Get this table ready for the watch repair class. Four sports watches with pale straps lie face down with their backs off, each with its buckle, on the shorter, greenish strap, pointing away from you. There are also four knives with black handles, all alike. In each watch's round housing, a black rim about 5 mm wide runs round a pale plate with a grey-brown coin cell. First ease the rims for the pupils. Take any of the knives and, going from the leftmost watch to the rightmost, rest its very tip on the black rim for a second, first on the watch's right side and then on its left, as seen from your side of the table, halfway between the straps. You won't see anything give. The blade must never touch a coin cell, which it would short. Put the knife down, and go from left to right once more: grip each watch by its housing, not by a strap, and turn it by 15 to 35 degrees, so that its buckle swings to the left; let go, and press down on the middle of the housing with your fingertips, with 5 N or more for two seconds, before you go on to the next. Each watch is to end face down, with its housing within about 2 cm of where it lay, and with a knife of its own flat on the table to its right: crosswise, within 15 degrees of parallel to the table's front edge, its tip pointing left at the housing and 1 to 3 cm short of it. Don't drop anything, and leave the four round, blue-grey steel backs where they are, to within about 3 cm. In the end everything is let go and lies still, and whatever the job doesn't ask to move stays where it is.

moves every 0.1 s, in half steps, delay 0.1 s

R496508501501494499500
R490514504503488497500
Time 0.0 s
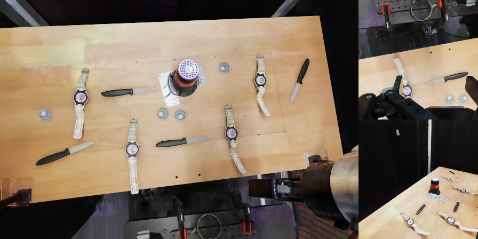C581 R552597228491597476401493508088e551504125

R478536512508468491500
R466556518511450486500
R451582525514426477500
R441602529514408471500
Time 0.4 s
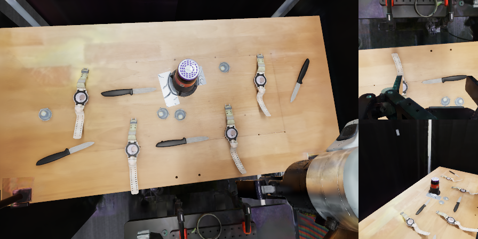C581 R547603230500598480401497488088e551504127

R431616534509394464500
R427624538502388460500
R422626544494386458500
R419626550485386455500
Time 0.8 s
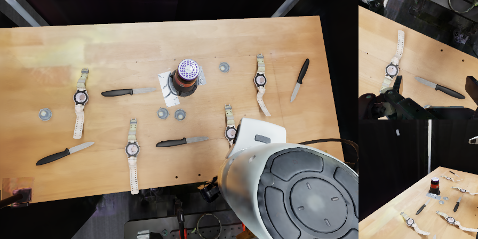C581 R536621234528596491423517439088e548504136

R416628555478390454500
R412628560471394452500
R405630567465404453500
R398632571461412451500
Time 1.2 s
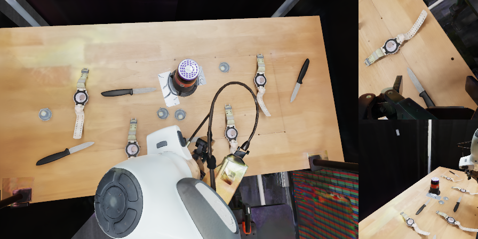C581 R524639238553585504472522406088e540507157

R405626567461428454500
R411618567464440457500
R432592556471458467500
R449566550478470474500
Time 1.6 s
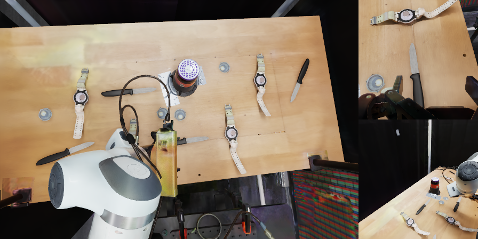C581 R512657243567573511509506401088e530517180

R470534540488482483500
R484508531494490489500
R492494523498494493500
R496486518500496494500
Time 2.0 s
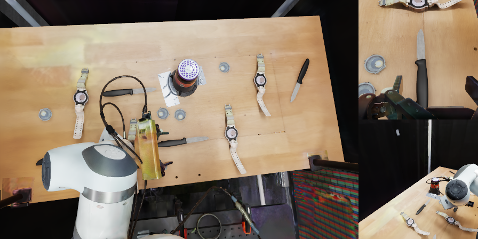C581 R509663246570570510515500401088e524524189

R496486516501496496500
R497488514
R496492510
R497496506
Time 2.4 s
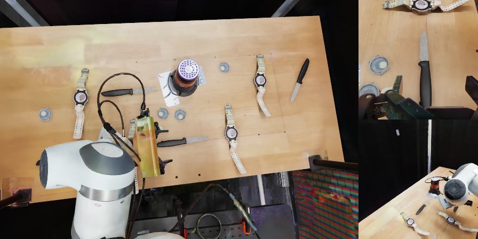C581 R509661247571569512516500401088e524525189

hold
hold
hold
hold
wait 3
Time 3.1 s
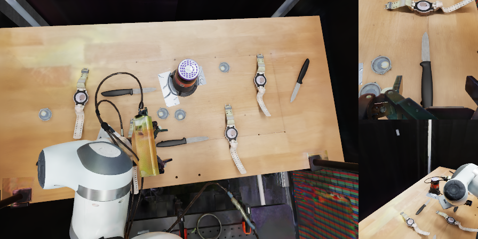C581 R508661248572569512516500401088e524525189

hold
R507508501500500500494
R514518503500500500494
R526538505499498501479
R537554508499500501484
R540566508500500503475
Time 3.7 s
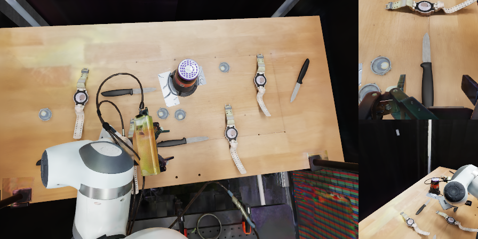C581 R511664248573568513518499402069e524527191

R535570506501500504486
R523564502503502506484
R511556500503502506491
R503546500503504506492
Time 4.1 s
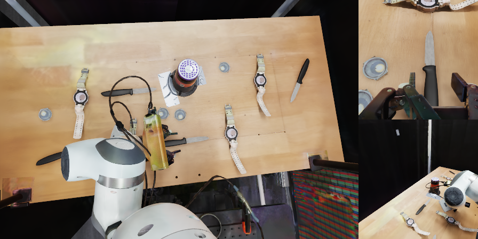C581 R516673249573567513519498402049e523530195

R499540501504504507500
R499528504504504507500
R499520504506504506500
R499512504506504506500
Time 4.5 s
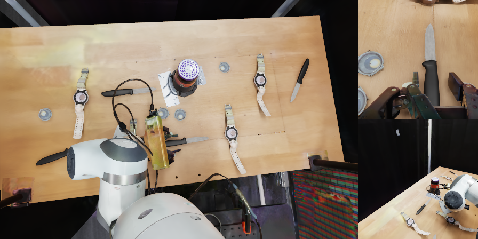C581 R516676249573568512519497402047e523533197

R497510503506504506500
R499508501504502504500
R499508501504502504500
R500508500504502504500
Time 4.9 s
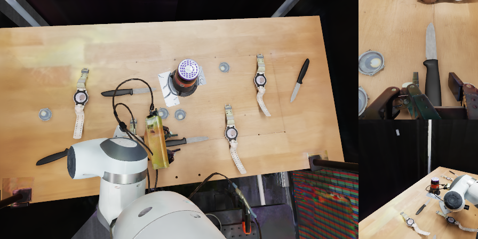C581 R515677249572568513519499402047e523533197

R501506499
hold
R501500496
R501498496
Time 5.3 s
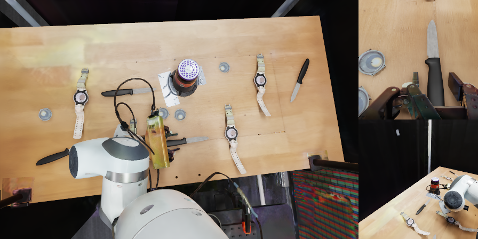C581 R515678250571569513518500402047e523533197

R501498496
R501498496
R501498496
R501498496
R501498496
R501498496
R501498496
R501500499499500501460
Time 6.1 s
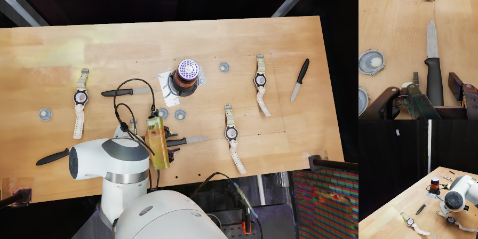C581 R515678249571569513518500402047e523533197

R501500499499500501460
R500502500499502501460
R500502503500502500466
R499504504500502500476
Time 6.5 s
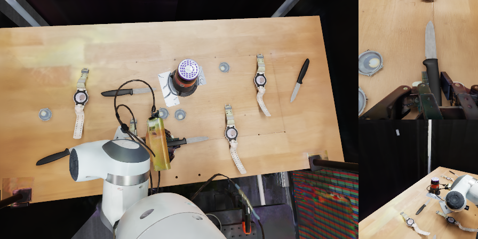C581 R516677249571569513518500402021e523532197

R497504503500502500480
R497504503499500501480
R497504503499500501480
R497504503
R497504503
R497504503
R497504503
R497504503
R497504503
R497504503
R499504501
R497504500
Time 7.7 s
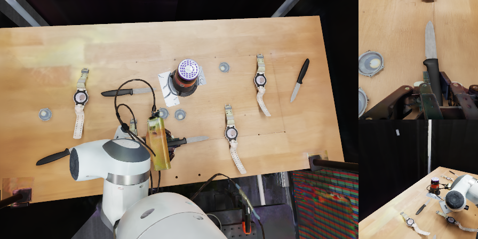C581 R516677249571569513518501402021e523532196

R497504500
R497504500
R497492500
R497480500
R490448502504504501490
R486414503510508504490
R452388515539524518490
R418370524564540531490
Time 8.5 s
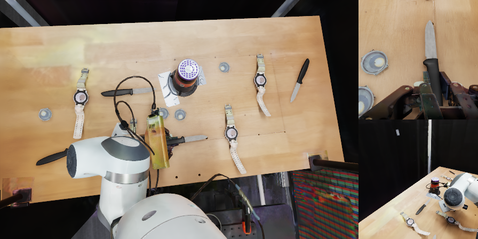C581 R512673252568572513513506401021e523530194

R392366526584556545490
R382370522591564552490
R377382518590572559490
R380394518587576565490
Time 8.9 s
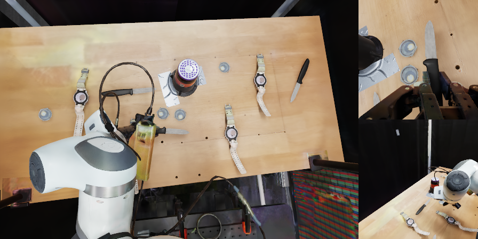C581 R491658260552581528477545414021e524522186

R382406522582578571490
R382412530579578574490
R382420539572578575490
R376424545568576577490
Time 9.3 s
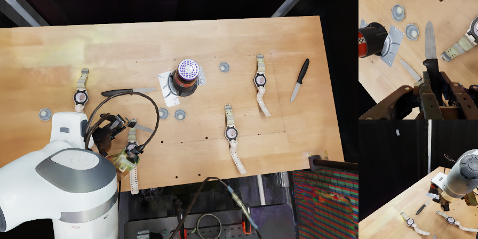C581 R469647266532585543428551453021e523519180

R372432549561572575490
R368438553555568575490
R375454552544558567490
R382468550536550560490
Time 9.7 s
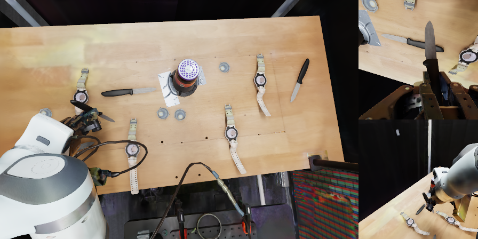C581 R449637273515581557403522494021e520520179

R410480544528536543490
R433486535520526531490
R462488525514516517490
R481488517511510508490
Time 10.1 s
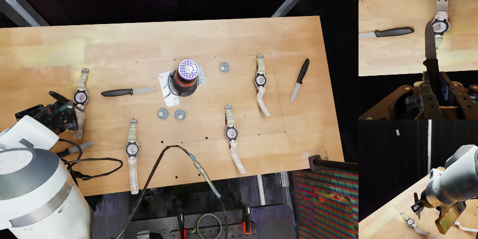C581 R437636278508579561401502511021e516523181

R493486510510506501490
R499486507508504500490
R499486504508502497490
R500486503508502497490
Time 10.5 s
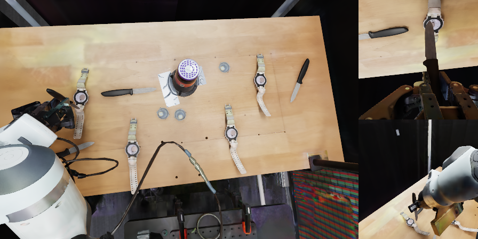C581 R436636279508578562401500512021e515524182

R501488501507502498490
R504490501506502497490
R507492501
R507494501
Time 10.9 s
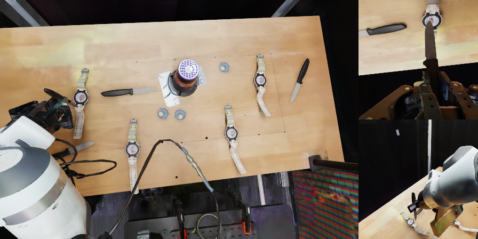C581 R436635279508576564401500513021e514524182

R506494500
R504496499
R503496497
R501496499
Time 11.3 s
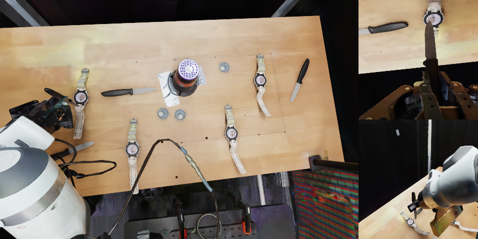C581 R436635280509576565401500513021e514524182

R501496499
R501496499
R503498497
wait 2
R503500497
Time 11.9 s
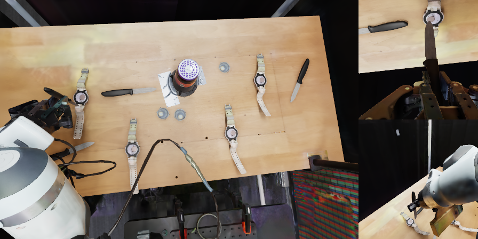C581 R436634280509576565401500513021e514524182

R503500497
R503506506
R506510514
R508518530
R508526544
R502536549
R495544554
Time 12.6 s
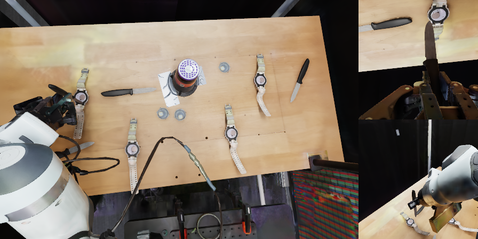C581 R439635283511575565401502515021e514525183

R487550545
R484552537496496504490
R481542526496496504490
R479532522496496504490
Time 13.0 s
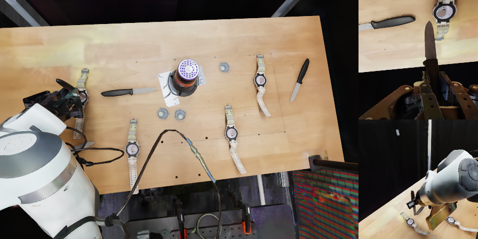C581 R440639286512575565401503515021e513527185

R479524519499496504490
R481520517499496504490
R482520516497496506490
R483520514497496506490
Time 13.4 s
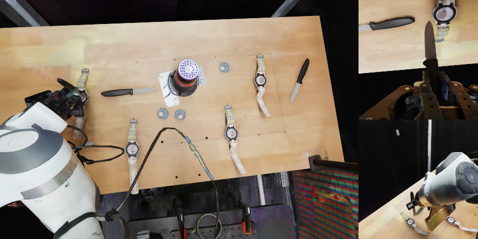C581 R440640287512575565401503515021e513528186

R483522514497496506490
R483522514497498506490
R483522514497498506490
R483522514497498506490
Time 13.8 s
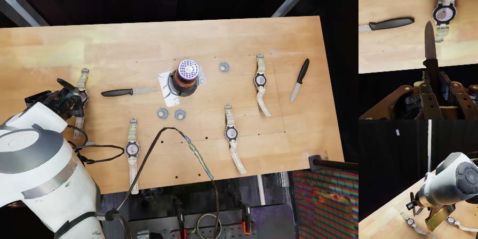C581 R440640287512575565401503514021e512529186

R483522514497498506490
R486522514
R490518513
R493510507
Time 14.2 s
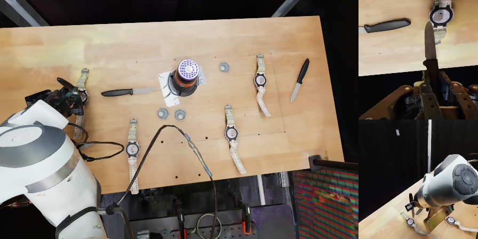C581 R439643288510576564401501514021e512530187

R494504503
R496500499
R496500499
hold
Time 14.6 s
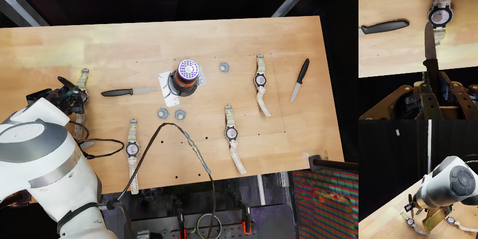C581 R438644289509576564401501513021e511531188

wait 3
R497502497
R499504499
R499504499
R499504499
R500504500
hold
R500504500
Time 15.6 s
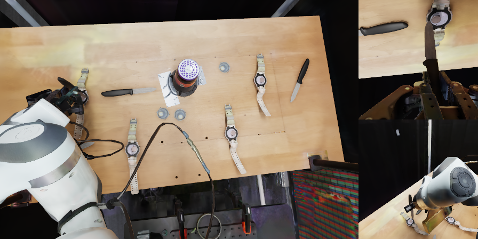C581 R438645289509576564401501513021e511531189

hold
R500504500
hold
R499504501
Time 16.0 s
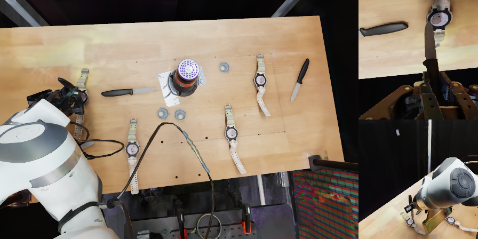C581 R438645289509576564401501513021e511532189

hold
R500504500
hold
R500504500
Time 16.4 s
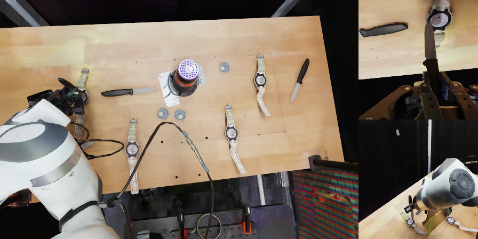C581 R438646289509576565401500513020e511532189

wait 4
R500504503
R500504503
R500504503
R500506503
R500506503
R500506503
R500506500
R500506500
R501506499
R501506499
R501506499
R501504499
R501504499
R501504499
R501504499
R501504499
R500504497
R501504499
R500502500
R501490499
R501476496
R501462496
R501450496
R501450496
R501450496
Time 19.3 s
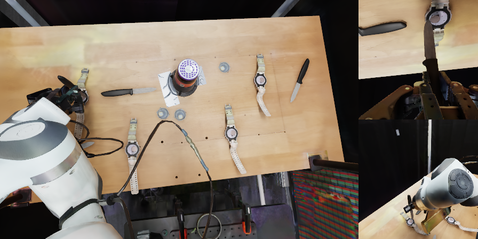C581 R437645290509576565401500514020e511532189

R504454493
R506456491
R506458491
R506458491
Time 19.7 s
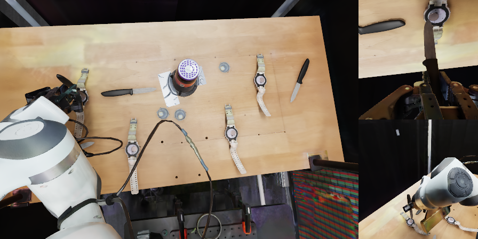C581 R437644290508576565401499514020e511532189

R506462491
R510474490
R504488490
R494500494
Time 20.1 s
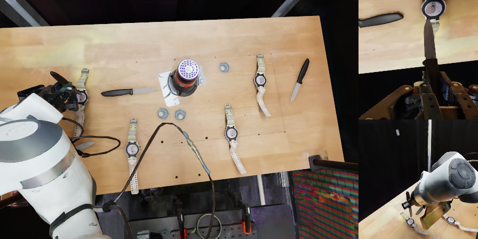C581 R436639290508576565401500513020e512530188

R473506499
R458508504
R448512511
R441520518
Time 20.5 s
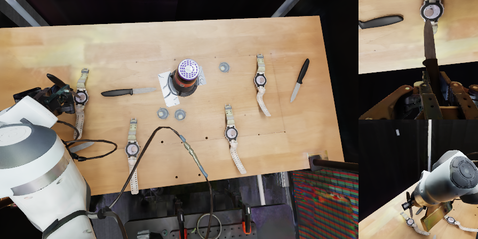C581 R434638288508577564401500513020e512530187

R449534518
R459546519
R471542519
R478534520
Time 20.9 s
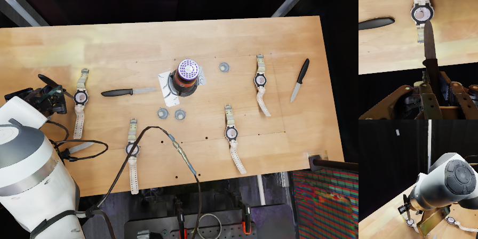C581 R430640288508577563401501512020e510532188

R481524520
R482518519
R483518517
R482518516
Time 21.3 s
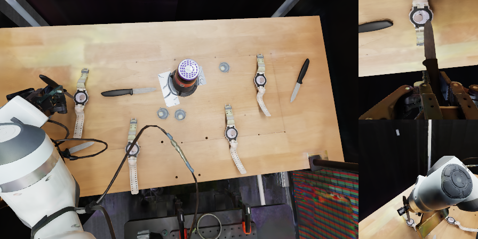C581 R429642288509577563401501513020e509534189

R483518514
R487516513
R487512513
R490510513
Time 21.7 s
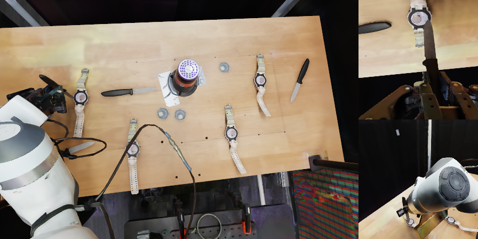C581 R428643289509577563401501513020e508535190

R490510513
R490512513
R490512510
R492510509
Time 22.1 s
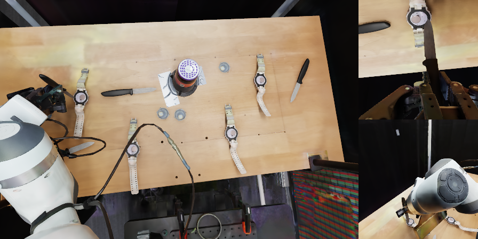C581 R428644289509577563401501513020e507536190

R496506507
R496504507
R499502507
R497502506
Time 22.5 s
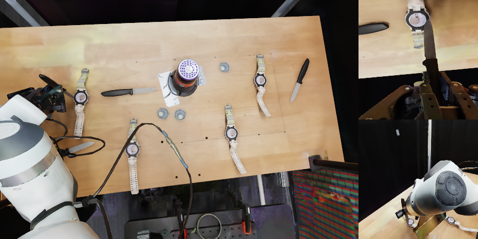C581 R427645290509577563401501513020e507537190

R499502504
hold
hold
hold
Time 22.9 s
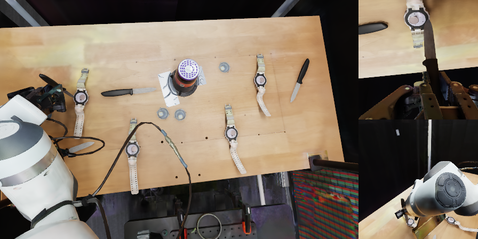C581 R427645290509576564401501513020e506537190

hold
R501500501
R501502501
hold
R501504501
R499504501
R499504501
R499504501
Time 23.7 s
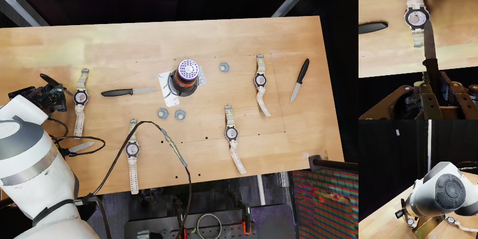C581 R427645290509576564401501514020e506538190

R499504501
R500504500
R500504500
R500506500
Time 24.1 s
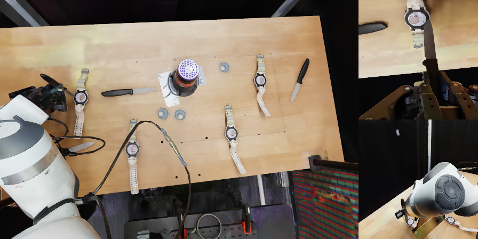C581 R427646291509576565401501513020e506538191

R500506500
R500506500
R500506500
R500506500
R500506500
R500506500
R500506500
R499506499
R499506499
R499506499
R500506497
R500506497
R500506497
R500506497
R499504499
R500504500
R500492500
R500480500
R510452490497506500490
R519424480497512500490
R557424441493532502490
R593426404492550500490
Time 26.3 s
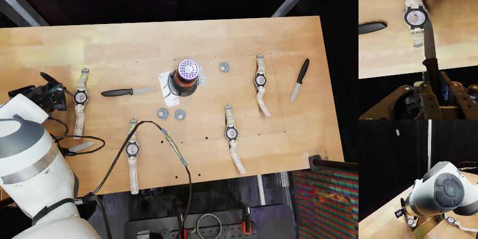C581 R428644291511577563402499518020e507536189

R622440365491564497490
R639450339493570496490
R644454328496572493490
R645454323498570493490
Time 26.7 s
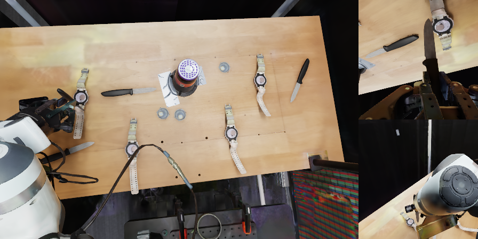C581 R443641274531579554413500550020e509528182

R640454326503566491490
R637456329506560491490
R623456344506552491490
R613458357506544491490
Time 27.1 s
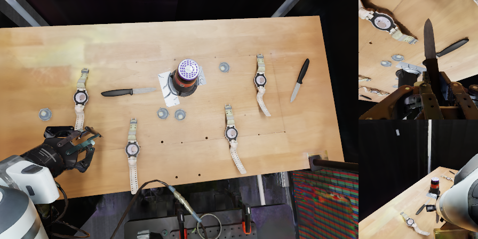C581 R460640253548576543433501574020e512521174

R591458388504532493490
R573460412503522494490
R553462440501514496490
R539464457499508496490
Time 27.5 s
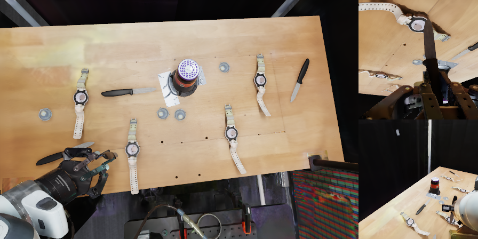C581 R468639242555574539443499582020e514517170

R531464466497506497490
R525466468497504497490
R524466470497504497490
R524466470
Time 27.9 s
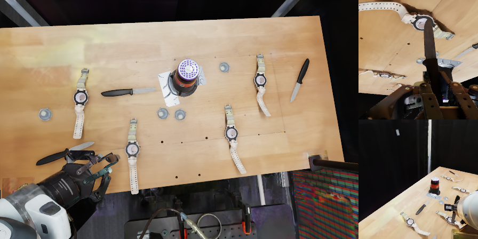C581 R470639241556573539444499583020e515516168

R519468474
R512474484
R507484493
R503494500
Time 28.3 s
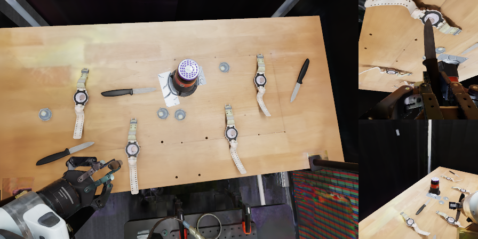C581 R472634237557573538445499584020e518514166

R501502504
R500506506
R497508506
R496506504
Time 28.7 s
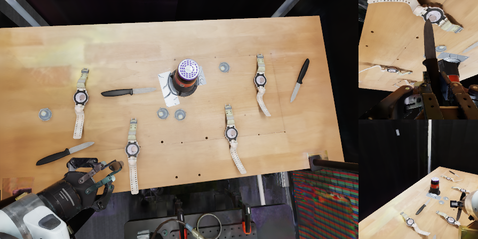C581 R473634237557573537445500583020e519514165

R494506503
R493506502
R493506502
R494506503
R494506503
R494504503
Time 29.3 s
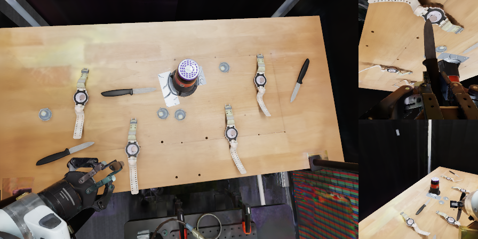C581 R473634237557573537445501583020e518514166

R493502504
R496502504
R497500503
hold
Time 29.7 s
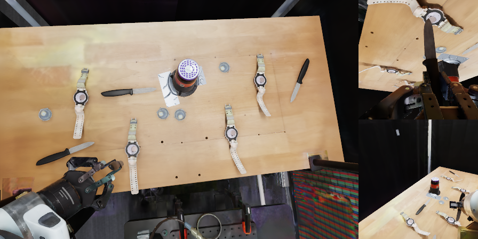C581 R472635238557573537445501583020e518514166

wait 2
R507504507
R516508512
R527512524
R539516532
R546518539
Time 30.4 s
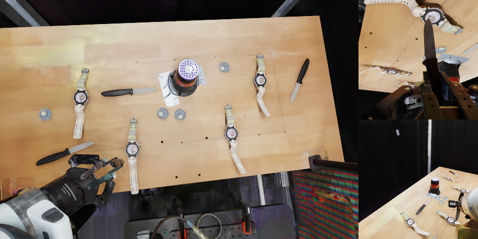C581 R474636240557574536446501584020e518514167

R550518540
R547522537503494497490
R543524533503494497490
R532528522503494497490
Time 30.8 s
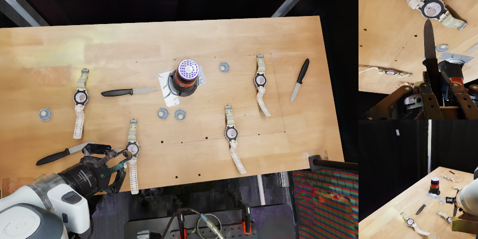C581 R480639245557574535447501585020e519515169

R521528515503494497490
R514520508503494497490
R509512506504494499490
R507506504504496499490
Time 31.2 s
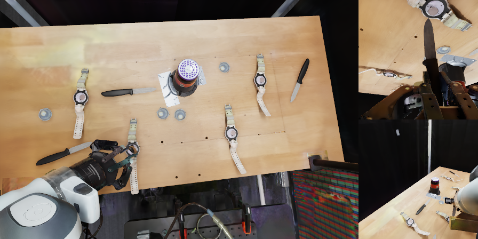C581 R482643246557574535446502584020e519516171

R509502506504496499490
R509500506504496499490
R509502506504496499490
R509502506504496499490
R509502506506496500490
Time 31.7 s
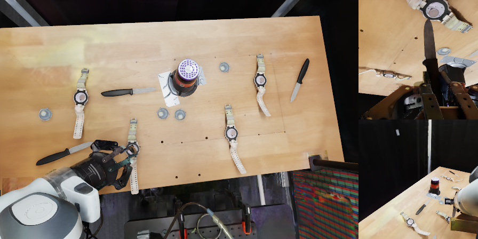C581 R482644247557574535446502584020e518516171

R507504504
R504502501
R503502500
hold
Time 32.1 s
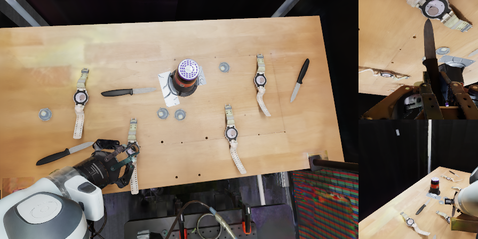C581 R483645247557574537444501583020e518516172

R499500499
hold
R499500499
R499502499
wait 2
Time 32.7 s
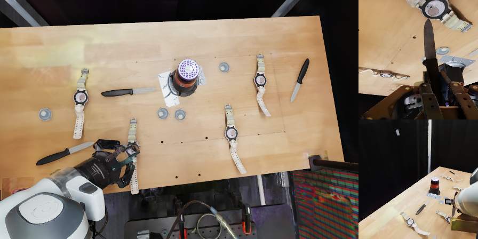C581 R483645247557574537444501583020e518516172

hold
hold
hold
hold
hold
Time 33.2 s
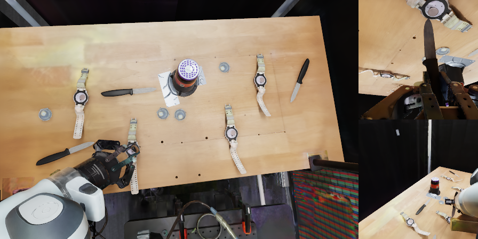C581 R483645247556574537444500583020e518516172

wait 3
R500502500
R500504500
R500504500
R500506500
R500504500
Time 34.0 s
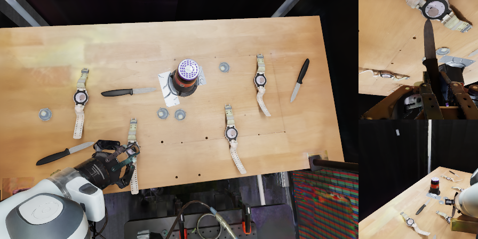C581 R483645247557573537445500583020e518516172

R499504501
R499504501
R497504500
R497506500
R497508500
R497508500
R497506500
R499506501
R499506501
R499506501
R497506500
R497506500
R497506500
R497506500
R497506500
R497506500
R497506500
R497506500
R500504500
R500502500
R500490500
R497478500
R497464500
R499450499
R499452499
R504454496
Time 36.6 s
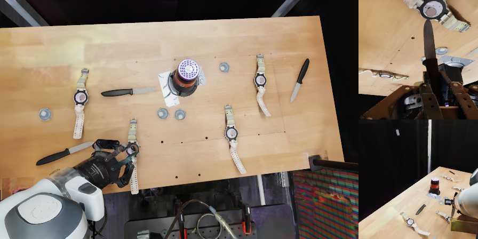C581 R482645248556573538445499583020e518516172

R507460493
R507464490
R507466490
R507466490
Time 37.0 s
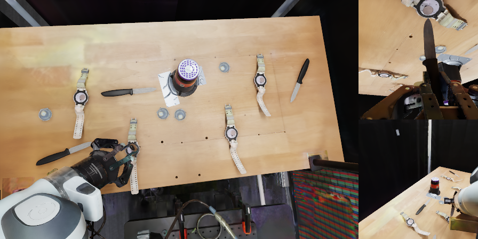C581 R482644248556574539445498583020e519516171

R510468490496500496490
R508476489
R497486489
R486498492
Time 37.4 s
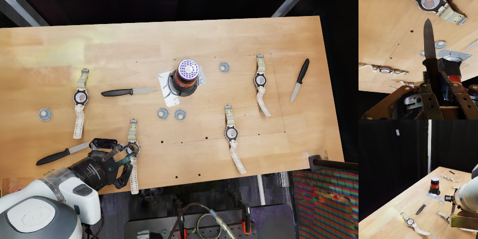C581 R482639248557573538445500583020e520515169

R470504493
R456506497
R448512502
R444520507
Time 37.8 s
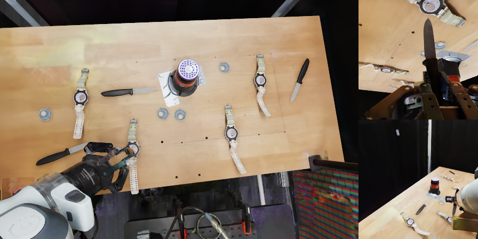C581 R478637245556574538444500583020e519515169

R455534509
R468546510
R480544512
R486536512
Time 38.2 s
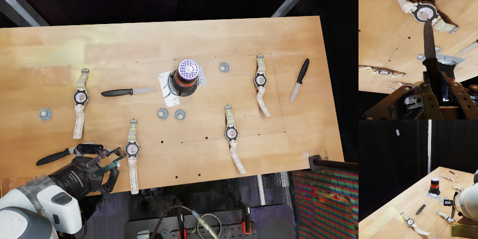C581 R474640245556574538443501582020e517516170

R487528513
R487524513
R490520513
R494516509
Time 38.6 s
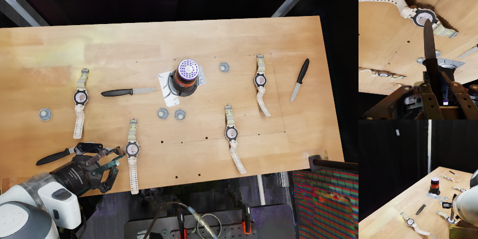C581 R473642246557574537444502583020e515518171

R497512509
R499508507
R500508506
R500506506
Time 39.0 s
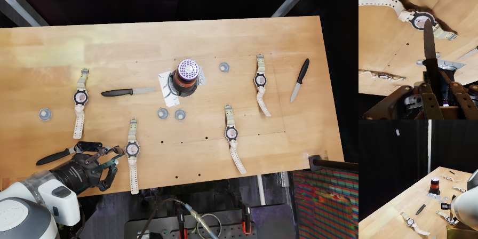C581 R473644246557574537445501583020e514519173

R501504504
R501504504
R501504504
R501504504
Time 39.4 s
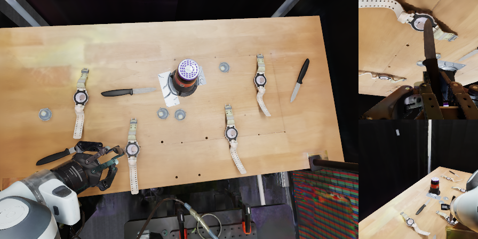C581 R473644246557574536445501584020e513520173

R501504504
R500504506
R500502506
R500502506
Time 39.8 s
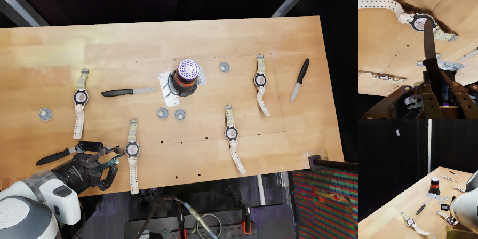C581 R473645246557573537445501583020e513520173

hold
hold
hold
hold
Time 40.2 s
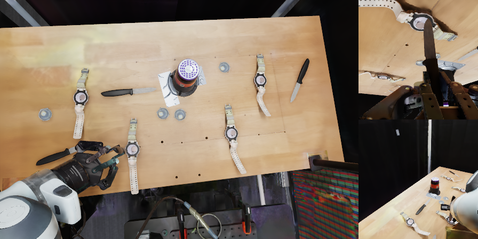C581 R473645247557573537445501583020e513520173

hold
R500504500
R500504500
R499506501
R499506501
R500506500
R499504499
R499504499
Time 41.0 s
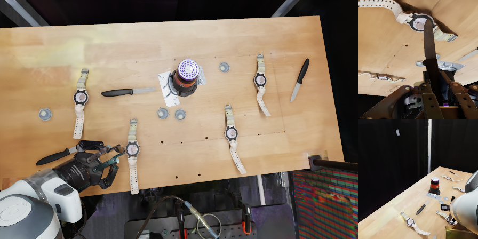C581 R473646247557573537445501583020e513520174

R499504499
R499504499
R499504499
R499506499
R499506499
R499506499
R499506499
R499506499
R499506499
R499506499
R499506499
R499506499
R499506499
R499506499
R499506499
R499506499
R499506499
R499504499
R500502500
R500490500
R500478500
R516450501499504501490
R533422504499508501490
R589424511497524506490
R644430512494536506490
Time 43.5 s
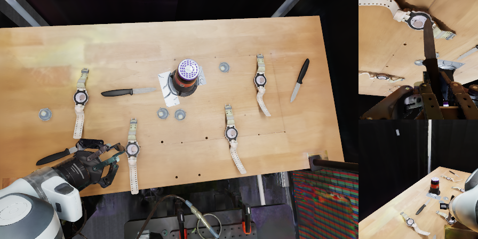C581 R475643249557574537447499585020e515519173

R688444509493546504490
R707458502490548504490
R702466495492550506490
R692470491493548504490
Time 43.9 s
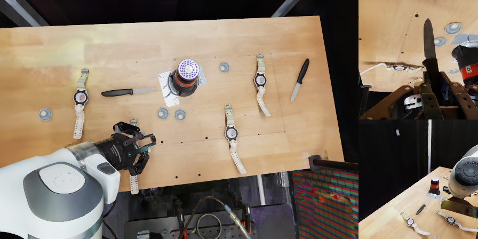C581 R503639255564574521470499595020e524515173

R681470488494546503490
R671470487494546503490
R660472487496542501490
R654472487497540500490
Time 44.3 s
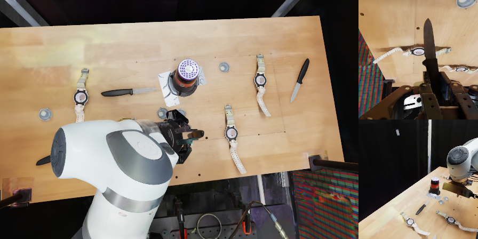C581 R531638258568574505493499600020e531513174

R636474486496534499490
R620474485496530499490
R586474483497520500490
R561476483496514501490
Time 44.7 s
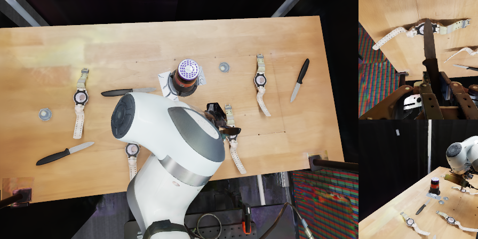C581 R552637259569572494510499600020e536513176

R531478482496508501490
R511478483
R503478483
R500478483
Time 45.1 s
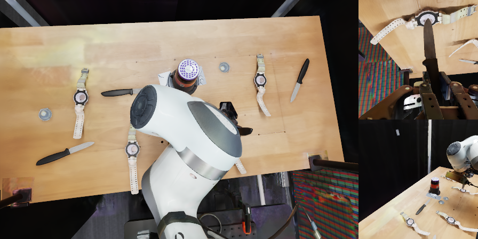C581 R556637259569572492512499599020e537513176

R500478483
R500478483
R500478483
R501480482
R500486483
R500492489
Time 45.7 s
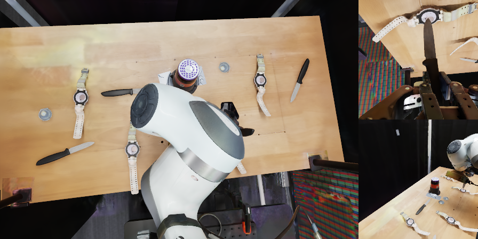C581 R556635258568572491513500599020e538512175

R498498493
R499502496
R497504500
R499504501
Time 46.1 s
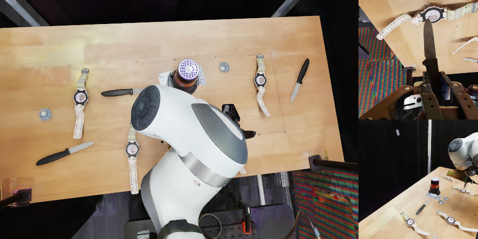C581 R556634257568573491513501599020e538511174

R500502503
R501502504
R501502504
R501502504
R501502504
R501502504
R501502504
R510506507
R521508510
R537514513
R547520518
R556524523
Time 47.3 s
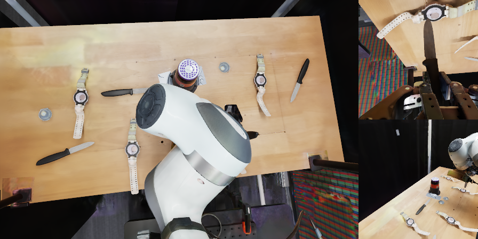C581 R559635256568573489515501599020e539512174

R560526527
R557530527503494500490
R553532526503492500490
R537536522501492499490
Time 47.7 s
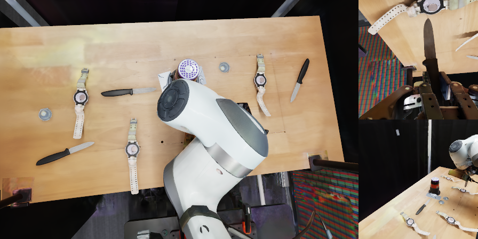C581 R567638259567573488516501599020e540513177

R523538517501492499490
R512530514501492499490
R506522514503494500490
R506514514504494499490
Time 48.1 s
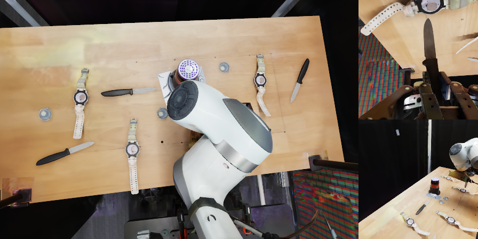C581 R570642259568573488515503599020e540514179

R507508515504494499490
R507508515504494499490
R507508515504496499490
R506510511
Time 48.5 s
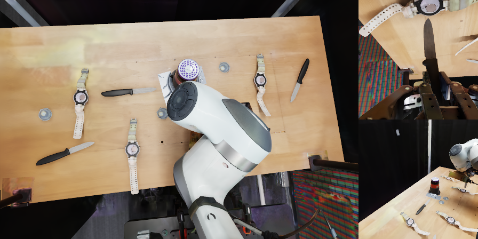C581 R570643260568573489514502599020e540514180

R502508507
R499506504
R497504503
R499504504
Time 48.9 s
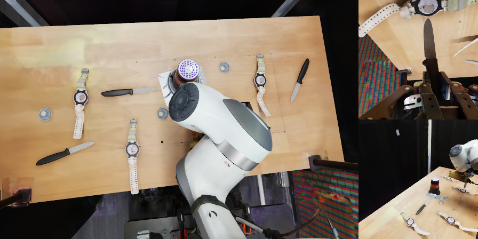C581 R571644260568573490513502599020e540515180

R497502503
R497502503
R497502503
R497502503
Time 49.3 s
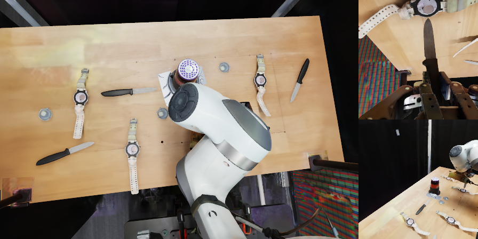C581 R571644260568573490513501599020e540515181

R499504501
hold
hold
hold
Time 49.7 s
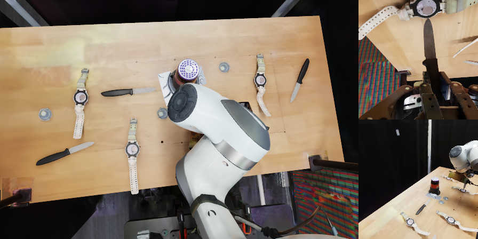C581 R570645260568573490513501599020e540515181

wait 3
R500502500
hold
hold
R500504500
hold
R500504500
R500504500
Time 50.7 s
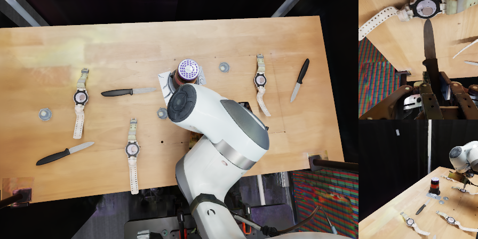C581 R570645261568572490513501599020e539515182

hold
R500504500
R500504500
R500506500
R500506500
R500506500
R500504500
R500504500
R500504500
R500504500
R500504500
R500504500
R500504500
R499504501
R499504501
R497504500
R497504500
R500504500
R500502500
R500490500
R497476500
R497462500
R499448499
R499450496
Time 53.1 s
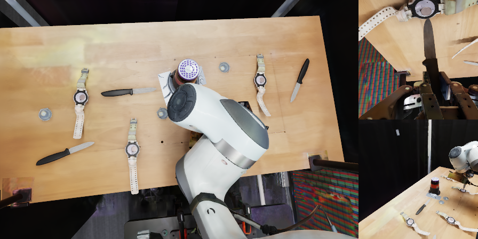C581 R570645262568572491513500599020e539515182

R500454492
R503458486
R503462483
R503462483
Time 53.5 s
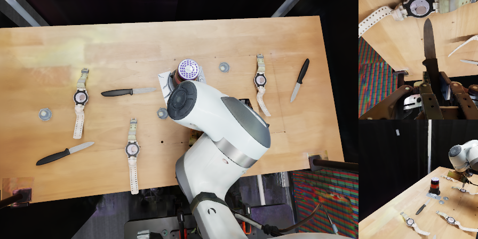C581 R570644263568573492513499599020e540515181

R503462483
R501466484
R498476484
R488490483
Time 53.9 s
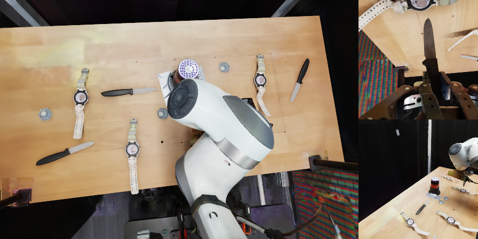C581 R571639262569572491513500599020e540514179

R479500485
R464506488
R453508491
R450514491
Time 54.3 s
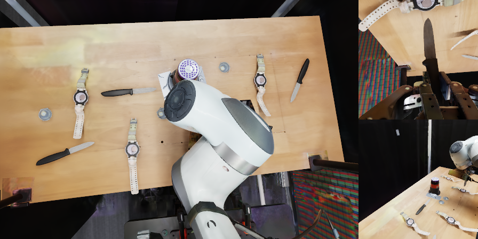C581 R567638260568572491512501599020e540513177

R452518492
R466524498
R480532500
R492532503
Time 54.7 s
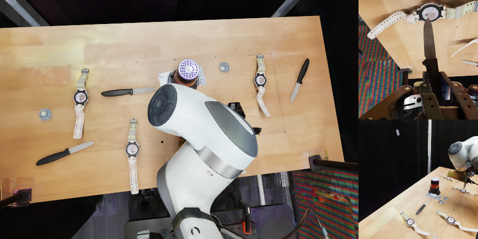C581 R561639259568573491511502599020e538513177

R496532504504504499490
R496530504504504499490
R496528507504504499490
R494526509504504499490
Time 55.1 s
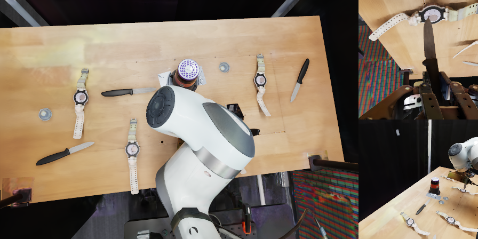C581 R561640258568572490511503599020e538513177

R495526511506504500490
R495528511506504500490
R495526511
R497520511
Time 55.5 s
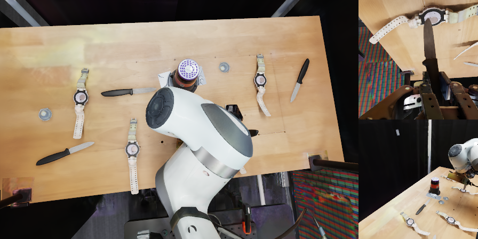C581 R561642258568573490513502599020e538514178

R499514513
R500510514
R500508514
R502506510
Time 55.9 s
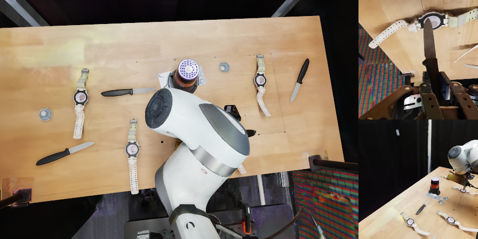C581 R560644258568573490513501599020e537514179

R503506508
R504506507
R504506507
R503504506
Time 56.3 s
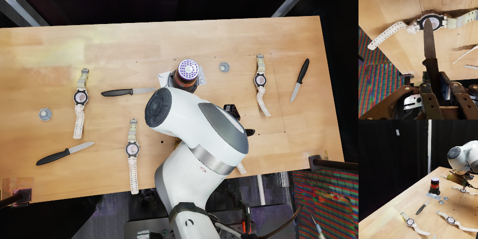C581 R560644259568573490513501599020e537515180

R503502506
R503500506
R504500504
R504500504
R504502504
R503500503
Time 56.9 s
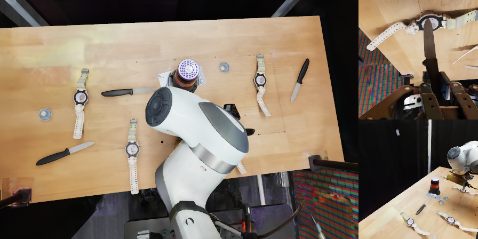C581 R561645259568573491513501599020e537515180

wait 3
R500500500
R500502500
hold
R500504500
R500504500
R500506500
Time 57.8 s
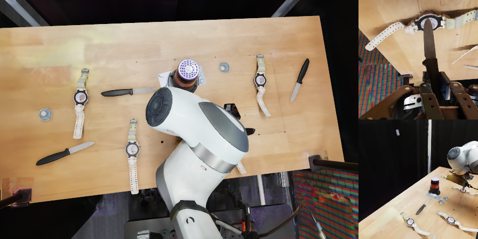C581 R561645259568573491513500599020e537515181

R500504500
R500504500
R500504500
R500504500
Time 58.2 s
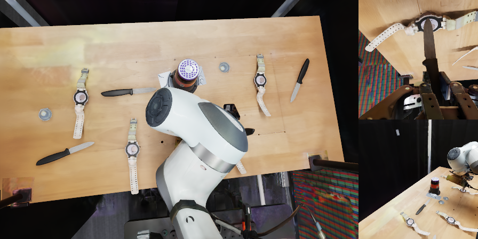C581 R561646259568573491513500599020e537515181

R500504500
R500504500
R500504500
R500504500
R500504500
R500504500
R500504500
R500504500
R500504500
R500504500
R500504500
R500504500
R500504500
R500504500
R500504500
hold
R500502500
R500490500
R500480500
R504450513
R510422524
R535422567497506500490
R558430601496508499490
R574448630494512500490
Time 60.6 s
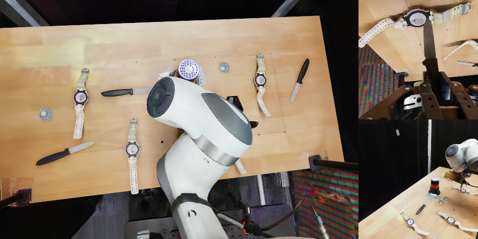C581 R564639268568573493514497599020e538517183

R580468644492514500490
R576484649489516500490
R569490650487514499490
R555490639487512499490
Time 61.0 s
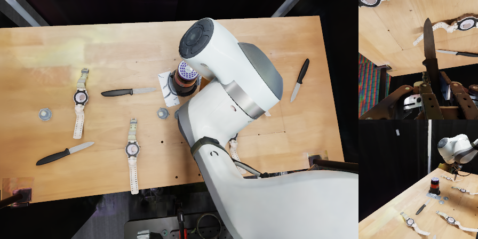C581 R578636290568573489521496598020e539525194

R543488625489510500490
R526484594490506502490
R515480568490504502490
R502476538490504502490
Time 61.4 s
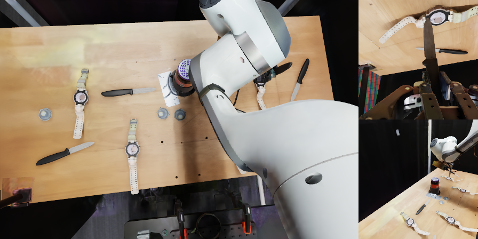C581 R585638306568572486524496597020e540538206

R493472516490502504490
R487470504490502504490
R489468497492502506490
R489468495492502506490
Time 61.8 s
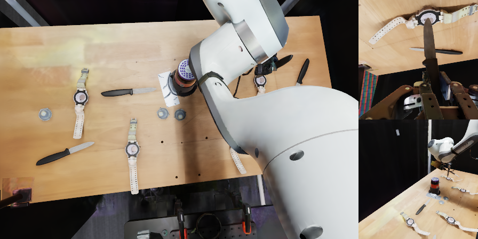C581 R586638309569571485525497597020e540542209

R490468493492500506490
R491472494493500504490
R493480493
R496488493
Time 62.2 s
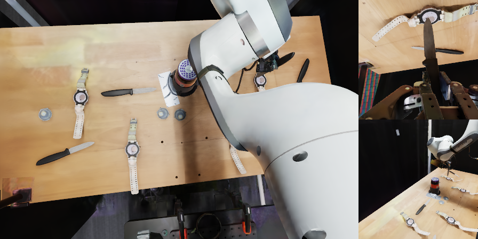C581 R585635309567572482526500597020e539542209

R497494492
R498496493
R498496493
R500498494
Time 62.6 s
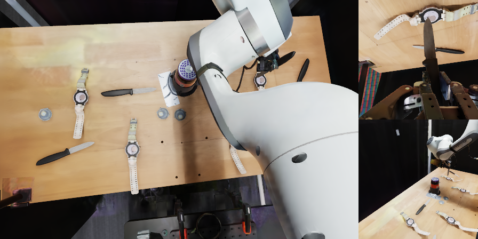C581 R585635309567572482525501597020e539542209

R500498494
R500500494
R500500494
R499500496
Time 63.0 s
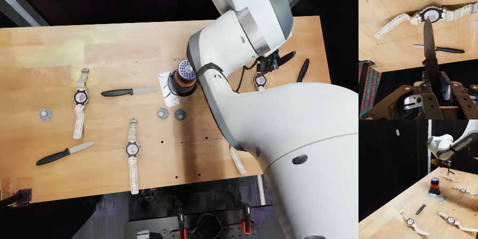C581 R585634308567572481525501597020e539542208

R499502499
hold
hold
hold
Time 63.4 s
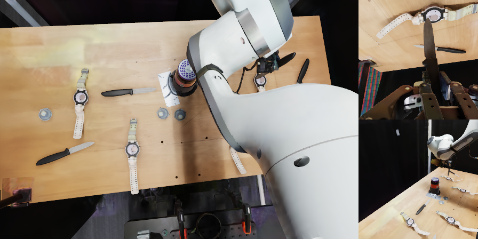C581 R584634308567572481525502597020e539541208

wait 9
R513504501
R523508502
R538512504
R550518506
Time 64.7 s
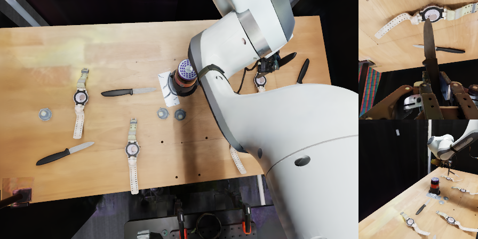C581 R586635308567572482525501597020e540541208

R558522509
R562524510
R558530512
R554534513
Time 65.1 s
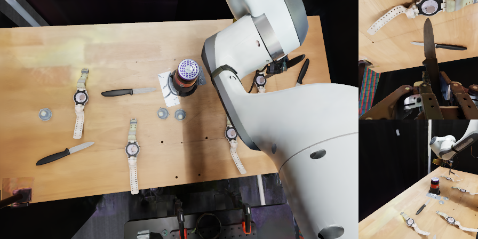C581 R594637308566573482527499596020e542542209

R538536512496494499490
R526538514496494499490
R516528512496494499490
R510520513496494499490
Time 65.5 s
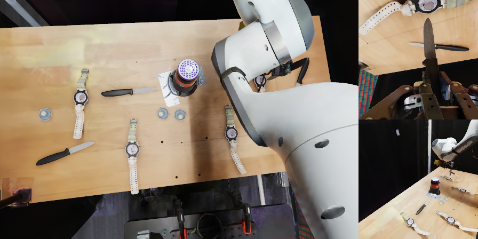C581 R598642308566573482527500596020e544544210

R507512513497496497490
R509508514497496497490
R509506514
R509508514
R509508514
R509508514
R509508514
R509510514
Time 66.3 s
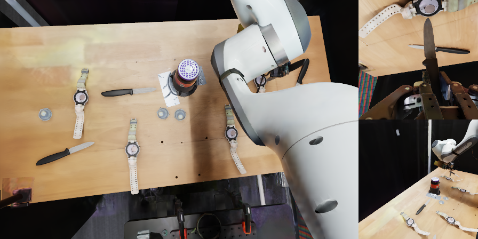C581 R598643308566573482527500596020e544545211

R509508514
R509506511
R509504511
R507502510
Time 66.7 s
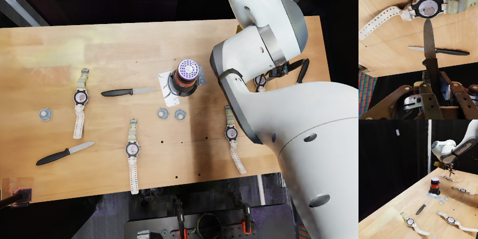C581 R598644308566573482527500596020e544546211

R507502510
R509502508
R509500508
R509500508
R509498508
R507498510
R506500508
R503500506
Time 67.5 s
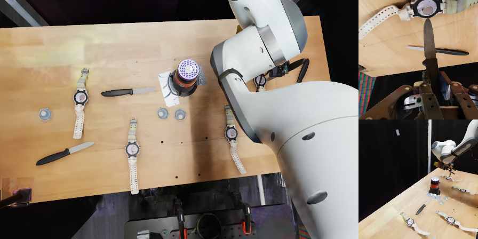C581 R599644309567572482526500597020e544546212

hold
hold
hold
hold
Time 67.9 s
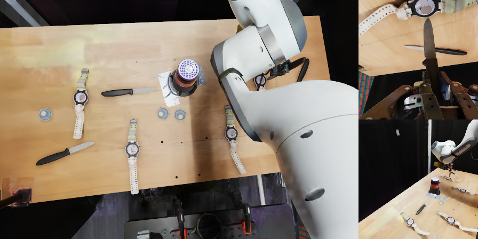C581 R600645310567572482525500597020e544547212

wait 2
R499500496
R499502496
R499502496
R500504494
R500504494
R500504494
R500506494
R500506494
R500506497
R500506497
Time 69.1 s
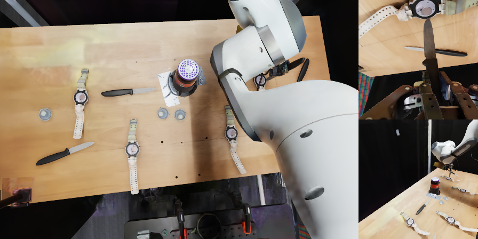C581 R599646310567572482525501597020e544547212

R500504497
R500504497
R500504497
R500504497
R500504497
R500504497
R500504497
R500504497
R500504497
R500504497
R499504499
R499504499
R499504499
R499504499
R499504499
R499502499
R500502500
R499488499
R499476499
R499462499
R499448499
R499448499
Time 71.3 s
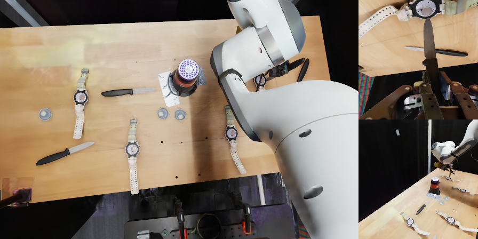C581 R600645310567572482525500597020e544547212

R499452496
R500460494
R498468493
R498470493
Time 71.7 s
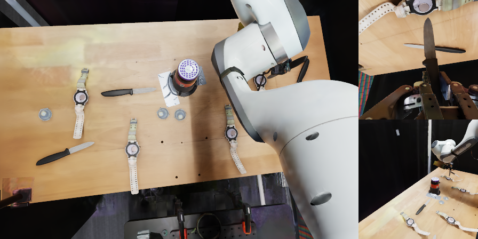C581 R600643310567572483525499597020e544546211

R498472493
R498474493
R497480494
R487488496
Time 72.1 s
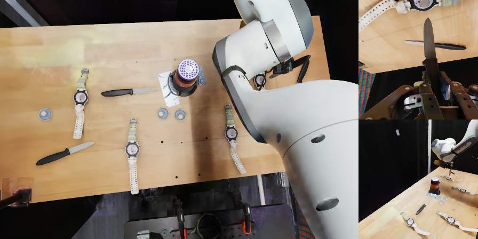C581 R600640310567572482526499597020e544545211

R477496498
R465502499
R455506501
R452514501
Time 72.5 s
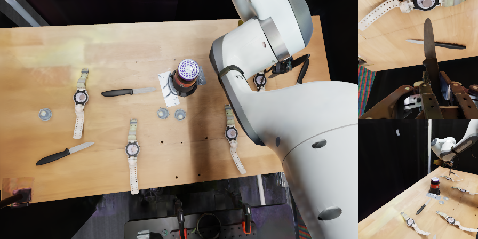C581 R596638309568571482525501597020e543544210

R452520501
R465528502
R479534502
R489532503503506503490
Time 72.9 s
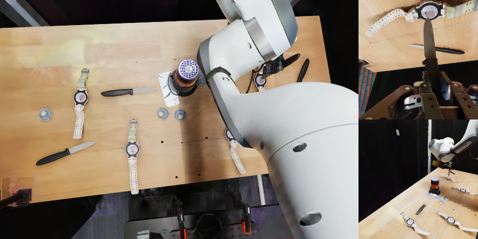C581 R590639309568571483523502597020e540544210

R496528504504506501490
R497526509504506501490
R497526509504504501490
R496526510504504501490
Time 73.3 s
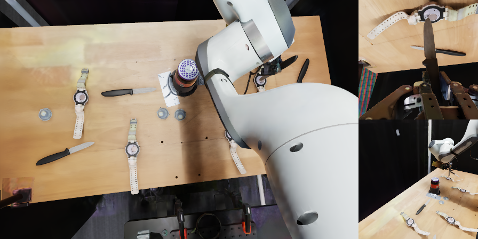C581 R590640308568571482523502597020e540544210

R496526510504504501490
R497524511
R497522514
R497520514
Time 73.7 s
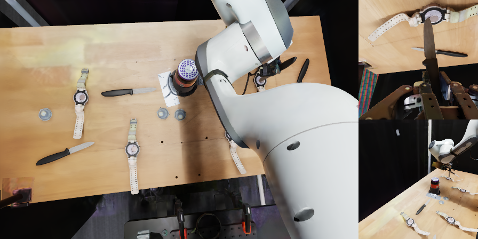C581 R590642308568571481524502597020e540544210

R499518516
R499514516
R499514516
R499512516
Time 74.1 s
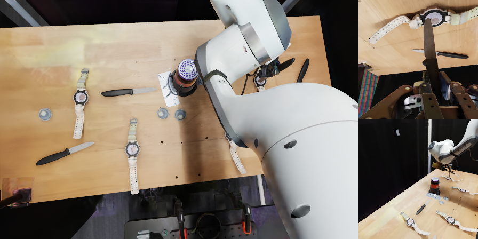C581 R590643307568571481525502597020e540545211

R499514516
R499514516
R499514516
R499514516
R499512516
R500510514
R502506513
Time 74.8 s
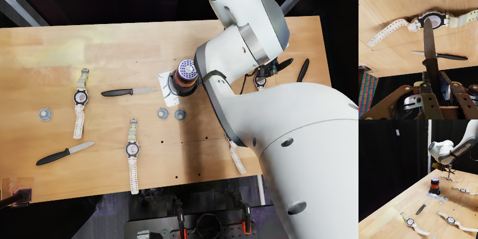C581 R589644308567572482525501597020e540546211

R503502508
R504500504
R504498501
hold
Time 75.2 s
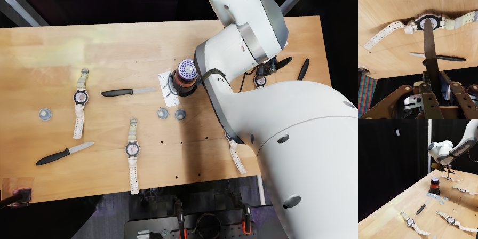C581 R590645310567572482525501597020e540547212

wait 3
R499500496
R499502496
R499502496
R499504496
R499504496
R499506496
R499506496
R499506499
R499506499
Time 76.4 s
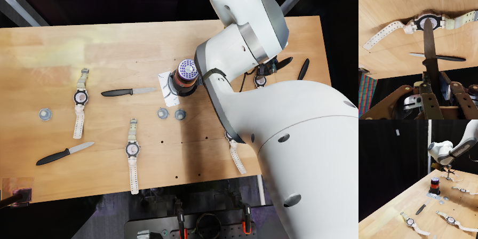C581 R590645310567572482525501597020e540547212

R499506499
R499506499
R499506499
R499504499
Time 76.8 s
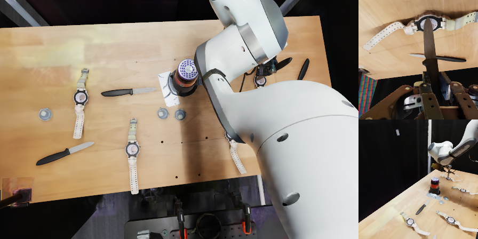C581 R590646310567572482525501597020e541546211

R499504499
R499504499
R499504499
R499504499
R499504499
R499504499
R499504499
R499504499
R499504499
R499504499
R499504499
R499504499
hold
R500502500
R500488500
R500474500
R504456476500498514490
R505438452501494531490
R512454401501486562490
R517456399500486558490
R522474357501480576490
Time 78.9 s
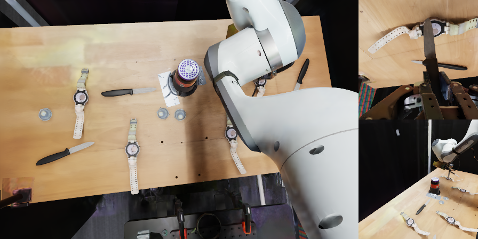C581 R592645304552584486521503598020e546537205

R514492327504474588490
R509506309509468597490
R507492343510474571490
R506488356512474559490
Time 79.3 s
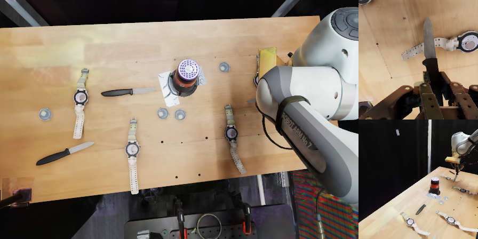C581 R597651282512599491510507599020e559522191

R493492366514474555490
R485492391514476546490
R491488414512482534490
R491480449507486518490
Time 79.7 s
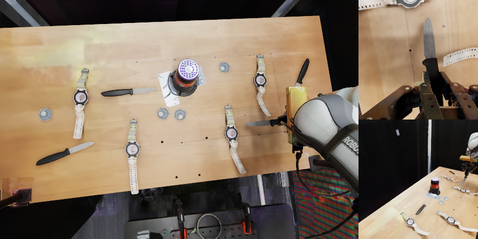C581 R598654265488599497501503600020e565516181

R485474478504488510490
R482470496504490504490
R483470503504490504490
R487472502504492504490
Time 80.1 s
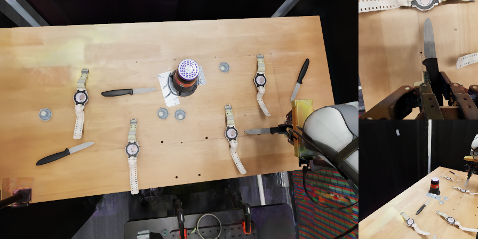C581 R597654262485599498499502600020e566515179

R493472499503492503490
R496474496503494503490
R497480494
R496488493
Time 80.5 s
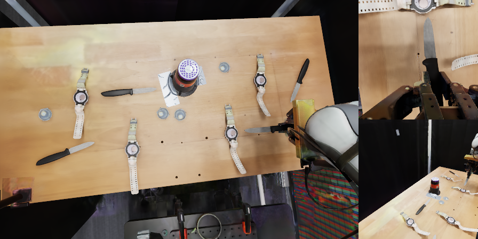C581 R597651263485599500496500600020e565514177

R497496494
R497502497
R497506500
R499506501
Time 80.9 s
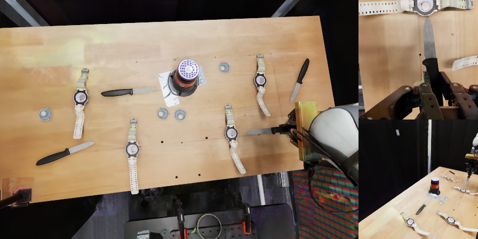C581 R596650262484599499495500600020e565513176

R500504503
R501504504
R501504504
R501504504
R501504504
R501504504
R507514504
R510524504500502500490
R518542504500504500490
R526558505
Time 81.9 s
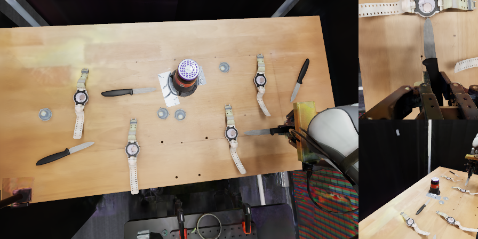C581 R596652261483598498496501600020e566514177

R526562508
R523562511
R524554512
R527548515
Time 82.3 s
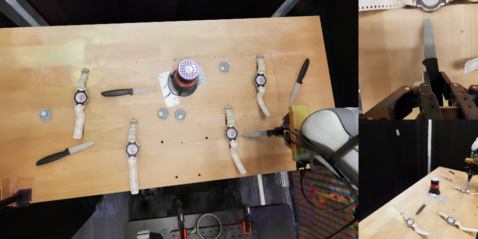C581 R598661260482598498497502600020e568517181

R530544515
R531544514
R531548514
R529552514
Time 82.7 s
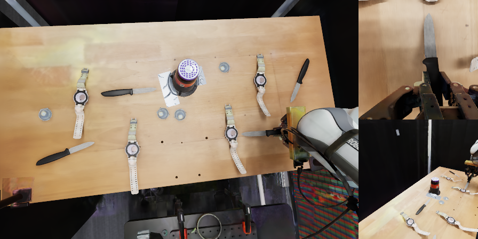C581 R600666260482598498497501600021e570520185

R526556514
R524558512
R521554512
R519550512
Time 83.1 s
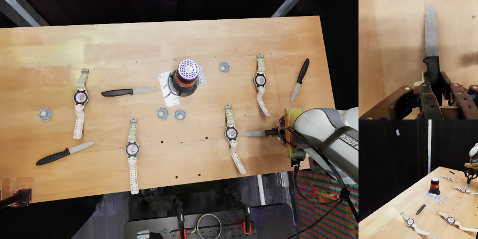C581 R602673261482598498497502600020e573524189

R514536514
R513522513
R510514513
R510508513
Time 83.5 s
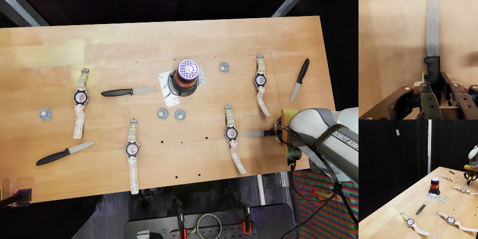C581 R603676261482598498497502600020e574526191

R510506513
R509506511
R507506510
R506506506
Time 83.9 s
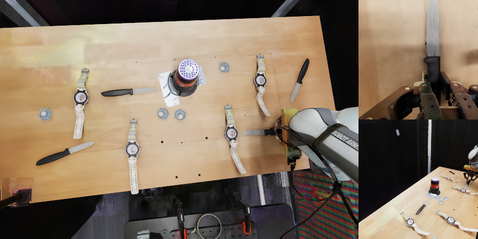C581 R604677262483599499497501600020e574526191

R503504503
hold
hold
hold
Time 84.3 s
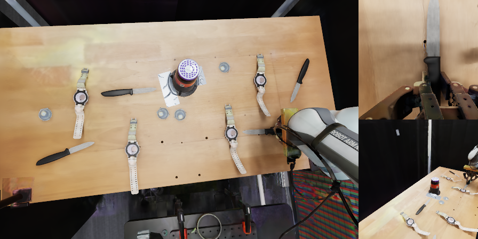C581 R604677262484599499497500600020e574527192

hold
R499498499500502500518
R499498499500502500518
R499498499500500500518
R499498499499500499511
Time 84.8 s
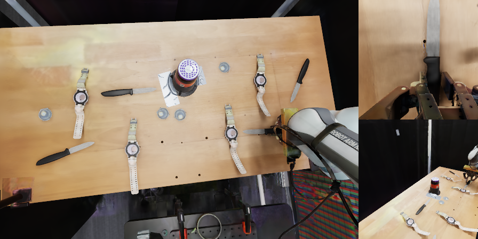C581 R604677262484599500497500600037e574527192

R499486499
R499474499
R484442502500496500500
R470410502500492500500
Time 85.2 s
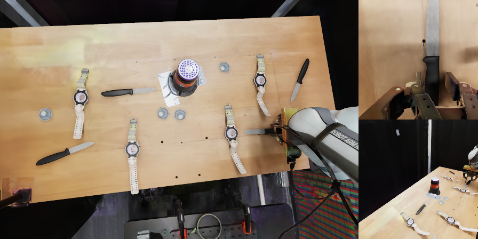C581 R605676263484599500497499600039e573526191

R418396504501478499500
R370392505501466496500
R333400500501456493500
R319408495501452493500
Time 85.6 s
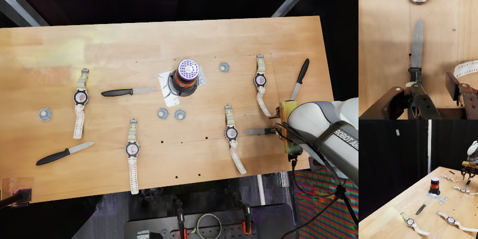C581 R591664269484599502484496599039e567520186

R320418490500452492500
R327424489500452492500
R334434490501452490505
R336442492501454490505
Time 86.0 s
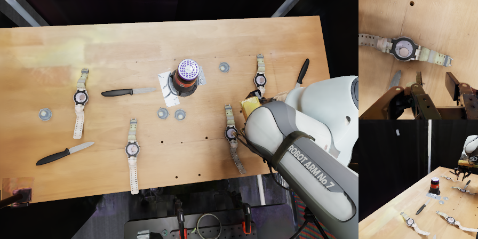C581 R561654273486599501458493590040e557515181

R336454494500454489509
R333462497500452489505
R333472503500452489511
R335478510501452487506
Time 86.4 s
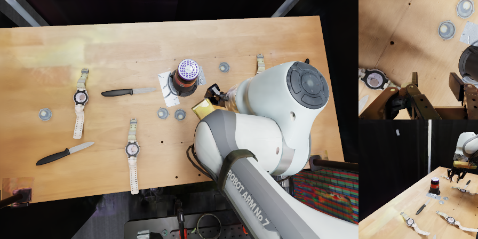C581 R532649275488599501435492576050e550513179

R338488516501452487512
R338498524500454489506
R339510528498456487512
R341518533498456487507
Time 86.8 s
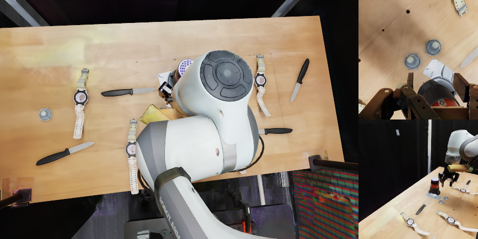C581 R505646277491600501418492556062e543515182

R344526535498458487509
R345532537500460489500
R348540537500464489506
R349544538500466489500
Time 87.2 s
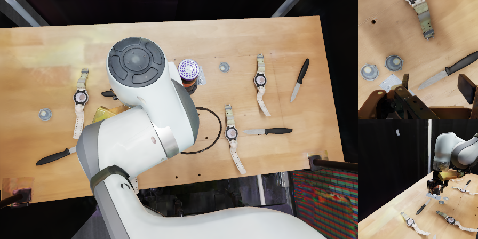C581 R479649280493600500407494535071e535523190

R354550539498468487505
R355554541500468489500
R358558544500470489500
R361562543500470489500
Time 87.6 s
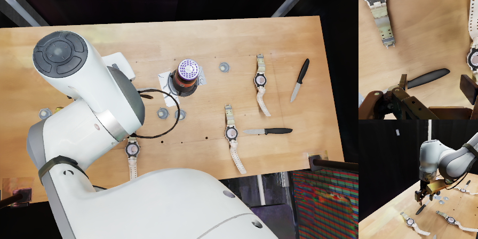C581 R455656283495600499402495520076e525534199

R373562542500472489500
R383562543501474490500
R413550538504480490500
R438538535504486490500
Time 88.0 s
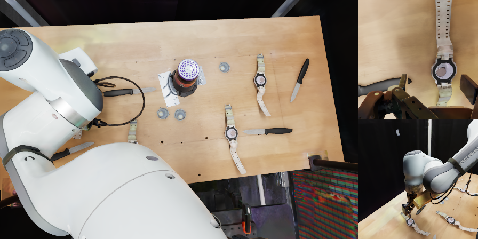C581 R436664286496600498400496507076e515549204

R469522529504490490500
R491508524504494490500
R503498520504494490500
R507494515504496490500
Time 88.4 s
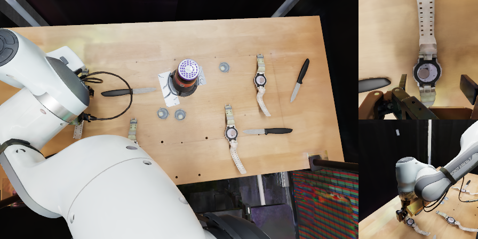C581 R431668288496600498400496505076e511556206

R509494511504496490500
R509496508504496490500
R506498506503496491500
R503500503503498494500
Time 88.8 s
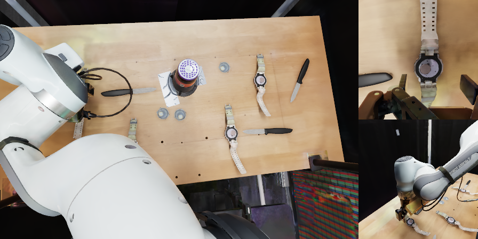C581 R432667289499600498400499503076e510557206

hold
hold
hold
hold
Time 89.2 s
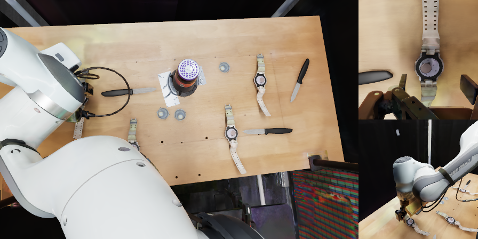C581 R432667289500600499400500502076e509558206

R501510499
R501520496
R500534494
R499544496
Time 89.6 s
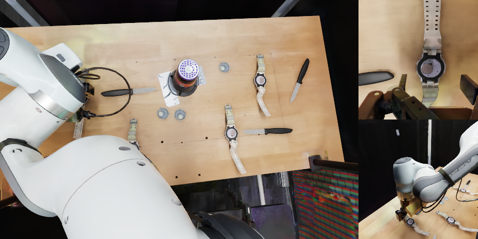C581 R433669289501600499400501503076e509559206

R496544499
R493542502
R490536504
R490530504
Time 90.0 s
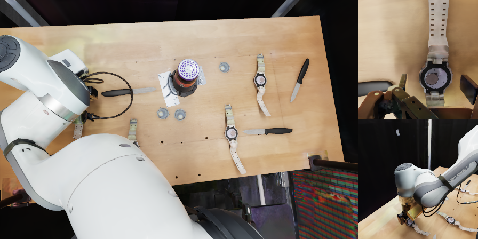C581 R434676288502600498400502502076e509561207

R490520507
R490510507
R490504507
R492500506
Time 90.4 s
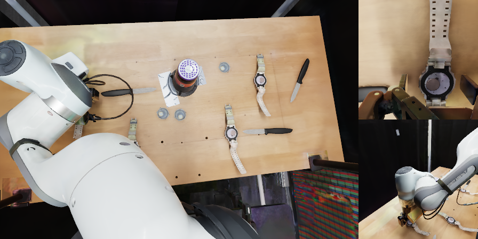C581 R433678288502600498400502502076e508563207

R492500506
R494500503
hold
hold
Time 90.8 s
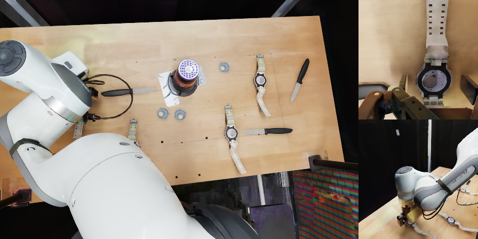C581 R432678289500600499400500503076e508563207

hold
hold
hold
hold
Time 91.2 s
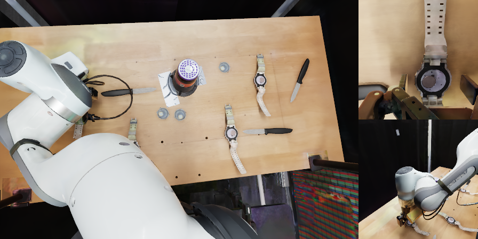C581 R432678289500600499400500503076e508563207

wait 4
R501498499499500499460
R503496500500500500460
R501498499500500500460
R501498499500500500460
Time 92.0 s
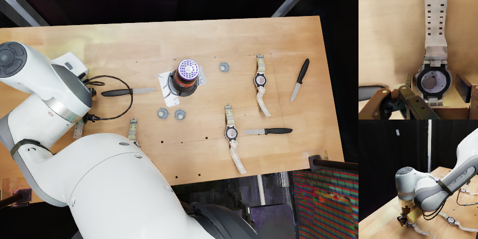C581 R432678289500600499400500503053e508563207

R501498499500500500460
R501498499500500500460
R501498499500492500460
R501498499500484500460
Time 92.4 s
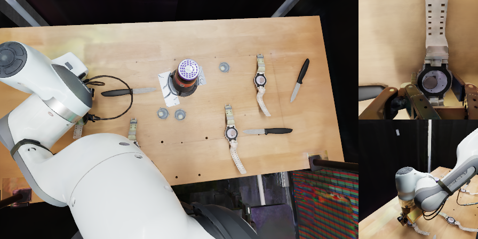C581 R432678289500600499400500503050e508563207

R501498499500466500490
R501498499499450499490
R500498497497440500490
R501498496496436501490
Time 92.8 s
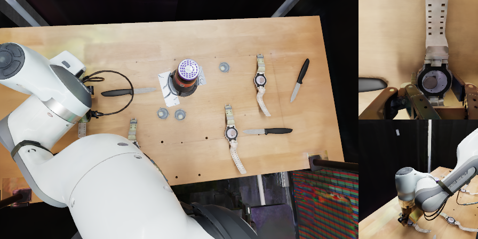C581 R432678289502600501401502485050e508563207

R501498496496444501490
R503498497494454503490
R503498497494468503490
R500498497494480503490
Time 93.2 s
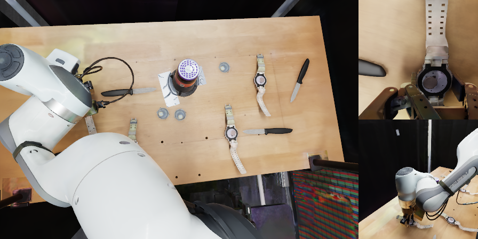C581 R432678288502600501407502463050e509563207

R500498497496488501520
R500498497496490501520
R499498496496492501520
R499500496494494503513
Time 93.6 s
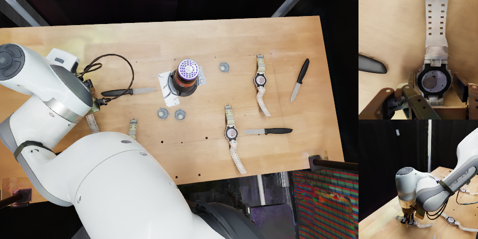C581 R432678288502600502408502460066e509563208

R500482497496496501500
R503466500
R503452500
R503442500
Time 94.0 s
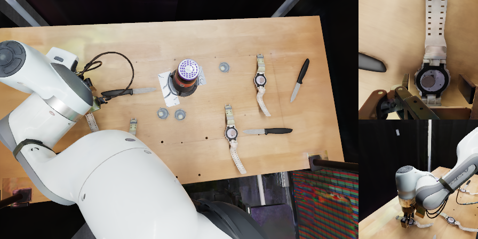C581 R432676288500600500409500458070e510562208

R503448497499500499460
R503462494499500499460
R504486493497500500460
R504506490497500500460
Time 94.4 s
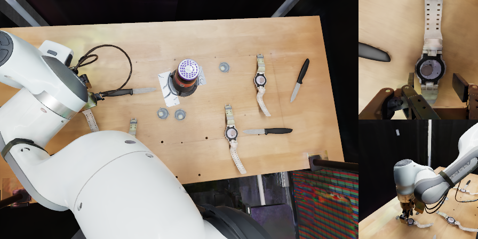C581 R432669289501600501409501458048e511560207

R504518490497500500460
R501524493497500500463
R500520497499500501473
R499514501500500503483
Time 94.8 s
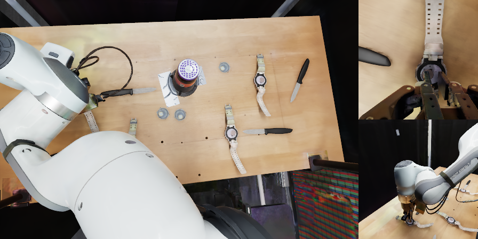C581 R433672288502600499409501458008e511560207

R497510503500500503493
R496508504
R494506506
R493506504
R493506504
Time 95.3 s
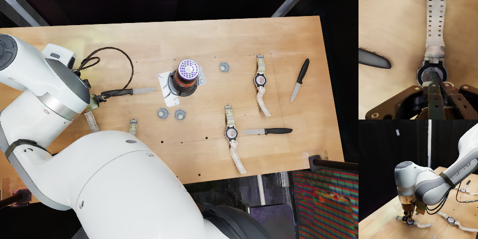C581 R433672287502600499409501458001e511560208

R494506503
R497504503
hold
hold
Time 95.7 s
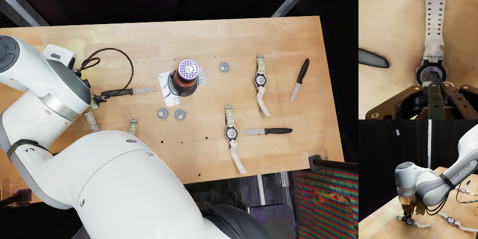C581 R432673288501600500409500458001e511560208

hold
hold
hold
hold
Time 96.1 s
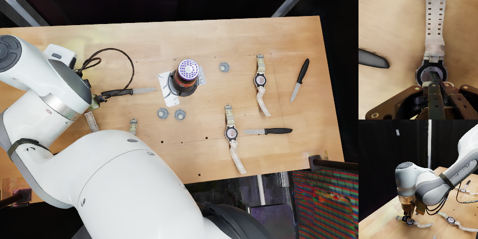C581 R432673288500600499409500458001e511561208

R497500506
R496502510
R496506510
R497510506
R496512501
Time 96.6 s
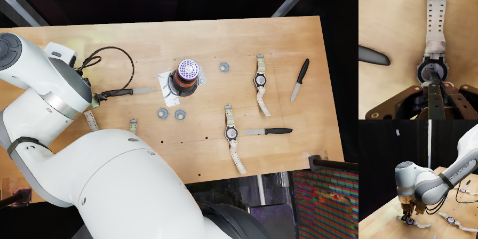C581 R432673289500600500409500458001e511561208

R497512500
R499514496
R500518494
R500524494
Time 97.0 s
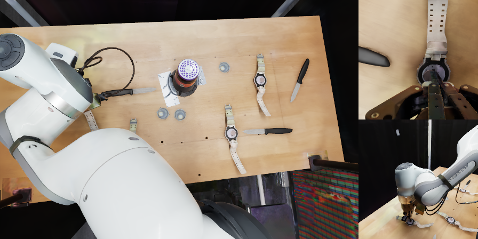C581 R432674289500600499409500458001e511562208

R499530496
R499528496
R499528496
R499528496
R499528496
R499528496
R499528496
R499528496
R499528496
R499528496
R499528496
R499528496
R499528496
R499528496
R499528496
R499528496
R499528496
R499528496
R499528496
R499528496
R499528496
R499528496
R499528496
R499528496
R499528496
R499528496
R499516496
R499504496
R503472497501508499500
R508440497501516499500
R530440501500550497500
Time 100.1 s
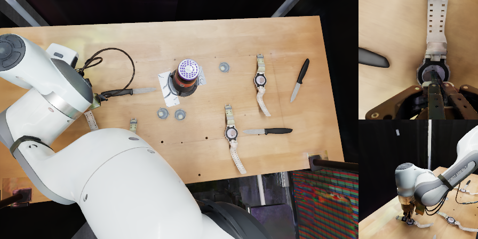C581 R432673289499600499409499459001e511561208

R550446501501582496500
R572464494498606493514
R582480490497618494506
R583486489497624494520
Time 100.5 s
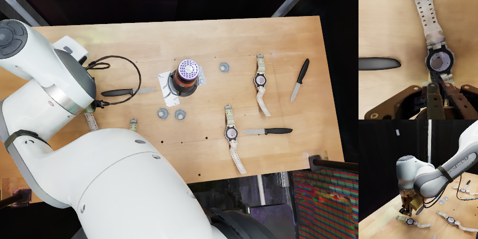C581 R439667293498600499400498503012e512556207

R583488489499626496511
R582486487500626494531
R580484486499626496521
R580484483499622496525
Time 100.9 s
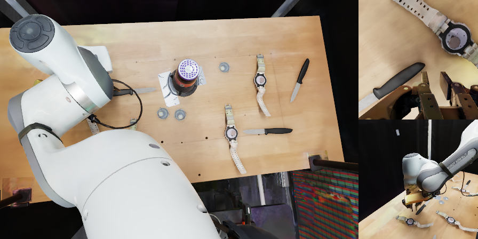C581 R451667296498600499421499562028e514551205

R580484483499618496520
R576484482499602496512
R569486480499590496500
R553488476497568497500
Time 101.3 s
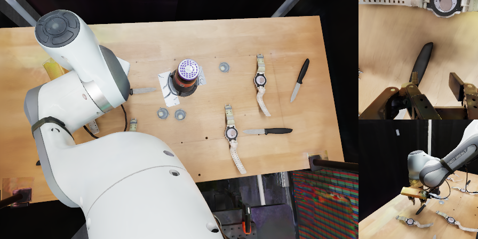C581 R462666298499600500463500593050e514547203

R541490475499550499500
R525492474499532499500
R514494474499520499500
R507494473499512499500
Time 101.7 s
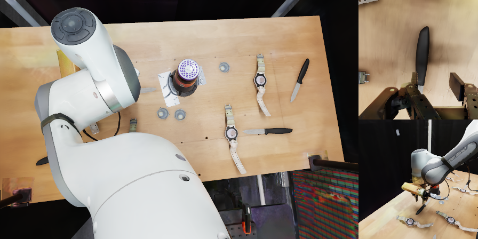C581 R467665298498600500481500598050e515545202

R505494474499508499500
R505494474497508497500
R507494476497508497500
R507494479499506499500
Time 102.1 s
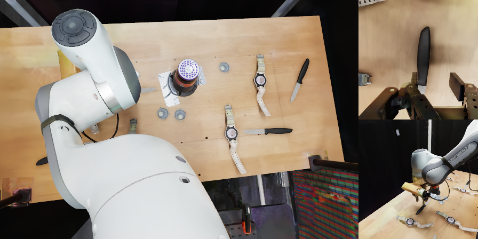C581 R467665297499600500483500599050e515544202

R505494483
R504496490
hold
hold
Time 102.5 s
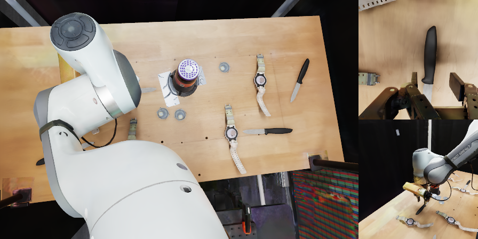C581 R468664294499600499485501599050e516542201

R499504504
R499504504
R497502506
R499502504
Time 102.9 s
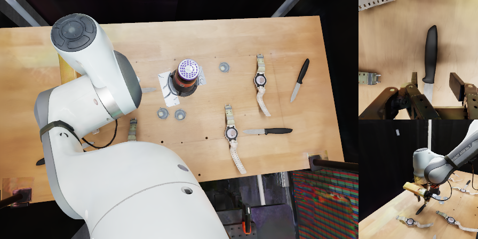C581 R468664294499600499485501599050e516542201

R499502504
R499502504
R499502504
R499502504
R499516504
R499528504
R499546504
R500560503
R500562506
R500558506
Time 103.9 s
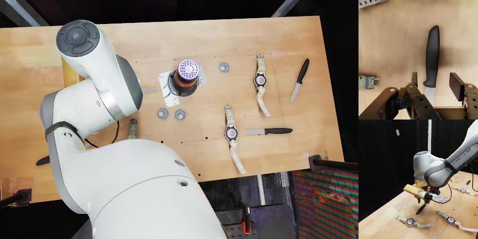C581 R468670294499600499485501599050e515544202

R499548507
R496540510
R495526511
R495516511
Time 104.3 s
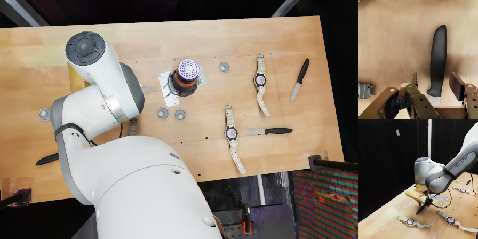C581 R468677293499600499485501599050e514547203

R495510511
R496506510
R496506510
R494506509
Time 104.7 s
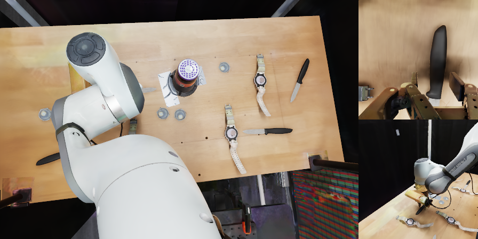C581 R468677294499600499485500599050e514548204

R496506507
R497506506
R499504501
hold
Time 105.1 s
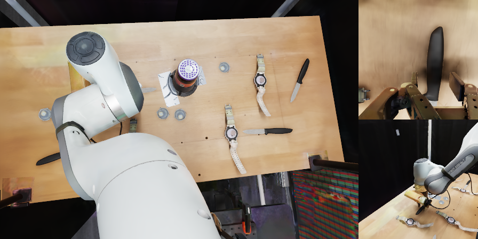C581 R468678295499600500485500599050e513549204

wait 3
R503498497
R503498497
R503498497
R503498497
R503498497
R503498497499498499460
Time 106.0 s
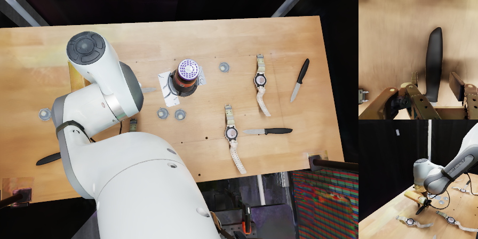C581 R468678295499600500485500599050e513550204

R501496499499498499460
R500496500500498500460
R500496500500500500464
R500498500500500500473
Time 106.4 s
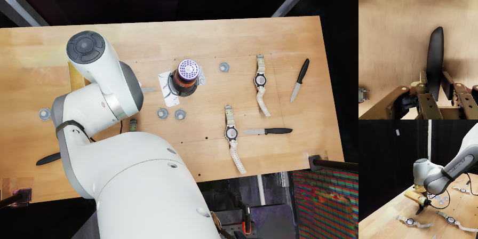C581 R468678295499600499484501599021e513550204

R500498500500500500480
R500498500500500500480
R500498500500500500480
R500484500
R500470500
R501452499500480500490
R504438496500460500490
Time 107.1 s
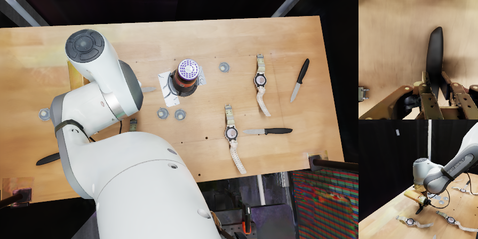C581 R467676295499600499482501598021e514548204

R508436494500428500490
R513438490501404499490
R518446487501386499490
R521452484500376497490
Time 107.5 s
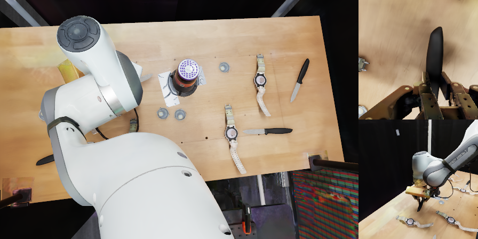C581 R467667297499600499443500582021e517544203

R521460481500370497490
R521466481501368499490
R519474483501368499490
R519482483503368497490
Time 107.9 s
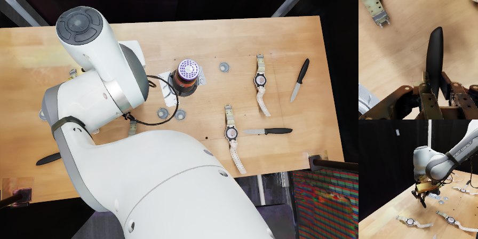C581 R468661296499600498404499529021e523541204

R519488483503366497490
R517494483503366497490
R517496483503366497490
R517496486504366499490
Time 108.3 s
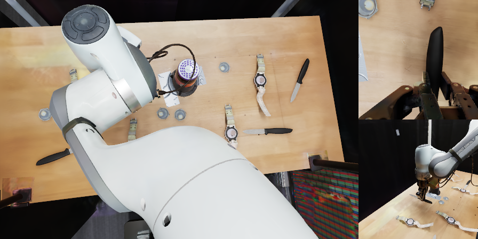C581 R470661294500600498408499462021e529540205

R515502487504370499490
R515506487504374499490
R514522488504382499490
R510538490503390500490
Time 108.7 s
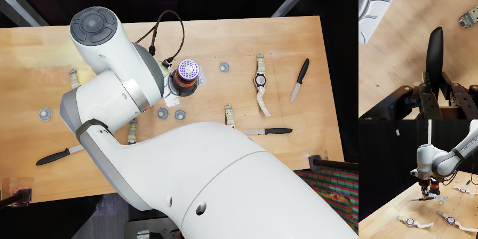C581 R473661292500600499450499414021e534540206

R507552493503398500490
R504564496503404500490
R499572499504426501490
R493574502503446503490
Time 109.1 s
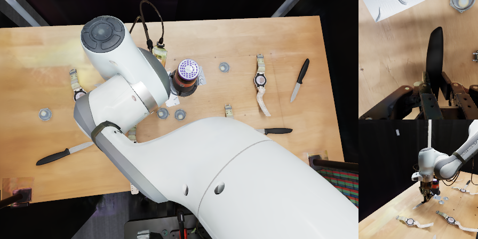C581 R476668290502600498496498400021e537543209

R486564506504468504490
R482554510507482504490
R480534514507490504490
R482520516507494504490
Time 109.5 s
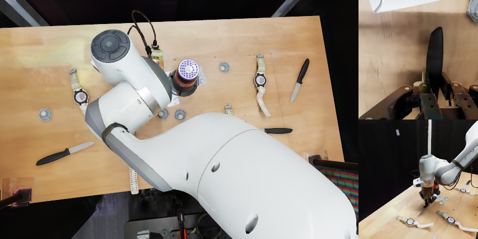C581 R477676289502600497508497400021e537547211

R483510517507496504490
R483506517509496503490
R483506514509496503490
R485508513507496504490
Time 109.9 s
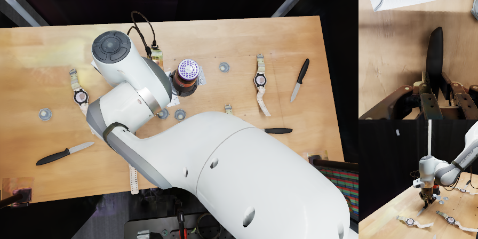C581 R477676290502600498509498400021e537548212

R486508509506498503490
R490508504
R494504503
hold
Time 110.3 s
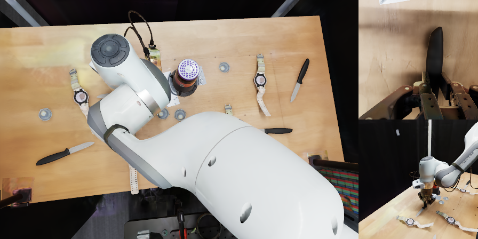C581 R475678290501600500511500401021e537548212

hold
hold
hold
hold
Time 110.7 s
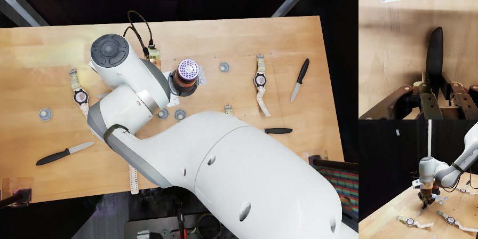C581 R475677291501600501510501401021e537549212

hold
R501500499500500500518
R501498499500500500518
R500500497500500500518
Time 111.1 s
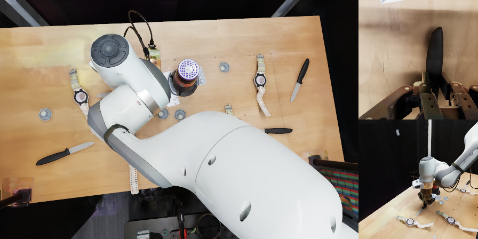C581 R475677291500600501510501400028e537549212

R500500497500500500510
R501488499
R501474499
R503448486499512499500
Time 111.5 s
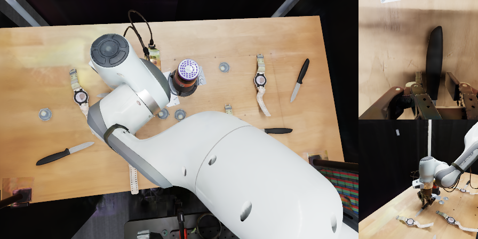C581 R474677291500600501510501400039e537548212

R505424474499524499500
R510430440497556497500
R515448404496584499500
R520468372494606497510
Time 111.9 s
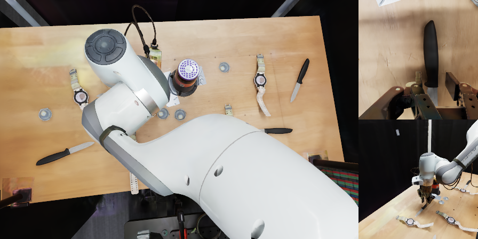C581 R473670289499600501487501401039e537543208

R523480361497618497510
R527484359499626496524
R530480362500628494515
R532476364501626496523
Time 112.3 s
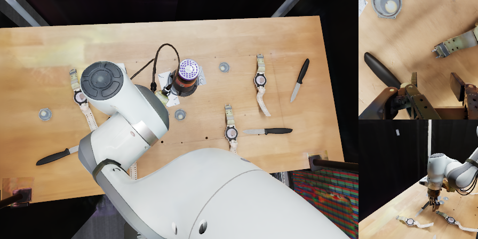C581 R472670271499600499432499427060e534532200

R533472365501622496514
R533472374503608497512
R532472383501594499506
R530474409501570499500
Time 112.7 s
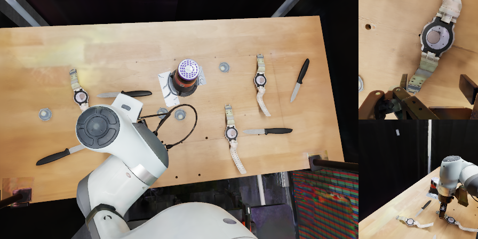C581 R473670254500600499403500474076e530524191

R529476433501552499500
R525478460501532499500
R521480478501520499500
R517482488501512501500
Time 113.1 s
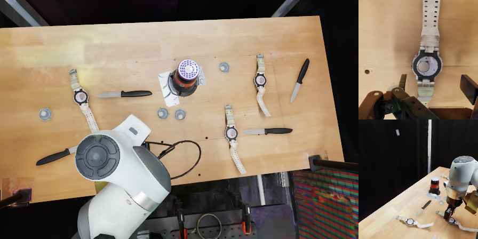C581 R475669247501600499400501493077e529520186

R514484494501508501500
R513486493500506500500
R513486493
R510488493
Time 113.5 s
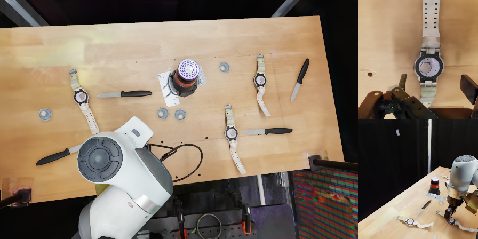C581 R476668247501600499400501496077e529519184

R506490494
R504494496
hold
hold
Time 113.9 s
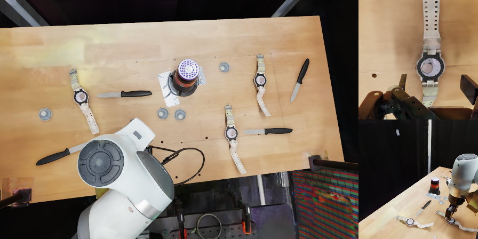C581 R476667246501600500400501497077e529518182

hold
hold
hold
hold
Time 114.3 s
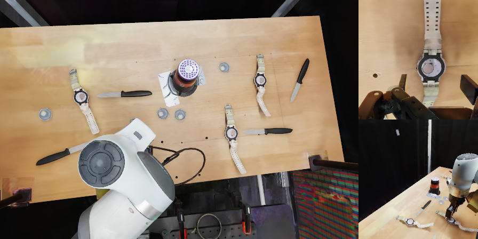C581 R477667246501600499400501497077e529518182

hold
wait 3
R497514500
R497524500
R496538499
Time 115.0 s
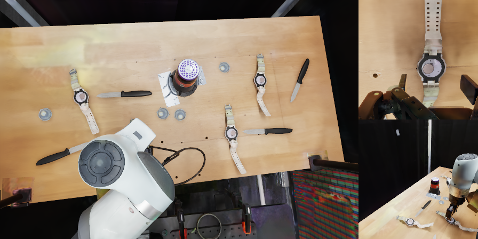C581 R477667245501600499400501496077e529518183

R493550502
R492552506
R489552509
R487546513
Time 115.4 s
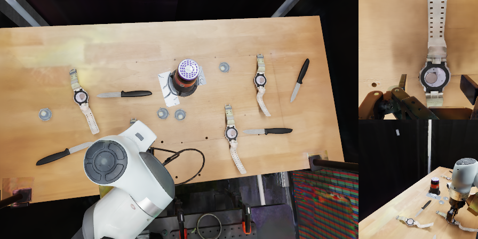C581 R478673243501600497400501496077e528521185

R489540514
R489528514507500501500
R489518514507502501500
R489510514
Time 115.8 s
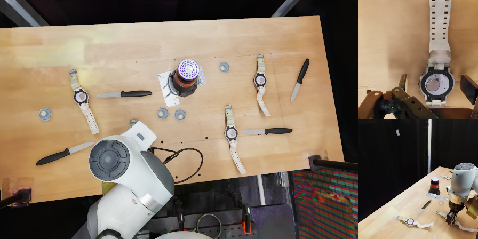C581 R478677244501600497400501496077e526523188

R490506513
R490506513
R489506512
R492506509
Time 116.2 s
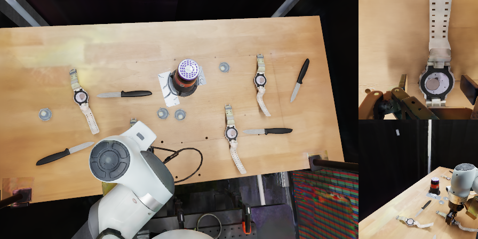C581 R477677245501600499400501496077e526524188

R494506506
R497504503
hold
hold
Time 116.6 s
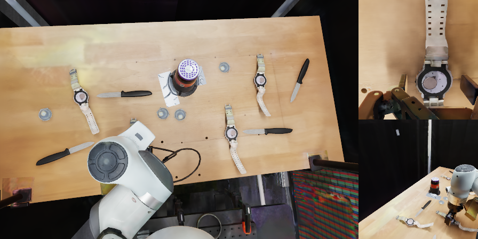C581 R476678245501600500400501497077e525524189

hold
hold
hold
R501498499500498500460
R501498499500498500460
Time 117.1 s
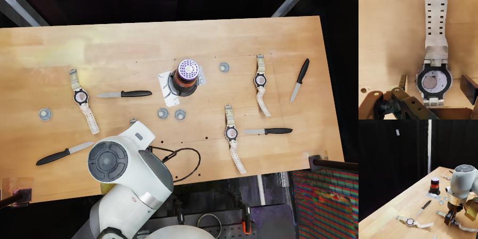C581 R476678245501600500400501497074e525524189

R501498499500498500460
R501498499500500500460
R501498499500500500460
R501498499500500500460
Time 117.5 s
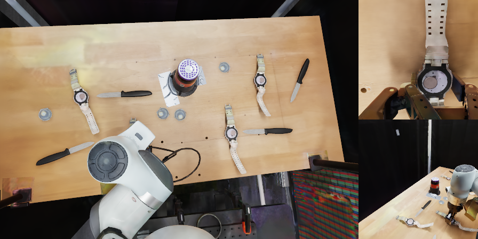C581 R476678245501600500400501497051e525524189

R501498499500490500460
R501498499499482499460
R501498499497464500490
R501498499497452500490
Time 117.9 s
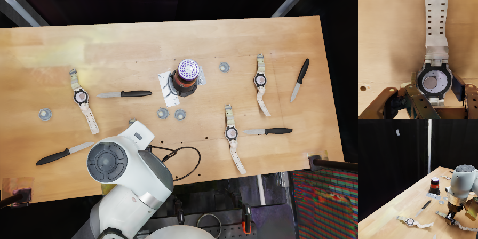C581 R476678245501600500400501490051e525524189

R501498499497442500490
R503498500497438500490
R504500499497446500490
R504500499497456500490
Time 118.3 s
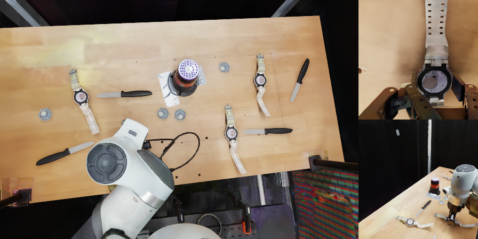C581 R475678245501600501407501463051e527524190

R504502496496472499490
R503502494494482500490
R503502494494490500520
R504500496496494499520
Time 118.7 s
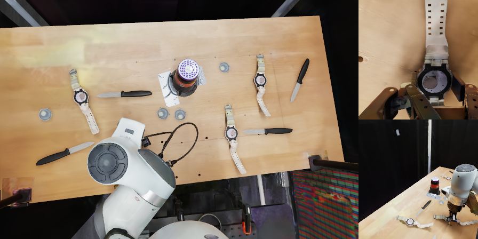C581 R475678245501600501411501454051e528524190

R503500497496496499520
R503502497496496499513
R501482499
R501464501
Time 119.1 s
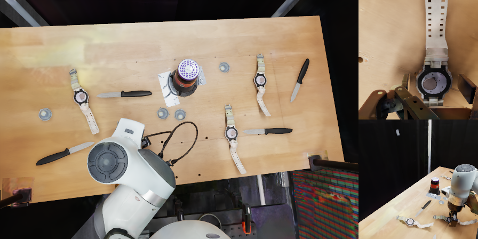C581 R476678244501600500412501452070e529524190

R501450501
R503440500
R503446497500502500460
R504454493500502500460
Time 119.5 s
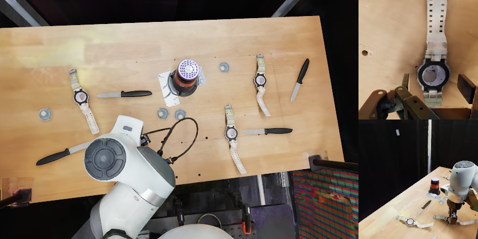C581 R475673246501600500413501451068e530522189

R504478490499502501460
R505496486499502501460
R507510484499502501460
R505518486499502501463
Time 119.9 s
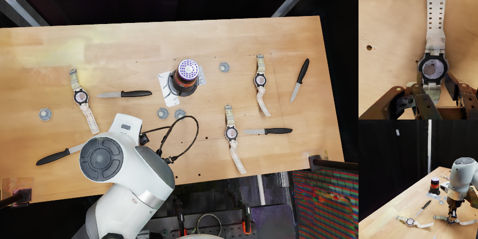C581 R476671246502600500413501451028e531521188

R501516490499502501473
R500512494500502503483
R500508497500502503493
R500504500
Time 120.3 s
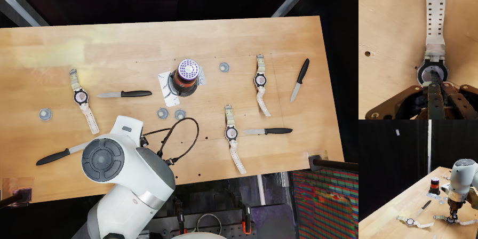C581 R476672245502600499413501451001e531522188

hold
hold
hold
R499504499
R499502496
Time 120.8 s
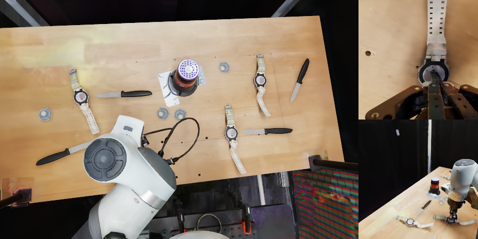C581 R476673245501600499413501451001e531522188

R496502496
R496500496
R497500497
hold
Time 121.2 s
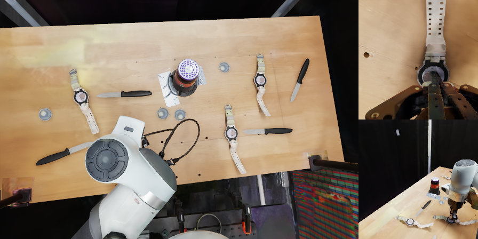C581 R476673245501600499413500451001e531522188

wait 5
R497500506
R493502510
R493504510
R493506510
R494508509
R494512509
R494516506
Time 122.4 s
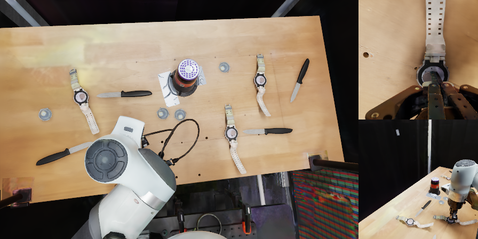C581 R476673245501600499413500451001e530522188

R496520504
R496526504
R494532506
R496530504
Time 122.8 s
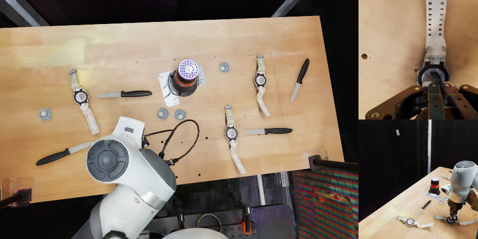C581 R476674244501600499413500451001e530522189

R496530504
R496530504
R496530504
R496530504
R496530504
R496530504
R496530504
R496530504
R496530504
R496530504
R496530504
R496530504
R496530504
R496530504
R496530504
R496530504
R496530504
R496530504
R496530504
R496530504
R496530504
R496530504
R496530504
R496530504
R496516504
R496502504
R483470503500512500500
R470438502500524500500
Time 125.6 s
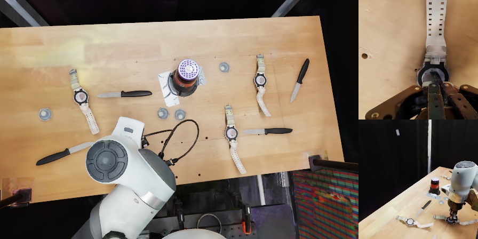C581 R476674245501600499412500452001e529522188

R431438497500558500500
R398444490500590497500
R371462481499612496514
R358476480497624494513
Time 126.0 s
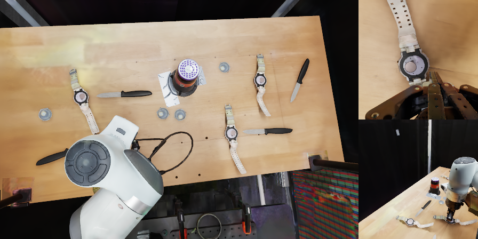C581 R463667245498600500401498486003e525521185

R355488486496630496531
R357498493496634496521
R357504498496630496533
R356508503497626494525
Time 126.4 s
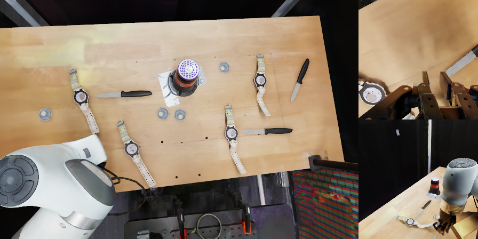C581 R442663241498600500413498549032e514524181

R361510502497612494519
R369510504497600494509
R398510507497574494500
R424510510497556494500
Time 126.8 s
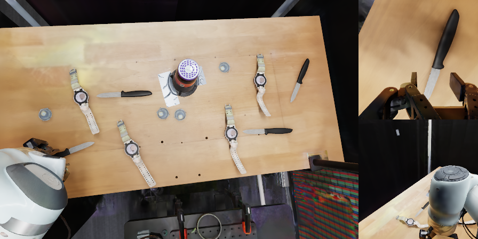C581 R423663239498600500447498585051e503530179

R459510513497536494500
R482510513497522494500
R495508511497514494500
R500506508496510496500
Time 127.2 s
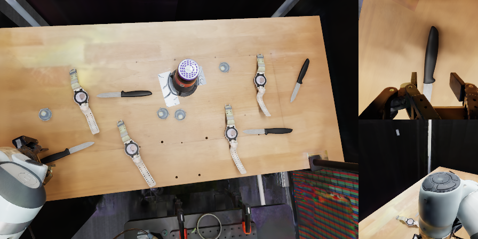C581 R418664240498600501458499591051e499534179

R499504504496508496500
R500504503496508496500
R499504504497506497500
R497504503
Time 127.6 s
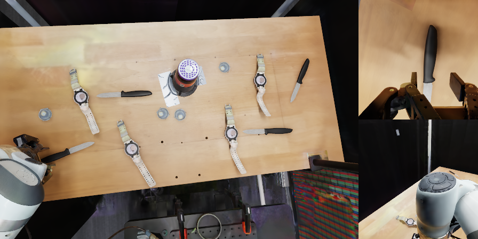C581 R418664240499600499460500592051e498535179

hold
hold
hold
hold
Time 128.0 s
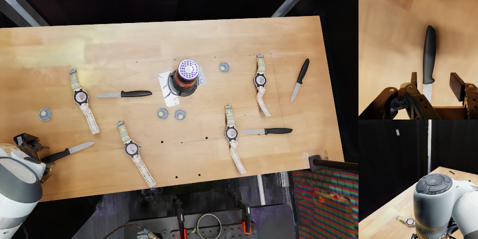C581 R418665241500600499461501592051e498536180

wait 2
R500498497
R500498497
R500510497
R501522499
R501540499500496500500
R500556500
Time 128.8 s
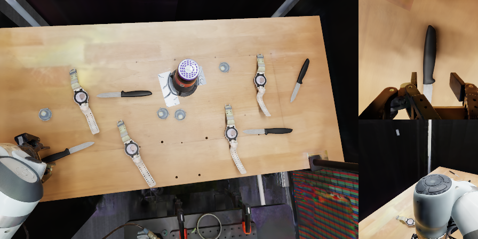C581 R418666240500600498461502592051e497537180

R497560503
R494556506
R492548509503496503500
R490538510504496504500
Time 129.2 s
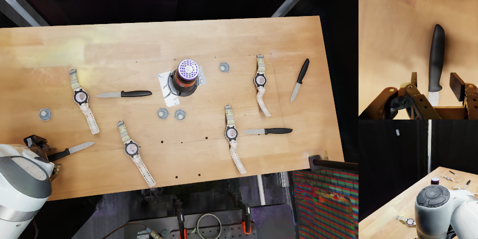C581 R419674239501600497461503592051e495540182

R490526510504496504500
R492514509504496504500
R493506510
R493504510
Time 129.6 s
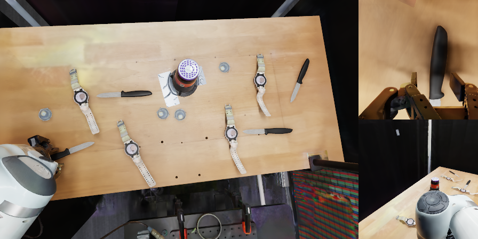C581 R419677239501600498461502592051e494542183

R493502510
R494504509
R496504507
R499504504
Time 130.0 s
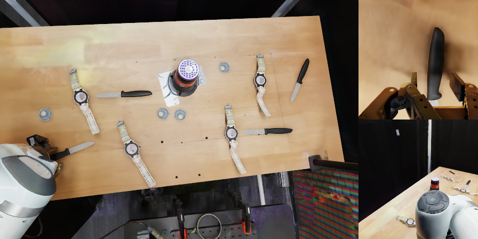C581 R418677240499600499461501592051e494542183

R501504504
R503502503
hold
hold
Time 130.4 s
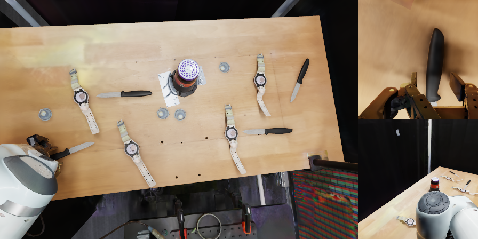C581 R417678240499600499460501592051e494543183

hold
R501498501501500499460
R501498501501500499460
R501498501501500499460
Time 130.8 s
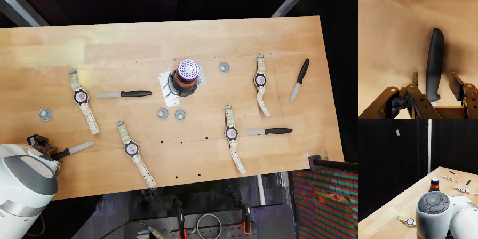C581 R418678240499600499460501591038e494543183

R501498501501500499463
R500498500501500499473
R501498499500502500479
R501498499500502500480
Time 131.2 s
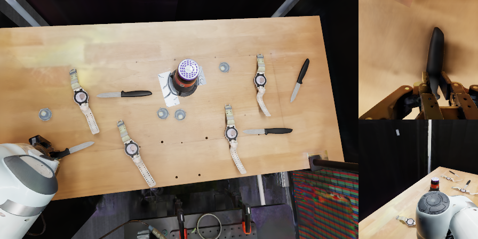C581 R418678241499600499459500591021e494542183

R501498499500502500480
R500486497
R500474497
R517442500500486500490
R537414499499470499490
R578382500499440499490
R615362497497416497490
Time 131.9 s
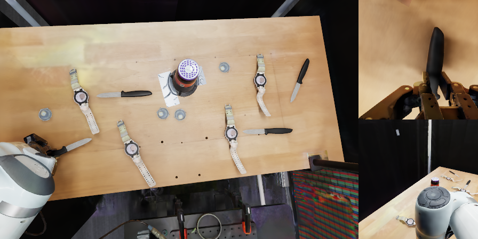C581 R418670243499600501448498585021e499537182

R644352492496398496490
R658350486496388496490
R667366480496380496490
R669384477497374497490
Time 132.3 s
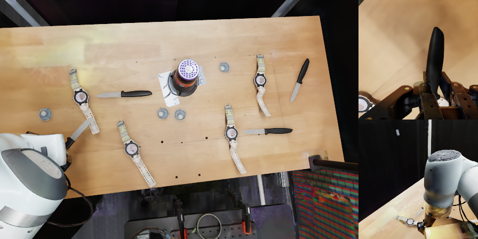C581 R436650247499600500412499547021e513523178

R671416476497372497490
R664442474497374497490
R623466471497406497490
R618480472497406500490
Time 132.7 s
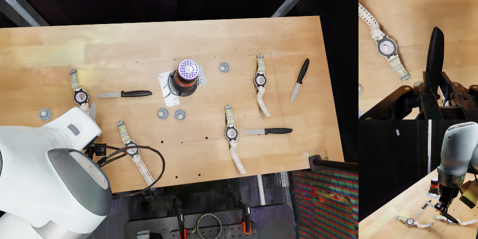C581 R458640248502600501401502489021e527513172

R613488475496402501490
R587492479497420503490
R600494485499414504490
R604494487499406504490
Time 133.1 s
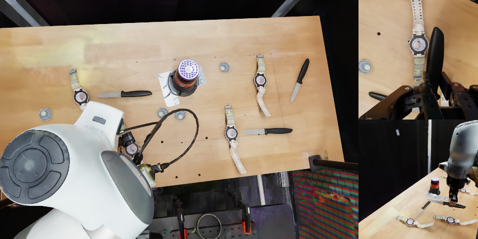C581 R472640247503600500415503447021e533510167

R585494484499422504490
R599512490499420504490
R610528492500412506490
R620560494500410506490
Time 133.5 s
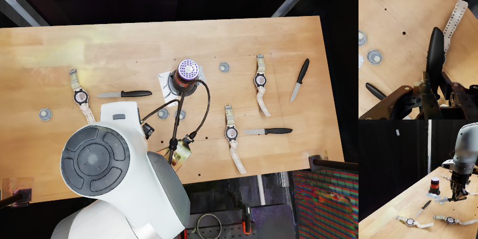C581 R487642247503600500446502416021e538508166

R626582496499414504490
R616600495499424504490
R602614498499432504490
R589620503499440504490
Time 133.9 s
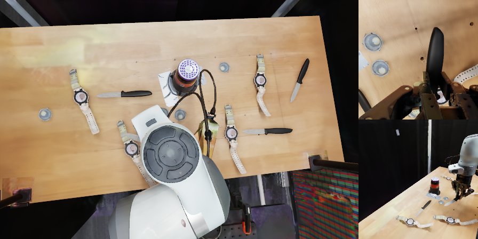C581 R506654247502600500484501401021e540510170

R582622504500444503490
R558608506500458503490
R538592506501470501490
R517568505501482501490
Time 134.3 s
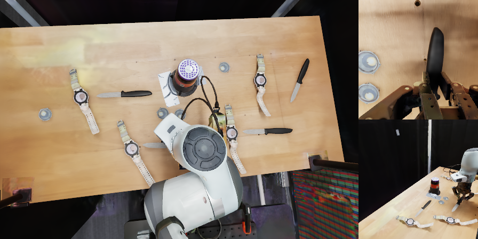C581 R517671247501600500506500400021e541515181

R504550507501490501490
R499528510501494501490
R500514511
R500504511
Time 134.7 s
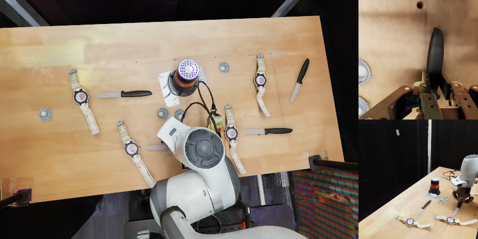C581 R518677246501600499509499400021e540518186

R502502510
R503502508
R503502506
R503502506
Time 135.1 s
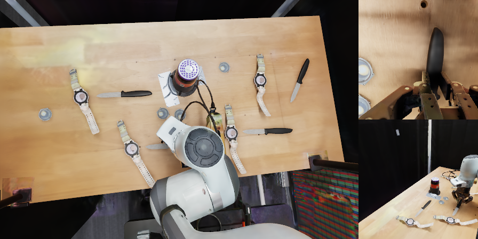C581 R518677247501600500510500401021e540519187

R503502503
hold
hold
hold
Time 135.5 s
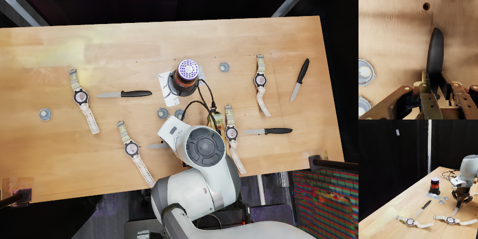C581 R518677248501600500511500401021e540519187

hold
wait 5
R497500500500500500518
R499498499500500500518
R500500500500500500518
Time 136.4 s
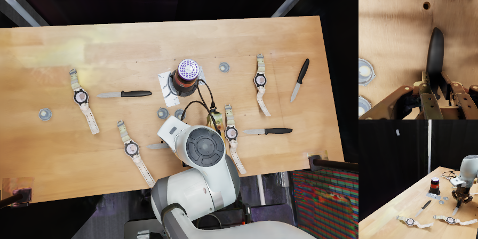C581 R518677248501600500511500401028e541519187

R500500500500500500510
R500488500
R500476500
R510448501500510500500
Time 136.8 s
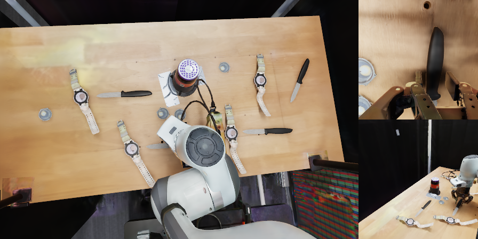C581 R518677248501600501511501401039e541518186

R521422501500520500500
R551428502497554500500
R575442500497584500500
R596464498497608500509
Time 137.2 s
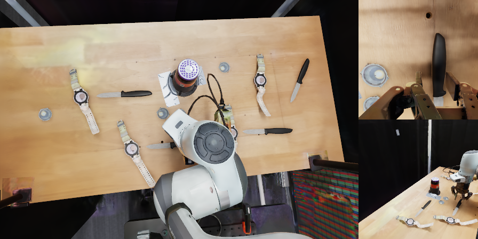C581 R523669252501600502492502400039e543516183

R609480497497620500509
R610488498496626501524
R608488501497628503516
R605488504497624503524
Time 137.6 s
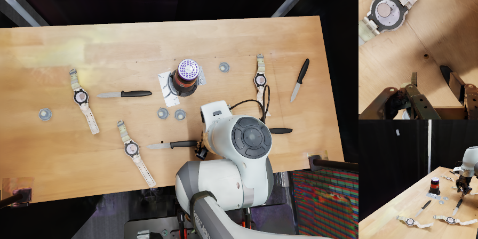C581 R540668255502600501437502422060e546515181

R602488510497620503514
R594488512497604503512
R585490513497592503506
R561494509497570503500
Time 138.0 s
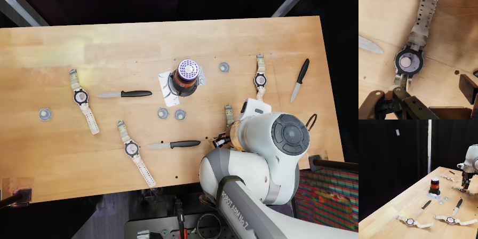C581 R557667258502600501406502466077e549515182

R541498506496552504500
R517502503494532503500
R503504500494520503500
R496504499494514503500
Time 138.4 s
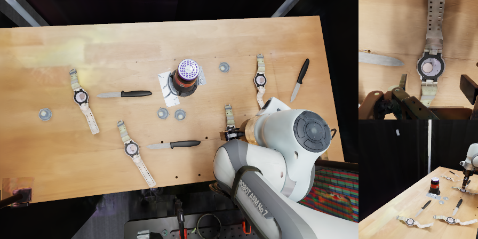C581 R563666260502600501401502483076e550515182

R493504496496510501500
R493502496497508503500
R493502496497508503500
R493500496497506503500
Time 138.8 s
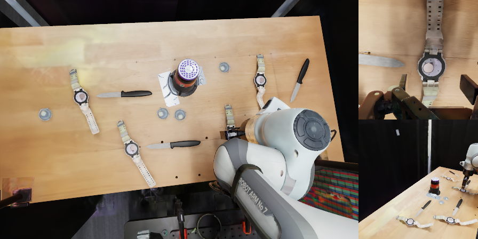C581 R563667260501600501401501486076e550515182

R494500497
hold
hold
hold
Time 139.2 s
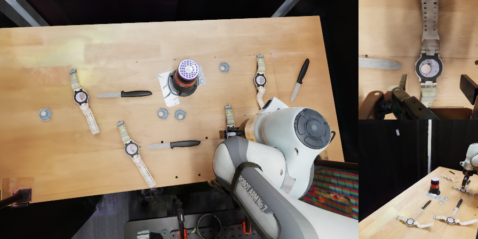C581 R562667259500600500401500487076e550515183

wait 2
R503510500
R503522500
R501536501
R503546503
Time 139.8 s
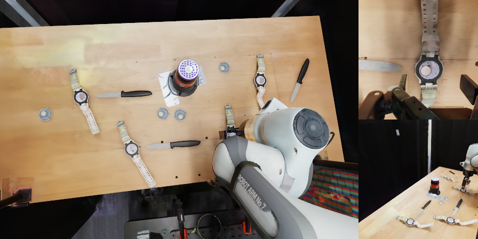C581 R562669258500600498401500489076e549516184

R502548507
R500546508
R500540508503494500500
R502534510504494501500
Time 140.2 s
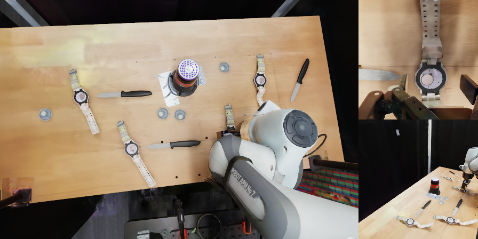C581 R562675258501600497401501490076e549519188

R503522511504494501500
R504514510504494501500
R504506510504494501500
R503502508507494501500
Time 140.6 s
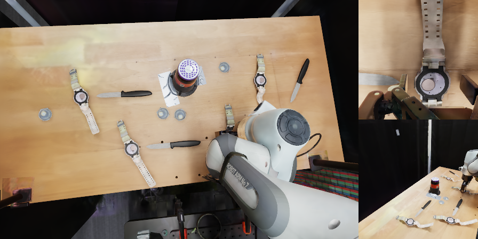C581 R562678258501600497401501489076e549521191

R502500507506494503500
R503500506504496501500
hold
hold
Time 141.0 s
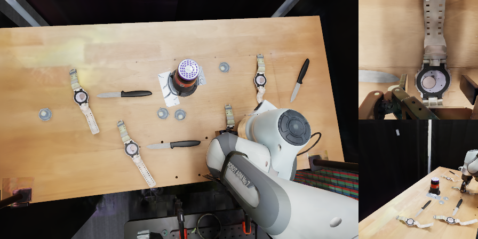C581 R563678259501600498401500488076e549521191

hold
hold
R497500497
hold
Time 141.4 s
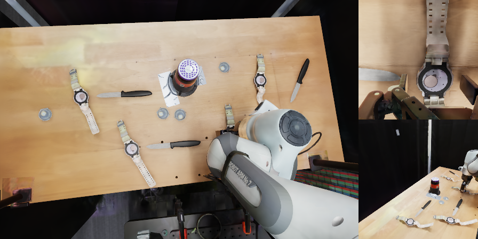C581 R562678259501600499401500487076e550521191

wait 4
R500498500500500500460
R500498500500500500460
R500498500500500500460
R500498500500500500460
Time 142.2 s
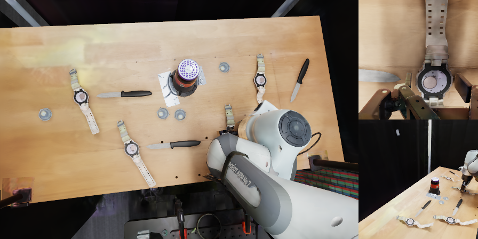C581 R562678259501600499401500487053e550521191

R500498500500500500460
R500498500500500500460
R500498500500490500460
R500498500500482500460
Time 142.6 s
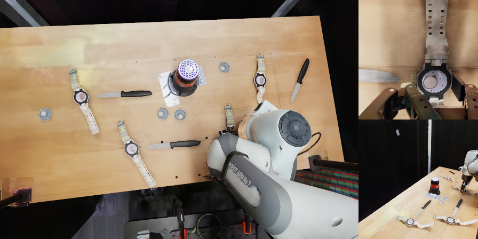C581 R562678259501600499401500487050e550521191

R500498500500466500490
R501498499500452500490
R501498499500442500490
R501498499500438500490
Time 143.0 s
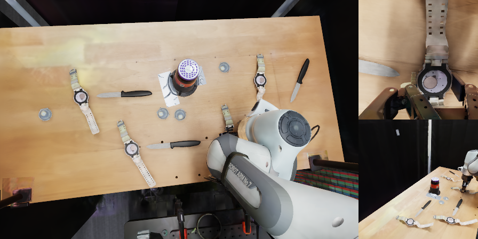C581 R562678259501600499405500468051e551521191

R501498499500446500490
R501498496500454500490
R501498496500470500490
R500498494500482500490
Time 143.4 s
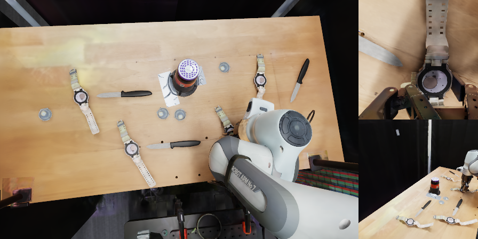C581 R562678259501600500415501447050e553521191

R500498494500490500520
R500498494500494500520
R501498493499494499520
R503498494499496499513
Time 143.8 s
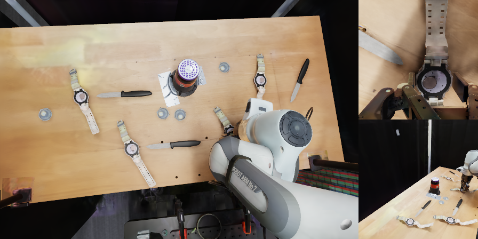C581 R562678259501600500417500444066e553521191

R503478497
R503460500
R501446499
R500438494
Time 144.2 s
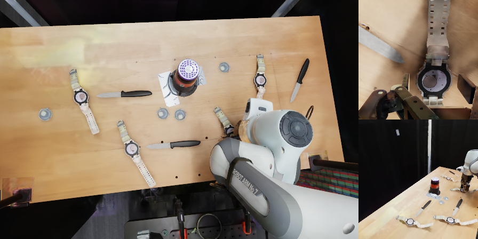C581 R562676260501600501418501443070e553520189

R500446492497502500460
R500458489497502500460
R501484487497504500460
R504504487496504501460
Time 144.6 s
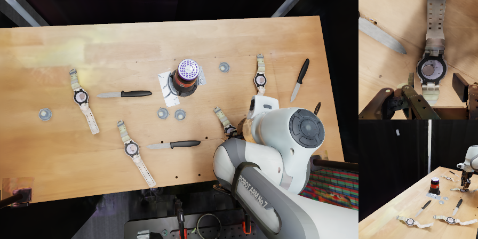C581 R562670260501600502419502442048e553517185

R504518490494504500460
R503524494497504500463
R501522499497502500473
R500520503497502500483
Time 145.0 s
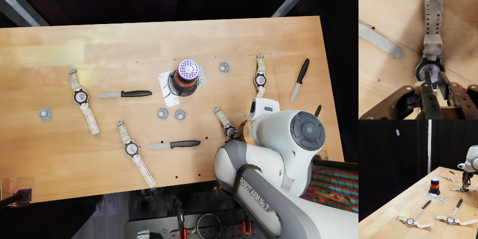C581 R562671258501600500418501442008e553517185

R500516506497502500493
R502512507
R500510508
R500510508
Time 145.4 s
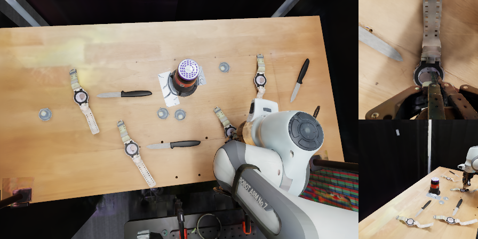C581 R562672257501600500418500442001e553517186

R500510508
R500508508
R500504508
R499502504
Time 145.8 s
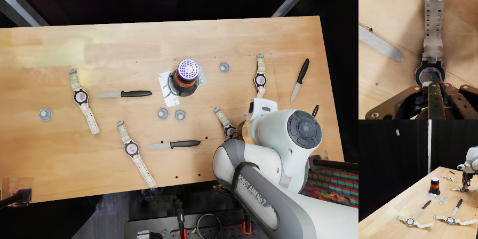C581 R562673258501600499418500442001e553518187

hold
hold
R499498499
R499496499
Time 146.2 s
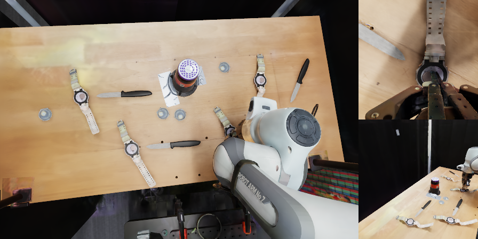C581 R562673259501600499418500443001e553518187

R497498497
R499498496
R499498496
R499498496
R499498499
R499496499
hold
R499498504
R497500509
R497502509
R499506507
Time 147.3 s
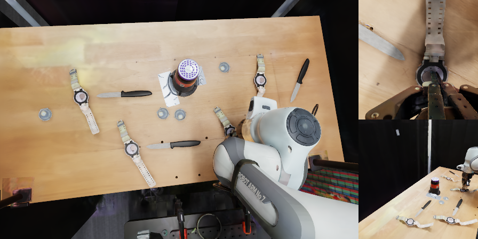C581 R562673259501600499418500443001e553519187

R499508504
R499512504
R499518501
R499524501
R499530501
R499536504
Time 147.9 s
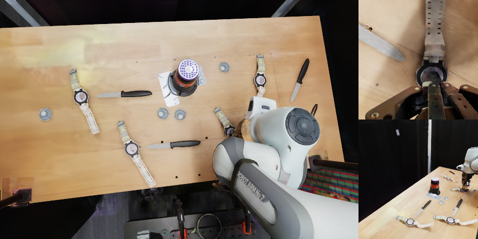C581 R562674258501600498418499443001e553519188

R500530508
R500530508
R500530508
R500530508
R500530508
R500528508
R500528508
R500528508
R500528508
R500528508
R500528508
R500528508
R500528508
R500528508
R500528508
R500528508
R500528508
R500528508
R500528508
R500528508
R500528508
R500528508
R500528508
R500528508
R500528508
R500516508
R500504508
R506472520503506500500
R513442532503510500500
R541442576503528500514
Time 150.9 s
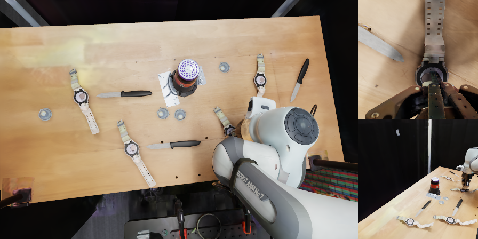C581 R562673260501600499417500445001e554519188

R570448612501544499506
R592464638500556500539
R602486654500562500530
R602506659499560501540
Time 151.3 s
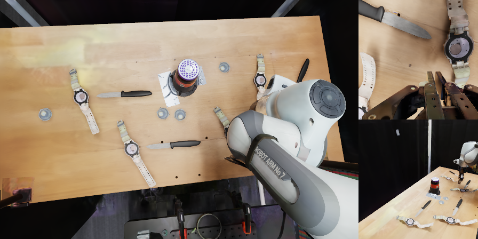C581 R573664278501600501406501467019e555522192

R600518661497558500540
R592520650497550500540
R585518640497542500538
R564514609497530500529
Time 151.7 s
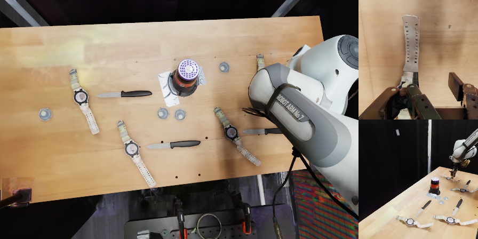C581 R586666299501600500400501494057e558533202

R550510581497522500520
R532506550499512501510
R520502531500506500500
R514498517
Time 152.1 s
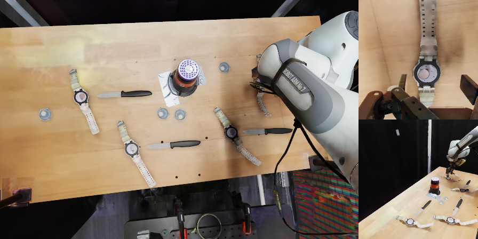C581 R591668308501600500400501502077e560541208

R511494508
R511492505
R511492503
R510494501
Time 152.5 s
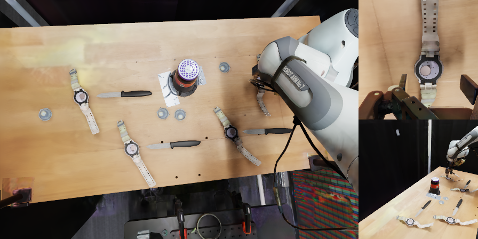C581 R591667309501600500400501502076e560542209

R507498501
hold
hold
hold
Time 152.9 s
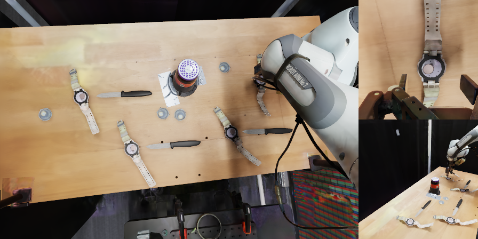C581 R592667309501600499400501503076e560542209

hold
R499510499
R497520500
R497532500
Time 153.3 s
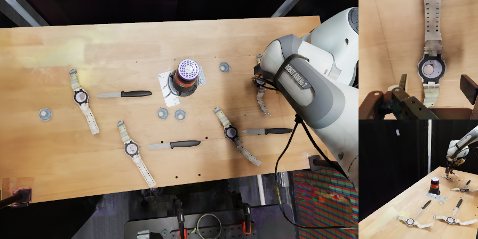C581 R592668309501600499400501503076e560543209

R496542501
R497544506
R497544509
R497538511
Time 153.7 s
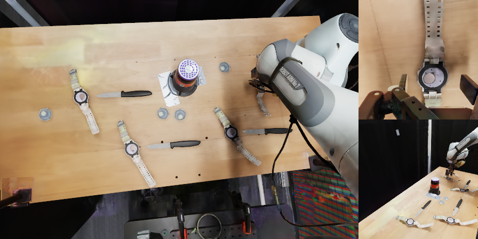C581 R592674307500600497400501503076e560546211

R496532513
R496520513
R496510513
R495502511
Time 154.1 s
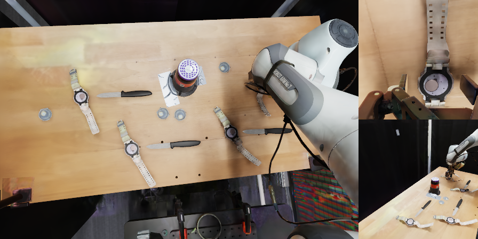C581 R592678308501600497400501503076e560548212

R495500511
R496500507
hold
hold
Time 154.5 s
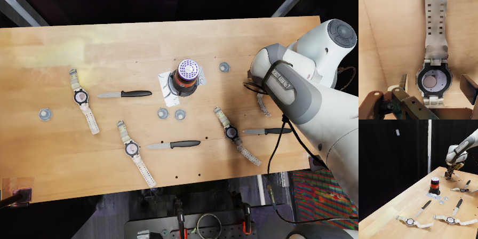C581 R591678309501600499400501503076e560549212

hold
hold
R499500496
R499500496
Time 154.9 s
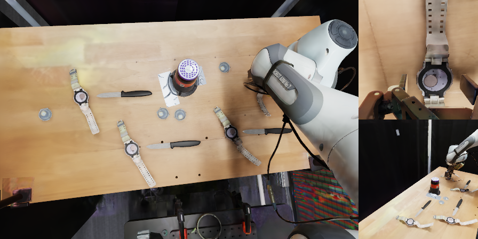C581 R592678309501600500400501503076e561549212

hold
hold
hold
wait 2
R499498499500500500460
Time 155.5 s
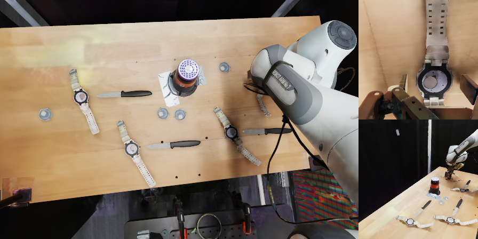C581 R592678309501600500400501503076e561549212

R499496499500500500460
R499496499500500500460
R499498499500500500460
R499498499500500500460
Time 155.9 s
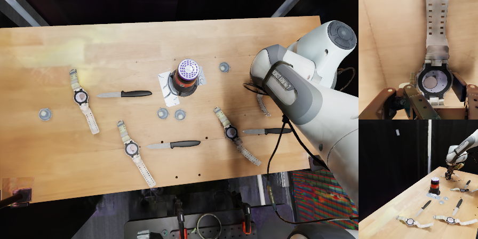C581 R592678309501600500400501503051e561549212

R500496500500500500460
R500496500500494500460
R500496500500488500460
R500496500500476500490
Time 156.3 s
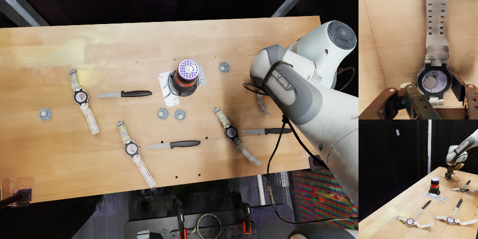C581 R591678309501600500400501500051e561549212

R501496499500466500490
R503496497500458500490
R506496497499452499490
R506496497499450499490
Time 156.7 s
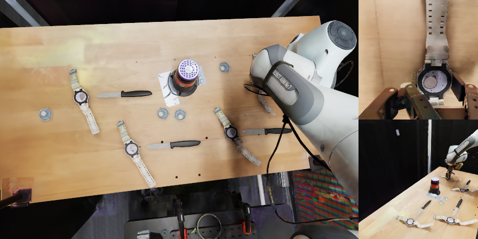C581 R591678309500600500402500481051e562549212

R506496497499450499490
R506496497499460499490
R507496496497468497490
R507496496497480497490
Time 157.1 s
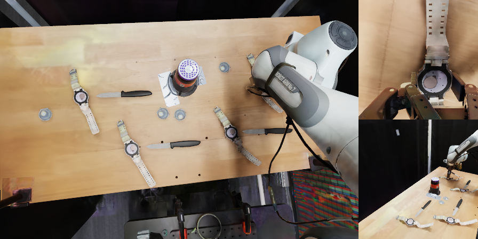C581 R590678309500600500408500461051e564549212

R507496496497488497490
R507496496499494499520
R507496496499496499520
R507496496499498499520
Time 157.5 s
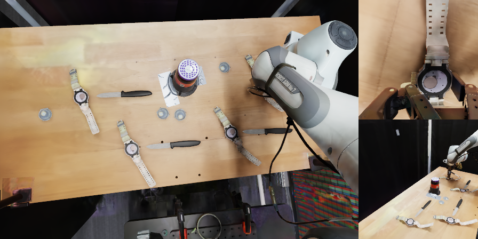C581 R590678309500600500410500457057e564548211

R507496496497498497513
R506478497
R503462497
R499450496
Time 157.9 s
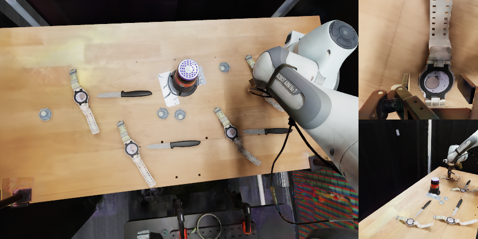C581 R591677309501600501411501455070e565547211

R498444493
R498456490497502500460
R497468489497504500460
R498494487496504501460
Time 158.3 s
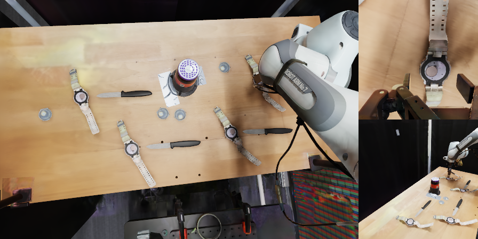C581 R591669310501600501411501455058e564544209

R498512487496504501460
R498524490496504501460
R498530493497504500463
R499526499497502500473
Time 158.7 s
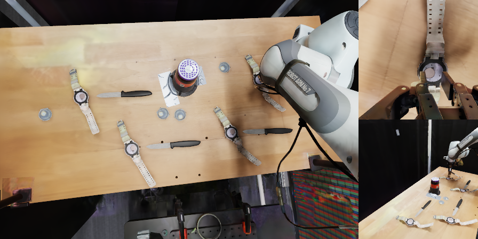C581 R591670308500600500411500455018e564543209

R500522503499502499483
R502518507500502500493
R503516508
R503516508
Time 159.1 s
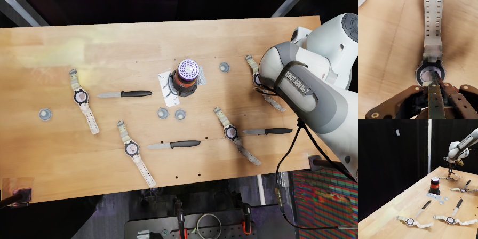C581 R591671307500600499411500455001e564544209

R503516508
R503514508
R503510511
R503506511
R502502510
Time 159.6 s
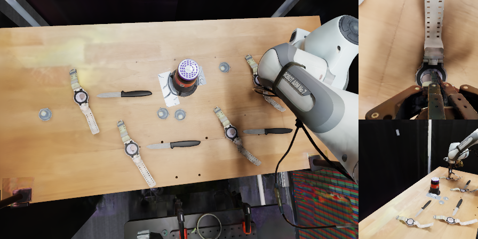C581 R591673307500600499411500455001e565545209

R500500506
hold
hold
hold
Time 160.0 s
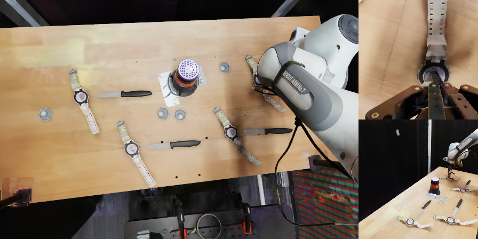C581 R591673308500600500410500456001e565546210

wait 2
R497502503
R494504506
R494506506
R496508504
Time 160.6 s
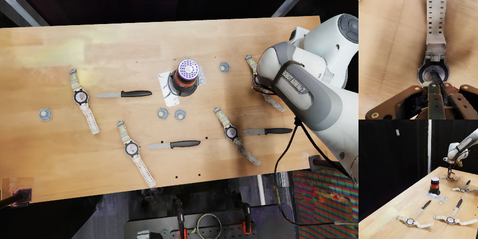C581 R591673309500600500410500456001e565546210

R499508501
R500508503
R500512500
R499516499
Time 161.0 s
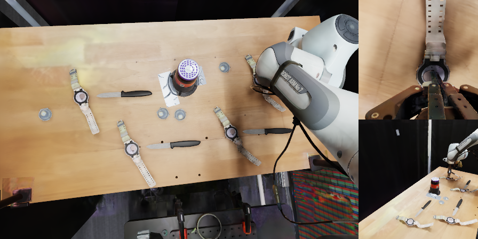C581 R590674309500600500410500456001e565546210

R499522499
R499528499
R499528499
R499528499
R499528499
R499528499
R499528499
R499528499
R499528499
R499528499
R499528499
R499528499
R499528499
R499528499
R499528499
R499528499
R499528499
R499528499
R499528499
R499528499
R499528499
R499528499
R499528499
R499528499
R499528499
R499528499
R499528499
R499514499
R499502499
R516470501500510497500
R530438504500518497500
R584436511499550499514
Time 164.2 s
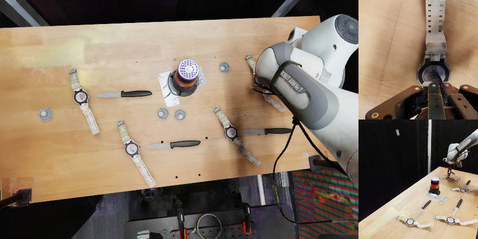C581 R592673310501600501408501460001e566547210

R633442512497578500511
R667458514497596503539
R679478522499602504529
R660496527499590504536
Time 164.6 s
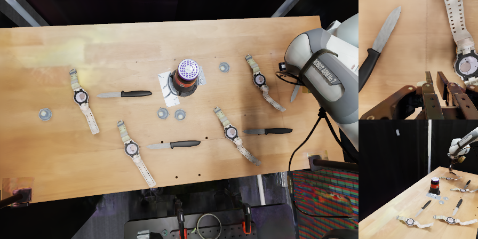C581 R615664312502600500400502503024e571550210

R636506534497576503526
R594510535499554501517
R560508536499536501508
R525506529500520503500
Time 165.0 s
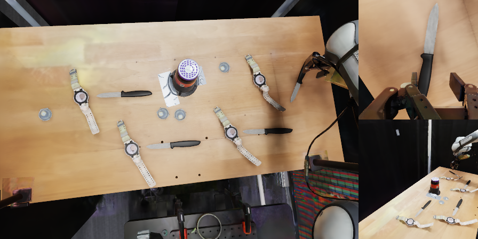C581 R635664314501600499407501536050e578560212

R505502524500510503500
R495498517
R492494511
R492494506
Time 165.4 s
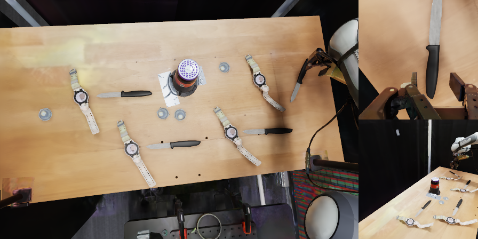C581 R637665317501600500408501540050e580566213

R492494503
R493496502
R496498501
R496500501
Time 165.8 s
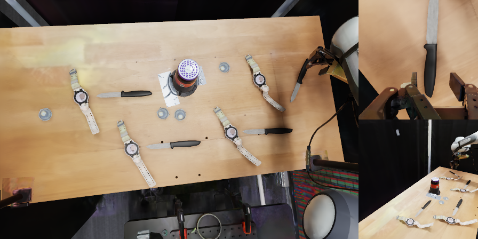C581 R636664317500600499409500541050e580567213

hold
hold
hold
hold
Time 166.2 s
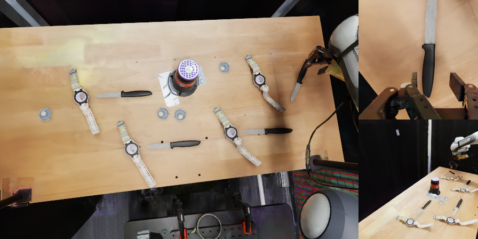C581 R636665317500600499409501541050e580567214

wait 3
R499512499
R499524499
R497542500500498500500
R499556501
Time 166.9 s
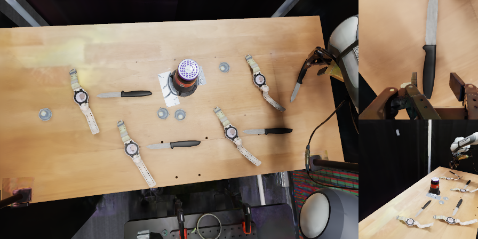C581 R635667317500600498408500540050e580569214

R500558506
R500554511
R502544513
R503536514
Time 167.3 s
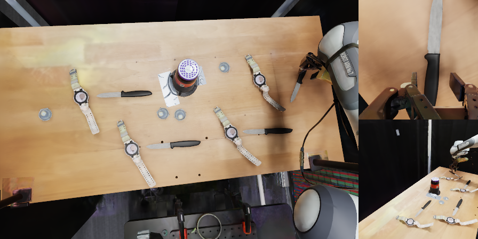C581 R635675315500600497408501539050e580572215

R503522514
R503510514
R503504514
R504500513
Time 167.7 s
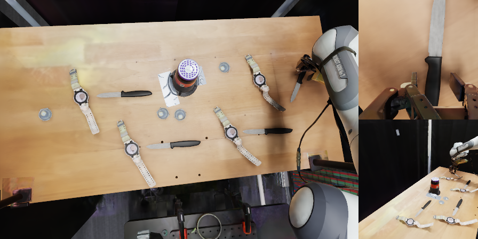C581 R635677316500600497408501539050e580575215

R503502511
R503502511
R503504508
R502504507
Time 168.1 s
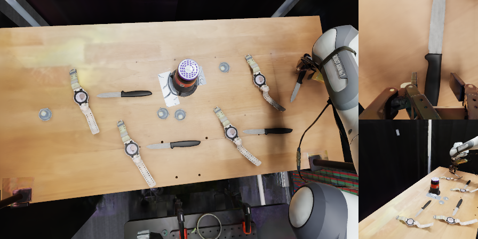C581 R635677317500600498408501539050e580575215

R500502503
hold
hold
hold
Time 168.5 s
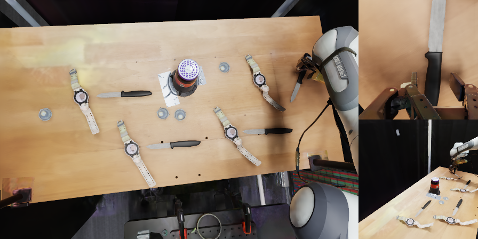C581 R635678317500600499408500539050e581575215

hold
R500498500499498499460
R501498499499498499460
R501498499499498499460
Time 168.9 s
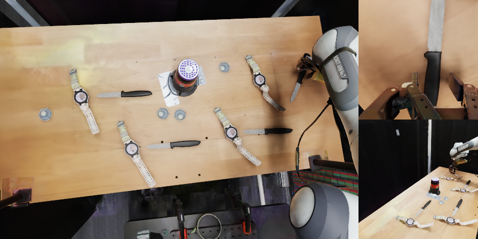C581 R635677318500600500408500539037e581575215

R500500497499498499463
R500500497499498499473
R500500497499498499479
R500500497499500499480
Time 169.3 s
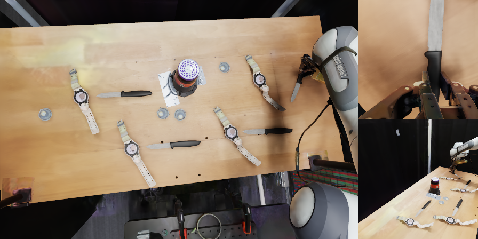C581 R635677318500600500408500539021e581575215

R500500497499500499480
R500488497
R500476497
R499462496500518500490
R496452493500536500490
R493456487499568501490
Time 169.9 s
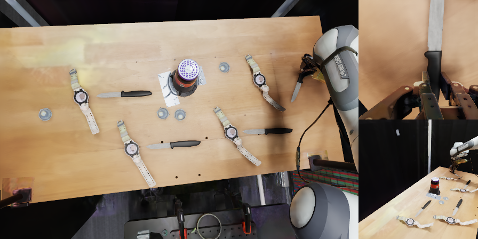C581 R636675318501600500410500543021e580574215

R487466479497594503490
R483478472497614503490
R478486471497624503490
R478486471497616503490
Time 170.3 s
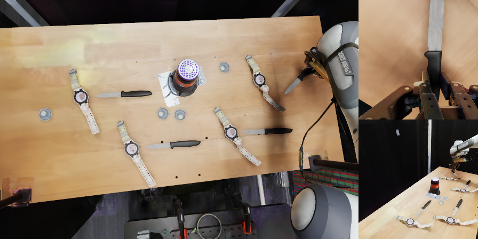C581 R636673318501600500441501580021e578572215

R481486473500608503490
R487500476500582503490
R491514478500562503490
R493522482501540501490
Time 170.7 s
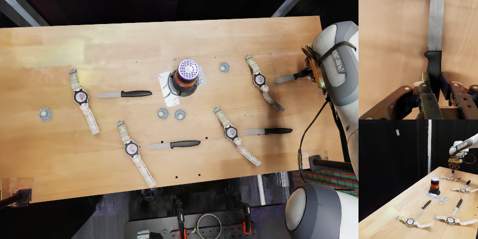C581 R635674315500600498479502598021e576570216

R497526486501526501490
R497516492501516501490
R499508496501512501490
R499502499503510500490
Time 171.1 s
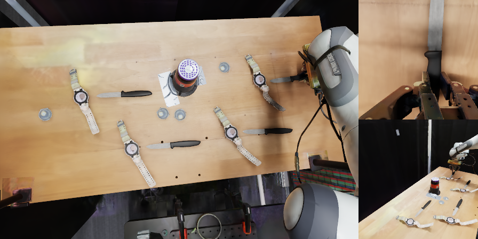C581 R634677314500600498485502599021e575570216

R500498500503510500490
R499498499503510500490
R499498499503510500490
R499498499501508501490
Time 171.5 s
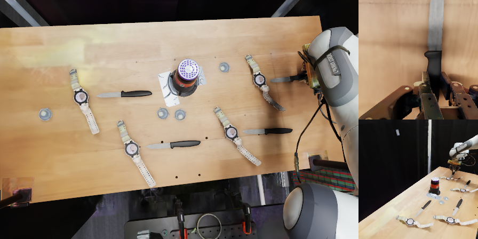C581 R634677314500600499488501599021e575570216

R499498496
R499498496
R499498496
R499498496
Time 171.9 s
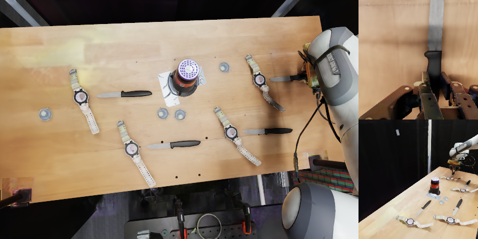C581 R634677314499600499490501599021e574570216

R497498497
R497498497500500500518
R497498497500500500518
R497498497500500500518
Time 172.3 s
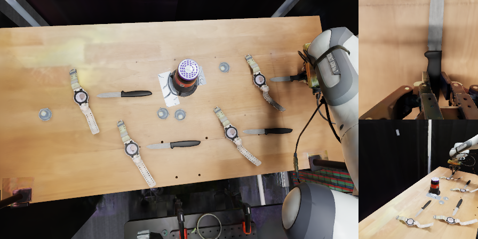C581 R634678314499600499490501600029e574570216

R499498499500500500510
R499484501
R500474503
R500444500
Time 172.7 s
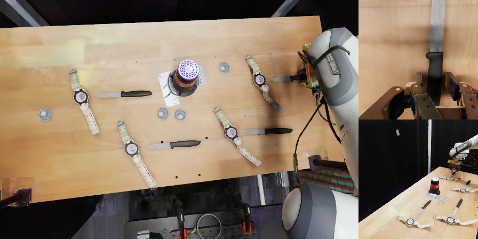C581 R634676314499600500490500600039e574568216

R499418496
R494388486499498501510
R488366475496498501510
R484366465496498501517
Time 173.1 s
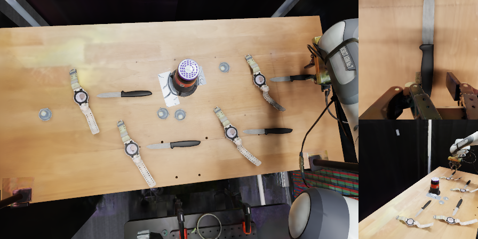C581 R634663315500600502491498600049e572561214

R484374459493498502508
R485408458493496502510
R489438465493496499500
R494470472493496499500
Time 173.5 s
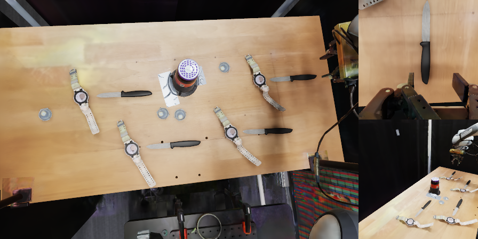C581 R632646312498600503492497600061e570550211

R498492479491496497500
R503500483491496497500
R505502489493496496500
R507500490493496496500
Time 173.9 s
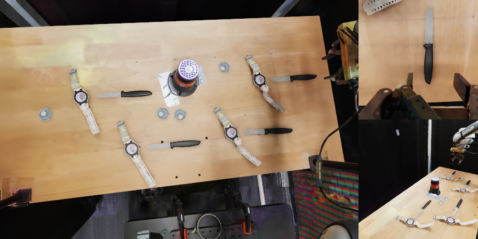C581 R631645310498600502492498600061e569547209

R507498493496496496500
R506496494496496496500
R503496497
R501496499
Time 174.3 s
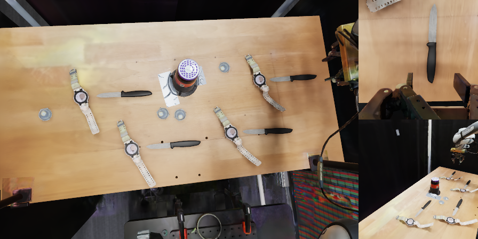C581 R632645309500600499490500600061e569547209

hold
hold
hold
hold
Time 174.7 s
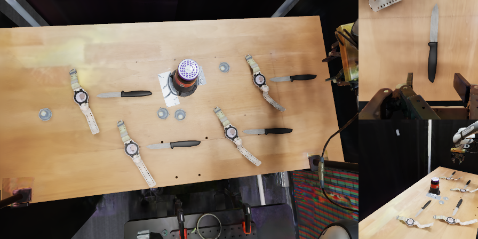C581 R632645309500600499490501599061e569546209

hold
hold
hold
hold
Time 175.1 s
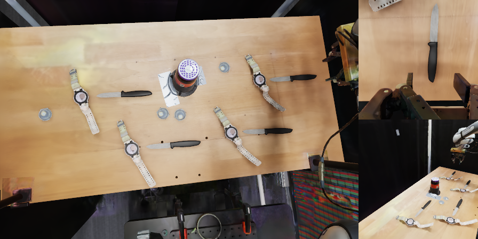C581 R632645309500600499490501599061e569546209

hold
hold
hold
hold
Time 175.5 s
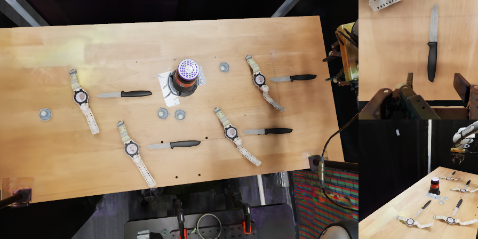C581 R632644309500600499490501599061e569546209

hold
hold
hold
hold
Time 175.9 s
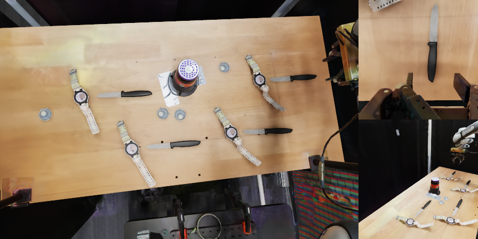C581 R632644309500600499490501599061e569546209

done
